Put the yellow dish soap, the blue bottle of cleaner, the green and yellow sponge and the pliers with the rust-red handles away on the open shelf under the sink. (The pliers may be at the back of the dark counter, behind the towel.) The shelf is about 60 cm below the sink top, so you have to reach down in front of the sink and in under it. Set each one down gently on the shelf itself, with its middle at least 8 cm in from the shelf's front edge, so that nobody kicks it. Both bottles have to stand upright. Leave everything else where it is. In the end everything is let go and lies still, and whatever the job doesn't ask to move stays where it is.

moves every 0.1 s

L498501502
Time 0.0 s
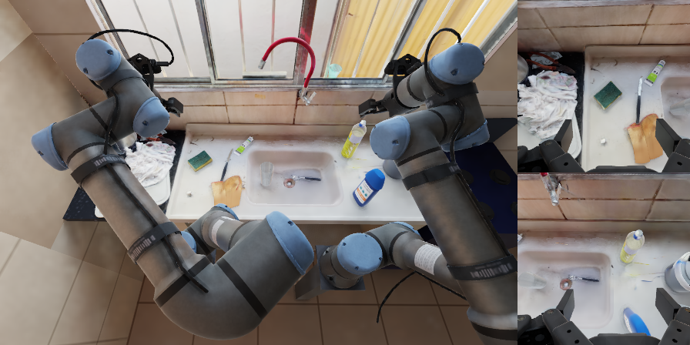C557 R594632391500587550600499503087 L426634391502588548600498500088

L491505506499497501500
L481510513498494501500
L470516521496491502500
L462521528496488503500
L457527535495486504500
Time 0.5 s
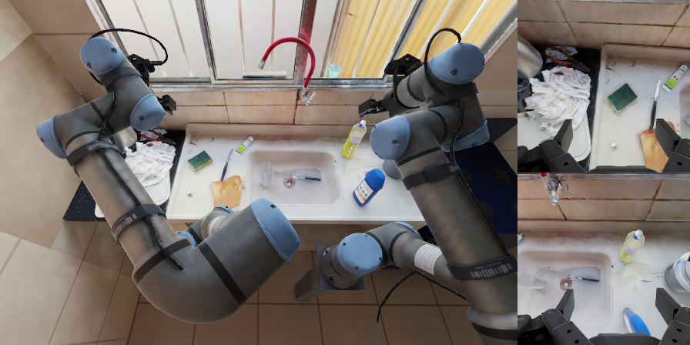C557 R594632391500587550600499503087 L414641399493590543599502512088

L453533541496483505500
L451540546497481506500
L451544550499478508500
L455550552500477508500
L459554554502476509500
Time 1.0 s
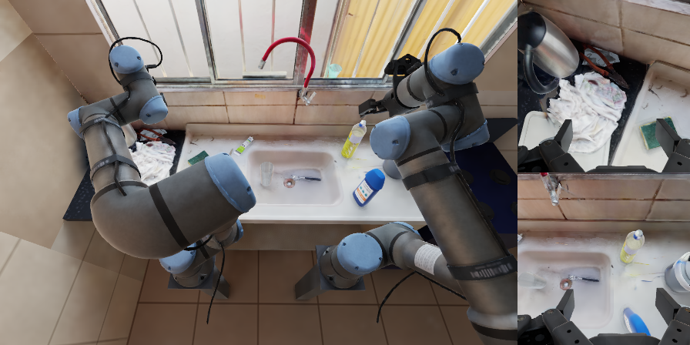C557 R594632391500587550600499503087 L392660420470589535589513543088

L464557553504476509500
L471559550506476510500
L478561546508476510500
L486561541511476511500
L492560534512477510500
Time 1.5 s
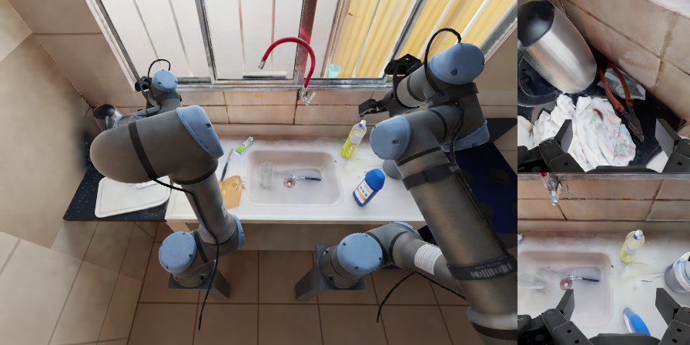C557 R594632391500587550600499503087 L381687441444578528563518575088

L498558527513479510500
L503554520514481509500
L507549515514484509500
L509543509513486508500
L509537504512488507500
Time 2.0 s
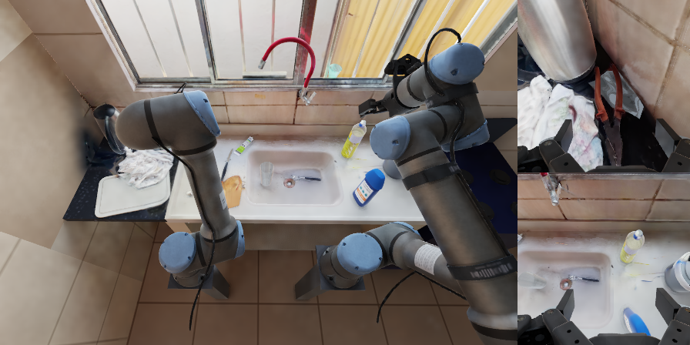C557 R594632391500587550600499503087 L382710449427563525538507592088

L509530501511490505500
L507522499508493504500
L505513500505496502500
L502506500
L501502500
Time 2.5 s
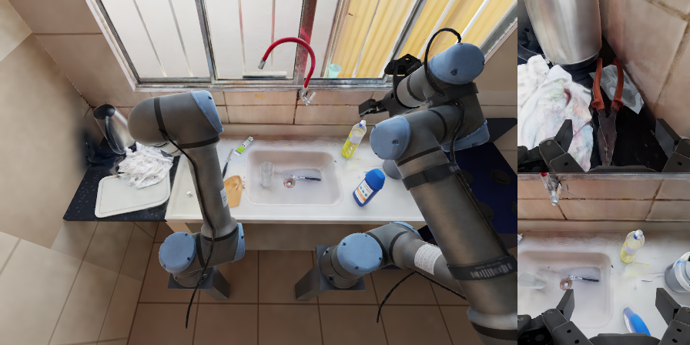C557 R594632391500587550600499503087 L385717449422557525530500595088

hold
hold
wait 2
L498504501500500500460
L496508501500500500460
L495509501500500500460
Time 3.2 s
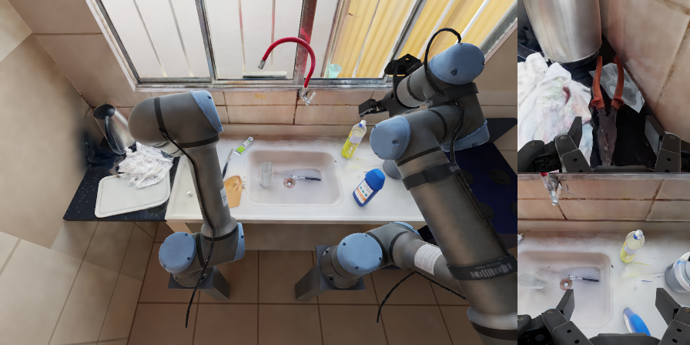C557 R594632391500587550600499503087 L384719449422557525530500595062

L495508501500500500469
L495506501500500500485
L495506501500500500493
L495505501
L496506501
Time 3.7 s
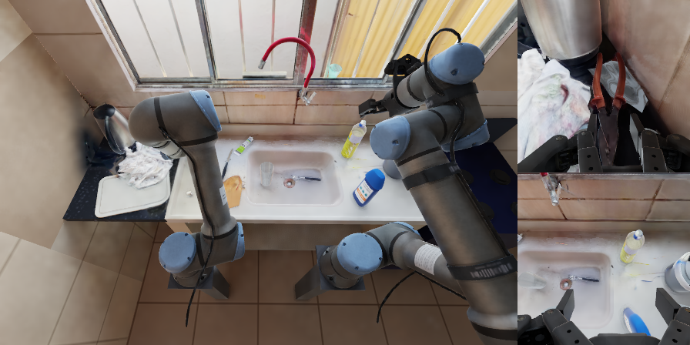C557 R594632391500587550600499503087 L382722450422557525530500595039

L496505501
L496505501
L496504501
L497503500
L497503500
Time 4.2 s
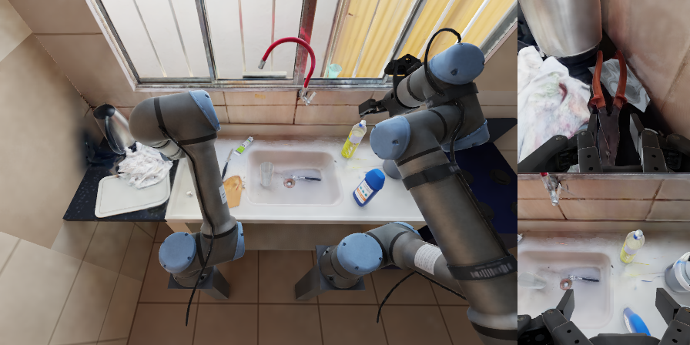C557 R594632391500587550600499503087 L381724450422557525530500595039

L498502500
L498503500
L498502501
L497502501
L497502501
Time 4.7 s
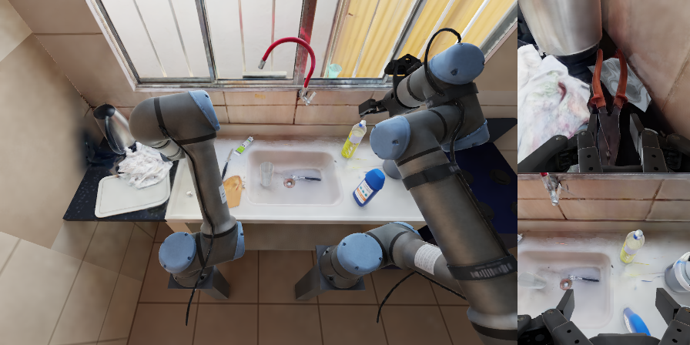C557 R594632391500587550600499503087 L381725450422557525530500595039

L497502500
L498502500
L498502500
L498503500
L497503501
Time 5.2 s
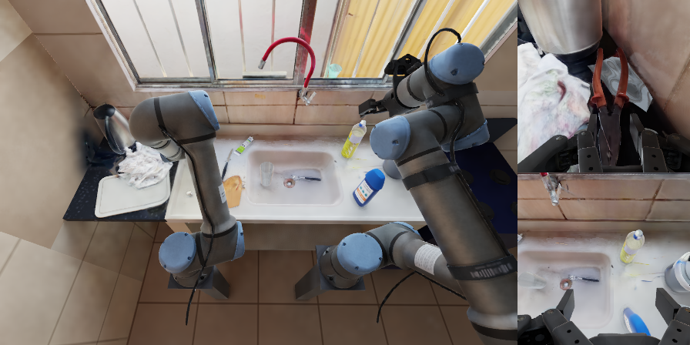C557 R594632391500587550600499503087 L380726450422557525530500595039

L497502501
L498502501
L498501500
hold
hold
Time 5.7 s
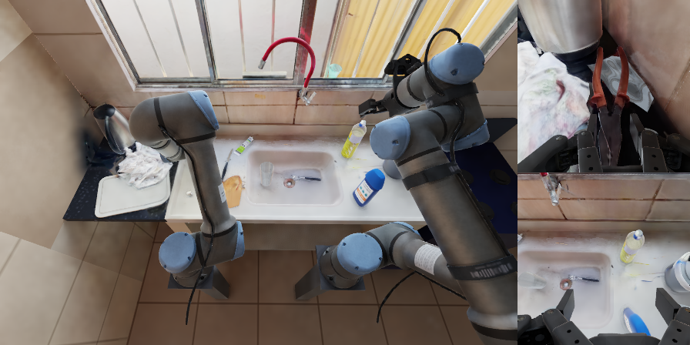C557 R594632391500587550600499503087 L380727450422557525530500595039

hold
hold
hold
hold
hold
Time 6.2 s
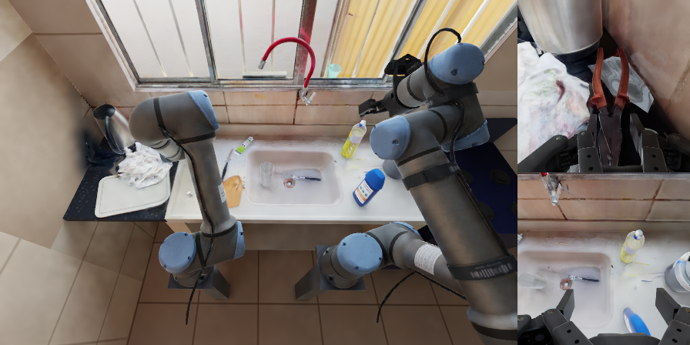C557 R594632391500587550600499503087 L379727450422557525530500595039

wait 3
L500501500
L499502500
L499502500
L498503500
L499503500
L498503500
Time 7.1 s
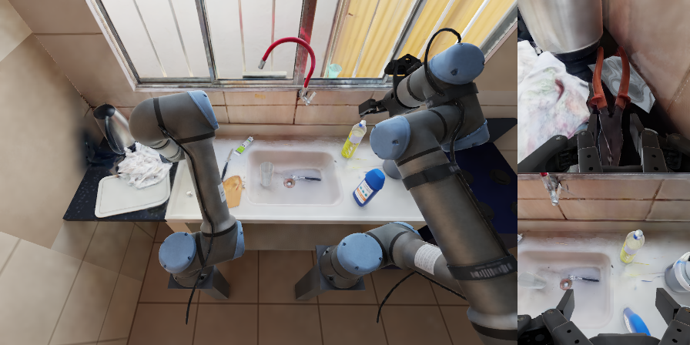C557 R594632391500587550600499503087 L379728450422557525530500595039

L499502500
L499503500500500501500
L499503500
L499503500
L499502501
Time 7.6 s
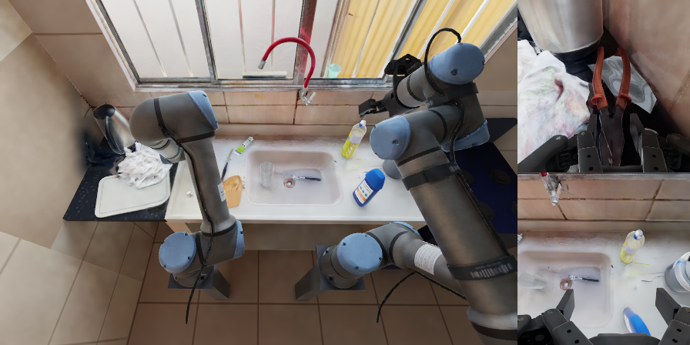C557 R594632391500587550600499503087 L378728450421556525530500595039

L499503500
L499503500
L499503500
L499503500
L498503501
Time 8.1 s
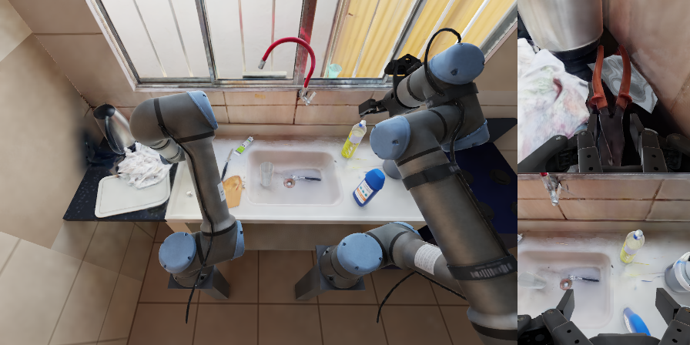C557 R594632391500587550600499503087 L377729450421556525530500595039

L499503500
L499503500
L499502500
L499503501
L499502501
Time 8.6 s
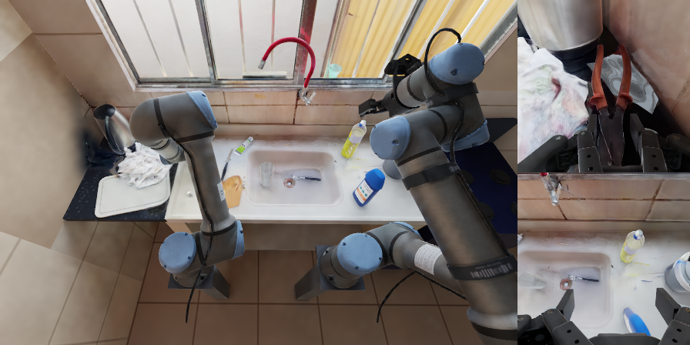C557 R594632391500587550600499503087 L377730451421556525530500595039

L500503501
L500503501
L500503502
L500502502
L499502502
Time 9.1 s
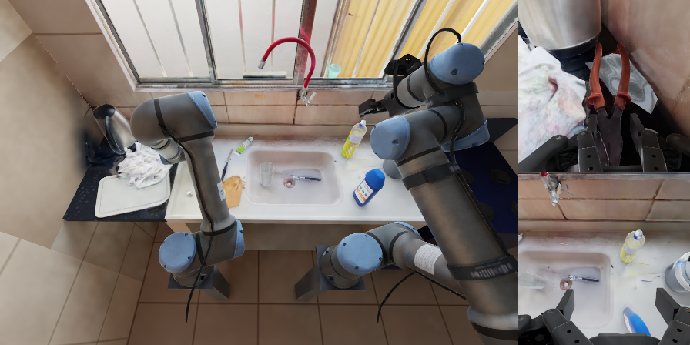C557 R594632391500587550600499503087 L377731451421556525530500595039

L499502502
L499502502
L499502502
L500502501
L499502501
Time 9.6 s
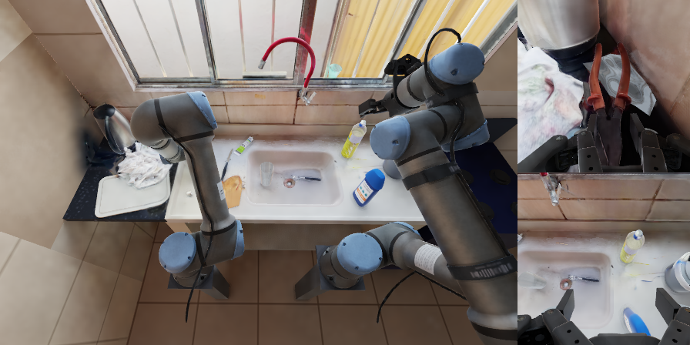C557 R594632391500587550600499503087 L376731452421556525530500595039

L499502500
L498503501
L499502500
hold
hold
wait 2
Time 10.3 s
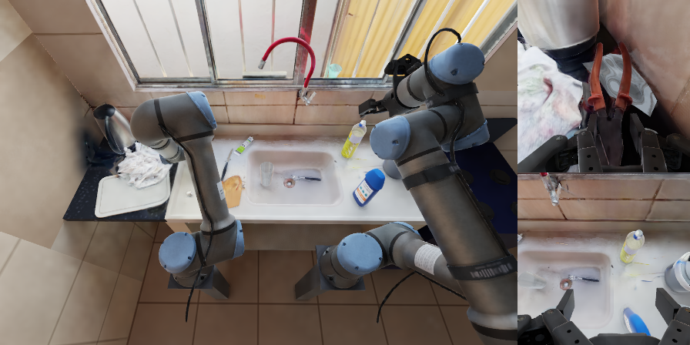C557 R594632391500587550600499503087 L376732453421556525530500595039

hold
hold
hold
hold
hold
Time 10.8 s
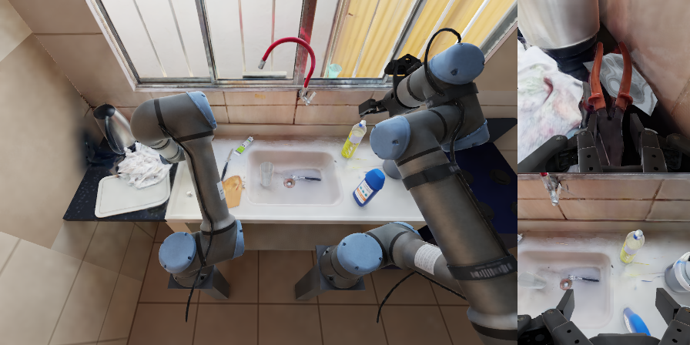C557 R594632391500587550600499503087 L376732453421557525530500595039

hold
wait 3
L500500501500500500462
L500500501500500500462
L500500501500500500463
L500500500500500500472
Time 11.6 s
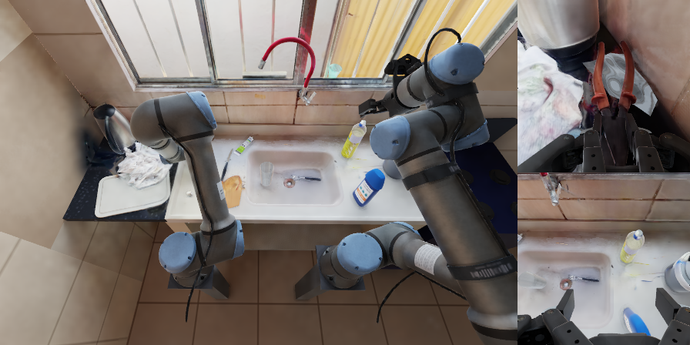C557 R594632391500587550600499503087 L376732453421557525530500595028

L500500500500500500472
L500500500500500500472
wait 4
L501488500
L501476500499500499490
L512460493496500503490
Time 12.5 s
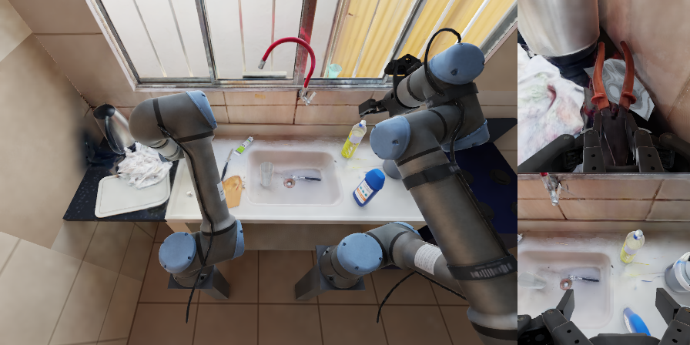C557 R594632391500587550600499503087 L376727452421557524530501595028

L522453487494500506490
L535453479492502510490
L540457477491503511490
L545462477491505512490
L546461478493505511490
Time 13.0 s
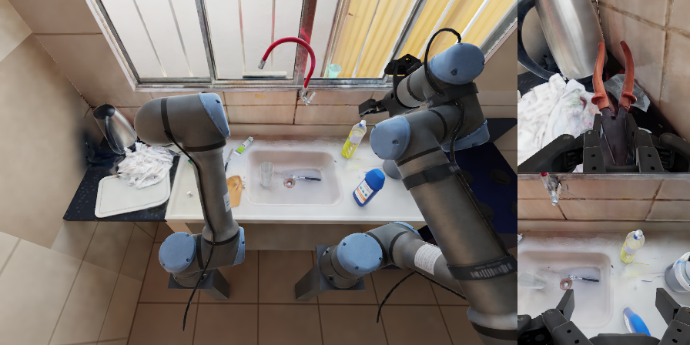C557 R594632391500587550600499503087 L393707444414547521532518593028

L547461479495506510490
L547461480496506510490
L547461481497507509490
L547461481498507508490
L547461482500508506490
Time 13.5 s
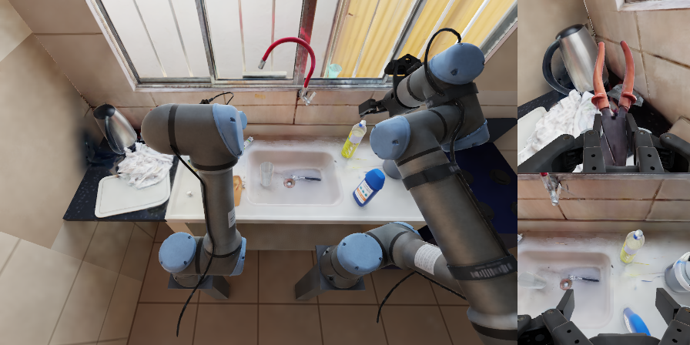C557 R594632391500587550600499503087 L414690435411536528539527588028

L547461482502508505490
L547461482503509504490
L548461482504510503490
L548462483504511501490
L548461483506512499490
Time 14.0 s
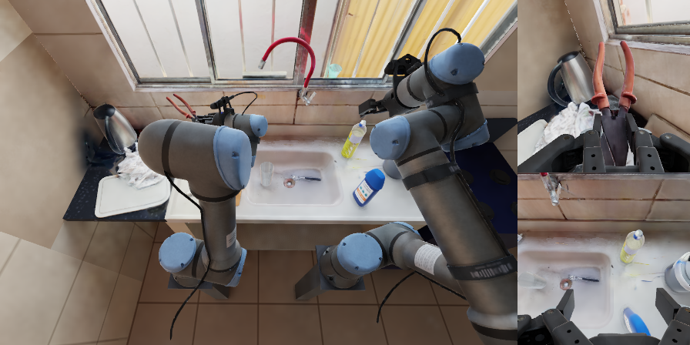C557 R594632391500587550600499503087 L436672428415530543551525583028

L548461483507513497490
L548461482507513495490
L530475489505508496490
L512490495502503498490
hold
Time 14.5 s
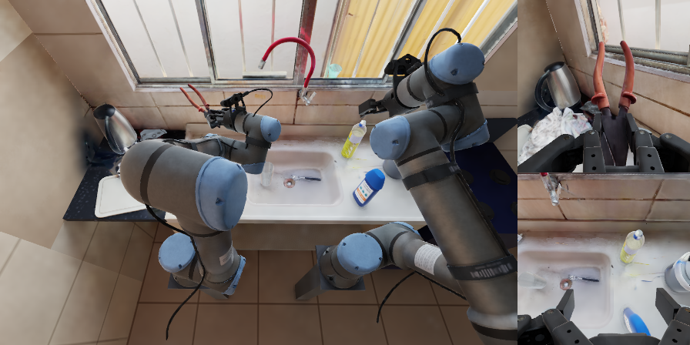C557 R594632391500587550600499503087 L451661423423530556562516576028

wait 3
L504502499499501501490
L517508496497505502490
L535516491495510505490
L554526484492515507490
L569533476490520510490
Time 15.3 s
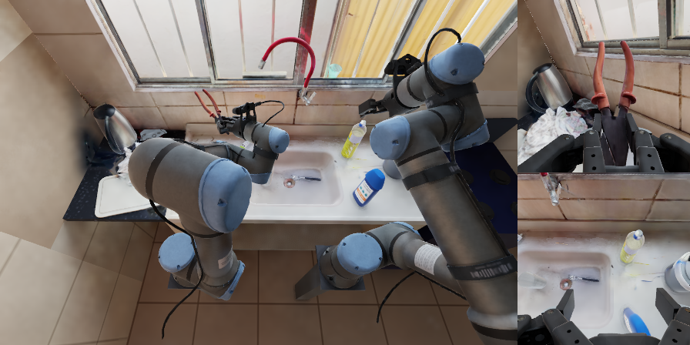C557 R594632391500587550600499503087 L464667419429530564571526566028

L580539465488524512490
L587543453487527515490
L589545440487530518490
L586546428487532521490
L580546416489534523490
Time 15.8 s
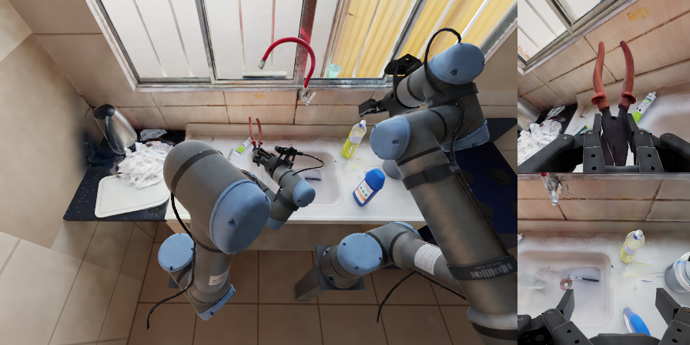C557 R594632391500587550600499503087 L503687394456530585580556522028

L571545407490535524490
L559542400493536525490
L545539398495536526490
L532535399498535526490
L520530403500534525490
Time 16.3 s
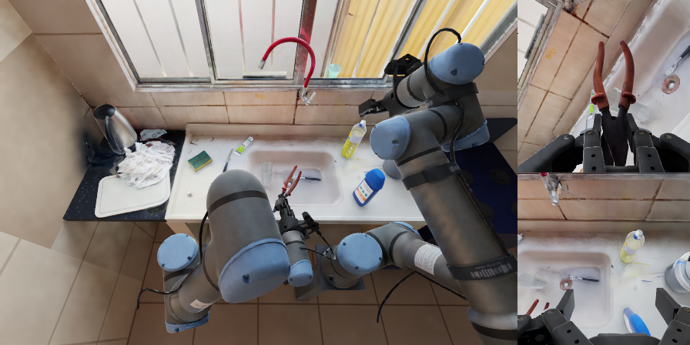C557 R594632391500587550600499503087 L526706349496529596550583477029

L509525410502532524490
L500520419503530522490
L494516431504526519490
L491512442505523516490
L490509454505518513490
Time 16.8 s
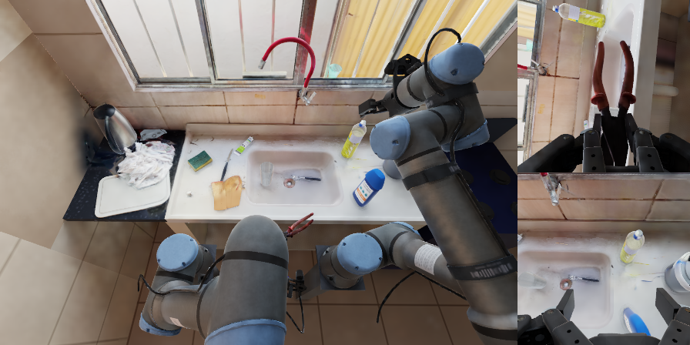C557 R594632391500587550600499503087 L526714316528528592509595469029

L491506467504514510490
L494503481502508506490
L498501492501504502490
L500500498
hold
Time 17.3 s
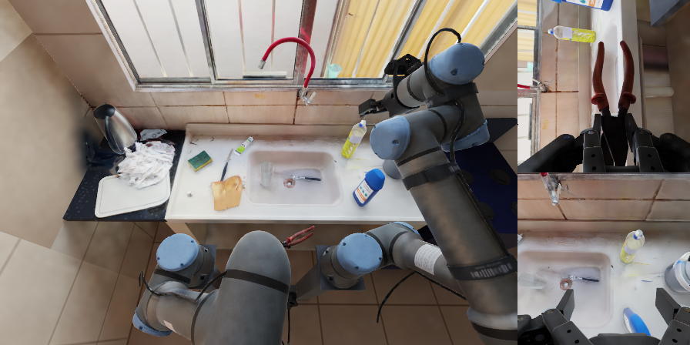C557 R594632391500587550600499503087 L524715309535528589500596471029

hold
hold
hold
L502503499
L507512498498499498490
L514526496496499496490
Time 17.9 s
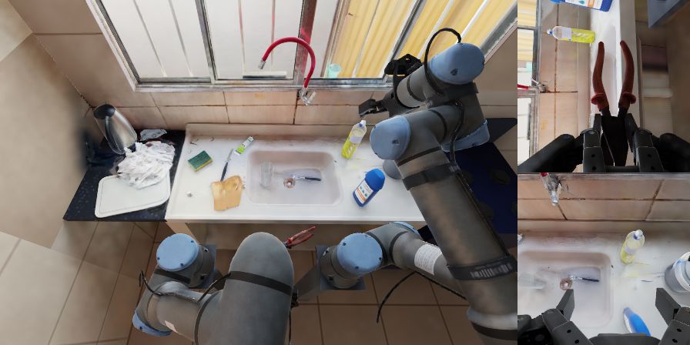C557 R594632391500587550600499503087 L526718309535528589501595470029

L521542494494498494490
L525557494493497492490
L525571494491496490490
L522584495489495489490
L516594495489495488490
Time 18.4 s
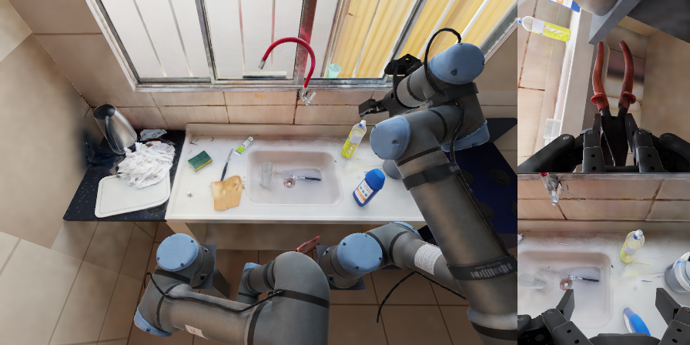C557 R594632391500587550600499503087 L536747306535535587516589458029

L508601497488494488490
L499606499488494488490
L489607501488493488490
L480605502489493488490
L472599503489492489490
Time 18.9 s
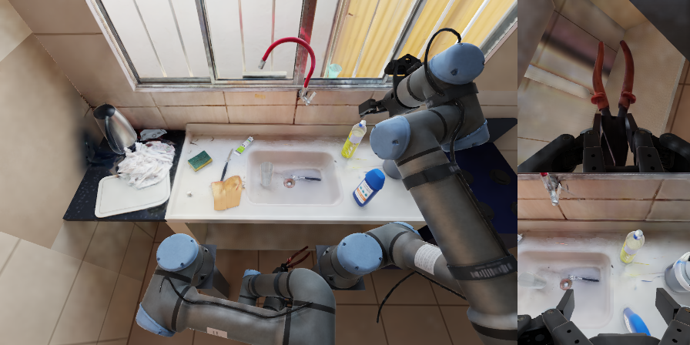C557 R594632391500587550600499503087 L533795306534543583537575446029

L467589504490493490490
L465577504491493491490
L466563504493495493490
L473546504494496495490
L482527503496498497490
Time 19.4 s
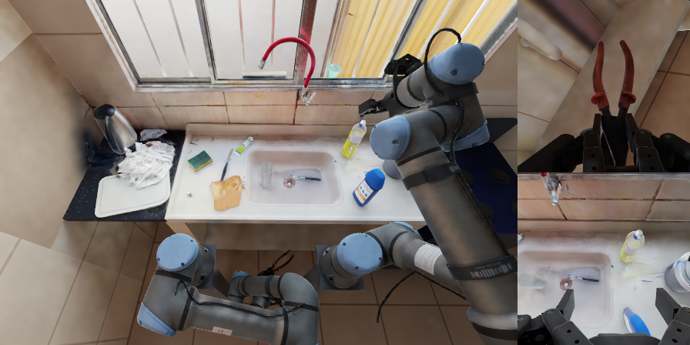C557 R594632391500587550600499503087 L519825307533549581550563441029

L492512501
L498503500
hold
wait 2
L502503501500499500490
L507512504499497498490
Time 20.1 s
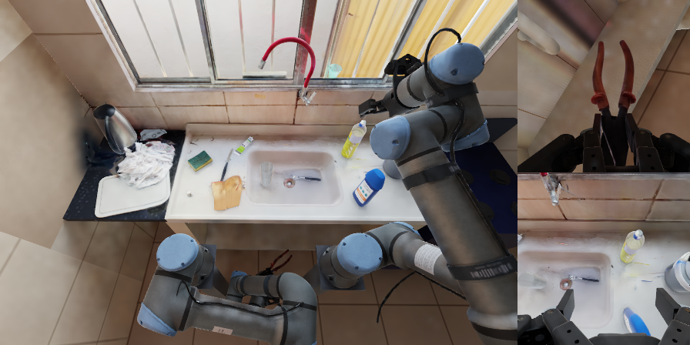C557 R594632391500587550600499503087 L518828307532550580552562441029

L515524508497495496490
L522537513496493493490
L529546518495491491490
L536553524494489489490
L541556530493487488490
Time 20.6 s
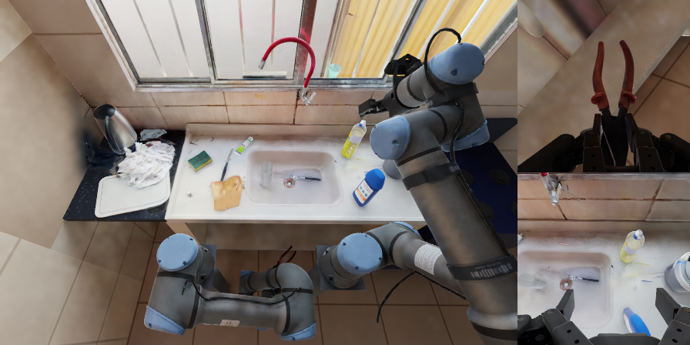C557 R594632391500587550600499503087 L531846315529552581567549445029

L544557536493486487490
L546555543494485485490
L546551550495486484490
L544545555495486484490
L540539559496486485490
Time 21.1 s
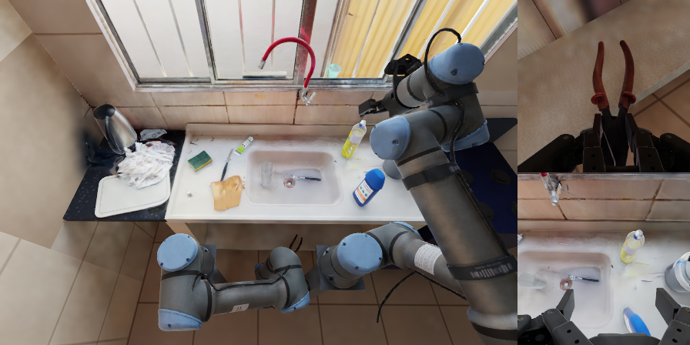C557 R594632391500587550600499503087 L552869337523553582587526459029

L535532561496486485490
L530526561498488485490
L523519558498489487490
L519513552499491489490
L513509545499492491490
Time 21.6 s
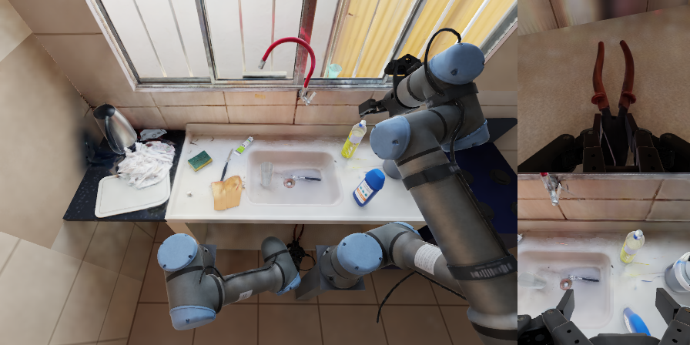C557 R594632391500587550600499503087 L564879363519551584597505475029

L509506534500494493490
L504503521500496495490
L501501509
L500501503
hold
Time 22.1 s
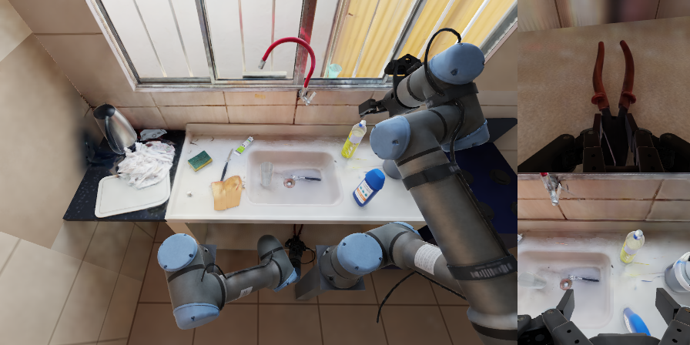C557 R594632391500587550600499503087 L565880370518549585598500479029

hold
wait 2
L500501500
L500502500
L500503500
L500503501
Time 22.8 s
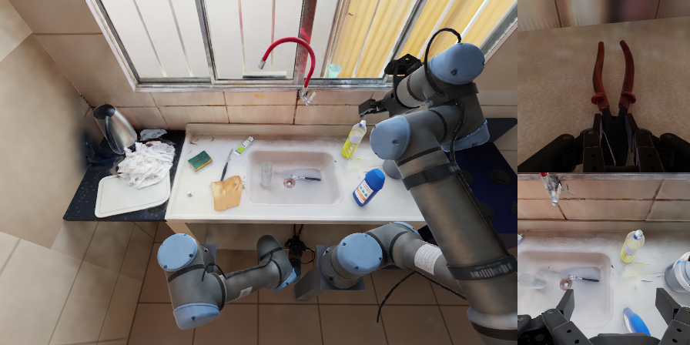C557 R594632391500587550600499503087 L566881370518549585598500479029

L500503501
L500503501
L500503500
L500503501
L500503501
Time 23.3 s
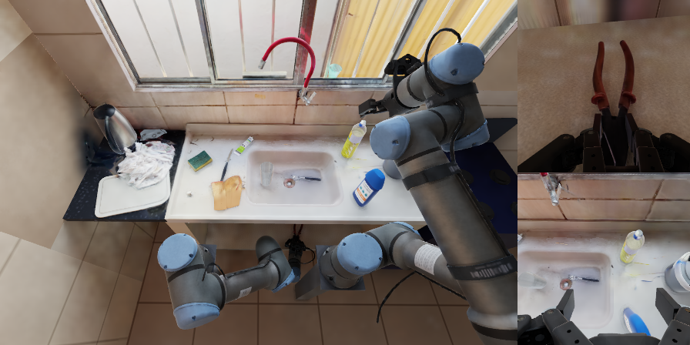C557 R594632391500587550600499503087 L566882371518549585598500479029

L500503501
L500503500
L500502500
L500502500
L500502501
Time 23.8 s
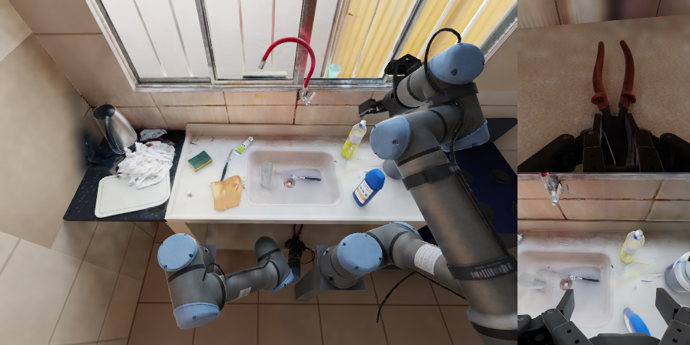C557 R594632391500587550600499503087 L566883371518549585598499479029

L500503501
L500503501
L499504500
L499504500
L499504500
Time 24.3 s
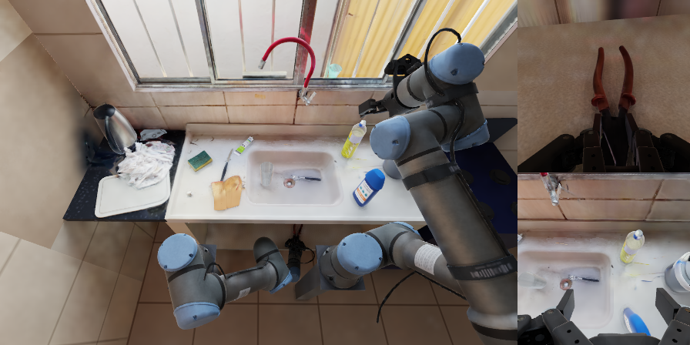C557 R594632391500587550600499503087 L566884371519549585598499479029

L500504500
L500504500
L500500500
L500500500500500500490
hold
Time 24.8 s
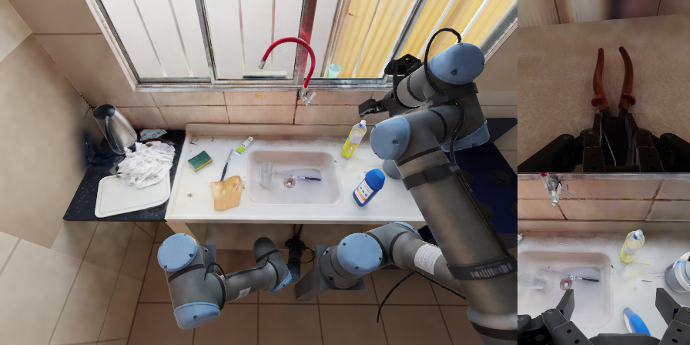C557 R594632391500587550600499503087 L566884371519549585598499479029

hold
hold
hold
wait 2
L500500500500500500524
L500500500500500500524
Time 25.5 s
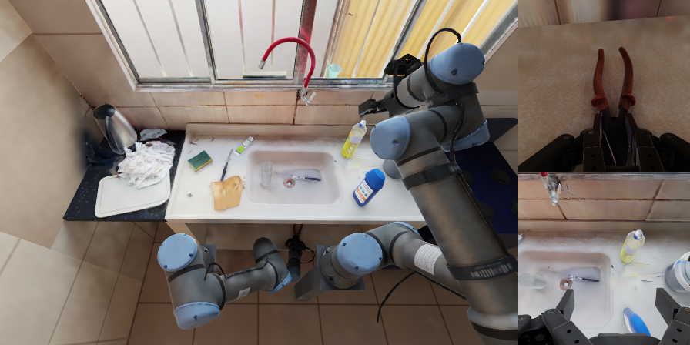C557 R594632391500587550600499503087 L566884372519549585598499479033

L500500500500500500524
L500499500500500500514
hold
hold
L498492495503501502500
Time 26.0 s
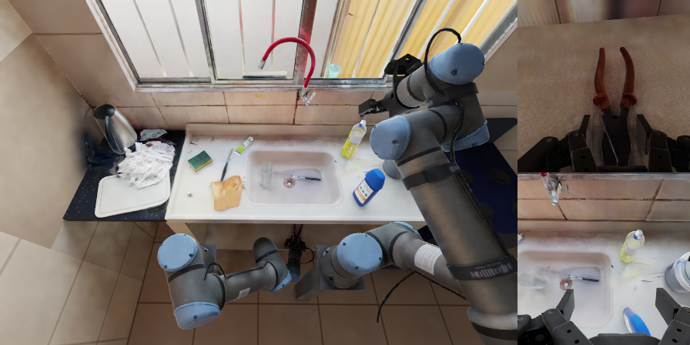C557 R594632391500587550600499503087 L565884371518549585598500479052

L493486488505502505500
L484474473509504510500
L478466464510505513500
L475460456510506514500
L477460455509507512500
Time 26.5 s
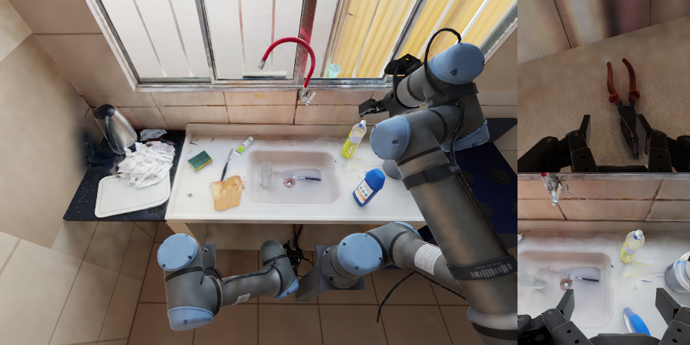C557 R594632391500587550600499503087 L557871357517540590595519474052

L479461453507507511536
L480461452506507510536
L483461452504507509535
L484461452503508509522
L487460452501508508508
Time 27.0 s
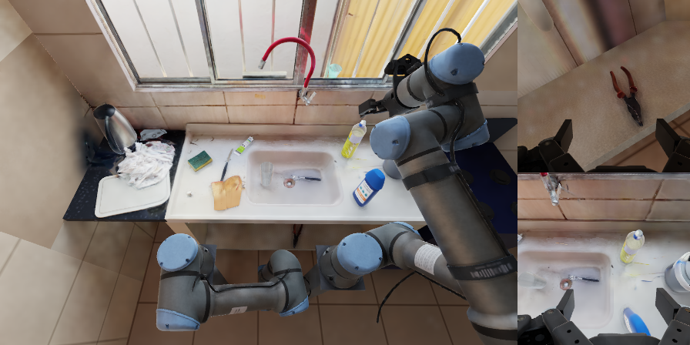C557 R594632391500587550600499503087 L549854335521536591587536465088

L488459452499508508500
L490458451497508507500
L490459452496508508500
L490458453494506508500
L489457454492505508500
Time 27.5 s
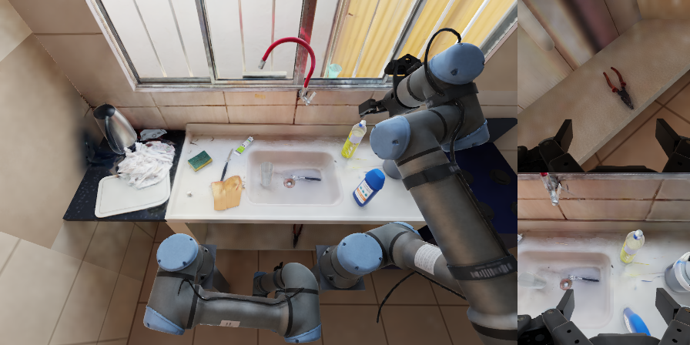C557 R594632391500587550600499503087 L544835314527545585577543453088

L485453459490501509500
L481451463488499511500
L477449475487494512500
L474448482487491513500
L471448494488487513500
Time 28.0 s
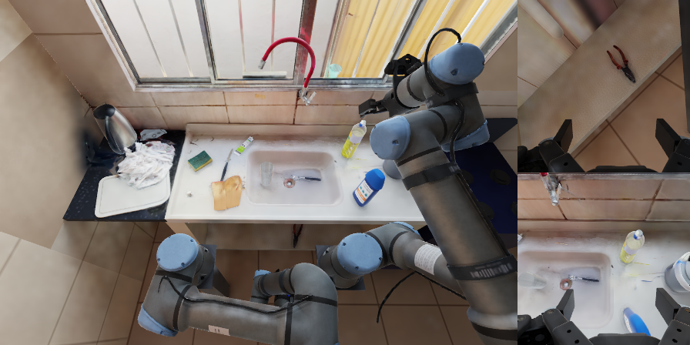C557 R594632391500587550600499503087 L534812300511564576572547449088

L470448500488486512500
L469450507488485511500
L468450509489485511500
L468450513489484510500
L467449515489484510500
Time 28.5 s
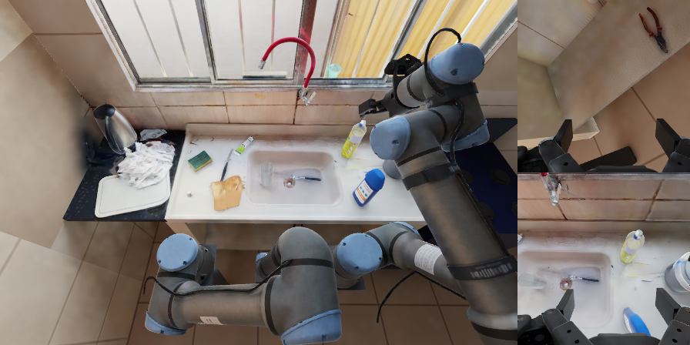C557 R594632391500587550600499503087 L520789304482576562575552458088

L467449517487484508500
L467449517487485508500
L467450518486485506500
L467449518485485506500
L466449518484485503500
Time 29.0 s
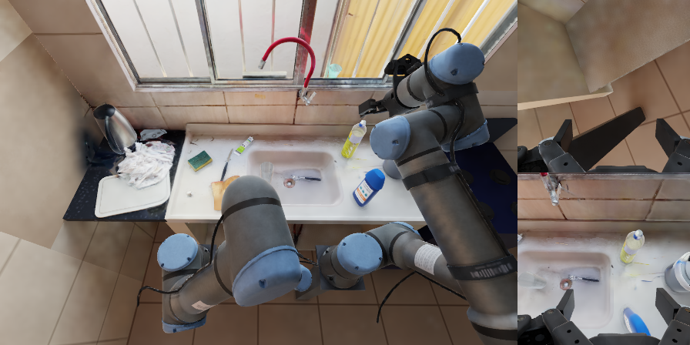C557 R594632391500587550600499503087 L505766312461584537579551465088

L466449518484485501500
L465451519484486498500
L465451520483487496500
L466452521484489492500
L466453521486490489500
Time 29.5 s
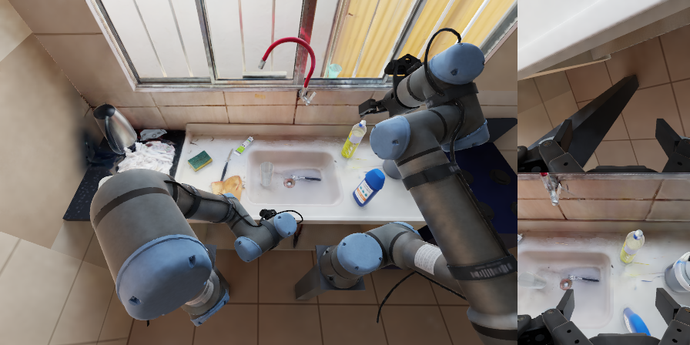C557 R594632391500587550600499503087 L490743321463593506588538471088

L466456522490492486500
L467459522493493485500
L479476514497496490500
L491491505499498496500
L499502498
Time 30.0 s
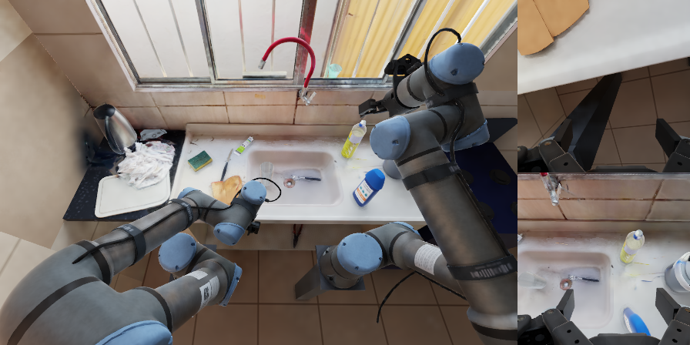C557 R594632391500587550600499503087 L480730328477597497595521475088

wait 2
L498499501
L494496507499500499500
L488491514499499497500
L481487521499499495500
L474483525500498494500
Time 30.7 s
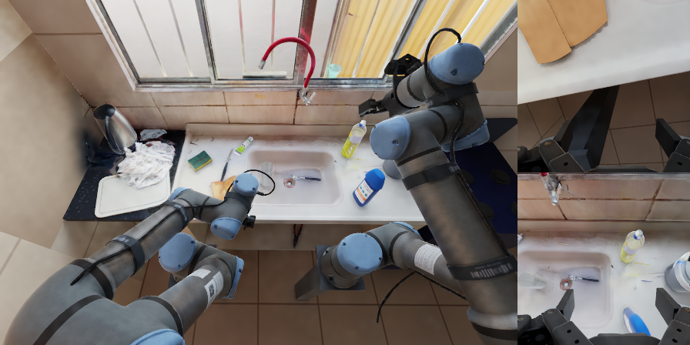C557 R594632391500587550600499503087 L475727333481598496596517476088

L468482526500498494500
L464480525501498494500
L461480522502498495500
L461481517503499496500
L463484512503499497500
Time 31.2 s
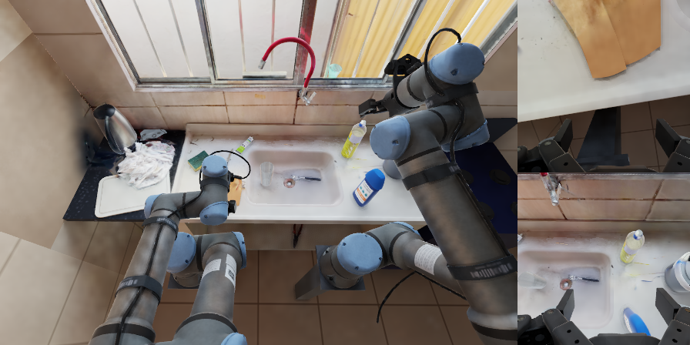C557 R594632391500587550600499503087 L458719343489599498597510479088

L468486508503499498500
L475490506503499499500
L485493503
L494497501
hold
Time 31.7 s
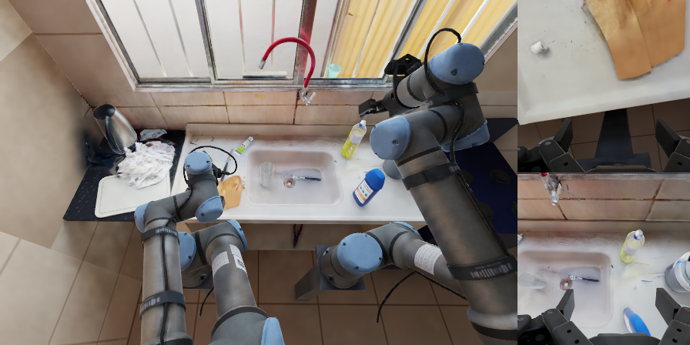C557 R594632391500587550600499503087 L450715345490599501598510480088

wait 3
L499499501
L494496506500499499500
L486492512500499498500
L477487519499498496500
L468483523499498496500
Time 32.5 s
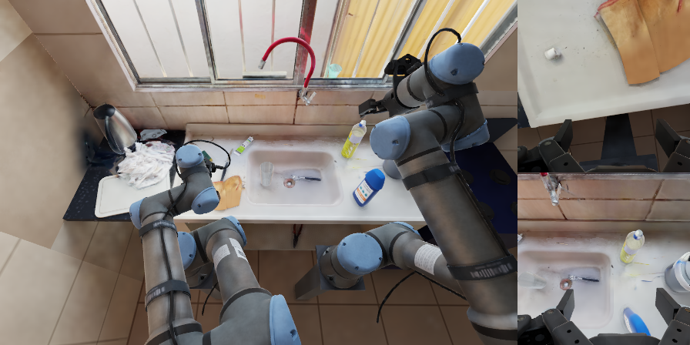C557 R594632391500587550600499503087 L444711350493600501598507482088

L459480526500497495500
L448478527501497495500
L437477526502497494500
L426476523502497494500
L416477516504496494500
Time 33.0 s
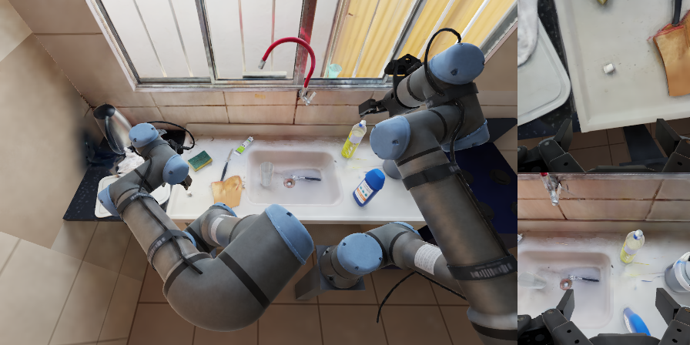C557 R594632391500587550600499503087 L417701361502600503599499487088

L408477507505496495500
L401479496506496496500
L399481485506496497500
L397484473507496498500
L401486461508496499500
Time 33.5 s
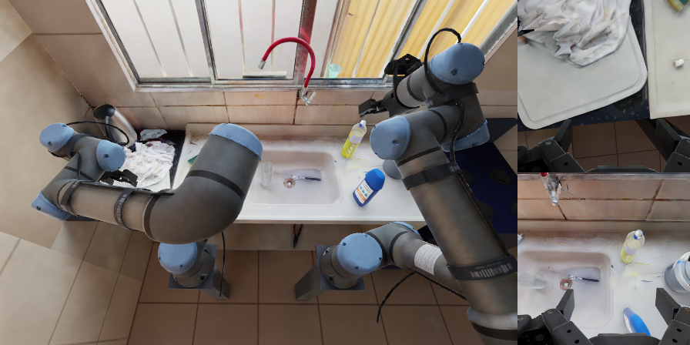C557 R594632391500587550600499503087 L372692356506599514600495493088

L407489452508496500500
L416491446507496501500
L427493444506496502500
L439495445505497503500
L453497451504497502500
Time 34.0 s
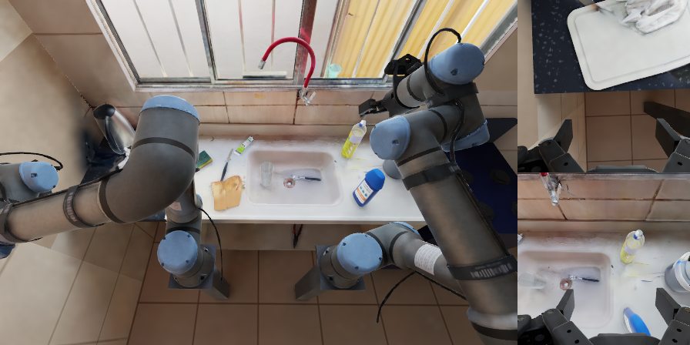C557 R594632391500587550600499503087 L337688331502597524600498498088

L466498461503498502500
L480499475
L492500489
L497501497
L500501500
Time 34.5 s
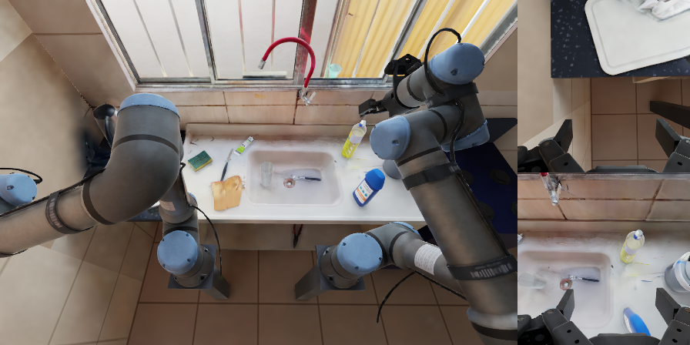C557 R594632391500587550600499503087 L330687323500597526600500500088

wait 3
R495496499500497498500
R491493498500494496500
R485487494502488492500
R483484491505485489500
R487488493504489492500
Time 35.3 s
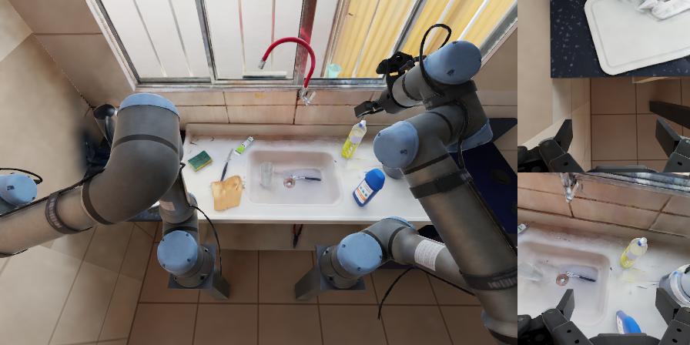C557 R589628388501585553598488517087 L330687323501597526600500500088

R495494497502496496500
hold
hold
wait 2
R497500502500499500500
R489500508498495499500
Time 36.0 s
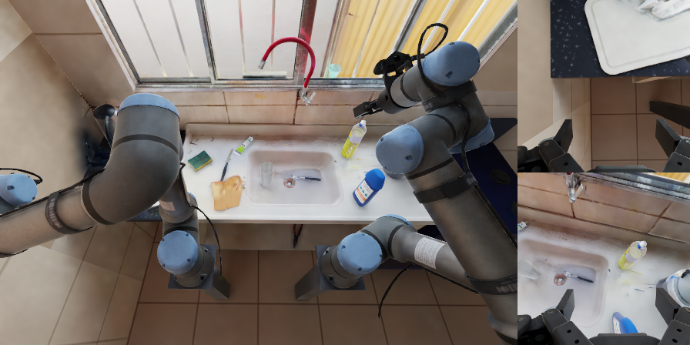C557 R588627388502585553597486519087 L330687323500597526600500500088

R476501517497490498500
R462502526495484497500
R448505533494479496500
R436508540492475495500
R424514545492471494500
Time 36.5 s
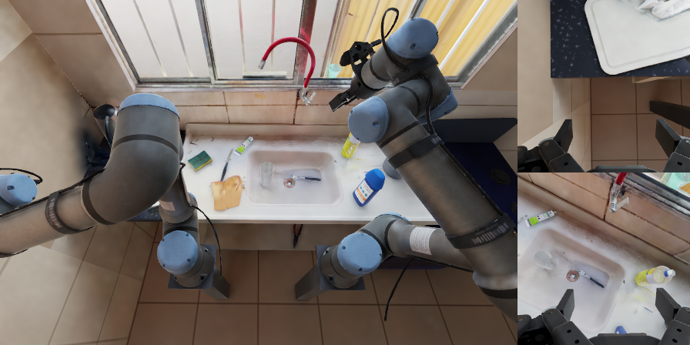C557 R566629401492589544586484548087 L330687323500597526600500500088

R414520548492467494500
R404528547492464495500
R396535546491462496500
R390545543492460497500
R385554539492459498500
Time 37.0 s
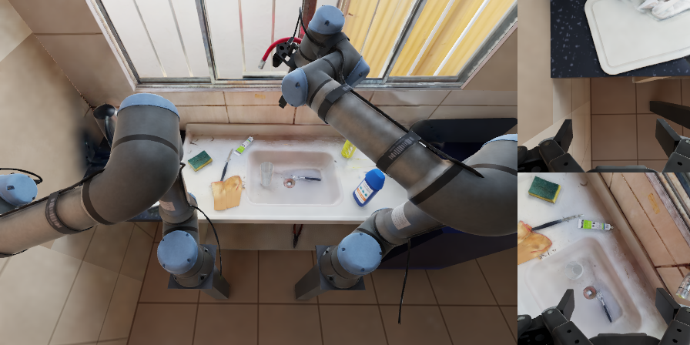C557 R521644422479595523543488589087 L330687323500597526600500500088

R383564532493459499500
R384571525493460500500
R388578516494460501500
R393582508494461503500
R400585500495464504500
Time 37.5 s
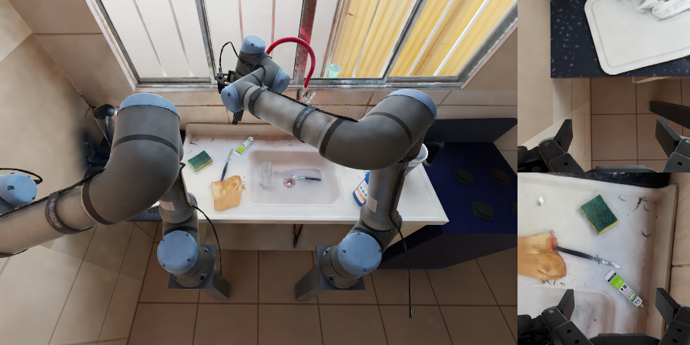C557 R469678430471596497481498598087 L330687323500597526600500500088

R409585495495467505500
R421582489496470505500
R432577486496473506500
R444568484496477505500
R456556485497482504500
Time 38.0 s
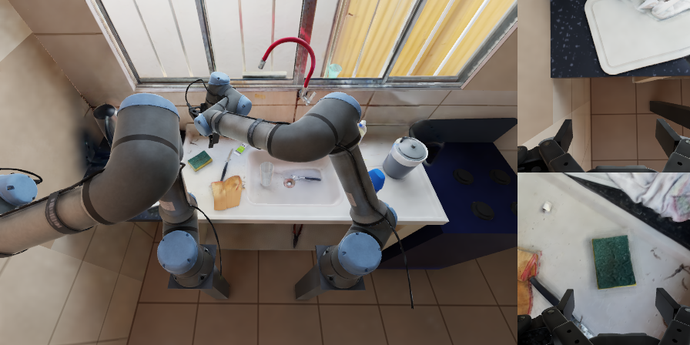C557 R437712424469592477442501581087 L330687323500597526600500500088

R468543487498486503500
R482527491499492502500
R492513496499496501500
R498504499
hold
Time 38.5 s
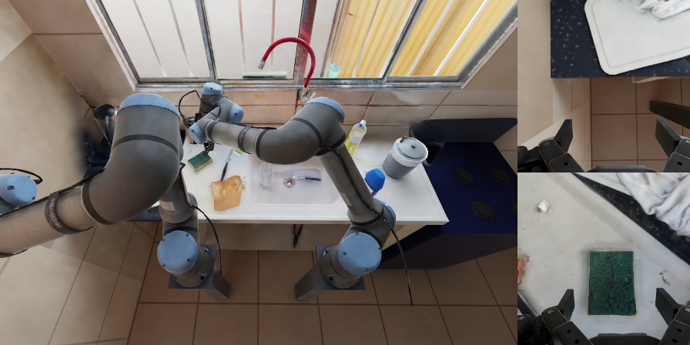C557 R430721421469591472434500575087 L330687323500597526600500500088

hold
hold
hold
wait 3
R499506500
R499512499500501500500
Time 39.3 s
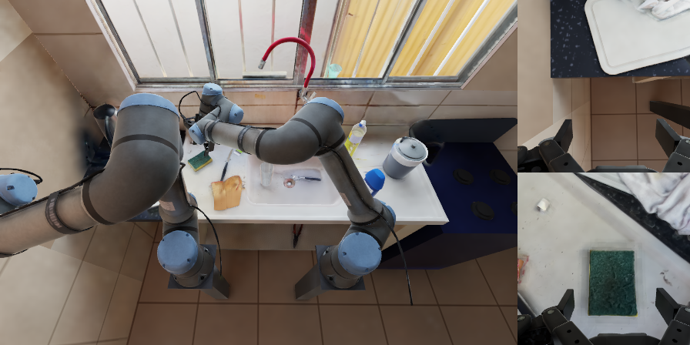C557 R430722421469591472434500575087 L330687323500597526600500500088

R498516499
R499517497500502500500
R498516498
R498516497
R497516497
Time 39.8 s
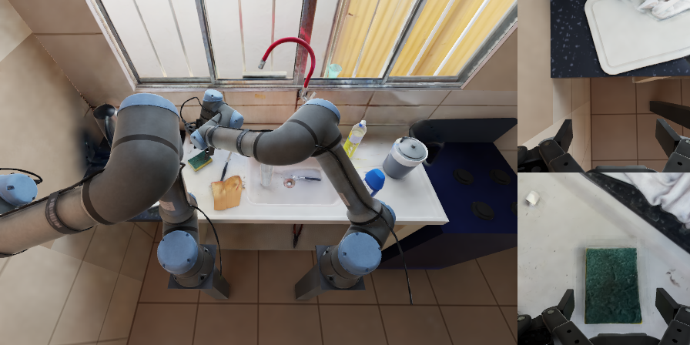C557 R429729421468591473435500576087 L330687323500597526600500500088

R497517497
R497517497
R498517497
R497517496
R497517497
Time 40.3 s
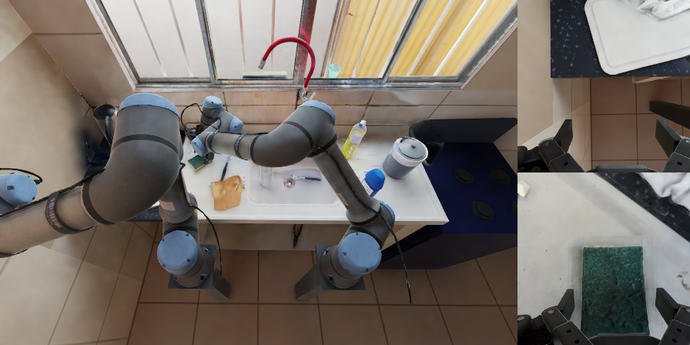C557 R428737420468591473435500576087 L330687323500597526600500500088

R498511498500500500460
R500505499500500500460
R500501499500500500460
R500501499500500500460
R500500499500500500460
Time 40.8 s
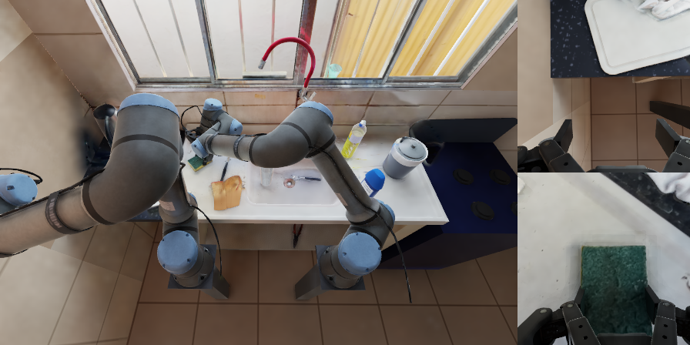C557 R428739419468591473435500576063 L330687323500597526600500500088

R500500499500500500460
R500500499500500500460
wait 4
R500487500
R500475500
R507460496499499500490
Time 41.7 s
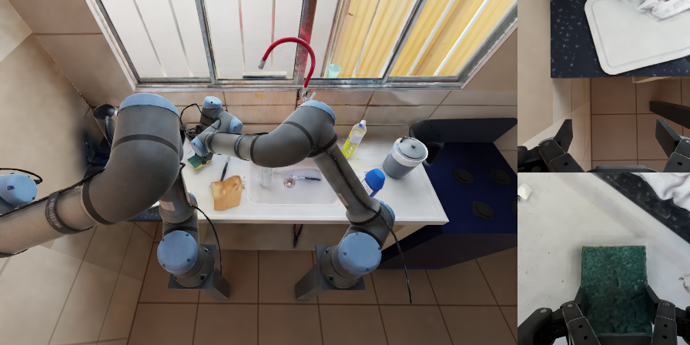C557 R428734419469591472435501576063 L330687323500597526600500500088

R512455492498498500490
R521456481498501500490
R526461475498505500490
R528463470500509501490
R525461470501511501490
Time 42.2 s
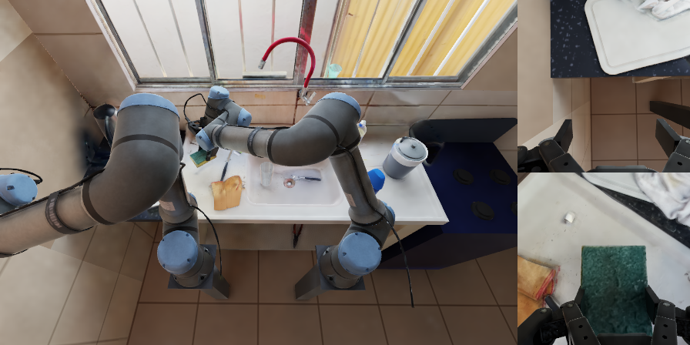C557 R438715409467590472440502580063 L330687323500597526600500500088

R525463469502513502490
R525463470502514502490
R527464470503515503490
R527464470503515503490
R518477481502510502490
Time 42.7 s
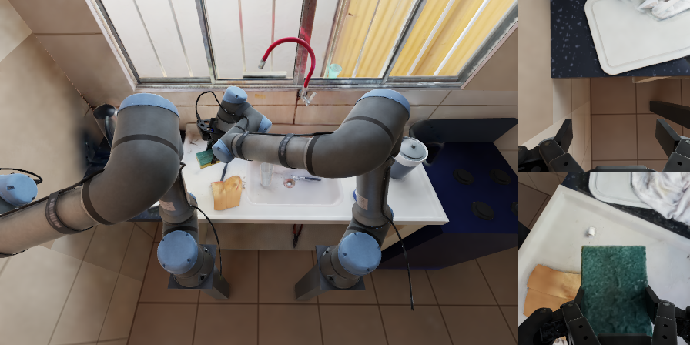C557 R450699396458590484459497591063 L330687323500597526600500500088

R507490492500504501490
hold
hold
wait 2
R500503494
R500509474498500497490
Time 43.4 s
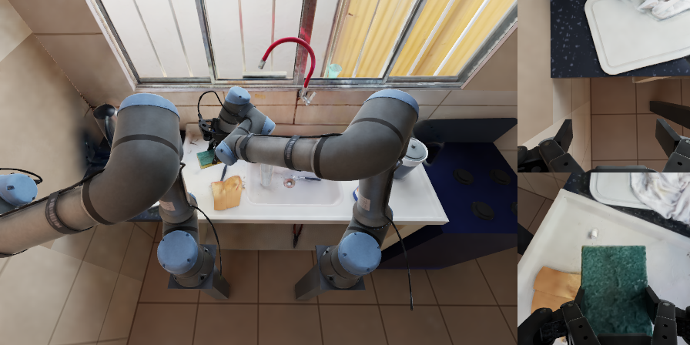C557 R451699393458590485461497592063 L330687323500597526600500500088

R503519446496501494490
R509527419494502490490
R519535400493503488490
R532539389493503485490
R547543386495504483490
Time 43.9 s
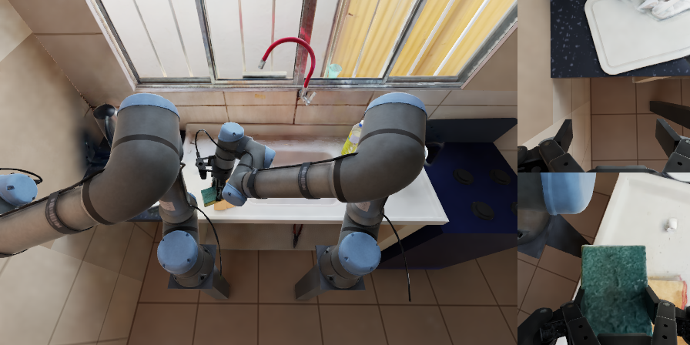C557 R460713353475594477465513593063 L330687323500597526600500500088

R562545391497504482490
R574546401499504483490
R582544415501504483490
R583541433503504485490
R580536450505503486490
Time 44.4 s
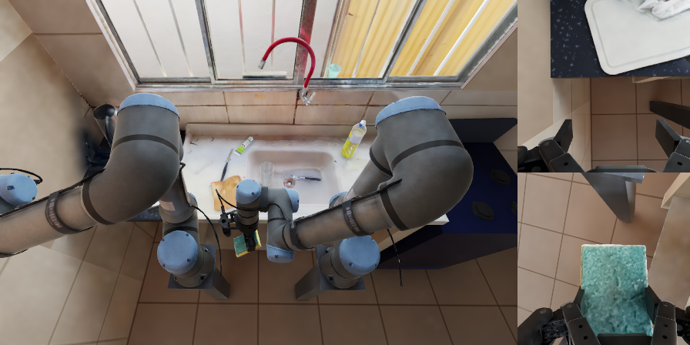C557 R495733313499598479476521595063 L330687323500597526600500500088

R570530467505502490490
R555522480504502492490
R534514490503502496490
R514506496
R503501499
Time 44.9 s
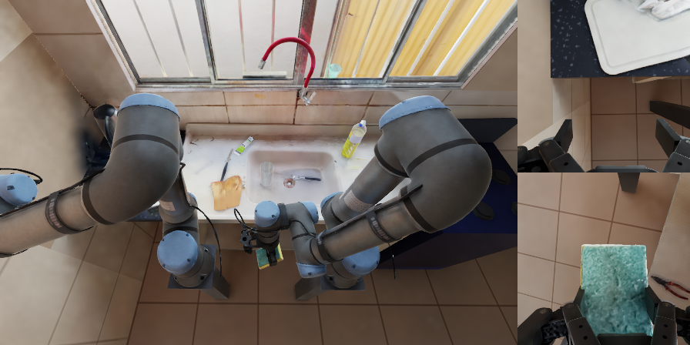C557 R514741306508598484480517596063 L330687323500597526600500500088

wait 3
R499501500
R498503500501501498490
R495508500503502496490
R493512499506503493490
R491518499508504492490
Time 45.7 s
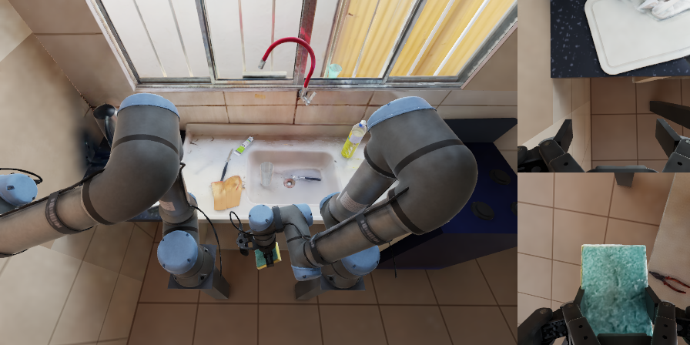C557 R512744306513598488484514598063 L330687323500597526600500500088

R490522498510505491490
R489527498512506490490
R487532497515507489490
R487537497518507489490
R488542496520507490490
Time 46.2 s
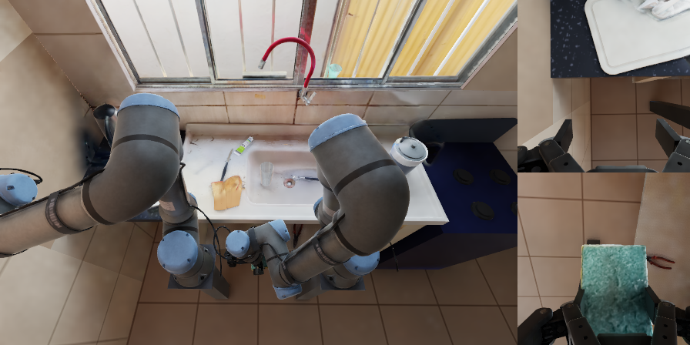C557 R506758305528596508494493600063 L330687323500597526600500500088

R489547496522506491490
R490552496524505492490
R492555497526504494490
R494559498528503496490
R497562500529502499490
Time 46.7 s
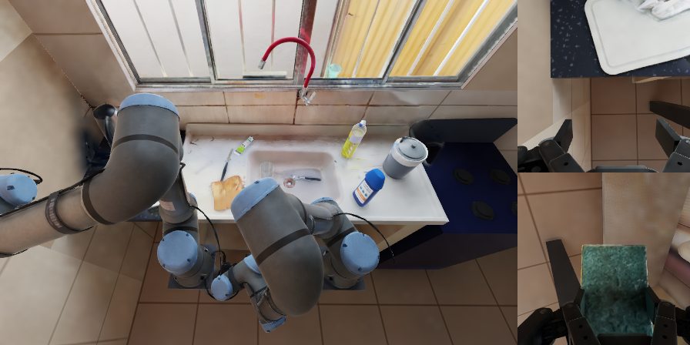C557 R502783303538582542499455589063 L330687323500597526600500500088

R500564503530500501490
R504565506530497504490
R507565510529495507490
R509565513528493509490
R511563518527492511490
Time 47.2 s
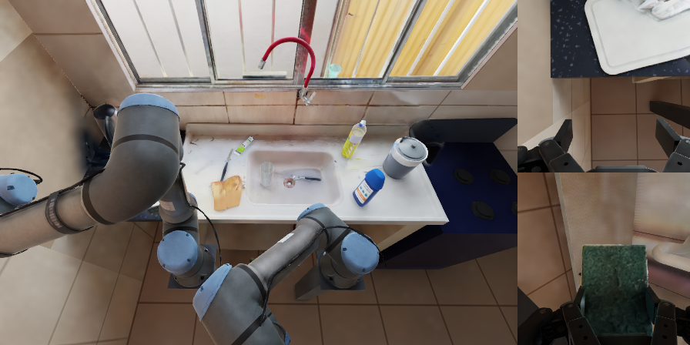C557 R504812307528558577502420560063 L330687323500597526600500500088

R512560522525490512490
R513557527523489514490
R512553530521488514490
R512547533519487514490
R511542536516486514490
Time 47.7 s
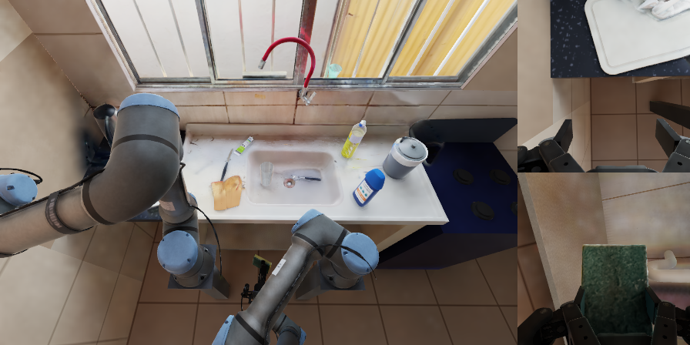C557 R509837320502531595513406531063 L330687323500597526600500500088

R509537537514485514490
R507532536512486513490
R505526534510487511490
R504521532507488510490
R503516529506489508490
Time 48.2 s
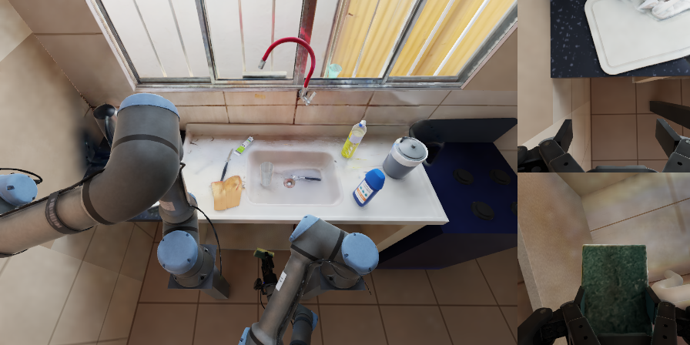C557 R511850335477514596526406520063 L330687323500597526600500500088

R502512523504491507490
R501508517503493505490
R500505511502496503490
R500503505
R500501502
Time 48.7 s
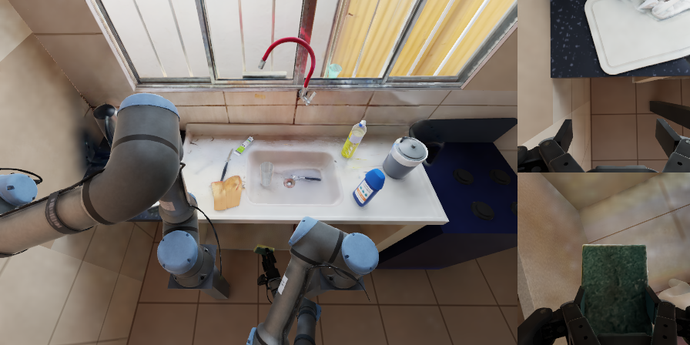C557 R511853341469509595530406518063 L330687323500597526600500500088

hold
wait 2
R501503503498501502490
R503512508493505507490
R505524514486510516490
R507533521481515524490
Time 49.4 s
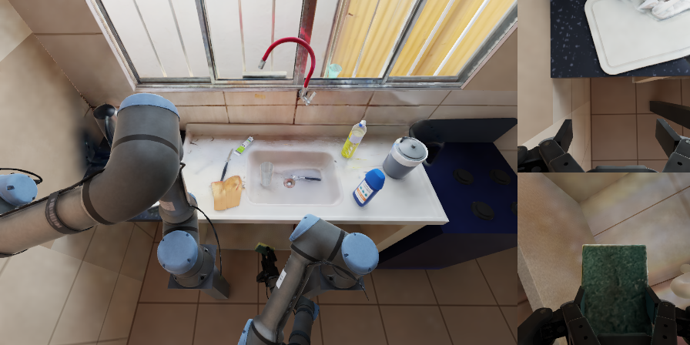C557 R512858344475516595543414526063 L330687323500597526600500500088

R507538525478519532490
R507537530478523538490
R506533533480526542490
R506525536483527543490
R506518536487526541490
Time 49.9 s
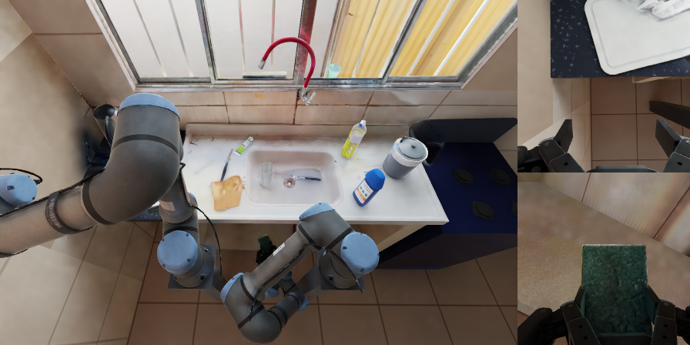C557 R515873359494537593592466520063 L330687323500597526600500500088

R507511534492523537490
R507506528495518529490
R505502519498512519490
R503500509499505508490
R501500502
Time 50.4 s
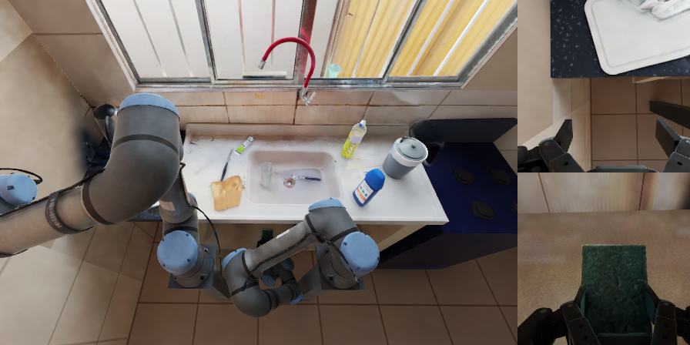C557 R517875368500542591600500500063 L330687323500597526600500500088

hold
hold
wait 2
R501504504
R501507507
R500507507
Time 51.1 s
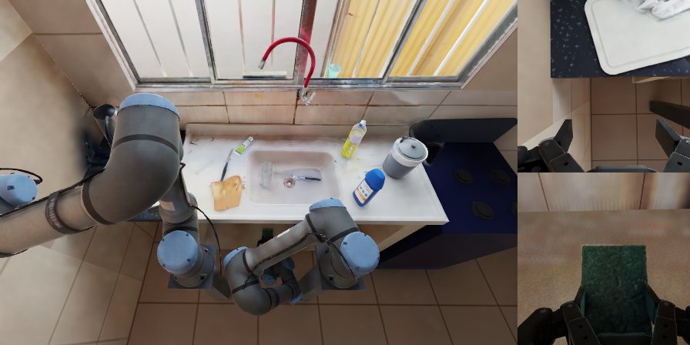C557 R518877370500542591600500500063 L330687323500597526600500500088

R499505506
R499505507
R499506507
R500506507
R499505506
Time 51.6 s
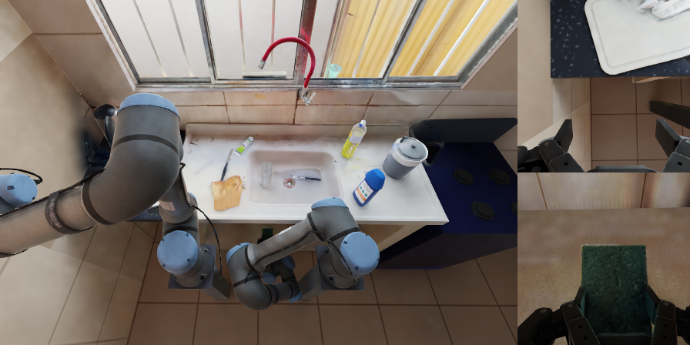C557 R518879373500542591600500500063 L330687323500597526600500500088

R500505506
R499504505
R499505504
R499504504
R499505503
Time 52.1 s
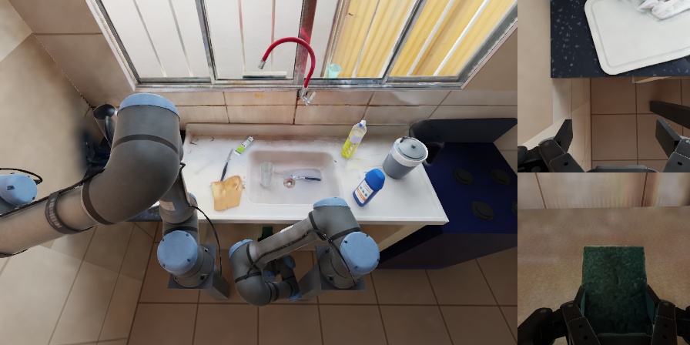C557 R518881375500542591600500500063 L330687323500597526600500500088

R499504503
R499504502
R499503502
R500502502
R500502502
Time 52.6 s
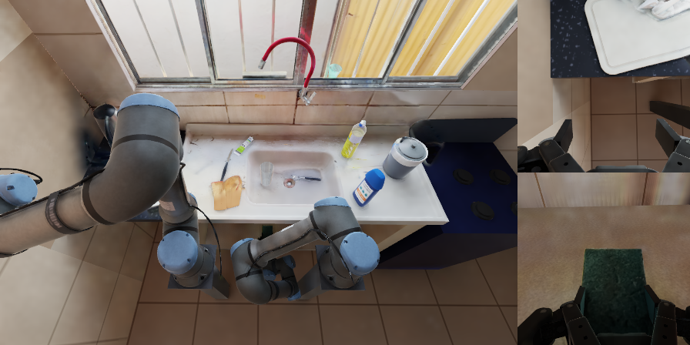C557 R518882376500542591600500500063 L330687323500597526600500500088

R500503501
R499503501
R499503501
R499503501
R499503501
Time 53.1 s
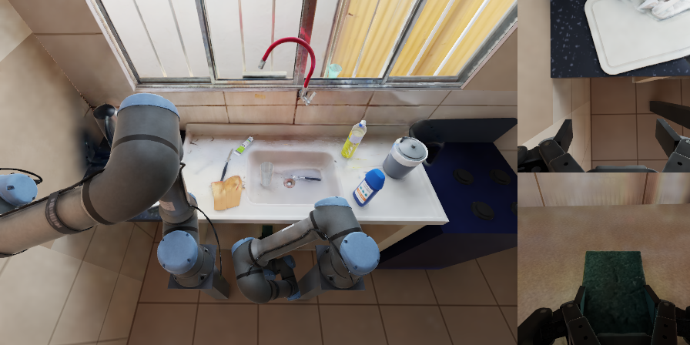C557 R518884376500542591600500500063 L330687323500597526600500500088

R500503501
R500503502
R500503502
R499503502
R499502501
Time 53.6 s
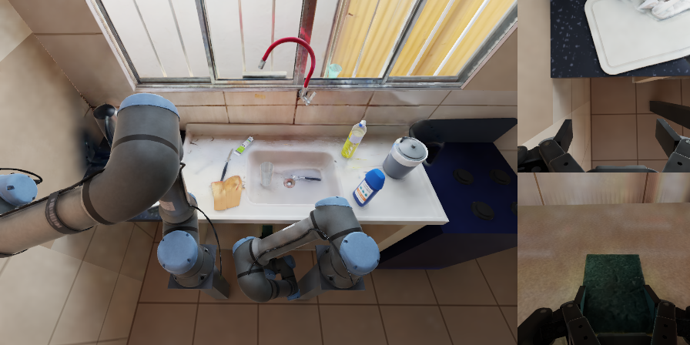C557 R518885377500542591600500500063 L330687323500597526600500500088

hold
hold
hold
hold
R500500500500500500524
R500500500500500500524
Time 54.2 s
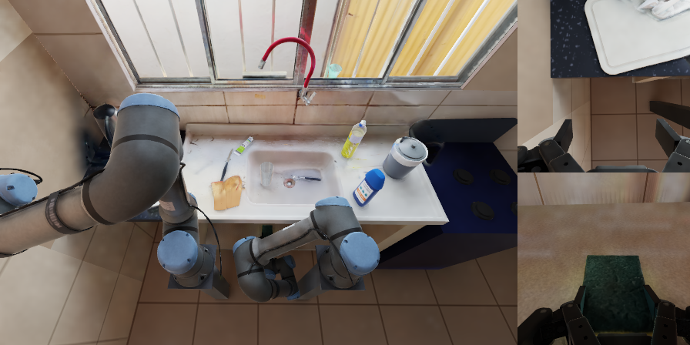C557 R518885377500542591600500500066 L330687323500597526600500500088

R500499500500500500524
R500499500500500500519
R500499500500500500506
hold
R499499498502499498500
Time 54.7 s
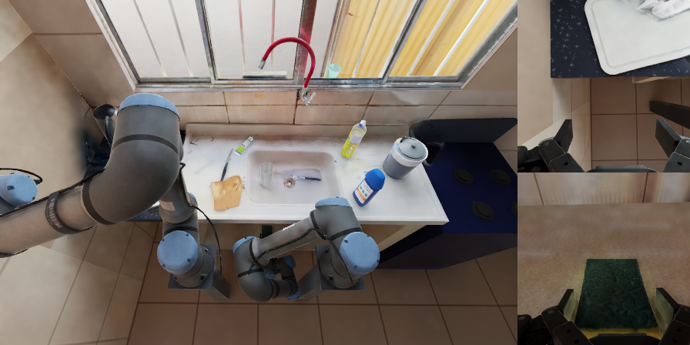C557 R518885377500542591600500500087 L330687323500597526600500500088

R499499497505498496500
R496492490510494492500
R493487484513492491500
R491471472512489492500
R490460465510489496500
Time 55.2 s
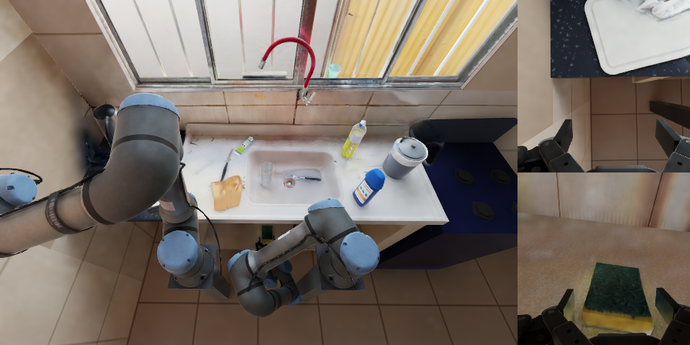C557 R516878370494528596599488510087 L330687323500597526600500500088

R492450461504492499500
R493449462501497502500
R497448463497502503500
R498448462495504503500
R501449461493506502500
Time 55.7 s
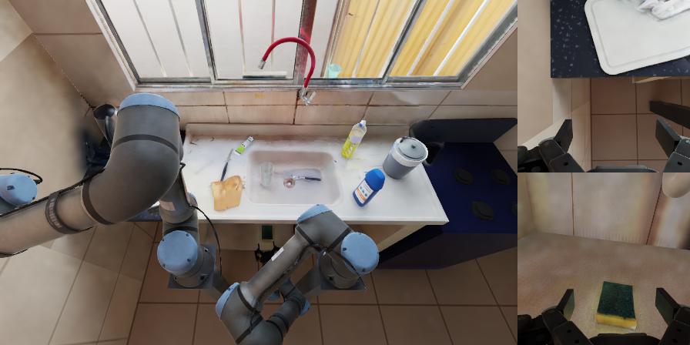C557 R514855353492529595599490512087 L330687323500597526600500500088

R501450460492508501500
R503450460490510500500
R504450460489511499500
R506450460488511497500
R507450460488512496500
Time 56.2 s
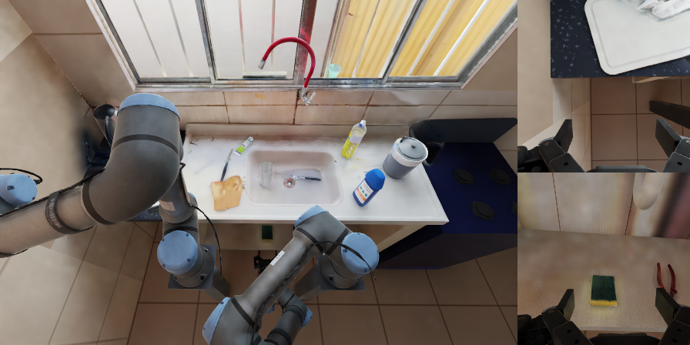C557 R516832335507544589599489497087 L330687323500597526600500500088

R507449463486512495500
R507447464485513495500
R507446468484513494500
R507446469483513494500
R506446475483512494500
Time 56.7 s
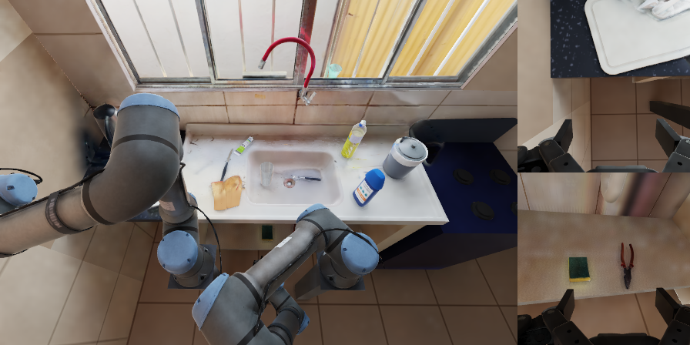C557 R520808320529562572596477482087 L330687323500597526600500500088

R506446478482512494500
R505445483482511494500
R505444486481511495500
R505443492481510496500
R506443495481510497500
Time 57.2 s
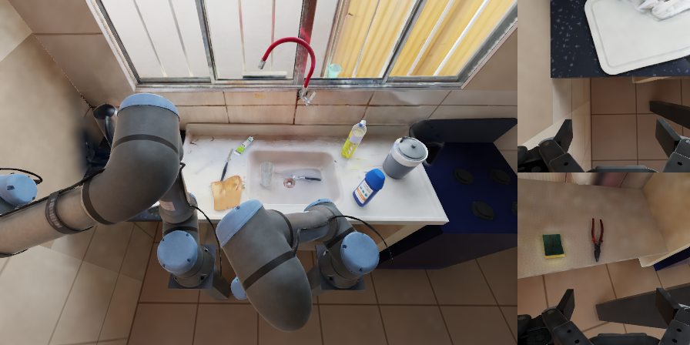C557 R523782313545577545589462474087 L330687323500597526600500500088

R508442501481509498500
R509441504481509500500
R512440509480509501500
R514440511481509502500
R518441514482508504500
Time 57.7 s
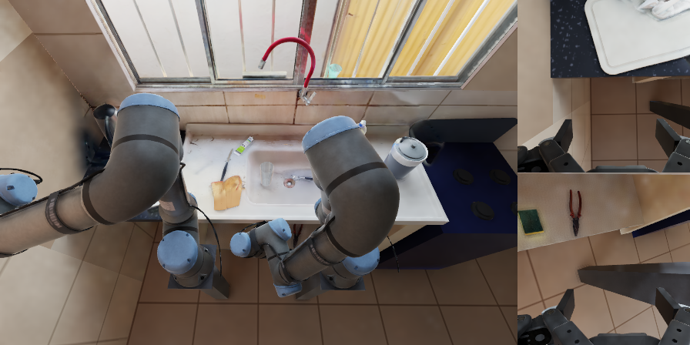C557 R528755316550586513585455475087 L330687323500597526600500500088

R521443515483508505500
R526445516484507506500
R529446516485507507500
R532448515487506508500
R537451514488507509500
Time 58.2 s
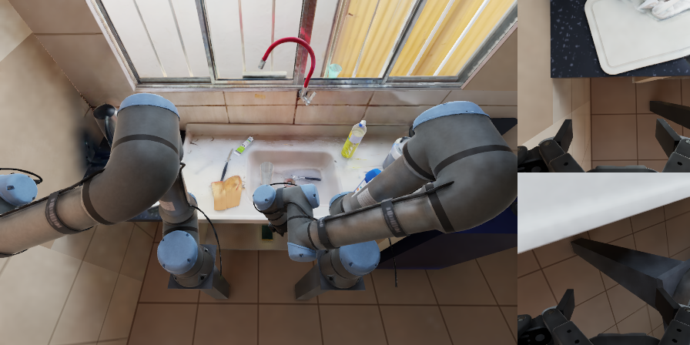C557 R541731323540590487587457476087 L330687323500597526600500500088

R524470508493504506500
R509487503497502503500
hold
hold
hold
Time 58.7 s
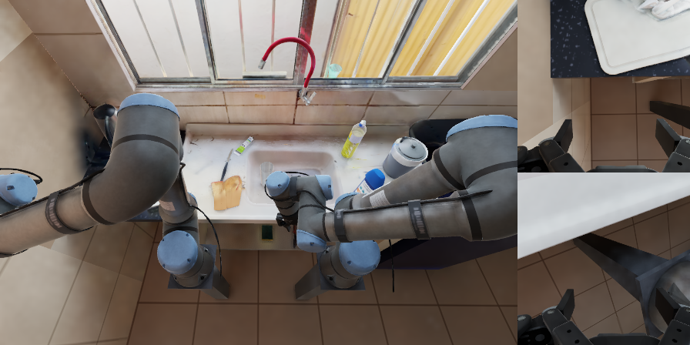C557 R545725324537591482588460475087 L330687323500597526600500500088

hold
R500498502501502499500
R500494509502508498500
R500489519505517496500
R501483530507527494500
R504477539510535492500
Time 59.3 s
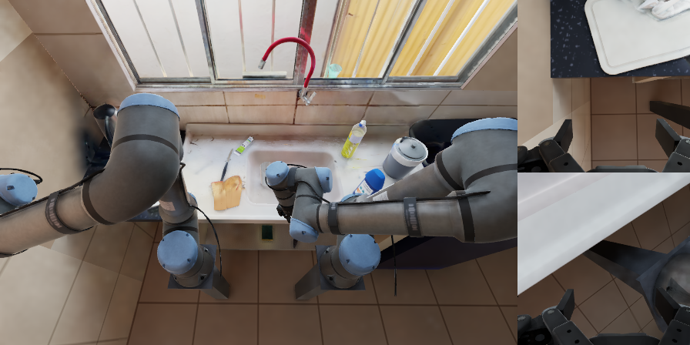C557 R545721332537591479577458452087 L330687323500597526600500500088

R510472549511542490500
R518469555512547488500
R528466561512551486500
R538465562513553485500
R550464562512555483500
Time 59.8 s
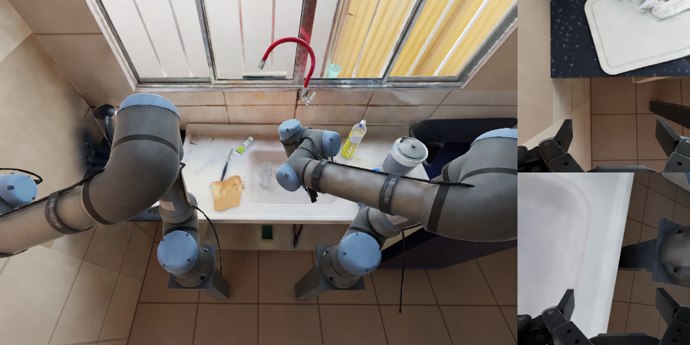C557 R556706358534588468511463408087 L330687323500597526600500500088

R561464559511555482500
R570464553509554481500
R575465544508551481500
R577468534506548482500
R576471524505544483500
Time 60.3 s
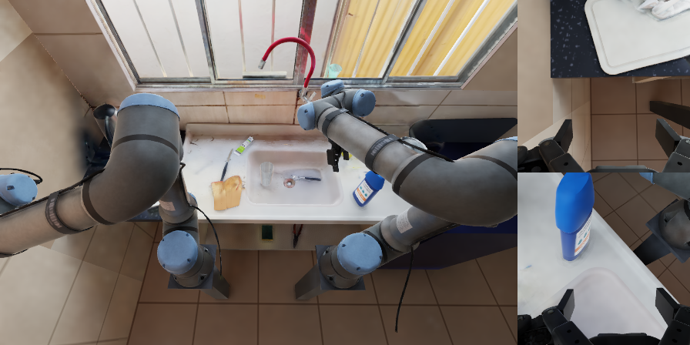C557 R588690380527584454430484430087 L330687323500597526600500500088

R570475516504538485500
R560480508502531487500
R545486504501523490500
R528491501500514494500
R512496501501506497500
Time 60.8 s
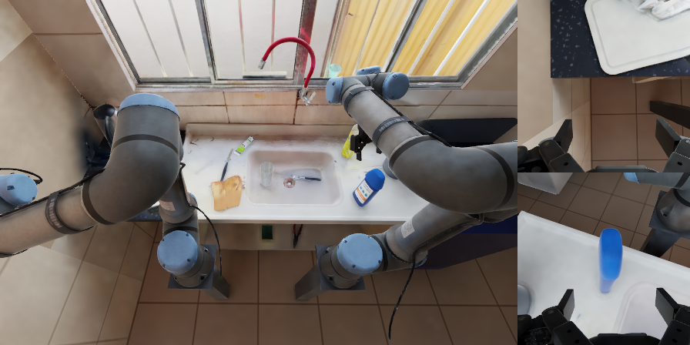C557 R610682383521582447407500463087 L330687323500597526600500500088

R503499500
hold
hold
hold
R502505496
R503510493500501500500
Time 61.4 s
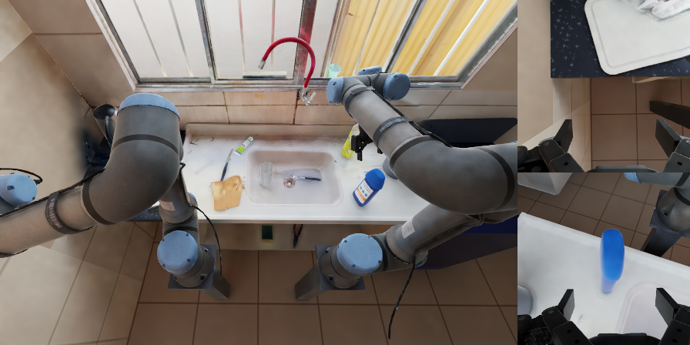C557 R611683382521582447407500464087 L330687323500597526600500500088

R504513491
R503513491499502500500
R503513490
R503513490500502501500
R503512491
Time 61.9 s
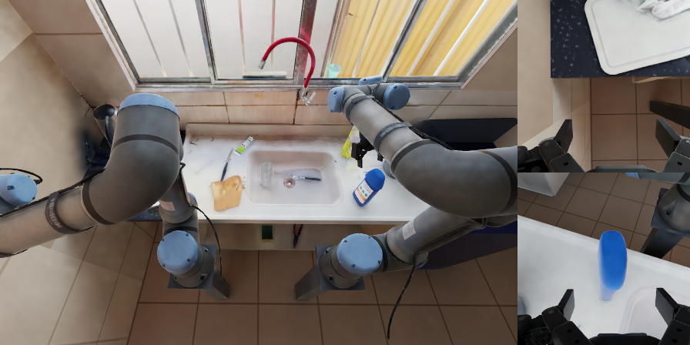C557 R612689378519582446406500466087 L330687323500597526600500500088

R503512492
R503512492
R504513491
R504513491
R504514490
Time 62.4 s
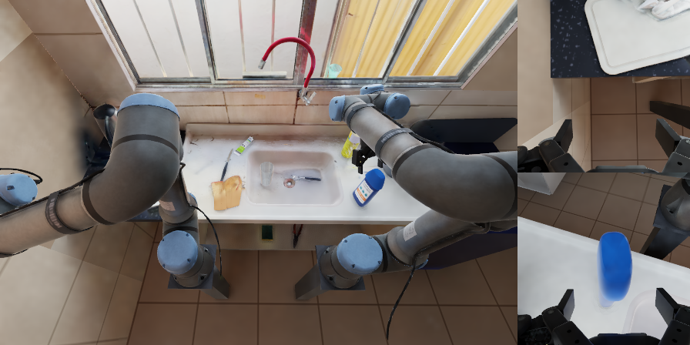C557 R614695374519582446406500466087 L330687323500597526600500500088

R503513491
R503513491
R503513491
R504514490
R503514490
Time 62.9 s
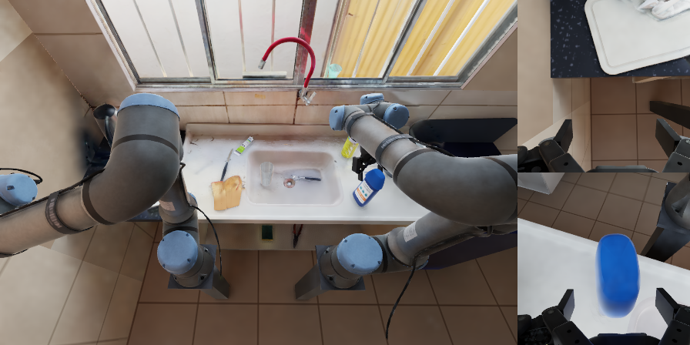C557 R615701370519582446406500466087 L330687323500597526600500500088

R502509494499500500460
R501503498499500500460
R501500500500500500460
R500500500500500500460
R500500500500500500460
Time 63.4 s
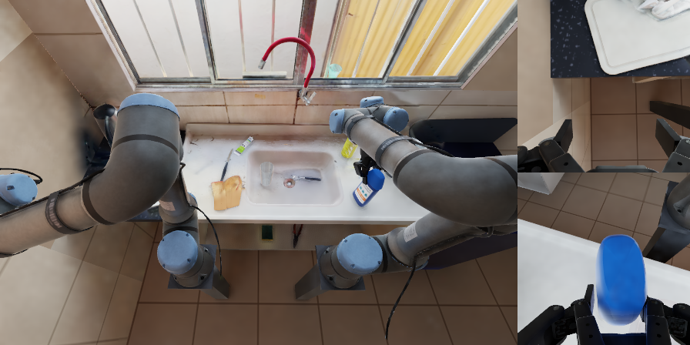C557 R616702369519582446406499466043 L330687323500597526600500500088

R500500500500500500460
R500500500500500500460
R500500500500500500460
R500500500500500500460
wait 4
R500488500
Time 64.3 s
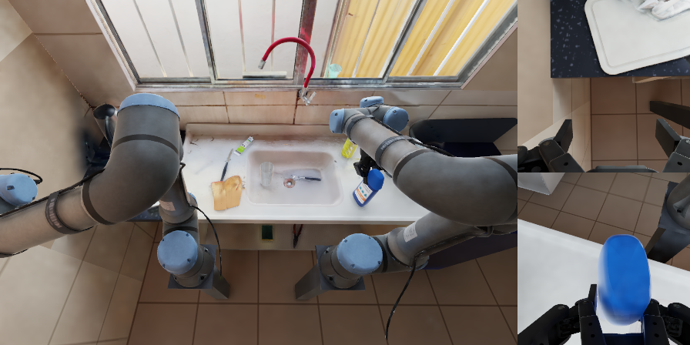C557 R616702369519582446406499466040 L330687323500597526600500500088

R500476500
R494457496500497497490
R489447491499494493490
R475447483500488491490
R465455479500485490490
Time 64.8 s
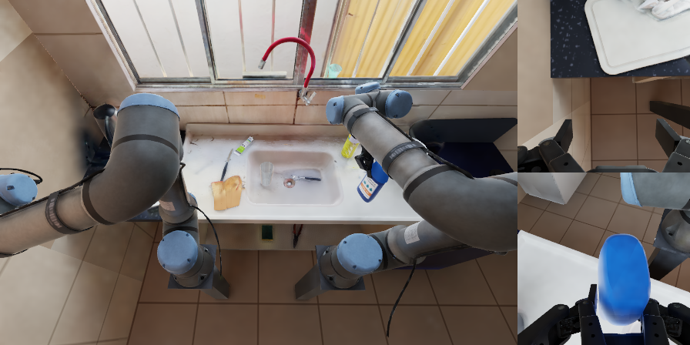C557 R610683365531579448410507457040 L330687323500597526600500500088

R458460476502482493490
R459459477502483496490
R474474485502489499490
R489489494501496500490
hold
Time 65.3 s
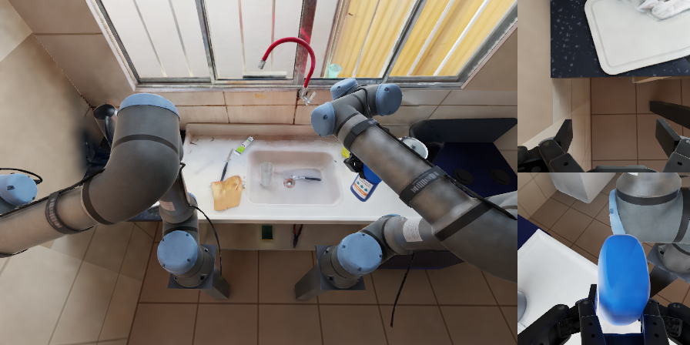C557 R597671358543579456419512442040 L330687323500597526600500500088

hold
hold
hold
R491504499500500501490
R467514493501500505490
R435528483502501510490
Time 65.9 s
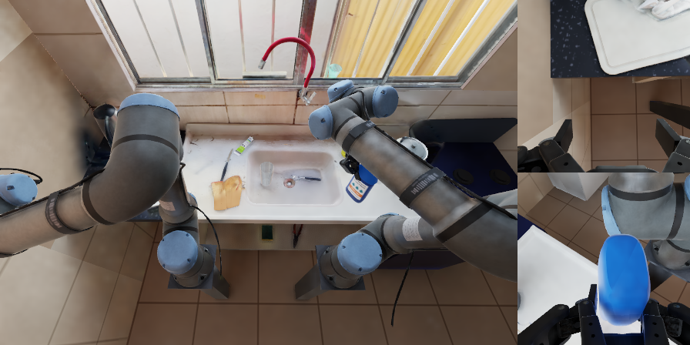C557 R590674356540581457419509442040 L330687323500597526600500500088

R408537469502501514490
R395540453499502516490
R394537437496501517490
R406531425492501516490
R424522423490499514490
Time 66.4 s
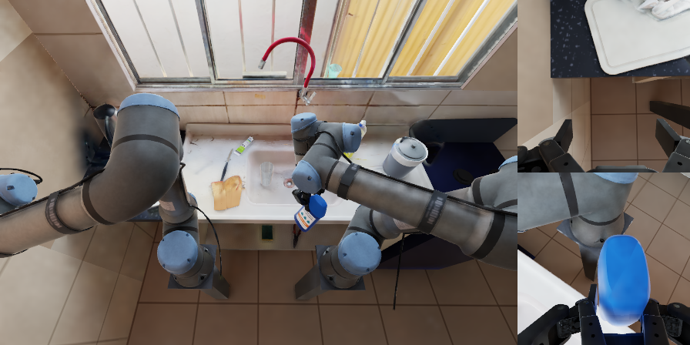C557 R546690331519586452418486444040 L330687323500597526600500500088

R448514433489499510490
R469507455492499506490
R488503479496500502490
R497500495
hold
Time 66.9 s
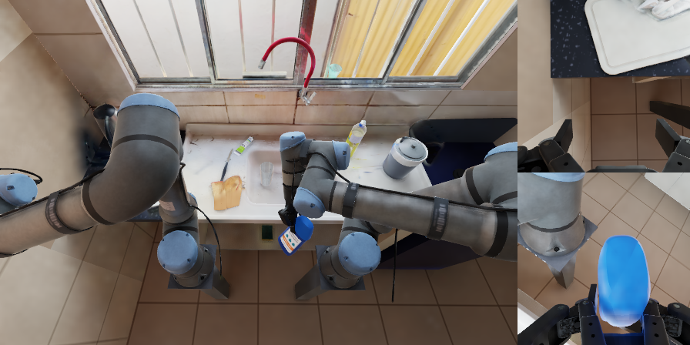C557 R536693316513582444420476445040 L330687323500597526600500500088

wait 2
R498503500501498500490
R494513500501494500490
R488529501501487500490
R485545500501480499490
R483558498502473499490
R484569495502468499490
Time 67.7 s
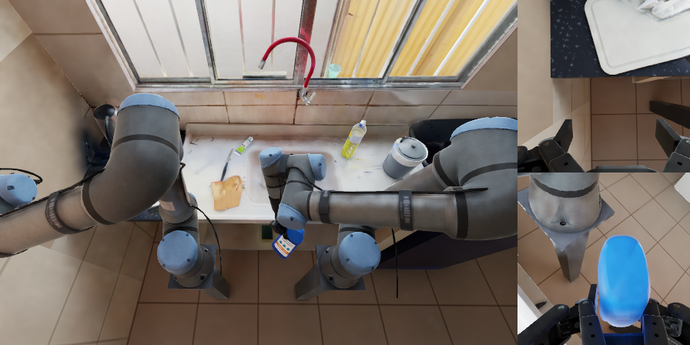C557 R530710316528583452438478424040 L330687323500597526600500500088

R488578492502464499490
R494583489501462498490
R502584488501459497490
R510583489500458496490
R518579492500458496490
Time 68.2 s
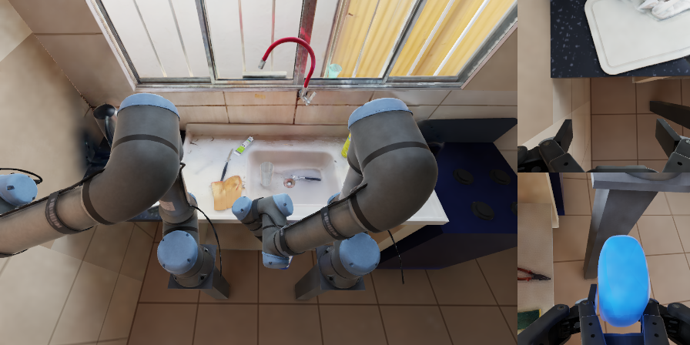C557 R529748311553582480494480402039 L330687323500597526600500500088

R524572496500459496490
R526562500500461495490
R527551505499464494490
R525541508499469494490
R522531509500475495490
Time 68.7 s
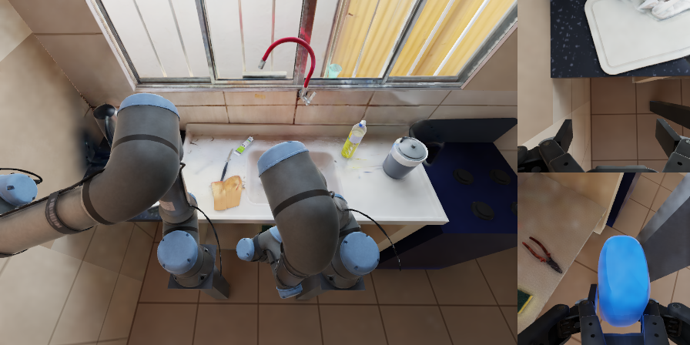C557 R540773312561578513547477414039 L330687323500597526600500500088

R516522508500481497490
R510513506500488498490
R505505503500494499490
R502501501
hold
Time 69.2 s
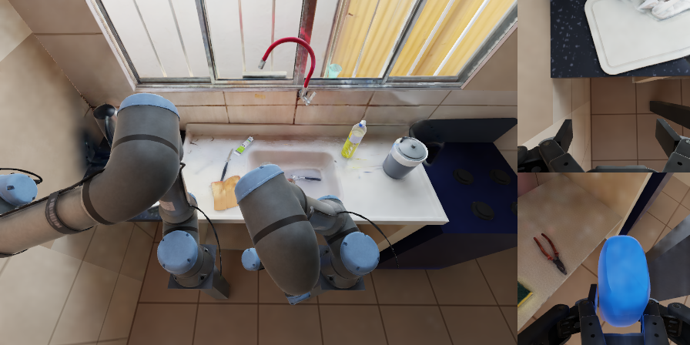C557 R543777314561577522558476422039 L330687323500597526600500500088

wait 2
R498502501
R489508502498498502490
R474518504496494504490
R459528507494490506490
R448537511493488507490
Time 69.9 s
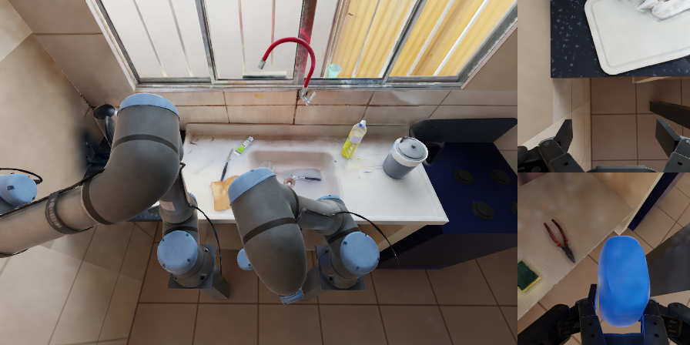C557 R533784316555581523566476428039 L330687323500597526600500500088

R439544517492485509490
R433550524493483510490
R429554531495481511490
R429557539497480511490
R432558547499479511490
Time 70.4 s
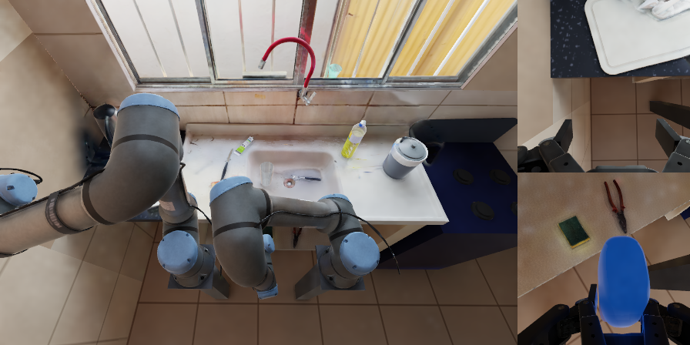C557 R502808329534590528586483452039 L330687323500597526600500500088

R437559554501479510490
R444557559503479509490
R453554563506480508490
R464550565508482506490
R474546564509484505490
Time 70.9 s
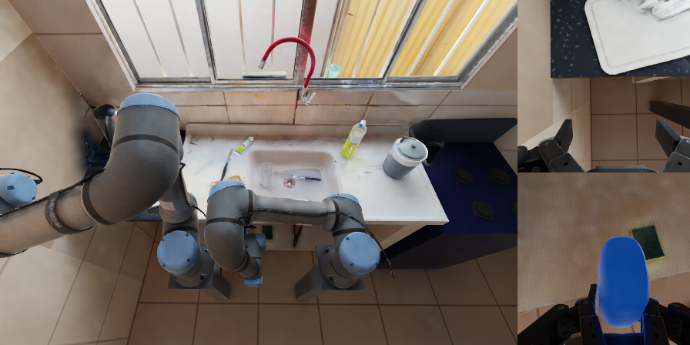C557 R479833356511590542598497481039 L330687323500597526600500500088

R484541561510485503490
R492535556510487502490
R499528548510490500490
R502522540508493500490
R504516529506495500490
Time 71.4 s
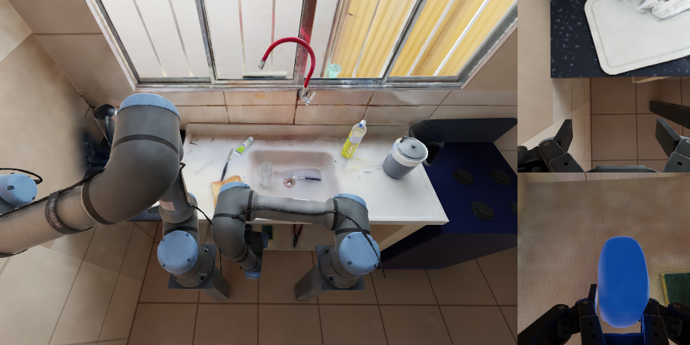C557 R477847379501583555600500498039 L330687323500597526600500500088

R503510518504497500490
R501504507
R500501502
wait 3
R499501500
R499502500
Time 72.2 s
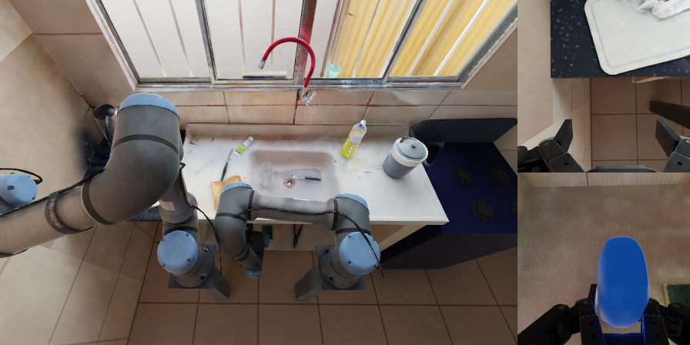C557 R477849382500582557600500500039 L330687323500597526600500500088

R499502500
R499502500
R499503500
R500503500
R500503500
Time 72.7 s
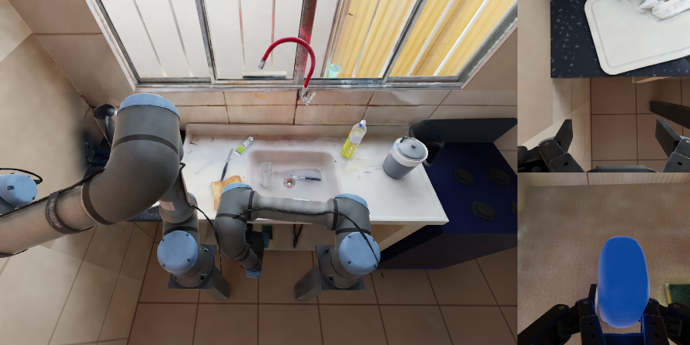C557 R477850382500582557600500500039 L330687323500597526600500500088

R500503500
R500503500
R500502500
R500502500
R500503500
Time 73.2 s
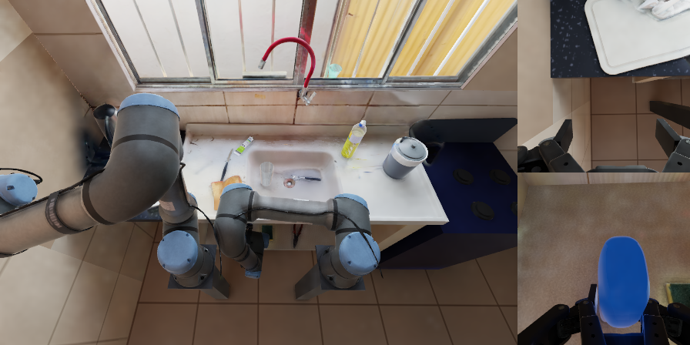C557 R477851382500582557600500500039 L330687323500597526600500500088

R501503500
R500503500
R500500500
hold
R501499499
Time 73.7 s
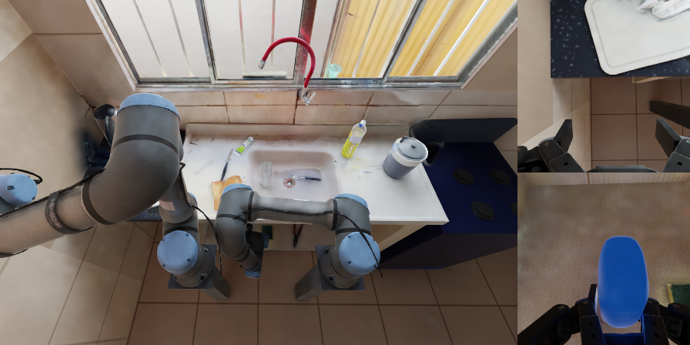C557 R477851382500582558600500500040 L330687323500597526600500500088

hold
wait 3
R500499500500500500540
R499499500500500500540
R499499500500500501540
R499499500500500501540
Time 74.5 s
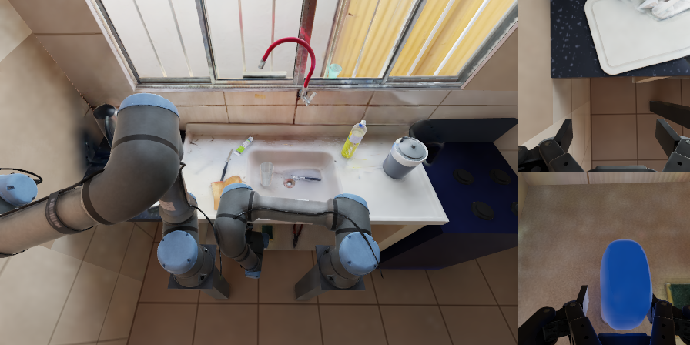C557 R477851382500582557600500500066 L330687323500597526600500500088

R500499500500500500528
R502500500500500499515
R500494498499501496500
R498487496497502494500
R501471482494503489500
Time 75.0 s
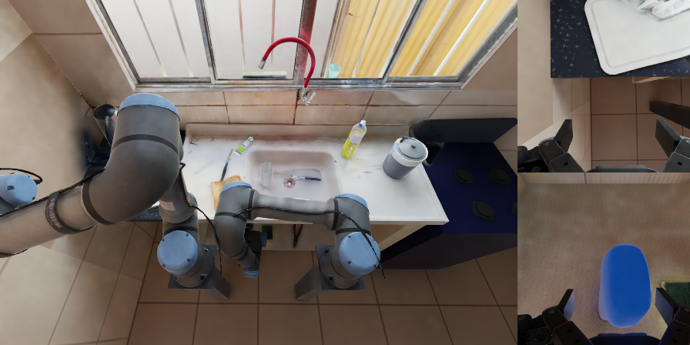C557 R477848381506583555600494498087 L330687323500597526600500500088

R506459469493503487500
R511453456495502487500
R513457452497501490500
R516460450499500493500
R518460451500500494500
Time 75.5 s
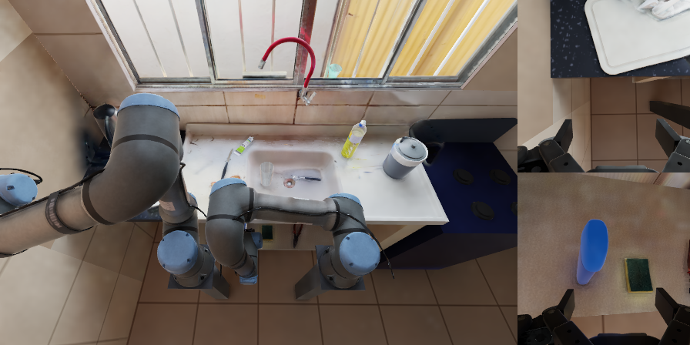C557 R483828361521584550597478497087 L330687323500597526600500500088

R520460452502499496500
R521460453503499497500
R523458456503498499500
R523456458503498499500
R525453461502498500500
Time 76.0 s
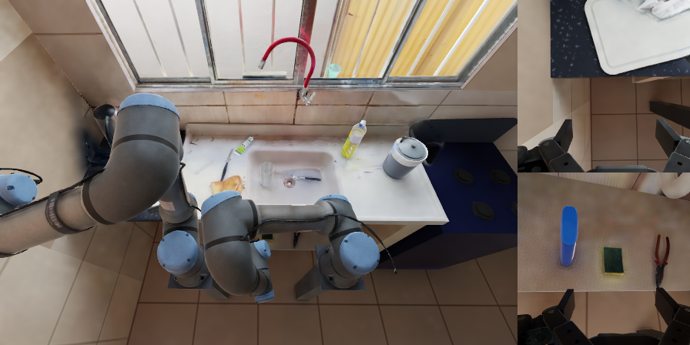C557 R493809341523581554597474498087 L330687323500597526600500500088

R525452463502498501500
R527449469500498502500
R526448472
R527446477497499501500
R527444480495500500500
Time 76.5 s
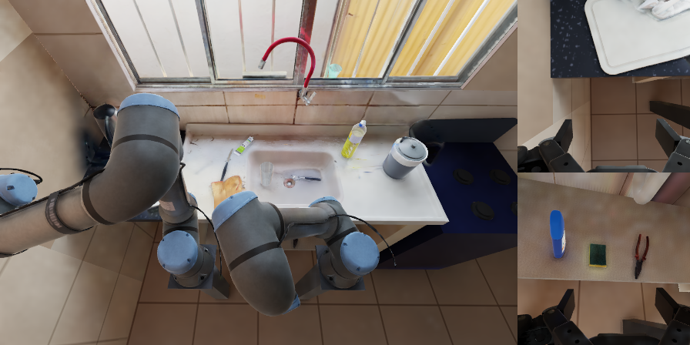C557 R506785328520582554597476501087 L330687323500597526600500500088

R529443487491501499500
R529443490489503498500
R531444495485504497500
R530444498483505497500
R529444503480505498500
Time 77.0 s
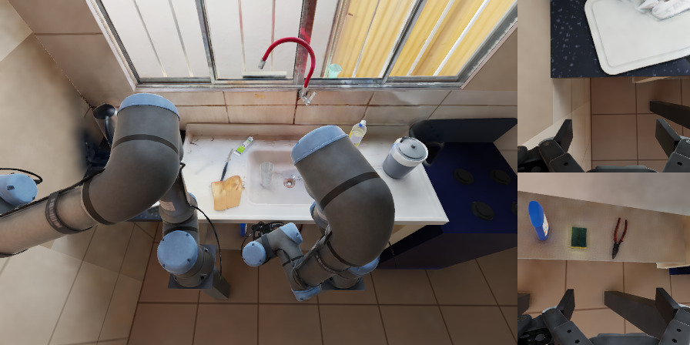C557 R519759325526590534596472501087 L330687323500597526600500500088

R528444504479505500500
R529444506478504502500
R530443507479504504500
R530443507481503507500
R531443506482503509500
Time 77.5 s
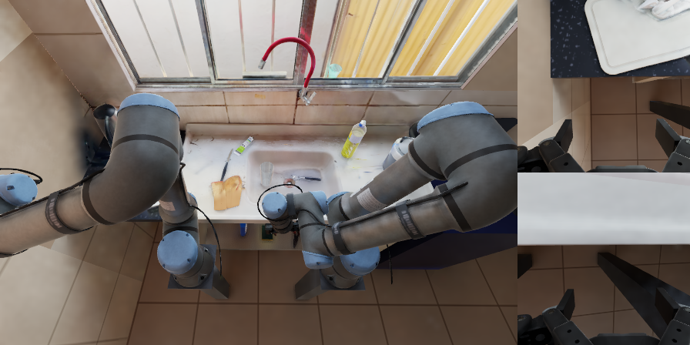C557 R533734328522598502597478504087 L330687323500597526600500500088

R519465503489502506500
R508485502495501502500
hold
hold
hold
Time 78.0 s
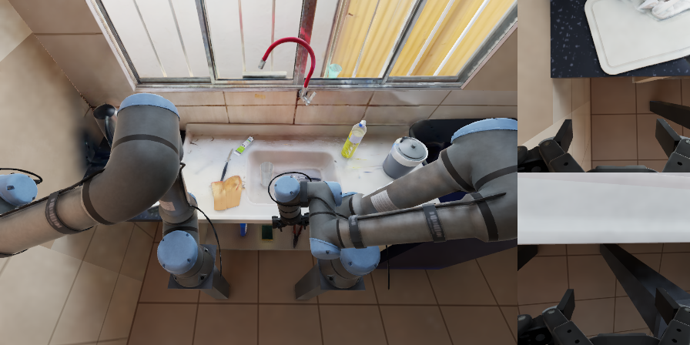C557 R537727328519598495598481504087 L330687323500597526600500500088

hold
R499498505501502500500
R497494518504506500500
R496488539509513499500
R498481560513520498500
R504475579517526496500
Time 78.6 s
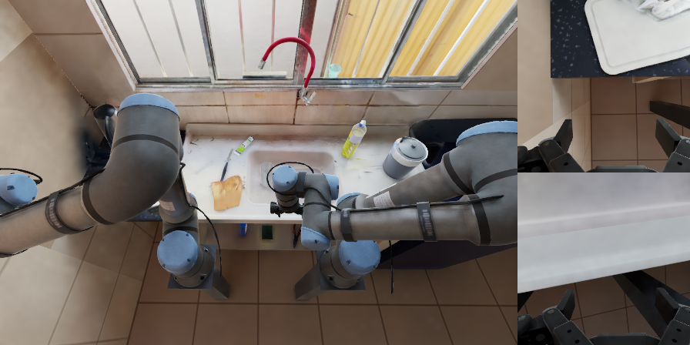C557 R535722344520598503597481484087 L330687323500597526600500500088

R514470595520530495500
R528466607522533493500
R545462614522535491500
R563460614522536489500
R579459608522535488500
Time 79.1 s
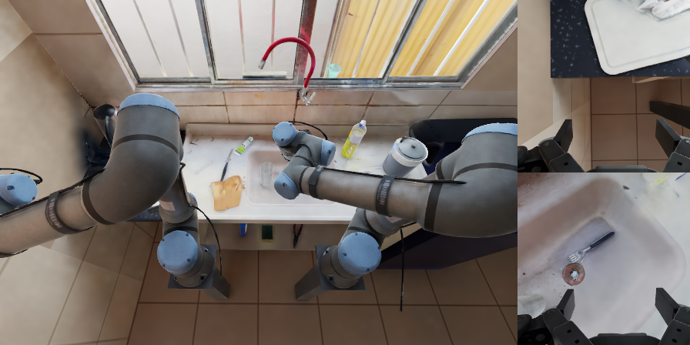C557 R553706394539590521571485431087 L330687323500597526600500500088

R592460598521534487500
R598462584518531487500
R597467568515528488500
R586472550513522489500
R569479534510517491500
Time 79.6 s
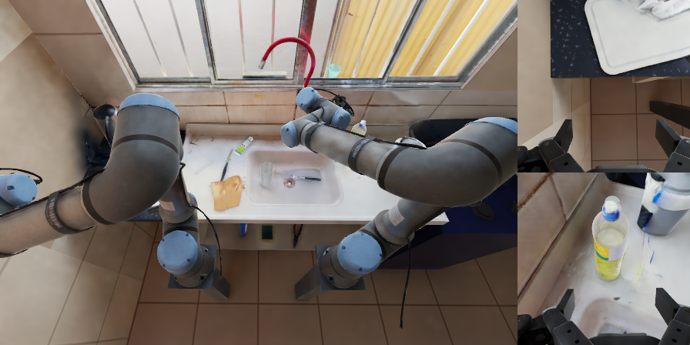C557 R594690427564574520532498405087 L330687323500597526600500500088

R544487519506510494500
R520494508502505498500
R504499502
hold
hold
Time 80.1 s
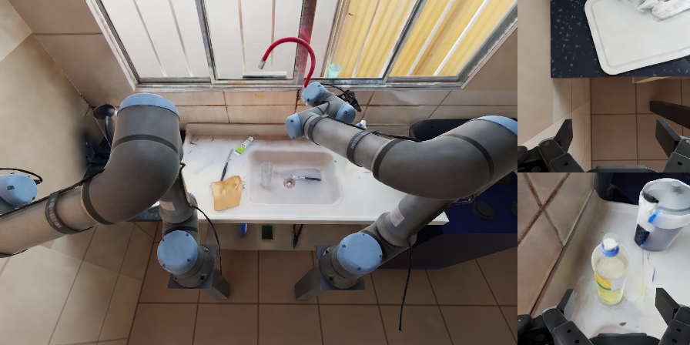C557 R602687431568571518526500403087 L330687323500597526600500500088

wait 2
R504504501
R509508502
R512511503
R513512503
R512512503
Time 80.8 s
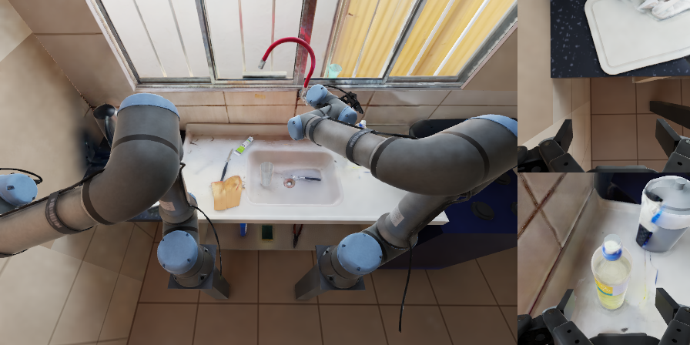C557 R606691432568571518526500403087 L330687323500597526600500500088

R513512503499499499500
R510510503
R511510502
R511511502
R512513502
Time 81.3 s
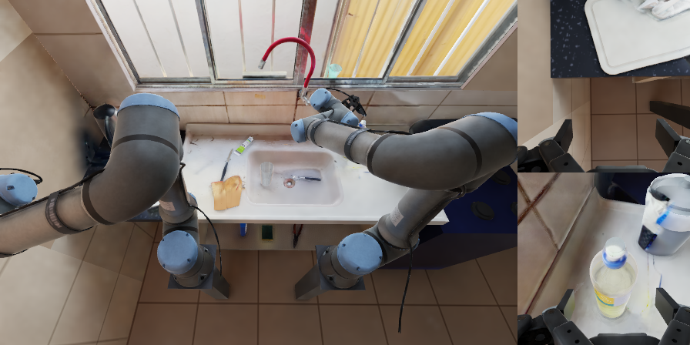C557 R611696434568571518527500404087 L330687323500597526600500500088

R512513502
R510510501
R510510501
R510511502
R512513502
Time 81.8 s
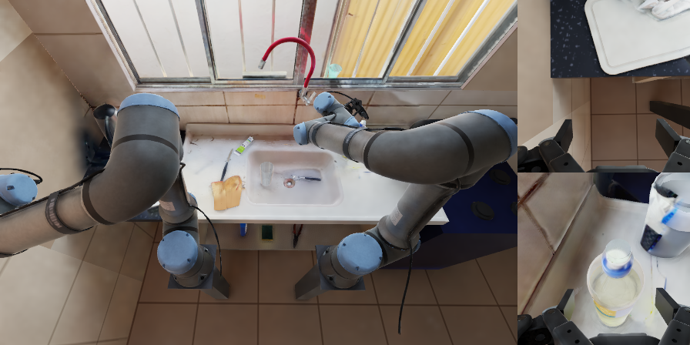C557 R615701435568571518527500404087 L330687323500597526600500500088

R512512502
R510510502
R506506501500500500460
R502502500500500500460
R501500499500500500460
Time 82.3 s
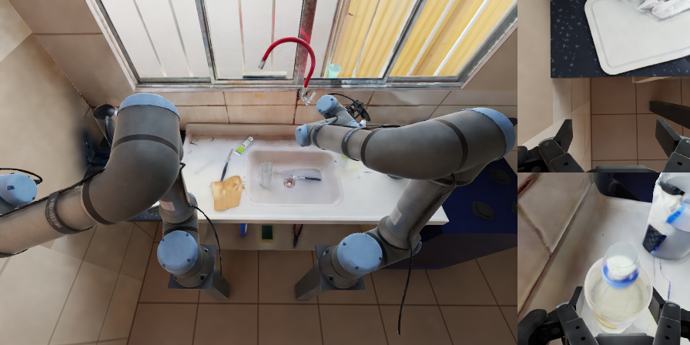C557 R618704436568571518527500404063 L330687323500597526600500500088

R501500499500500500460
R501500499500500500460
R500501499500500500460
R500501499500500500460
R500501499500500500460
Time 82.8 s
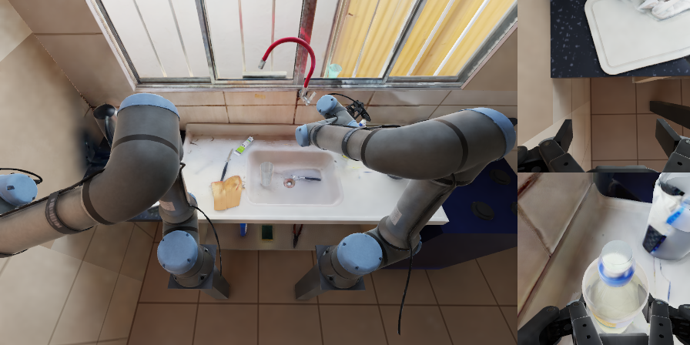C557 R619703436568571519527500404054 L330687323500597526600500500088

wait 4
R500489499
R500476499
R496458496498499498490
R491449494496498495490
R479449488497500494490
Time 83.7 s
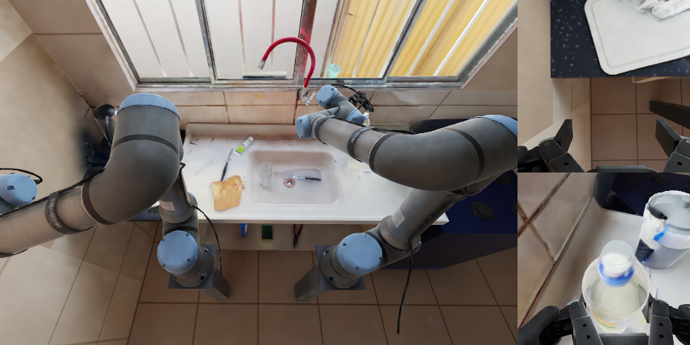C557 R616690434571569517527495404054 L330687323500597526600500500088

R470455485499503495490
R477474488500503498490
R490488496
hold
hold
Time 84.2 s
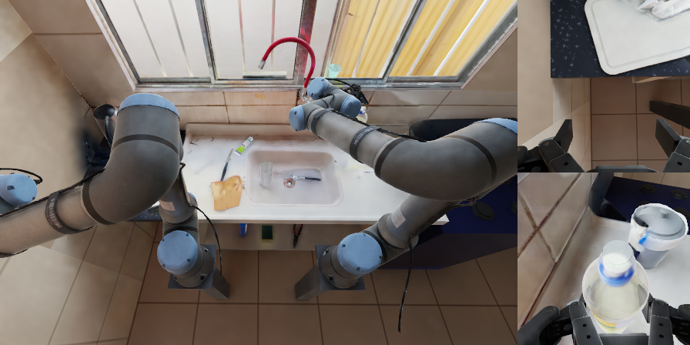C557 R610681430573567514525493403054 L330687323500597526600500500088

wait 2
R493500498
R473504490501499503490
R445509477500498507490
R420514460499498511490
R405516442497499513490
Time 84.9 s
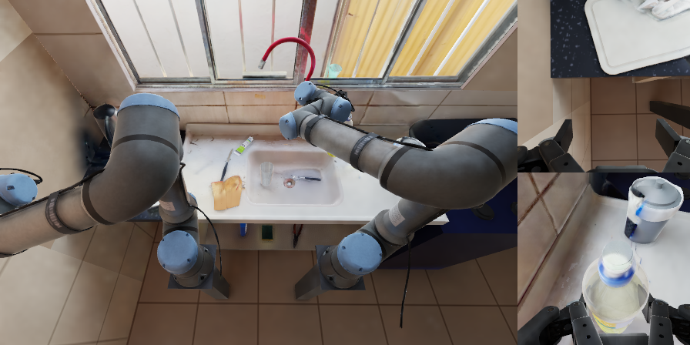C557 R588684420566574515527495404054 L330687323500597526600500500088

R400516423495500512490
R405514406493502511490
R417512393492503508490
R433508384492505505490
R452504384492505501490
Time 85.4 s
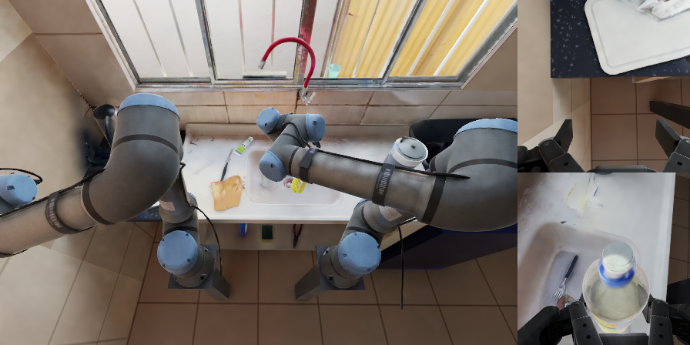C557 R550690375556583504524488404054 L330687323500597526600500500088

R471499390493506498490
R487497403494505496490
R498496420496505495490
R504496441497504495490
R505497464498503496490
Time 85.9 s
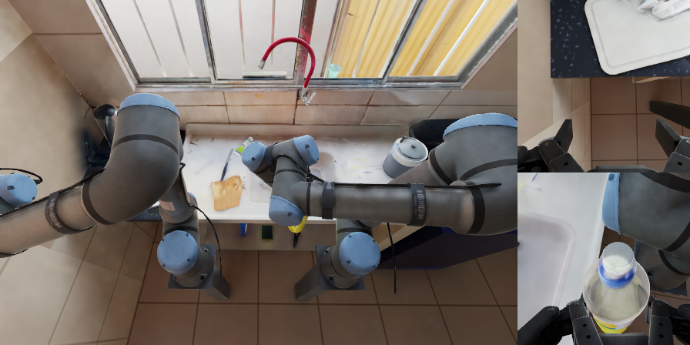C557 R546688337560580493516480403054 L330687323500597526600500500088

R503499484
R501500496
hold
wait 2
R497505498501499499490
R486520494502495498490
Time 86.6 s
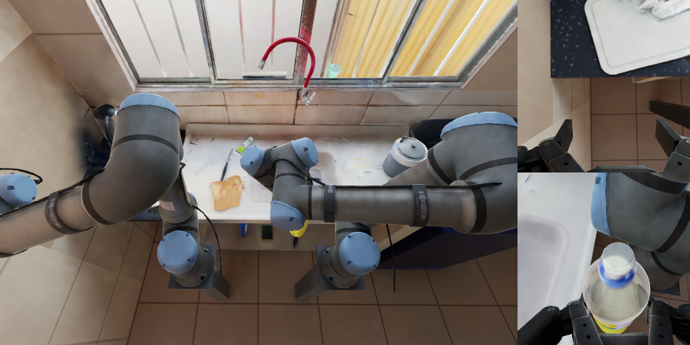C557 R545689334561579493515480403054 L330687323500597526600500500088

R471541486503491496490
R461561477504487493490
R460576467506484492490
R467587459508481492490
R481592455510479492490
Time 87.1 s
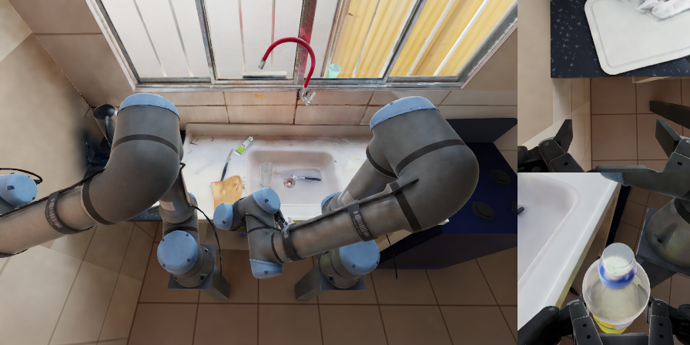C557 R529720321568572515536486408054 L330687323500597526600500500088

R496591457511478493490
R509583464512478494490
R517571474511480496490
R521556484510483497490
R520541492508487498490
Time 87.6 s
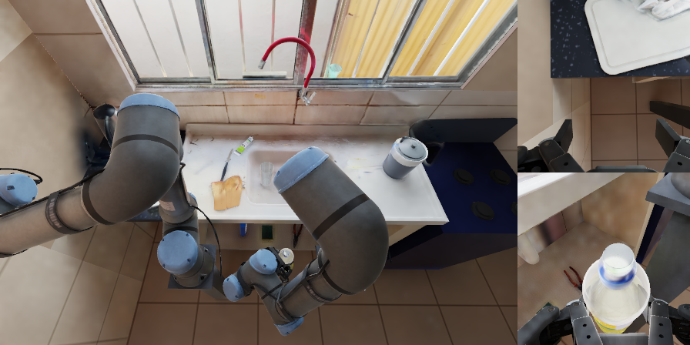C557 R534753307563562548562497422054 L330687323500597526600500500088

R514524497505492499490
R506510499502496500490
R502502500
hold
hold
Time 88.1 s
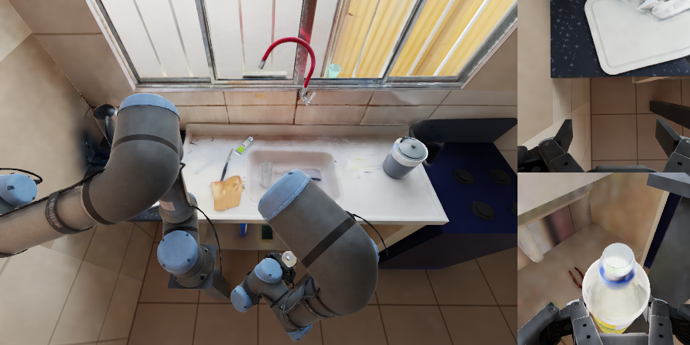C557 R536758307560560553566499425054 L330687323500597526600500500088

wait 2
R498503501
R491511504499500500490
R481524509497499501490
R472538516494499502490
R466550524493498503490
R464560534493498503490
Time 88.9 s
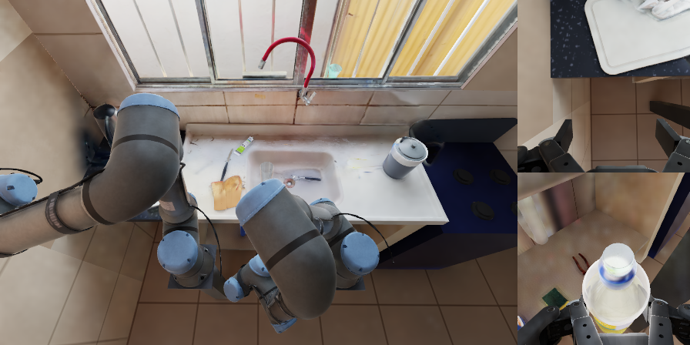C557 R526773313558565549568495427054 L330687323500597526600500500088

R465569545494497504490
R469577556494497504490
R478582565495497504490
R490584572497497504490
R504583577499497504490
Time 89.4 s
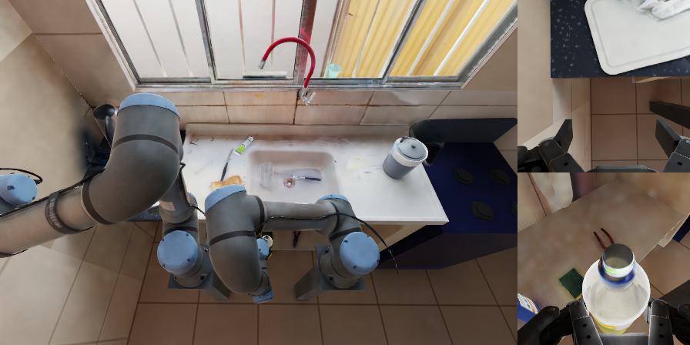C557 R515808341551573547572495430054 L330687323500597526600500500088

R519580578500497503490
R533575575501497502490
R544567568502498501490
R550557558503499500490
R552548548503499500490
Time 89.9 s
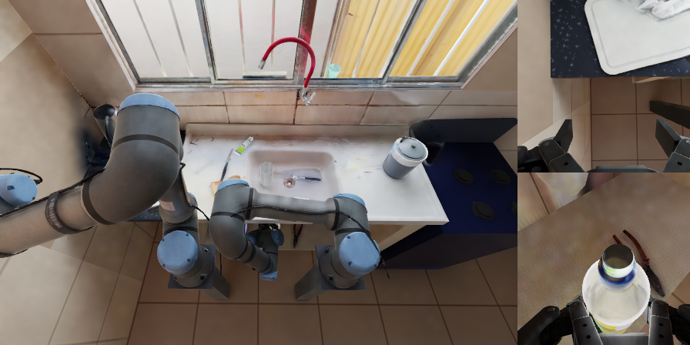C557 R531840372547573550574499433054 L330687323500597526600500500088

R549538536503499499490
R540527525
R526516514
R512506506
R503502501
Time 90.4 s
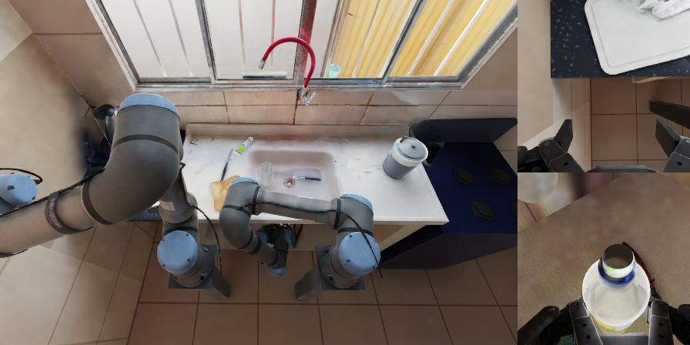C557 R544849381547571552574499433054 L330687323500597526600500500088

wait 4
R500501500501500500490
R500502500
R500503500
R501503500
R501503500
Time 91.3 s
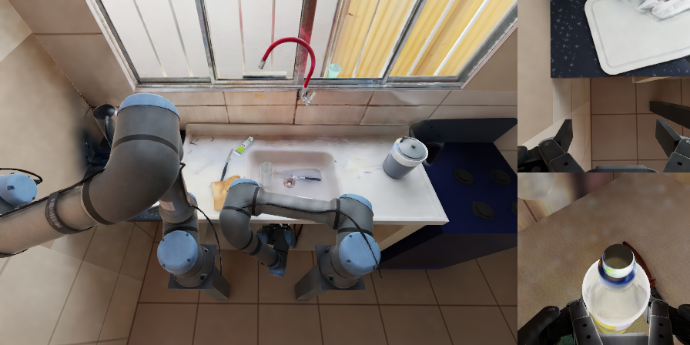C557 R544850381547571553574500433054 L330687323500597526600500500088

R500503500
R499503501
R500502501
R501502500
R501502500
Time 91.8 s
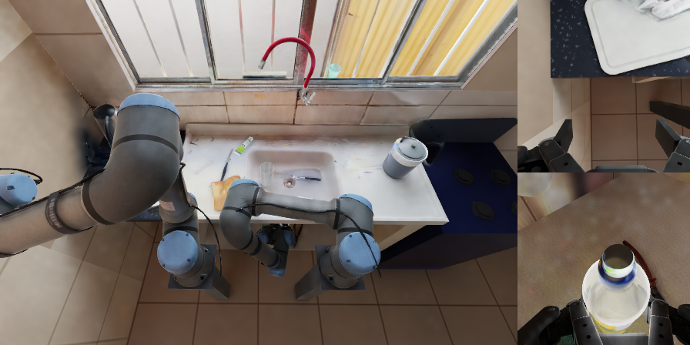C557 R544851381547571553575500433054 L330687323500597526600500500088

R500503500
R499503500
R500503500
R500502500
R500500500
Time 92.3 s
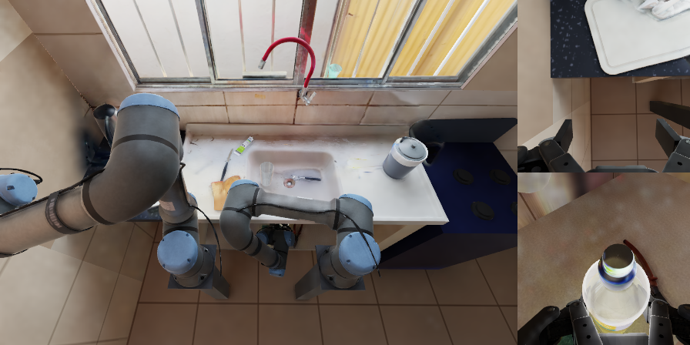C557 R544852381547571553575500433054 L330687323500597526600500500088

hold
hold
R500498499
R500497499
R499497499
R498498500
R498498500
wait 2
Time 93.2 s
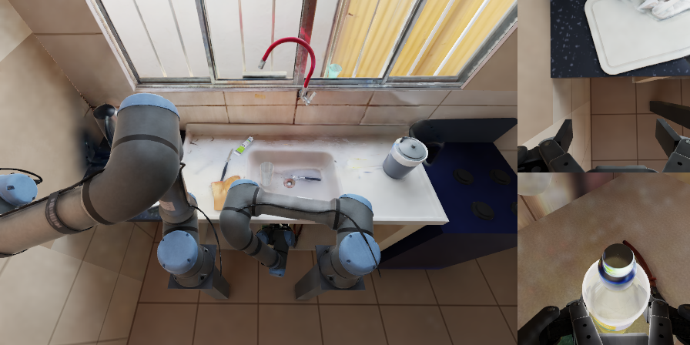C557 R544851381547571553575500433054 L330687323500597526600500500088

hold
hold
hold
R500500500500500500534
R500500500500500500534
R500500500500500500534
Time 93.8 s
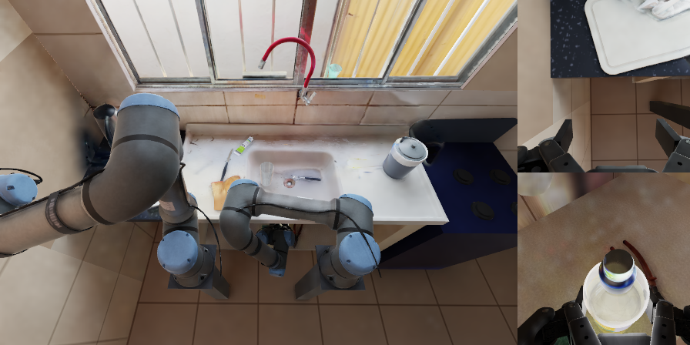C557 R544851381547571553574500433067 L330687323500597526600500500088

R500499500500500500527
R500499500500500500514
hold
R495495495498501497500
R490489490496501495500
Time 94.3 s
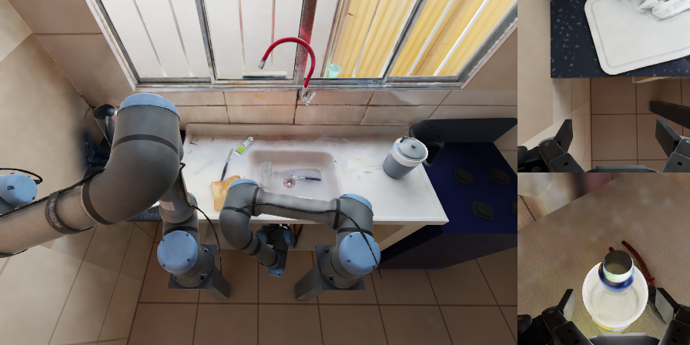C557 R543850380549571551574498433087 L330687323500597526600500500088

R484477477492503490500
R483470468490505487500
R485464457489507484500
R489464453490508484500
R494463450492508484500
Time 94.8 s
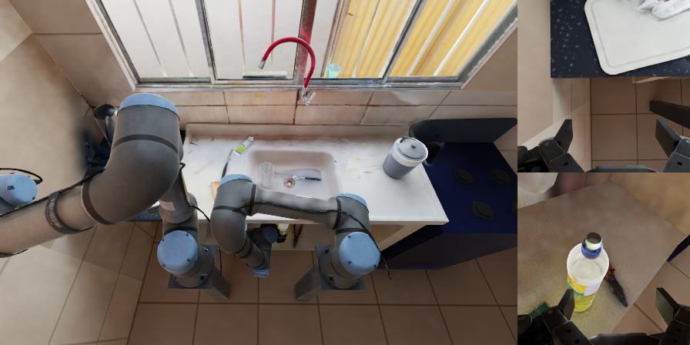C557 R538836363568564536564471429087 L330687323500597526600500500088

R497463449494509483500
R500462449497509483500
R500462449499509482500
R501461449501509482500
R501462449503508482500
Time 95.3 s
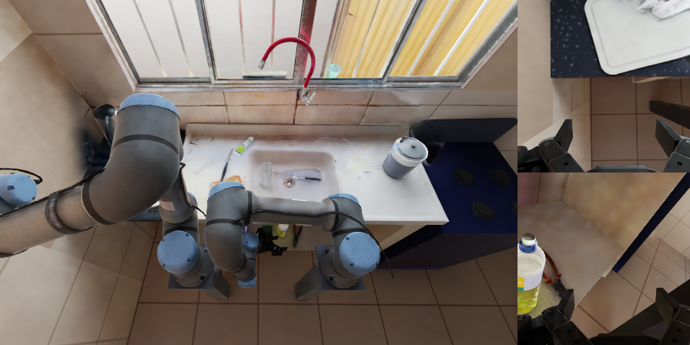C557 R538818340588542523542454422087 L330687323500597526600500500088

R501476468502505489500
R499490486501502496500
hold
hold
hold
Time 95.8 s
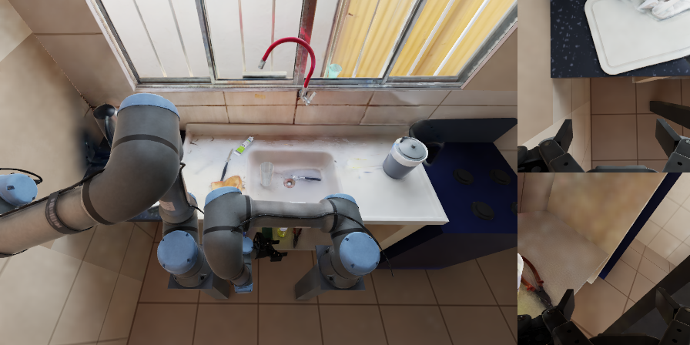C557 R538814334591536521537453420087 L330687323500597526600500500088

hold
hold
hold
hold
hold
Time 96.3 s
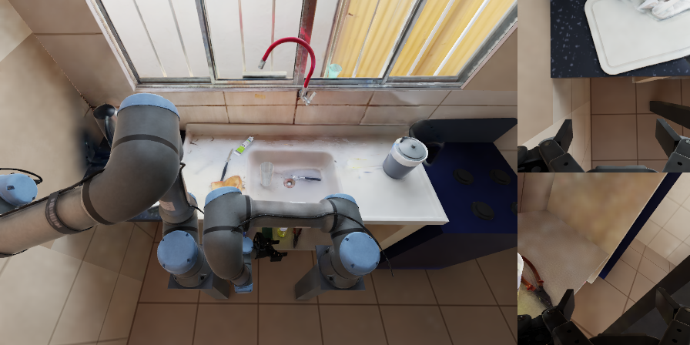C557 R538814334591536521537453420087 L330687323500597526600500500088

hold
hold
hold
hold
hold
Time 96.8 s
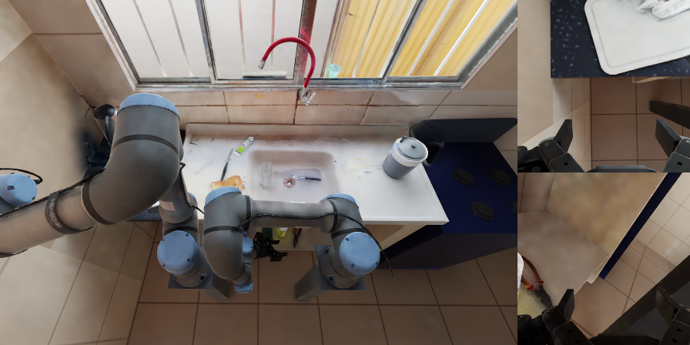C557 R538814334591536521537453420087 L330687323500597526600500500088

done
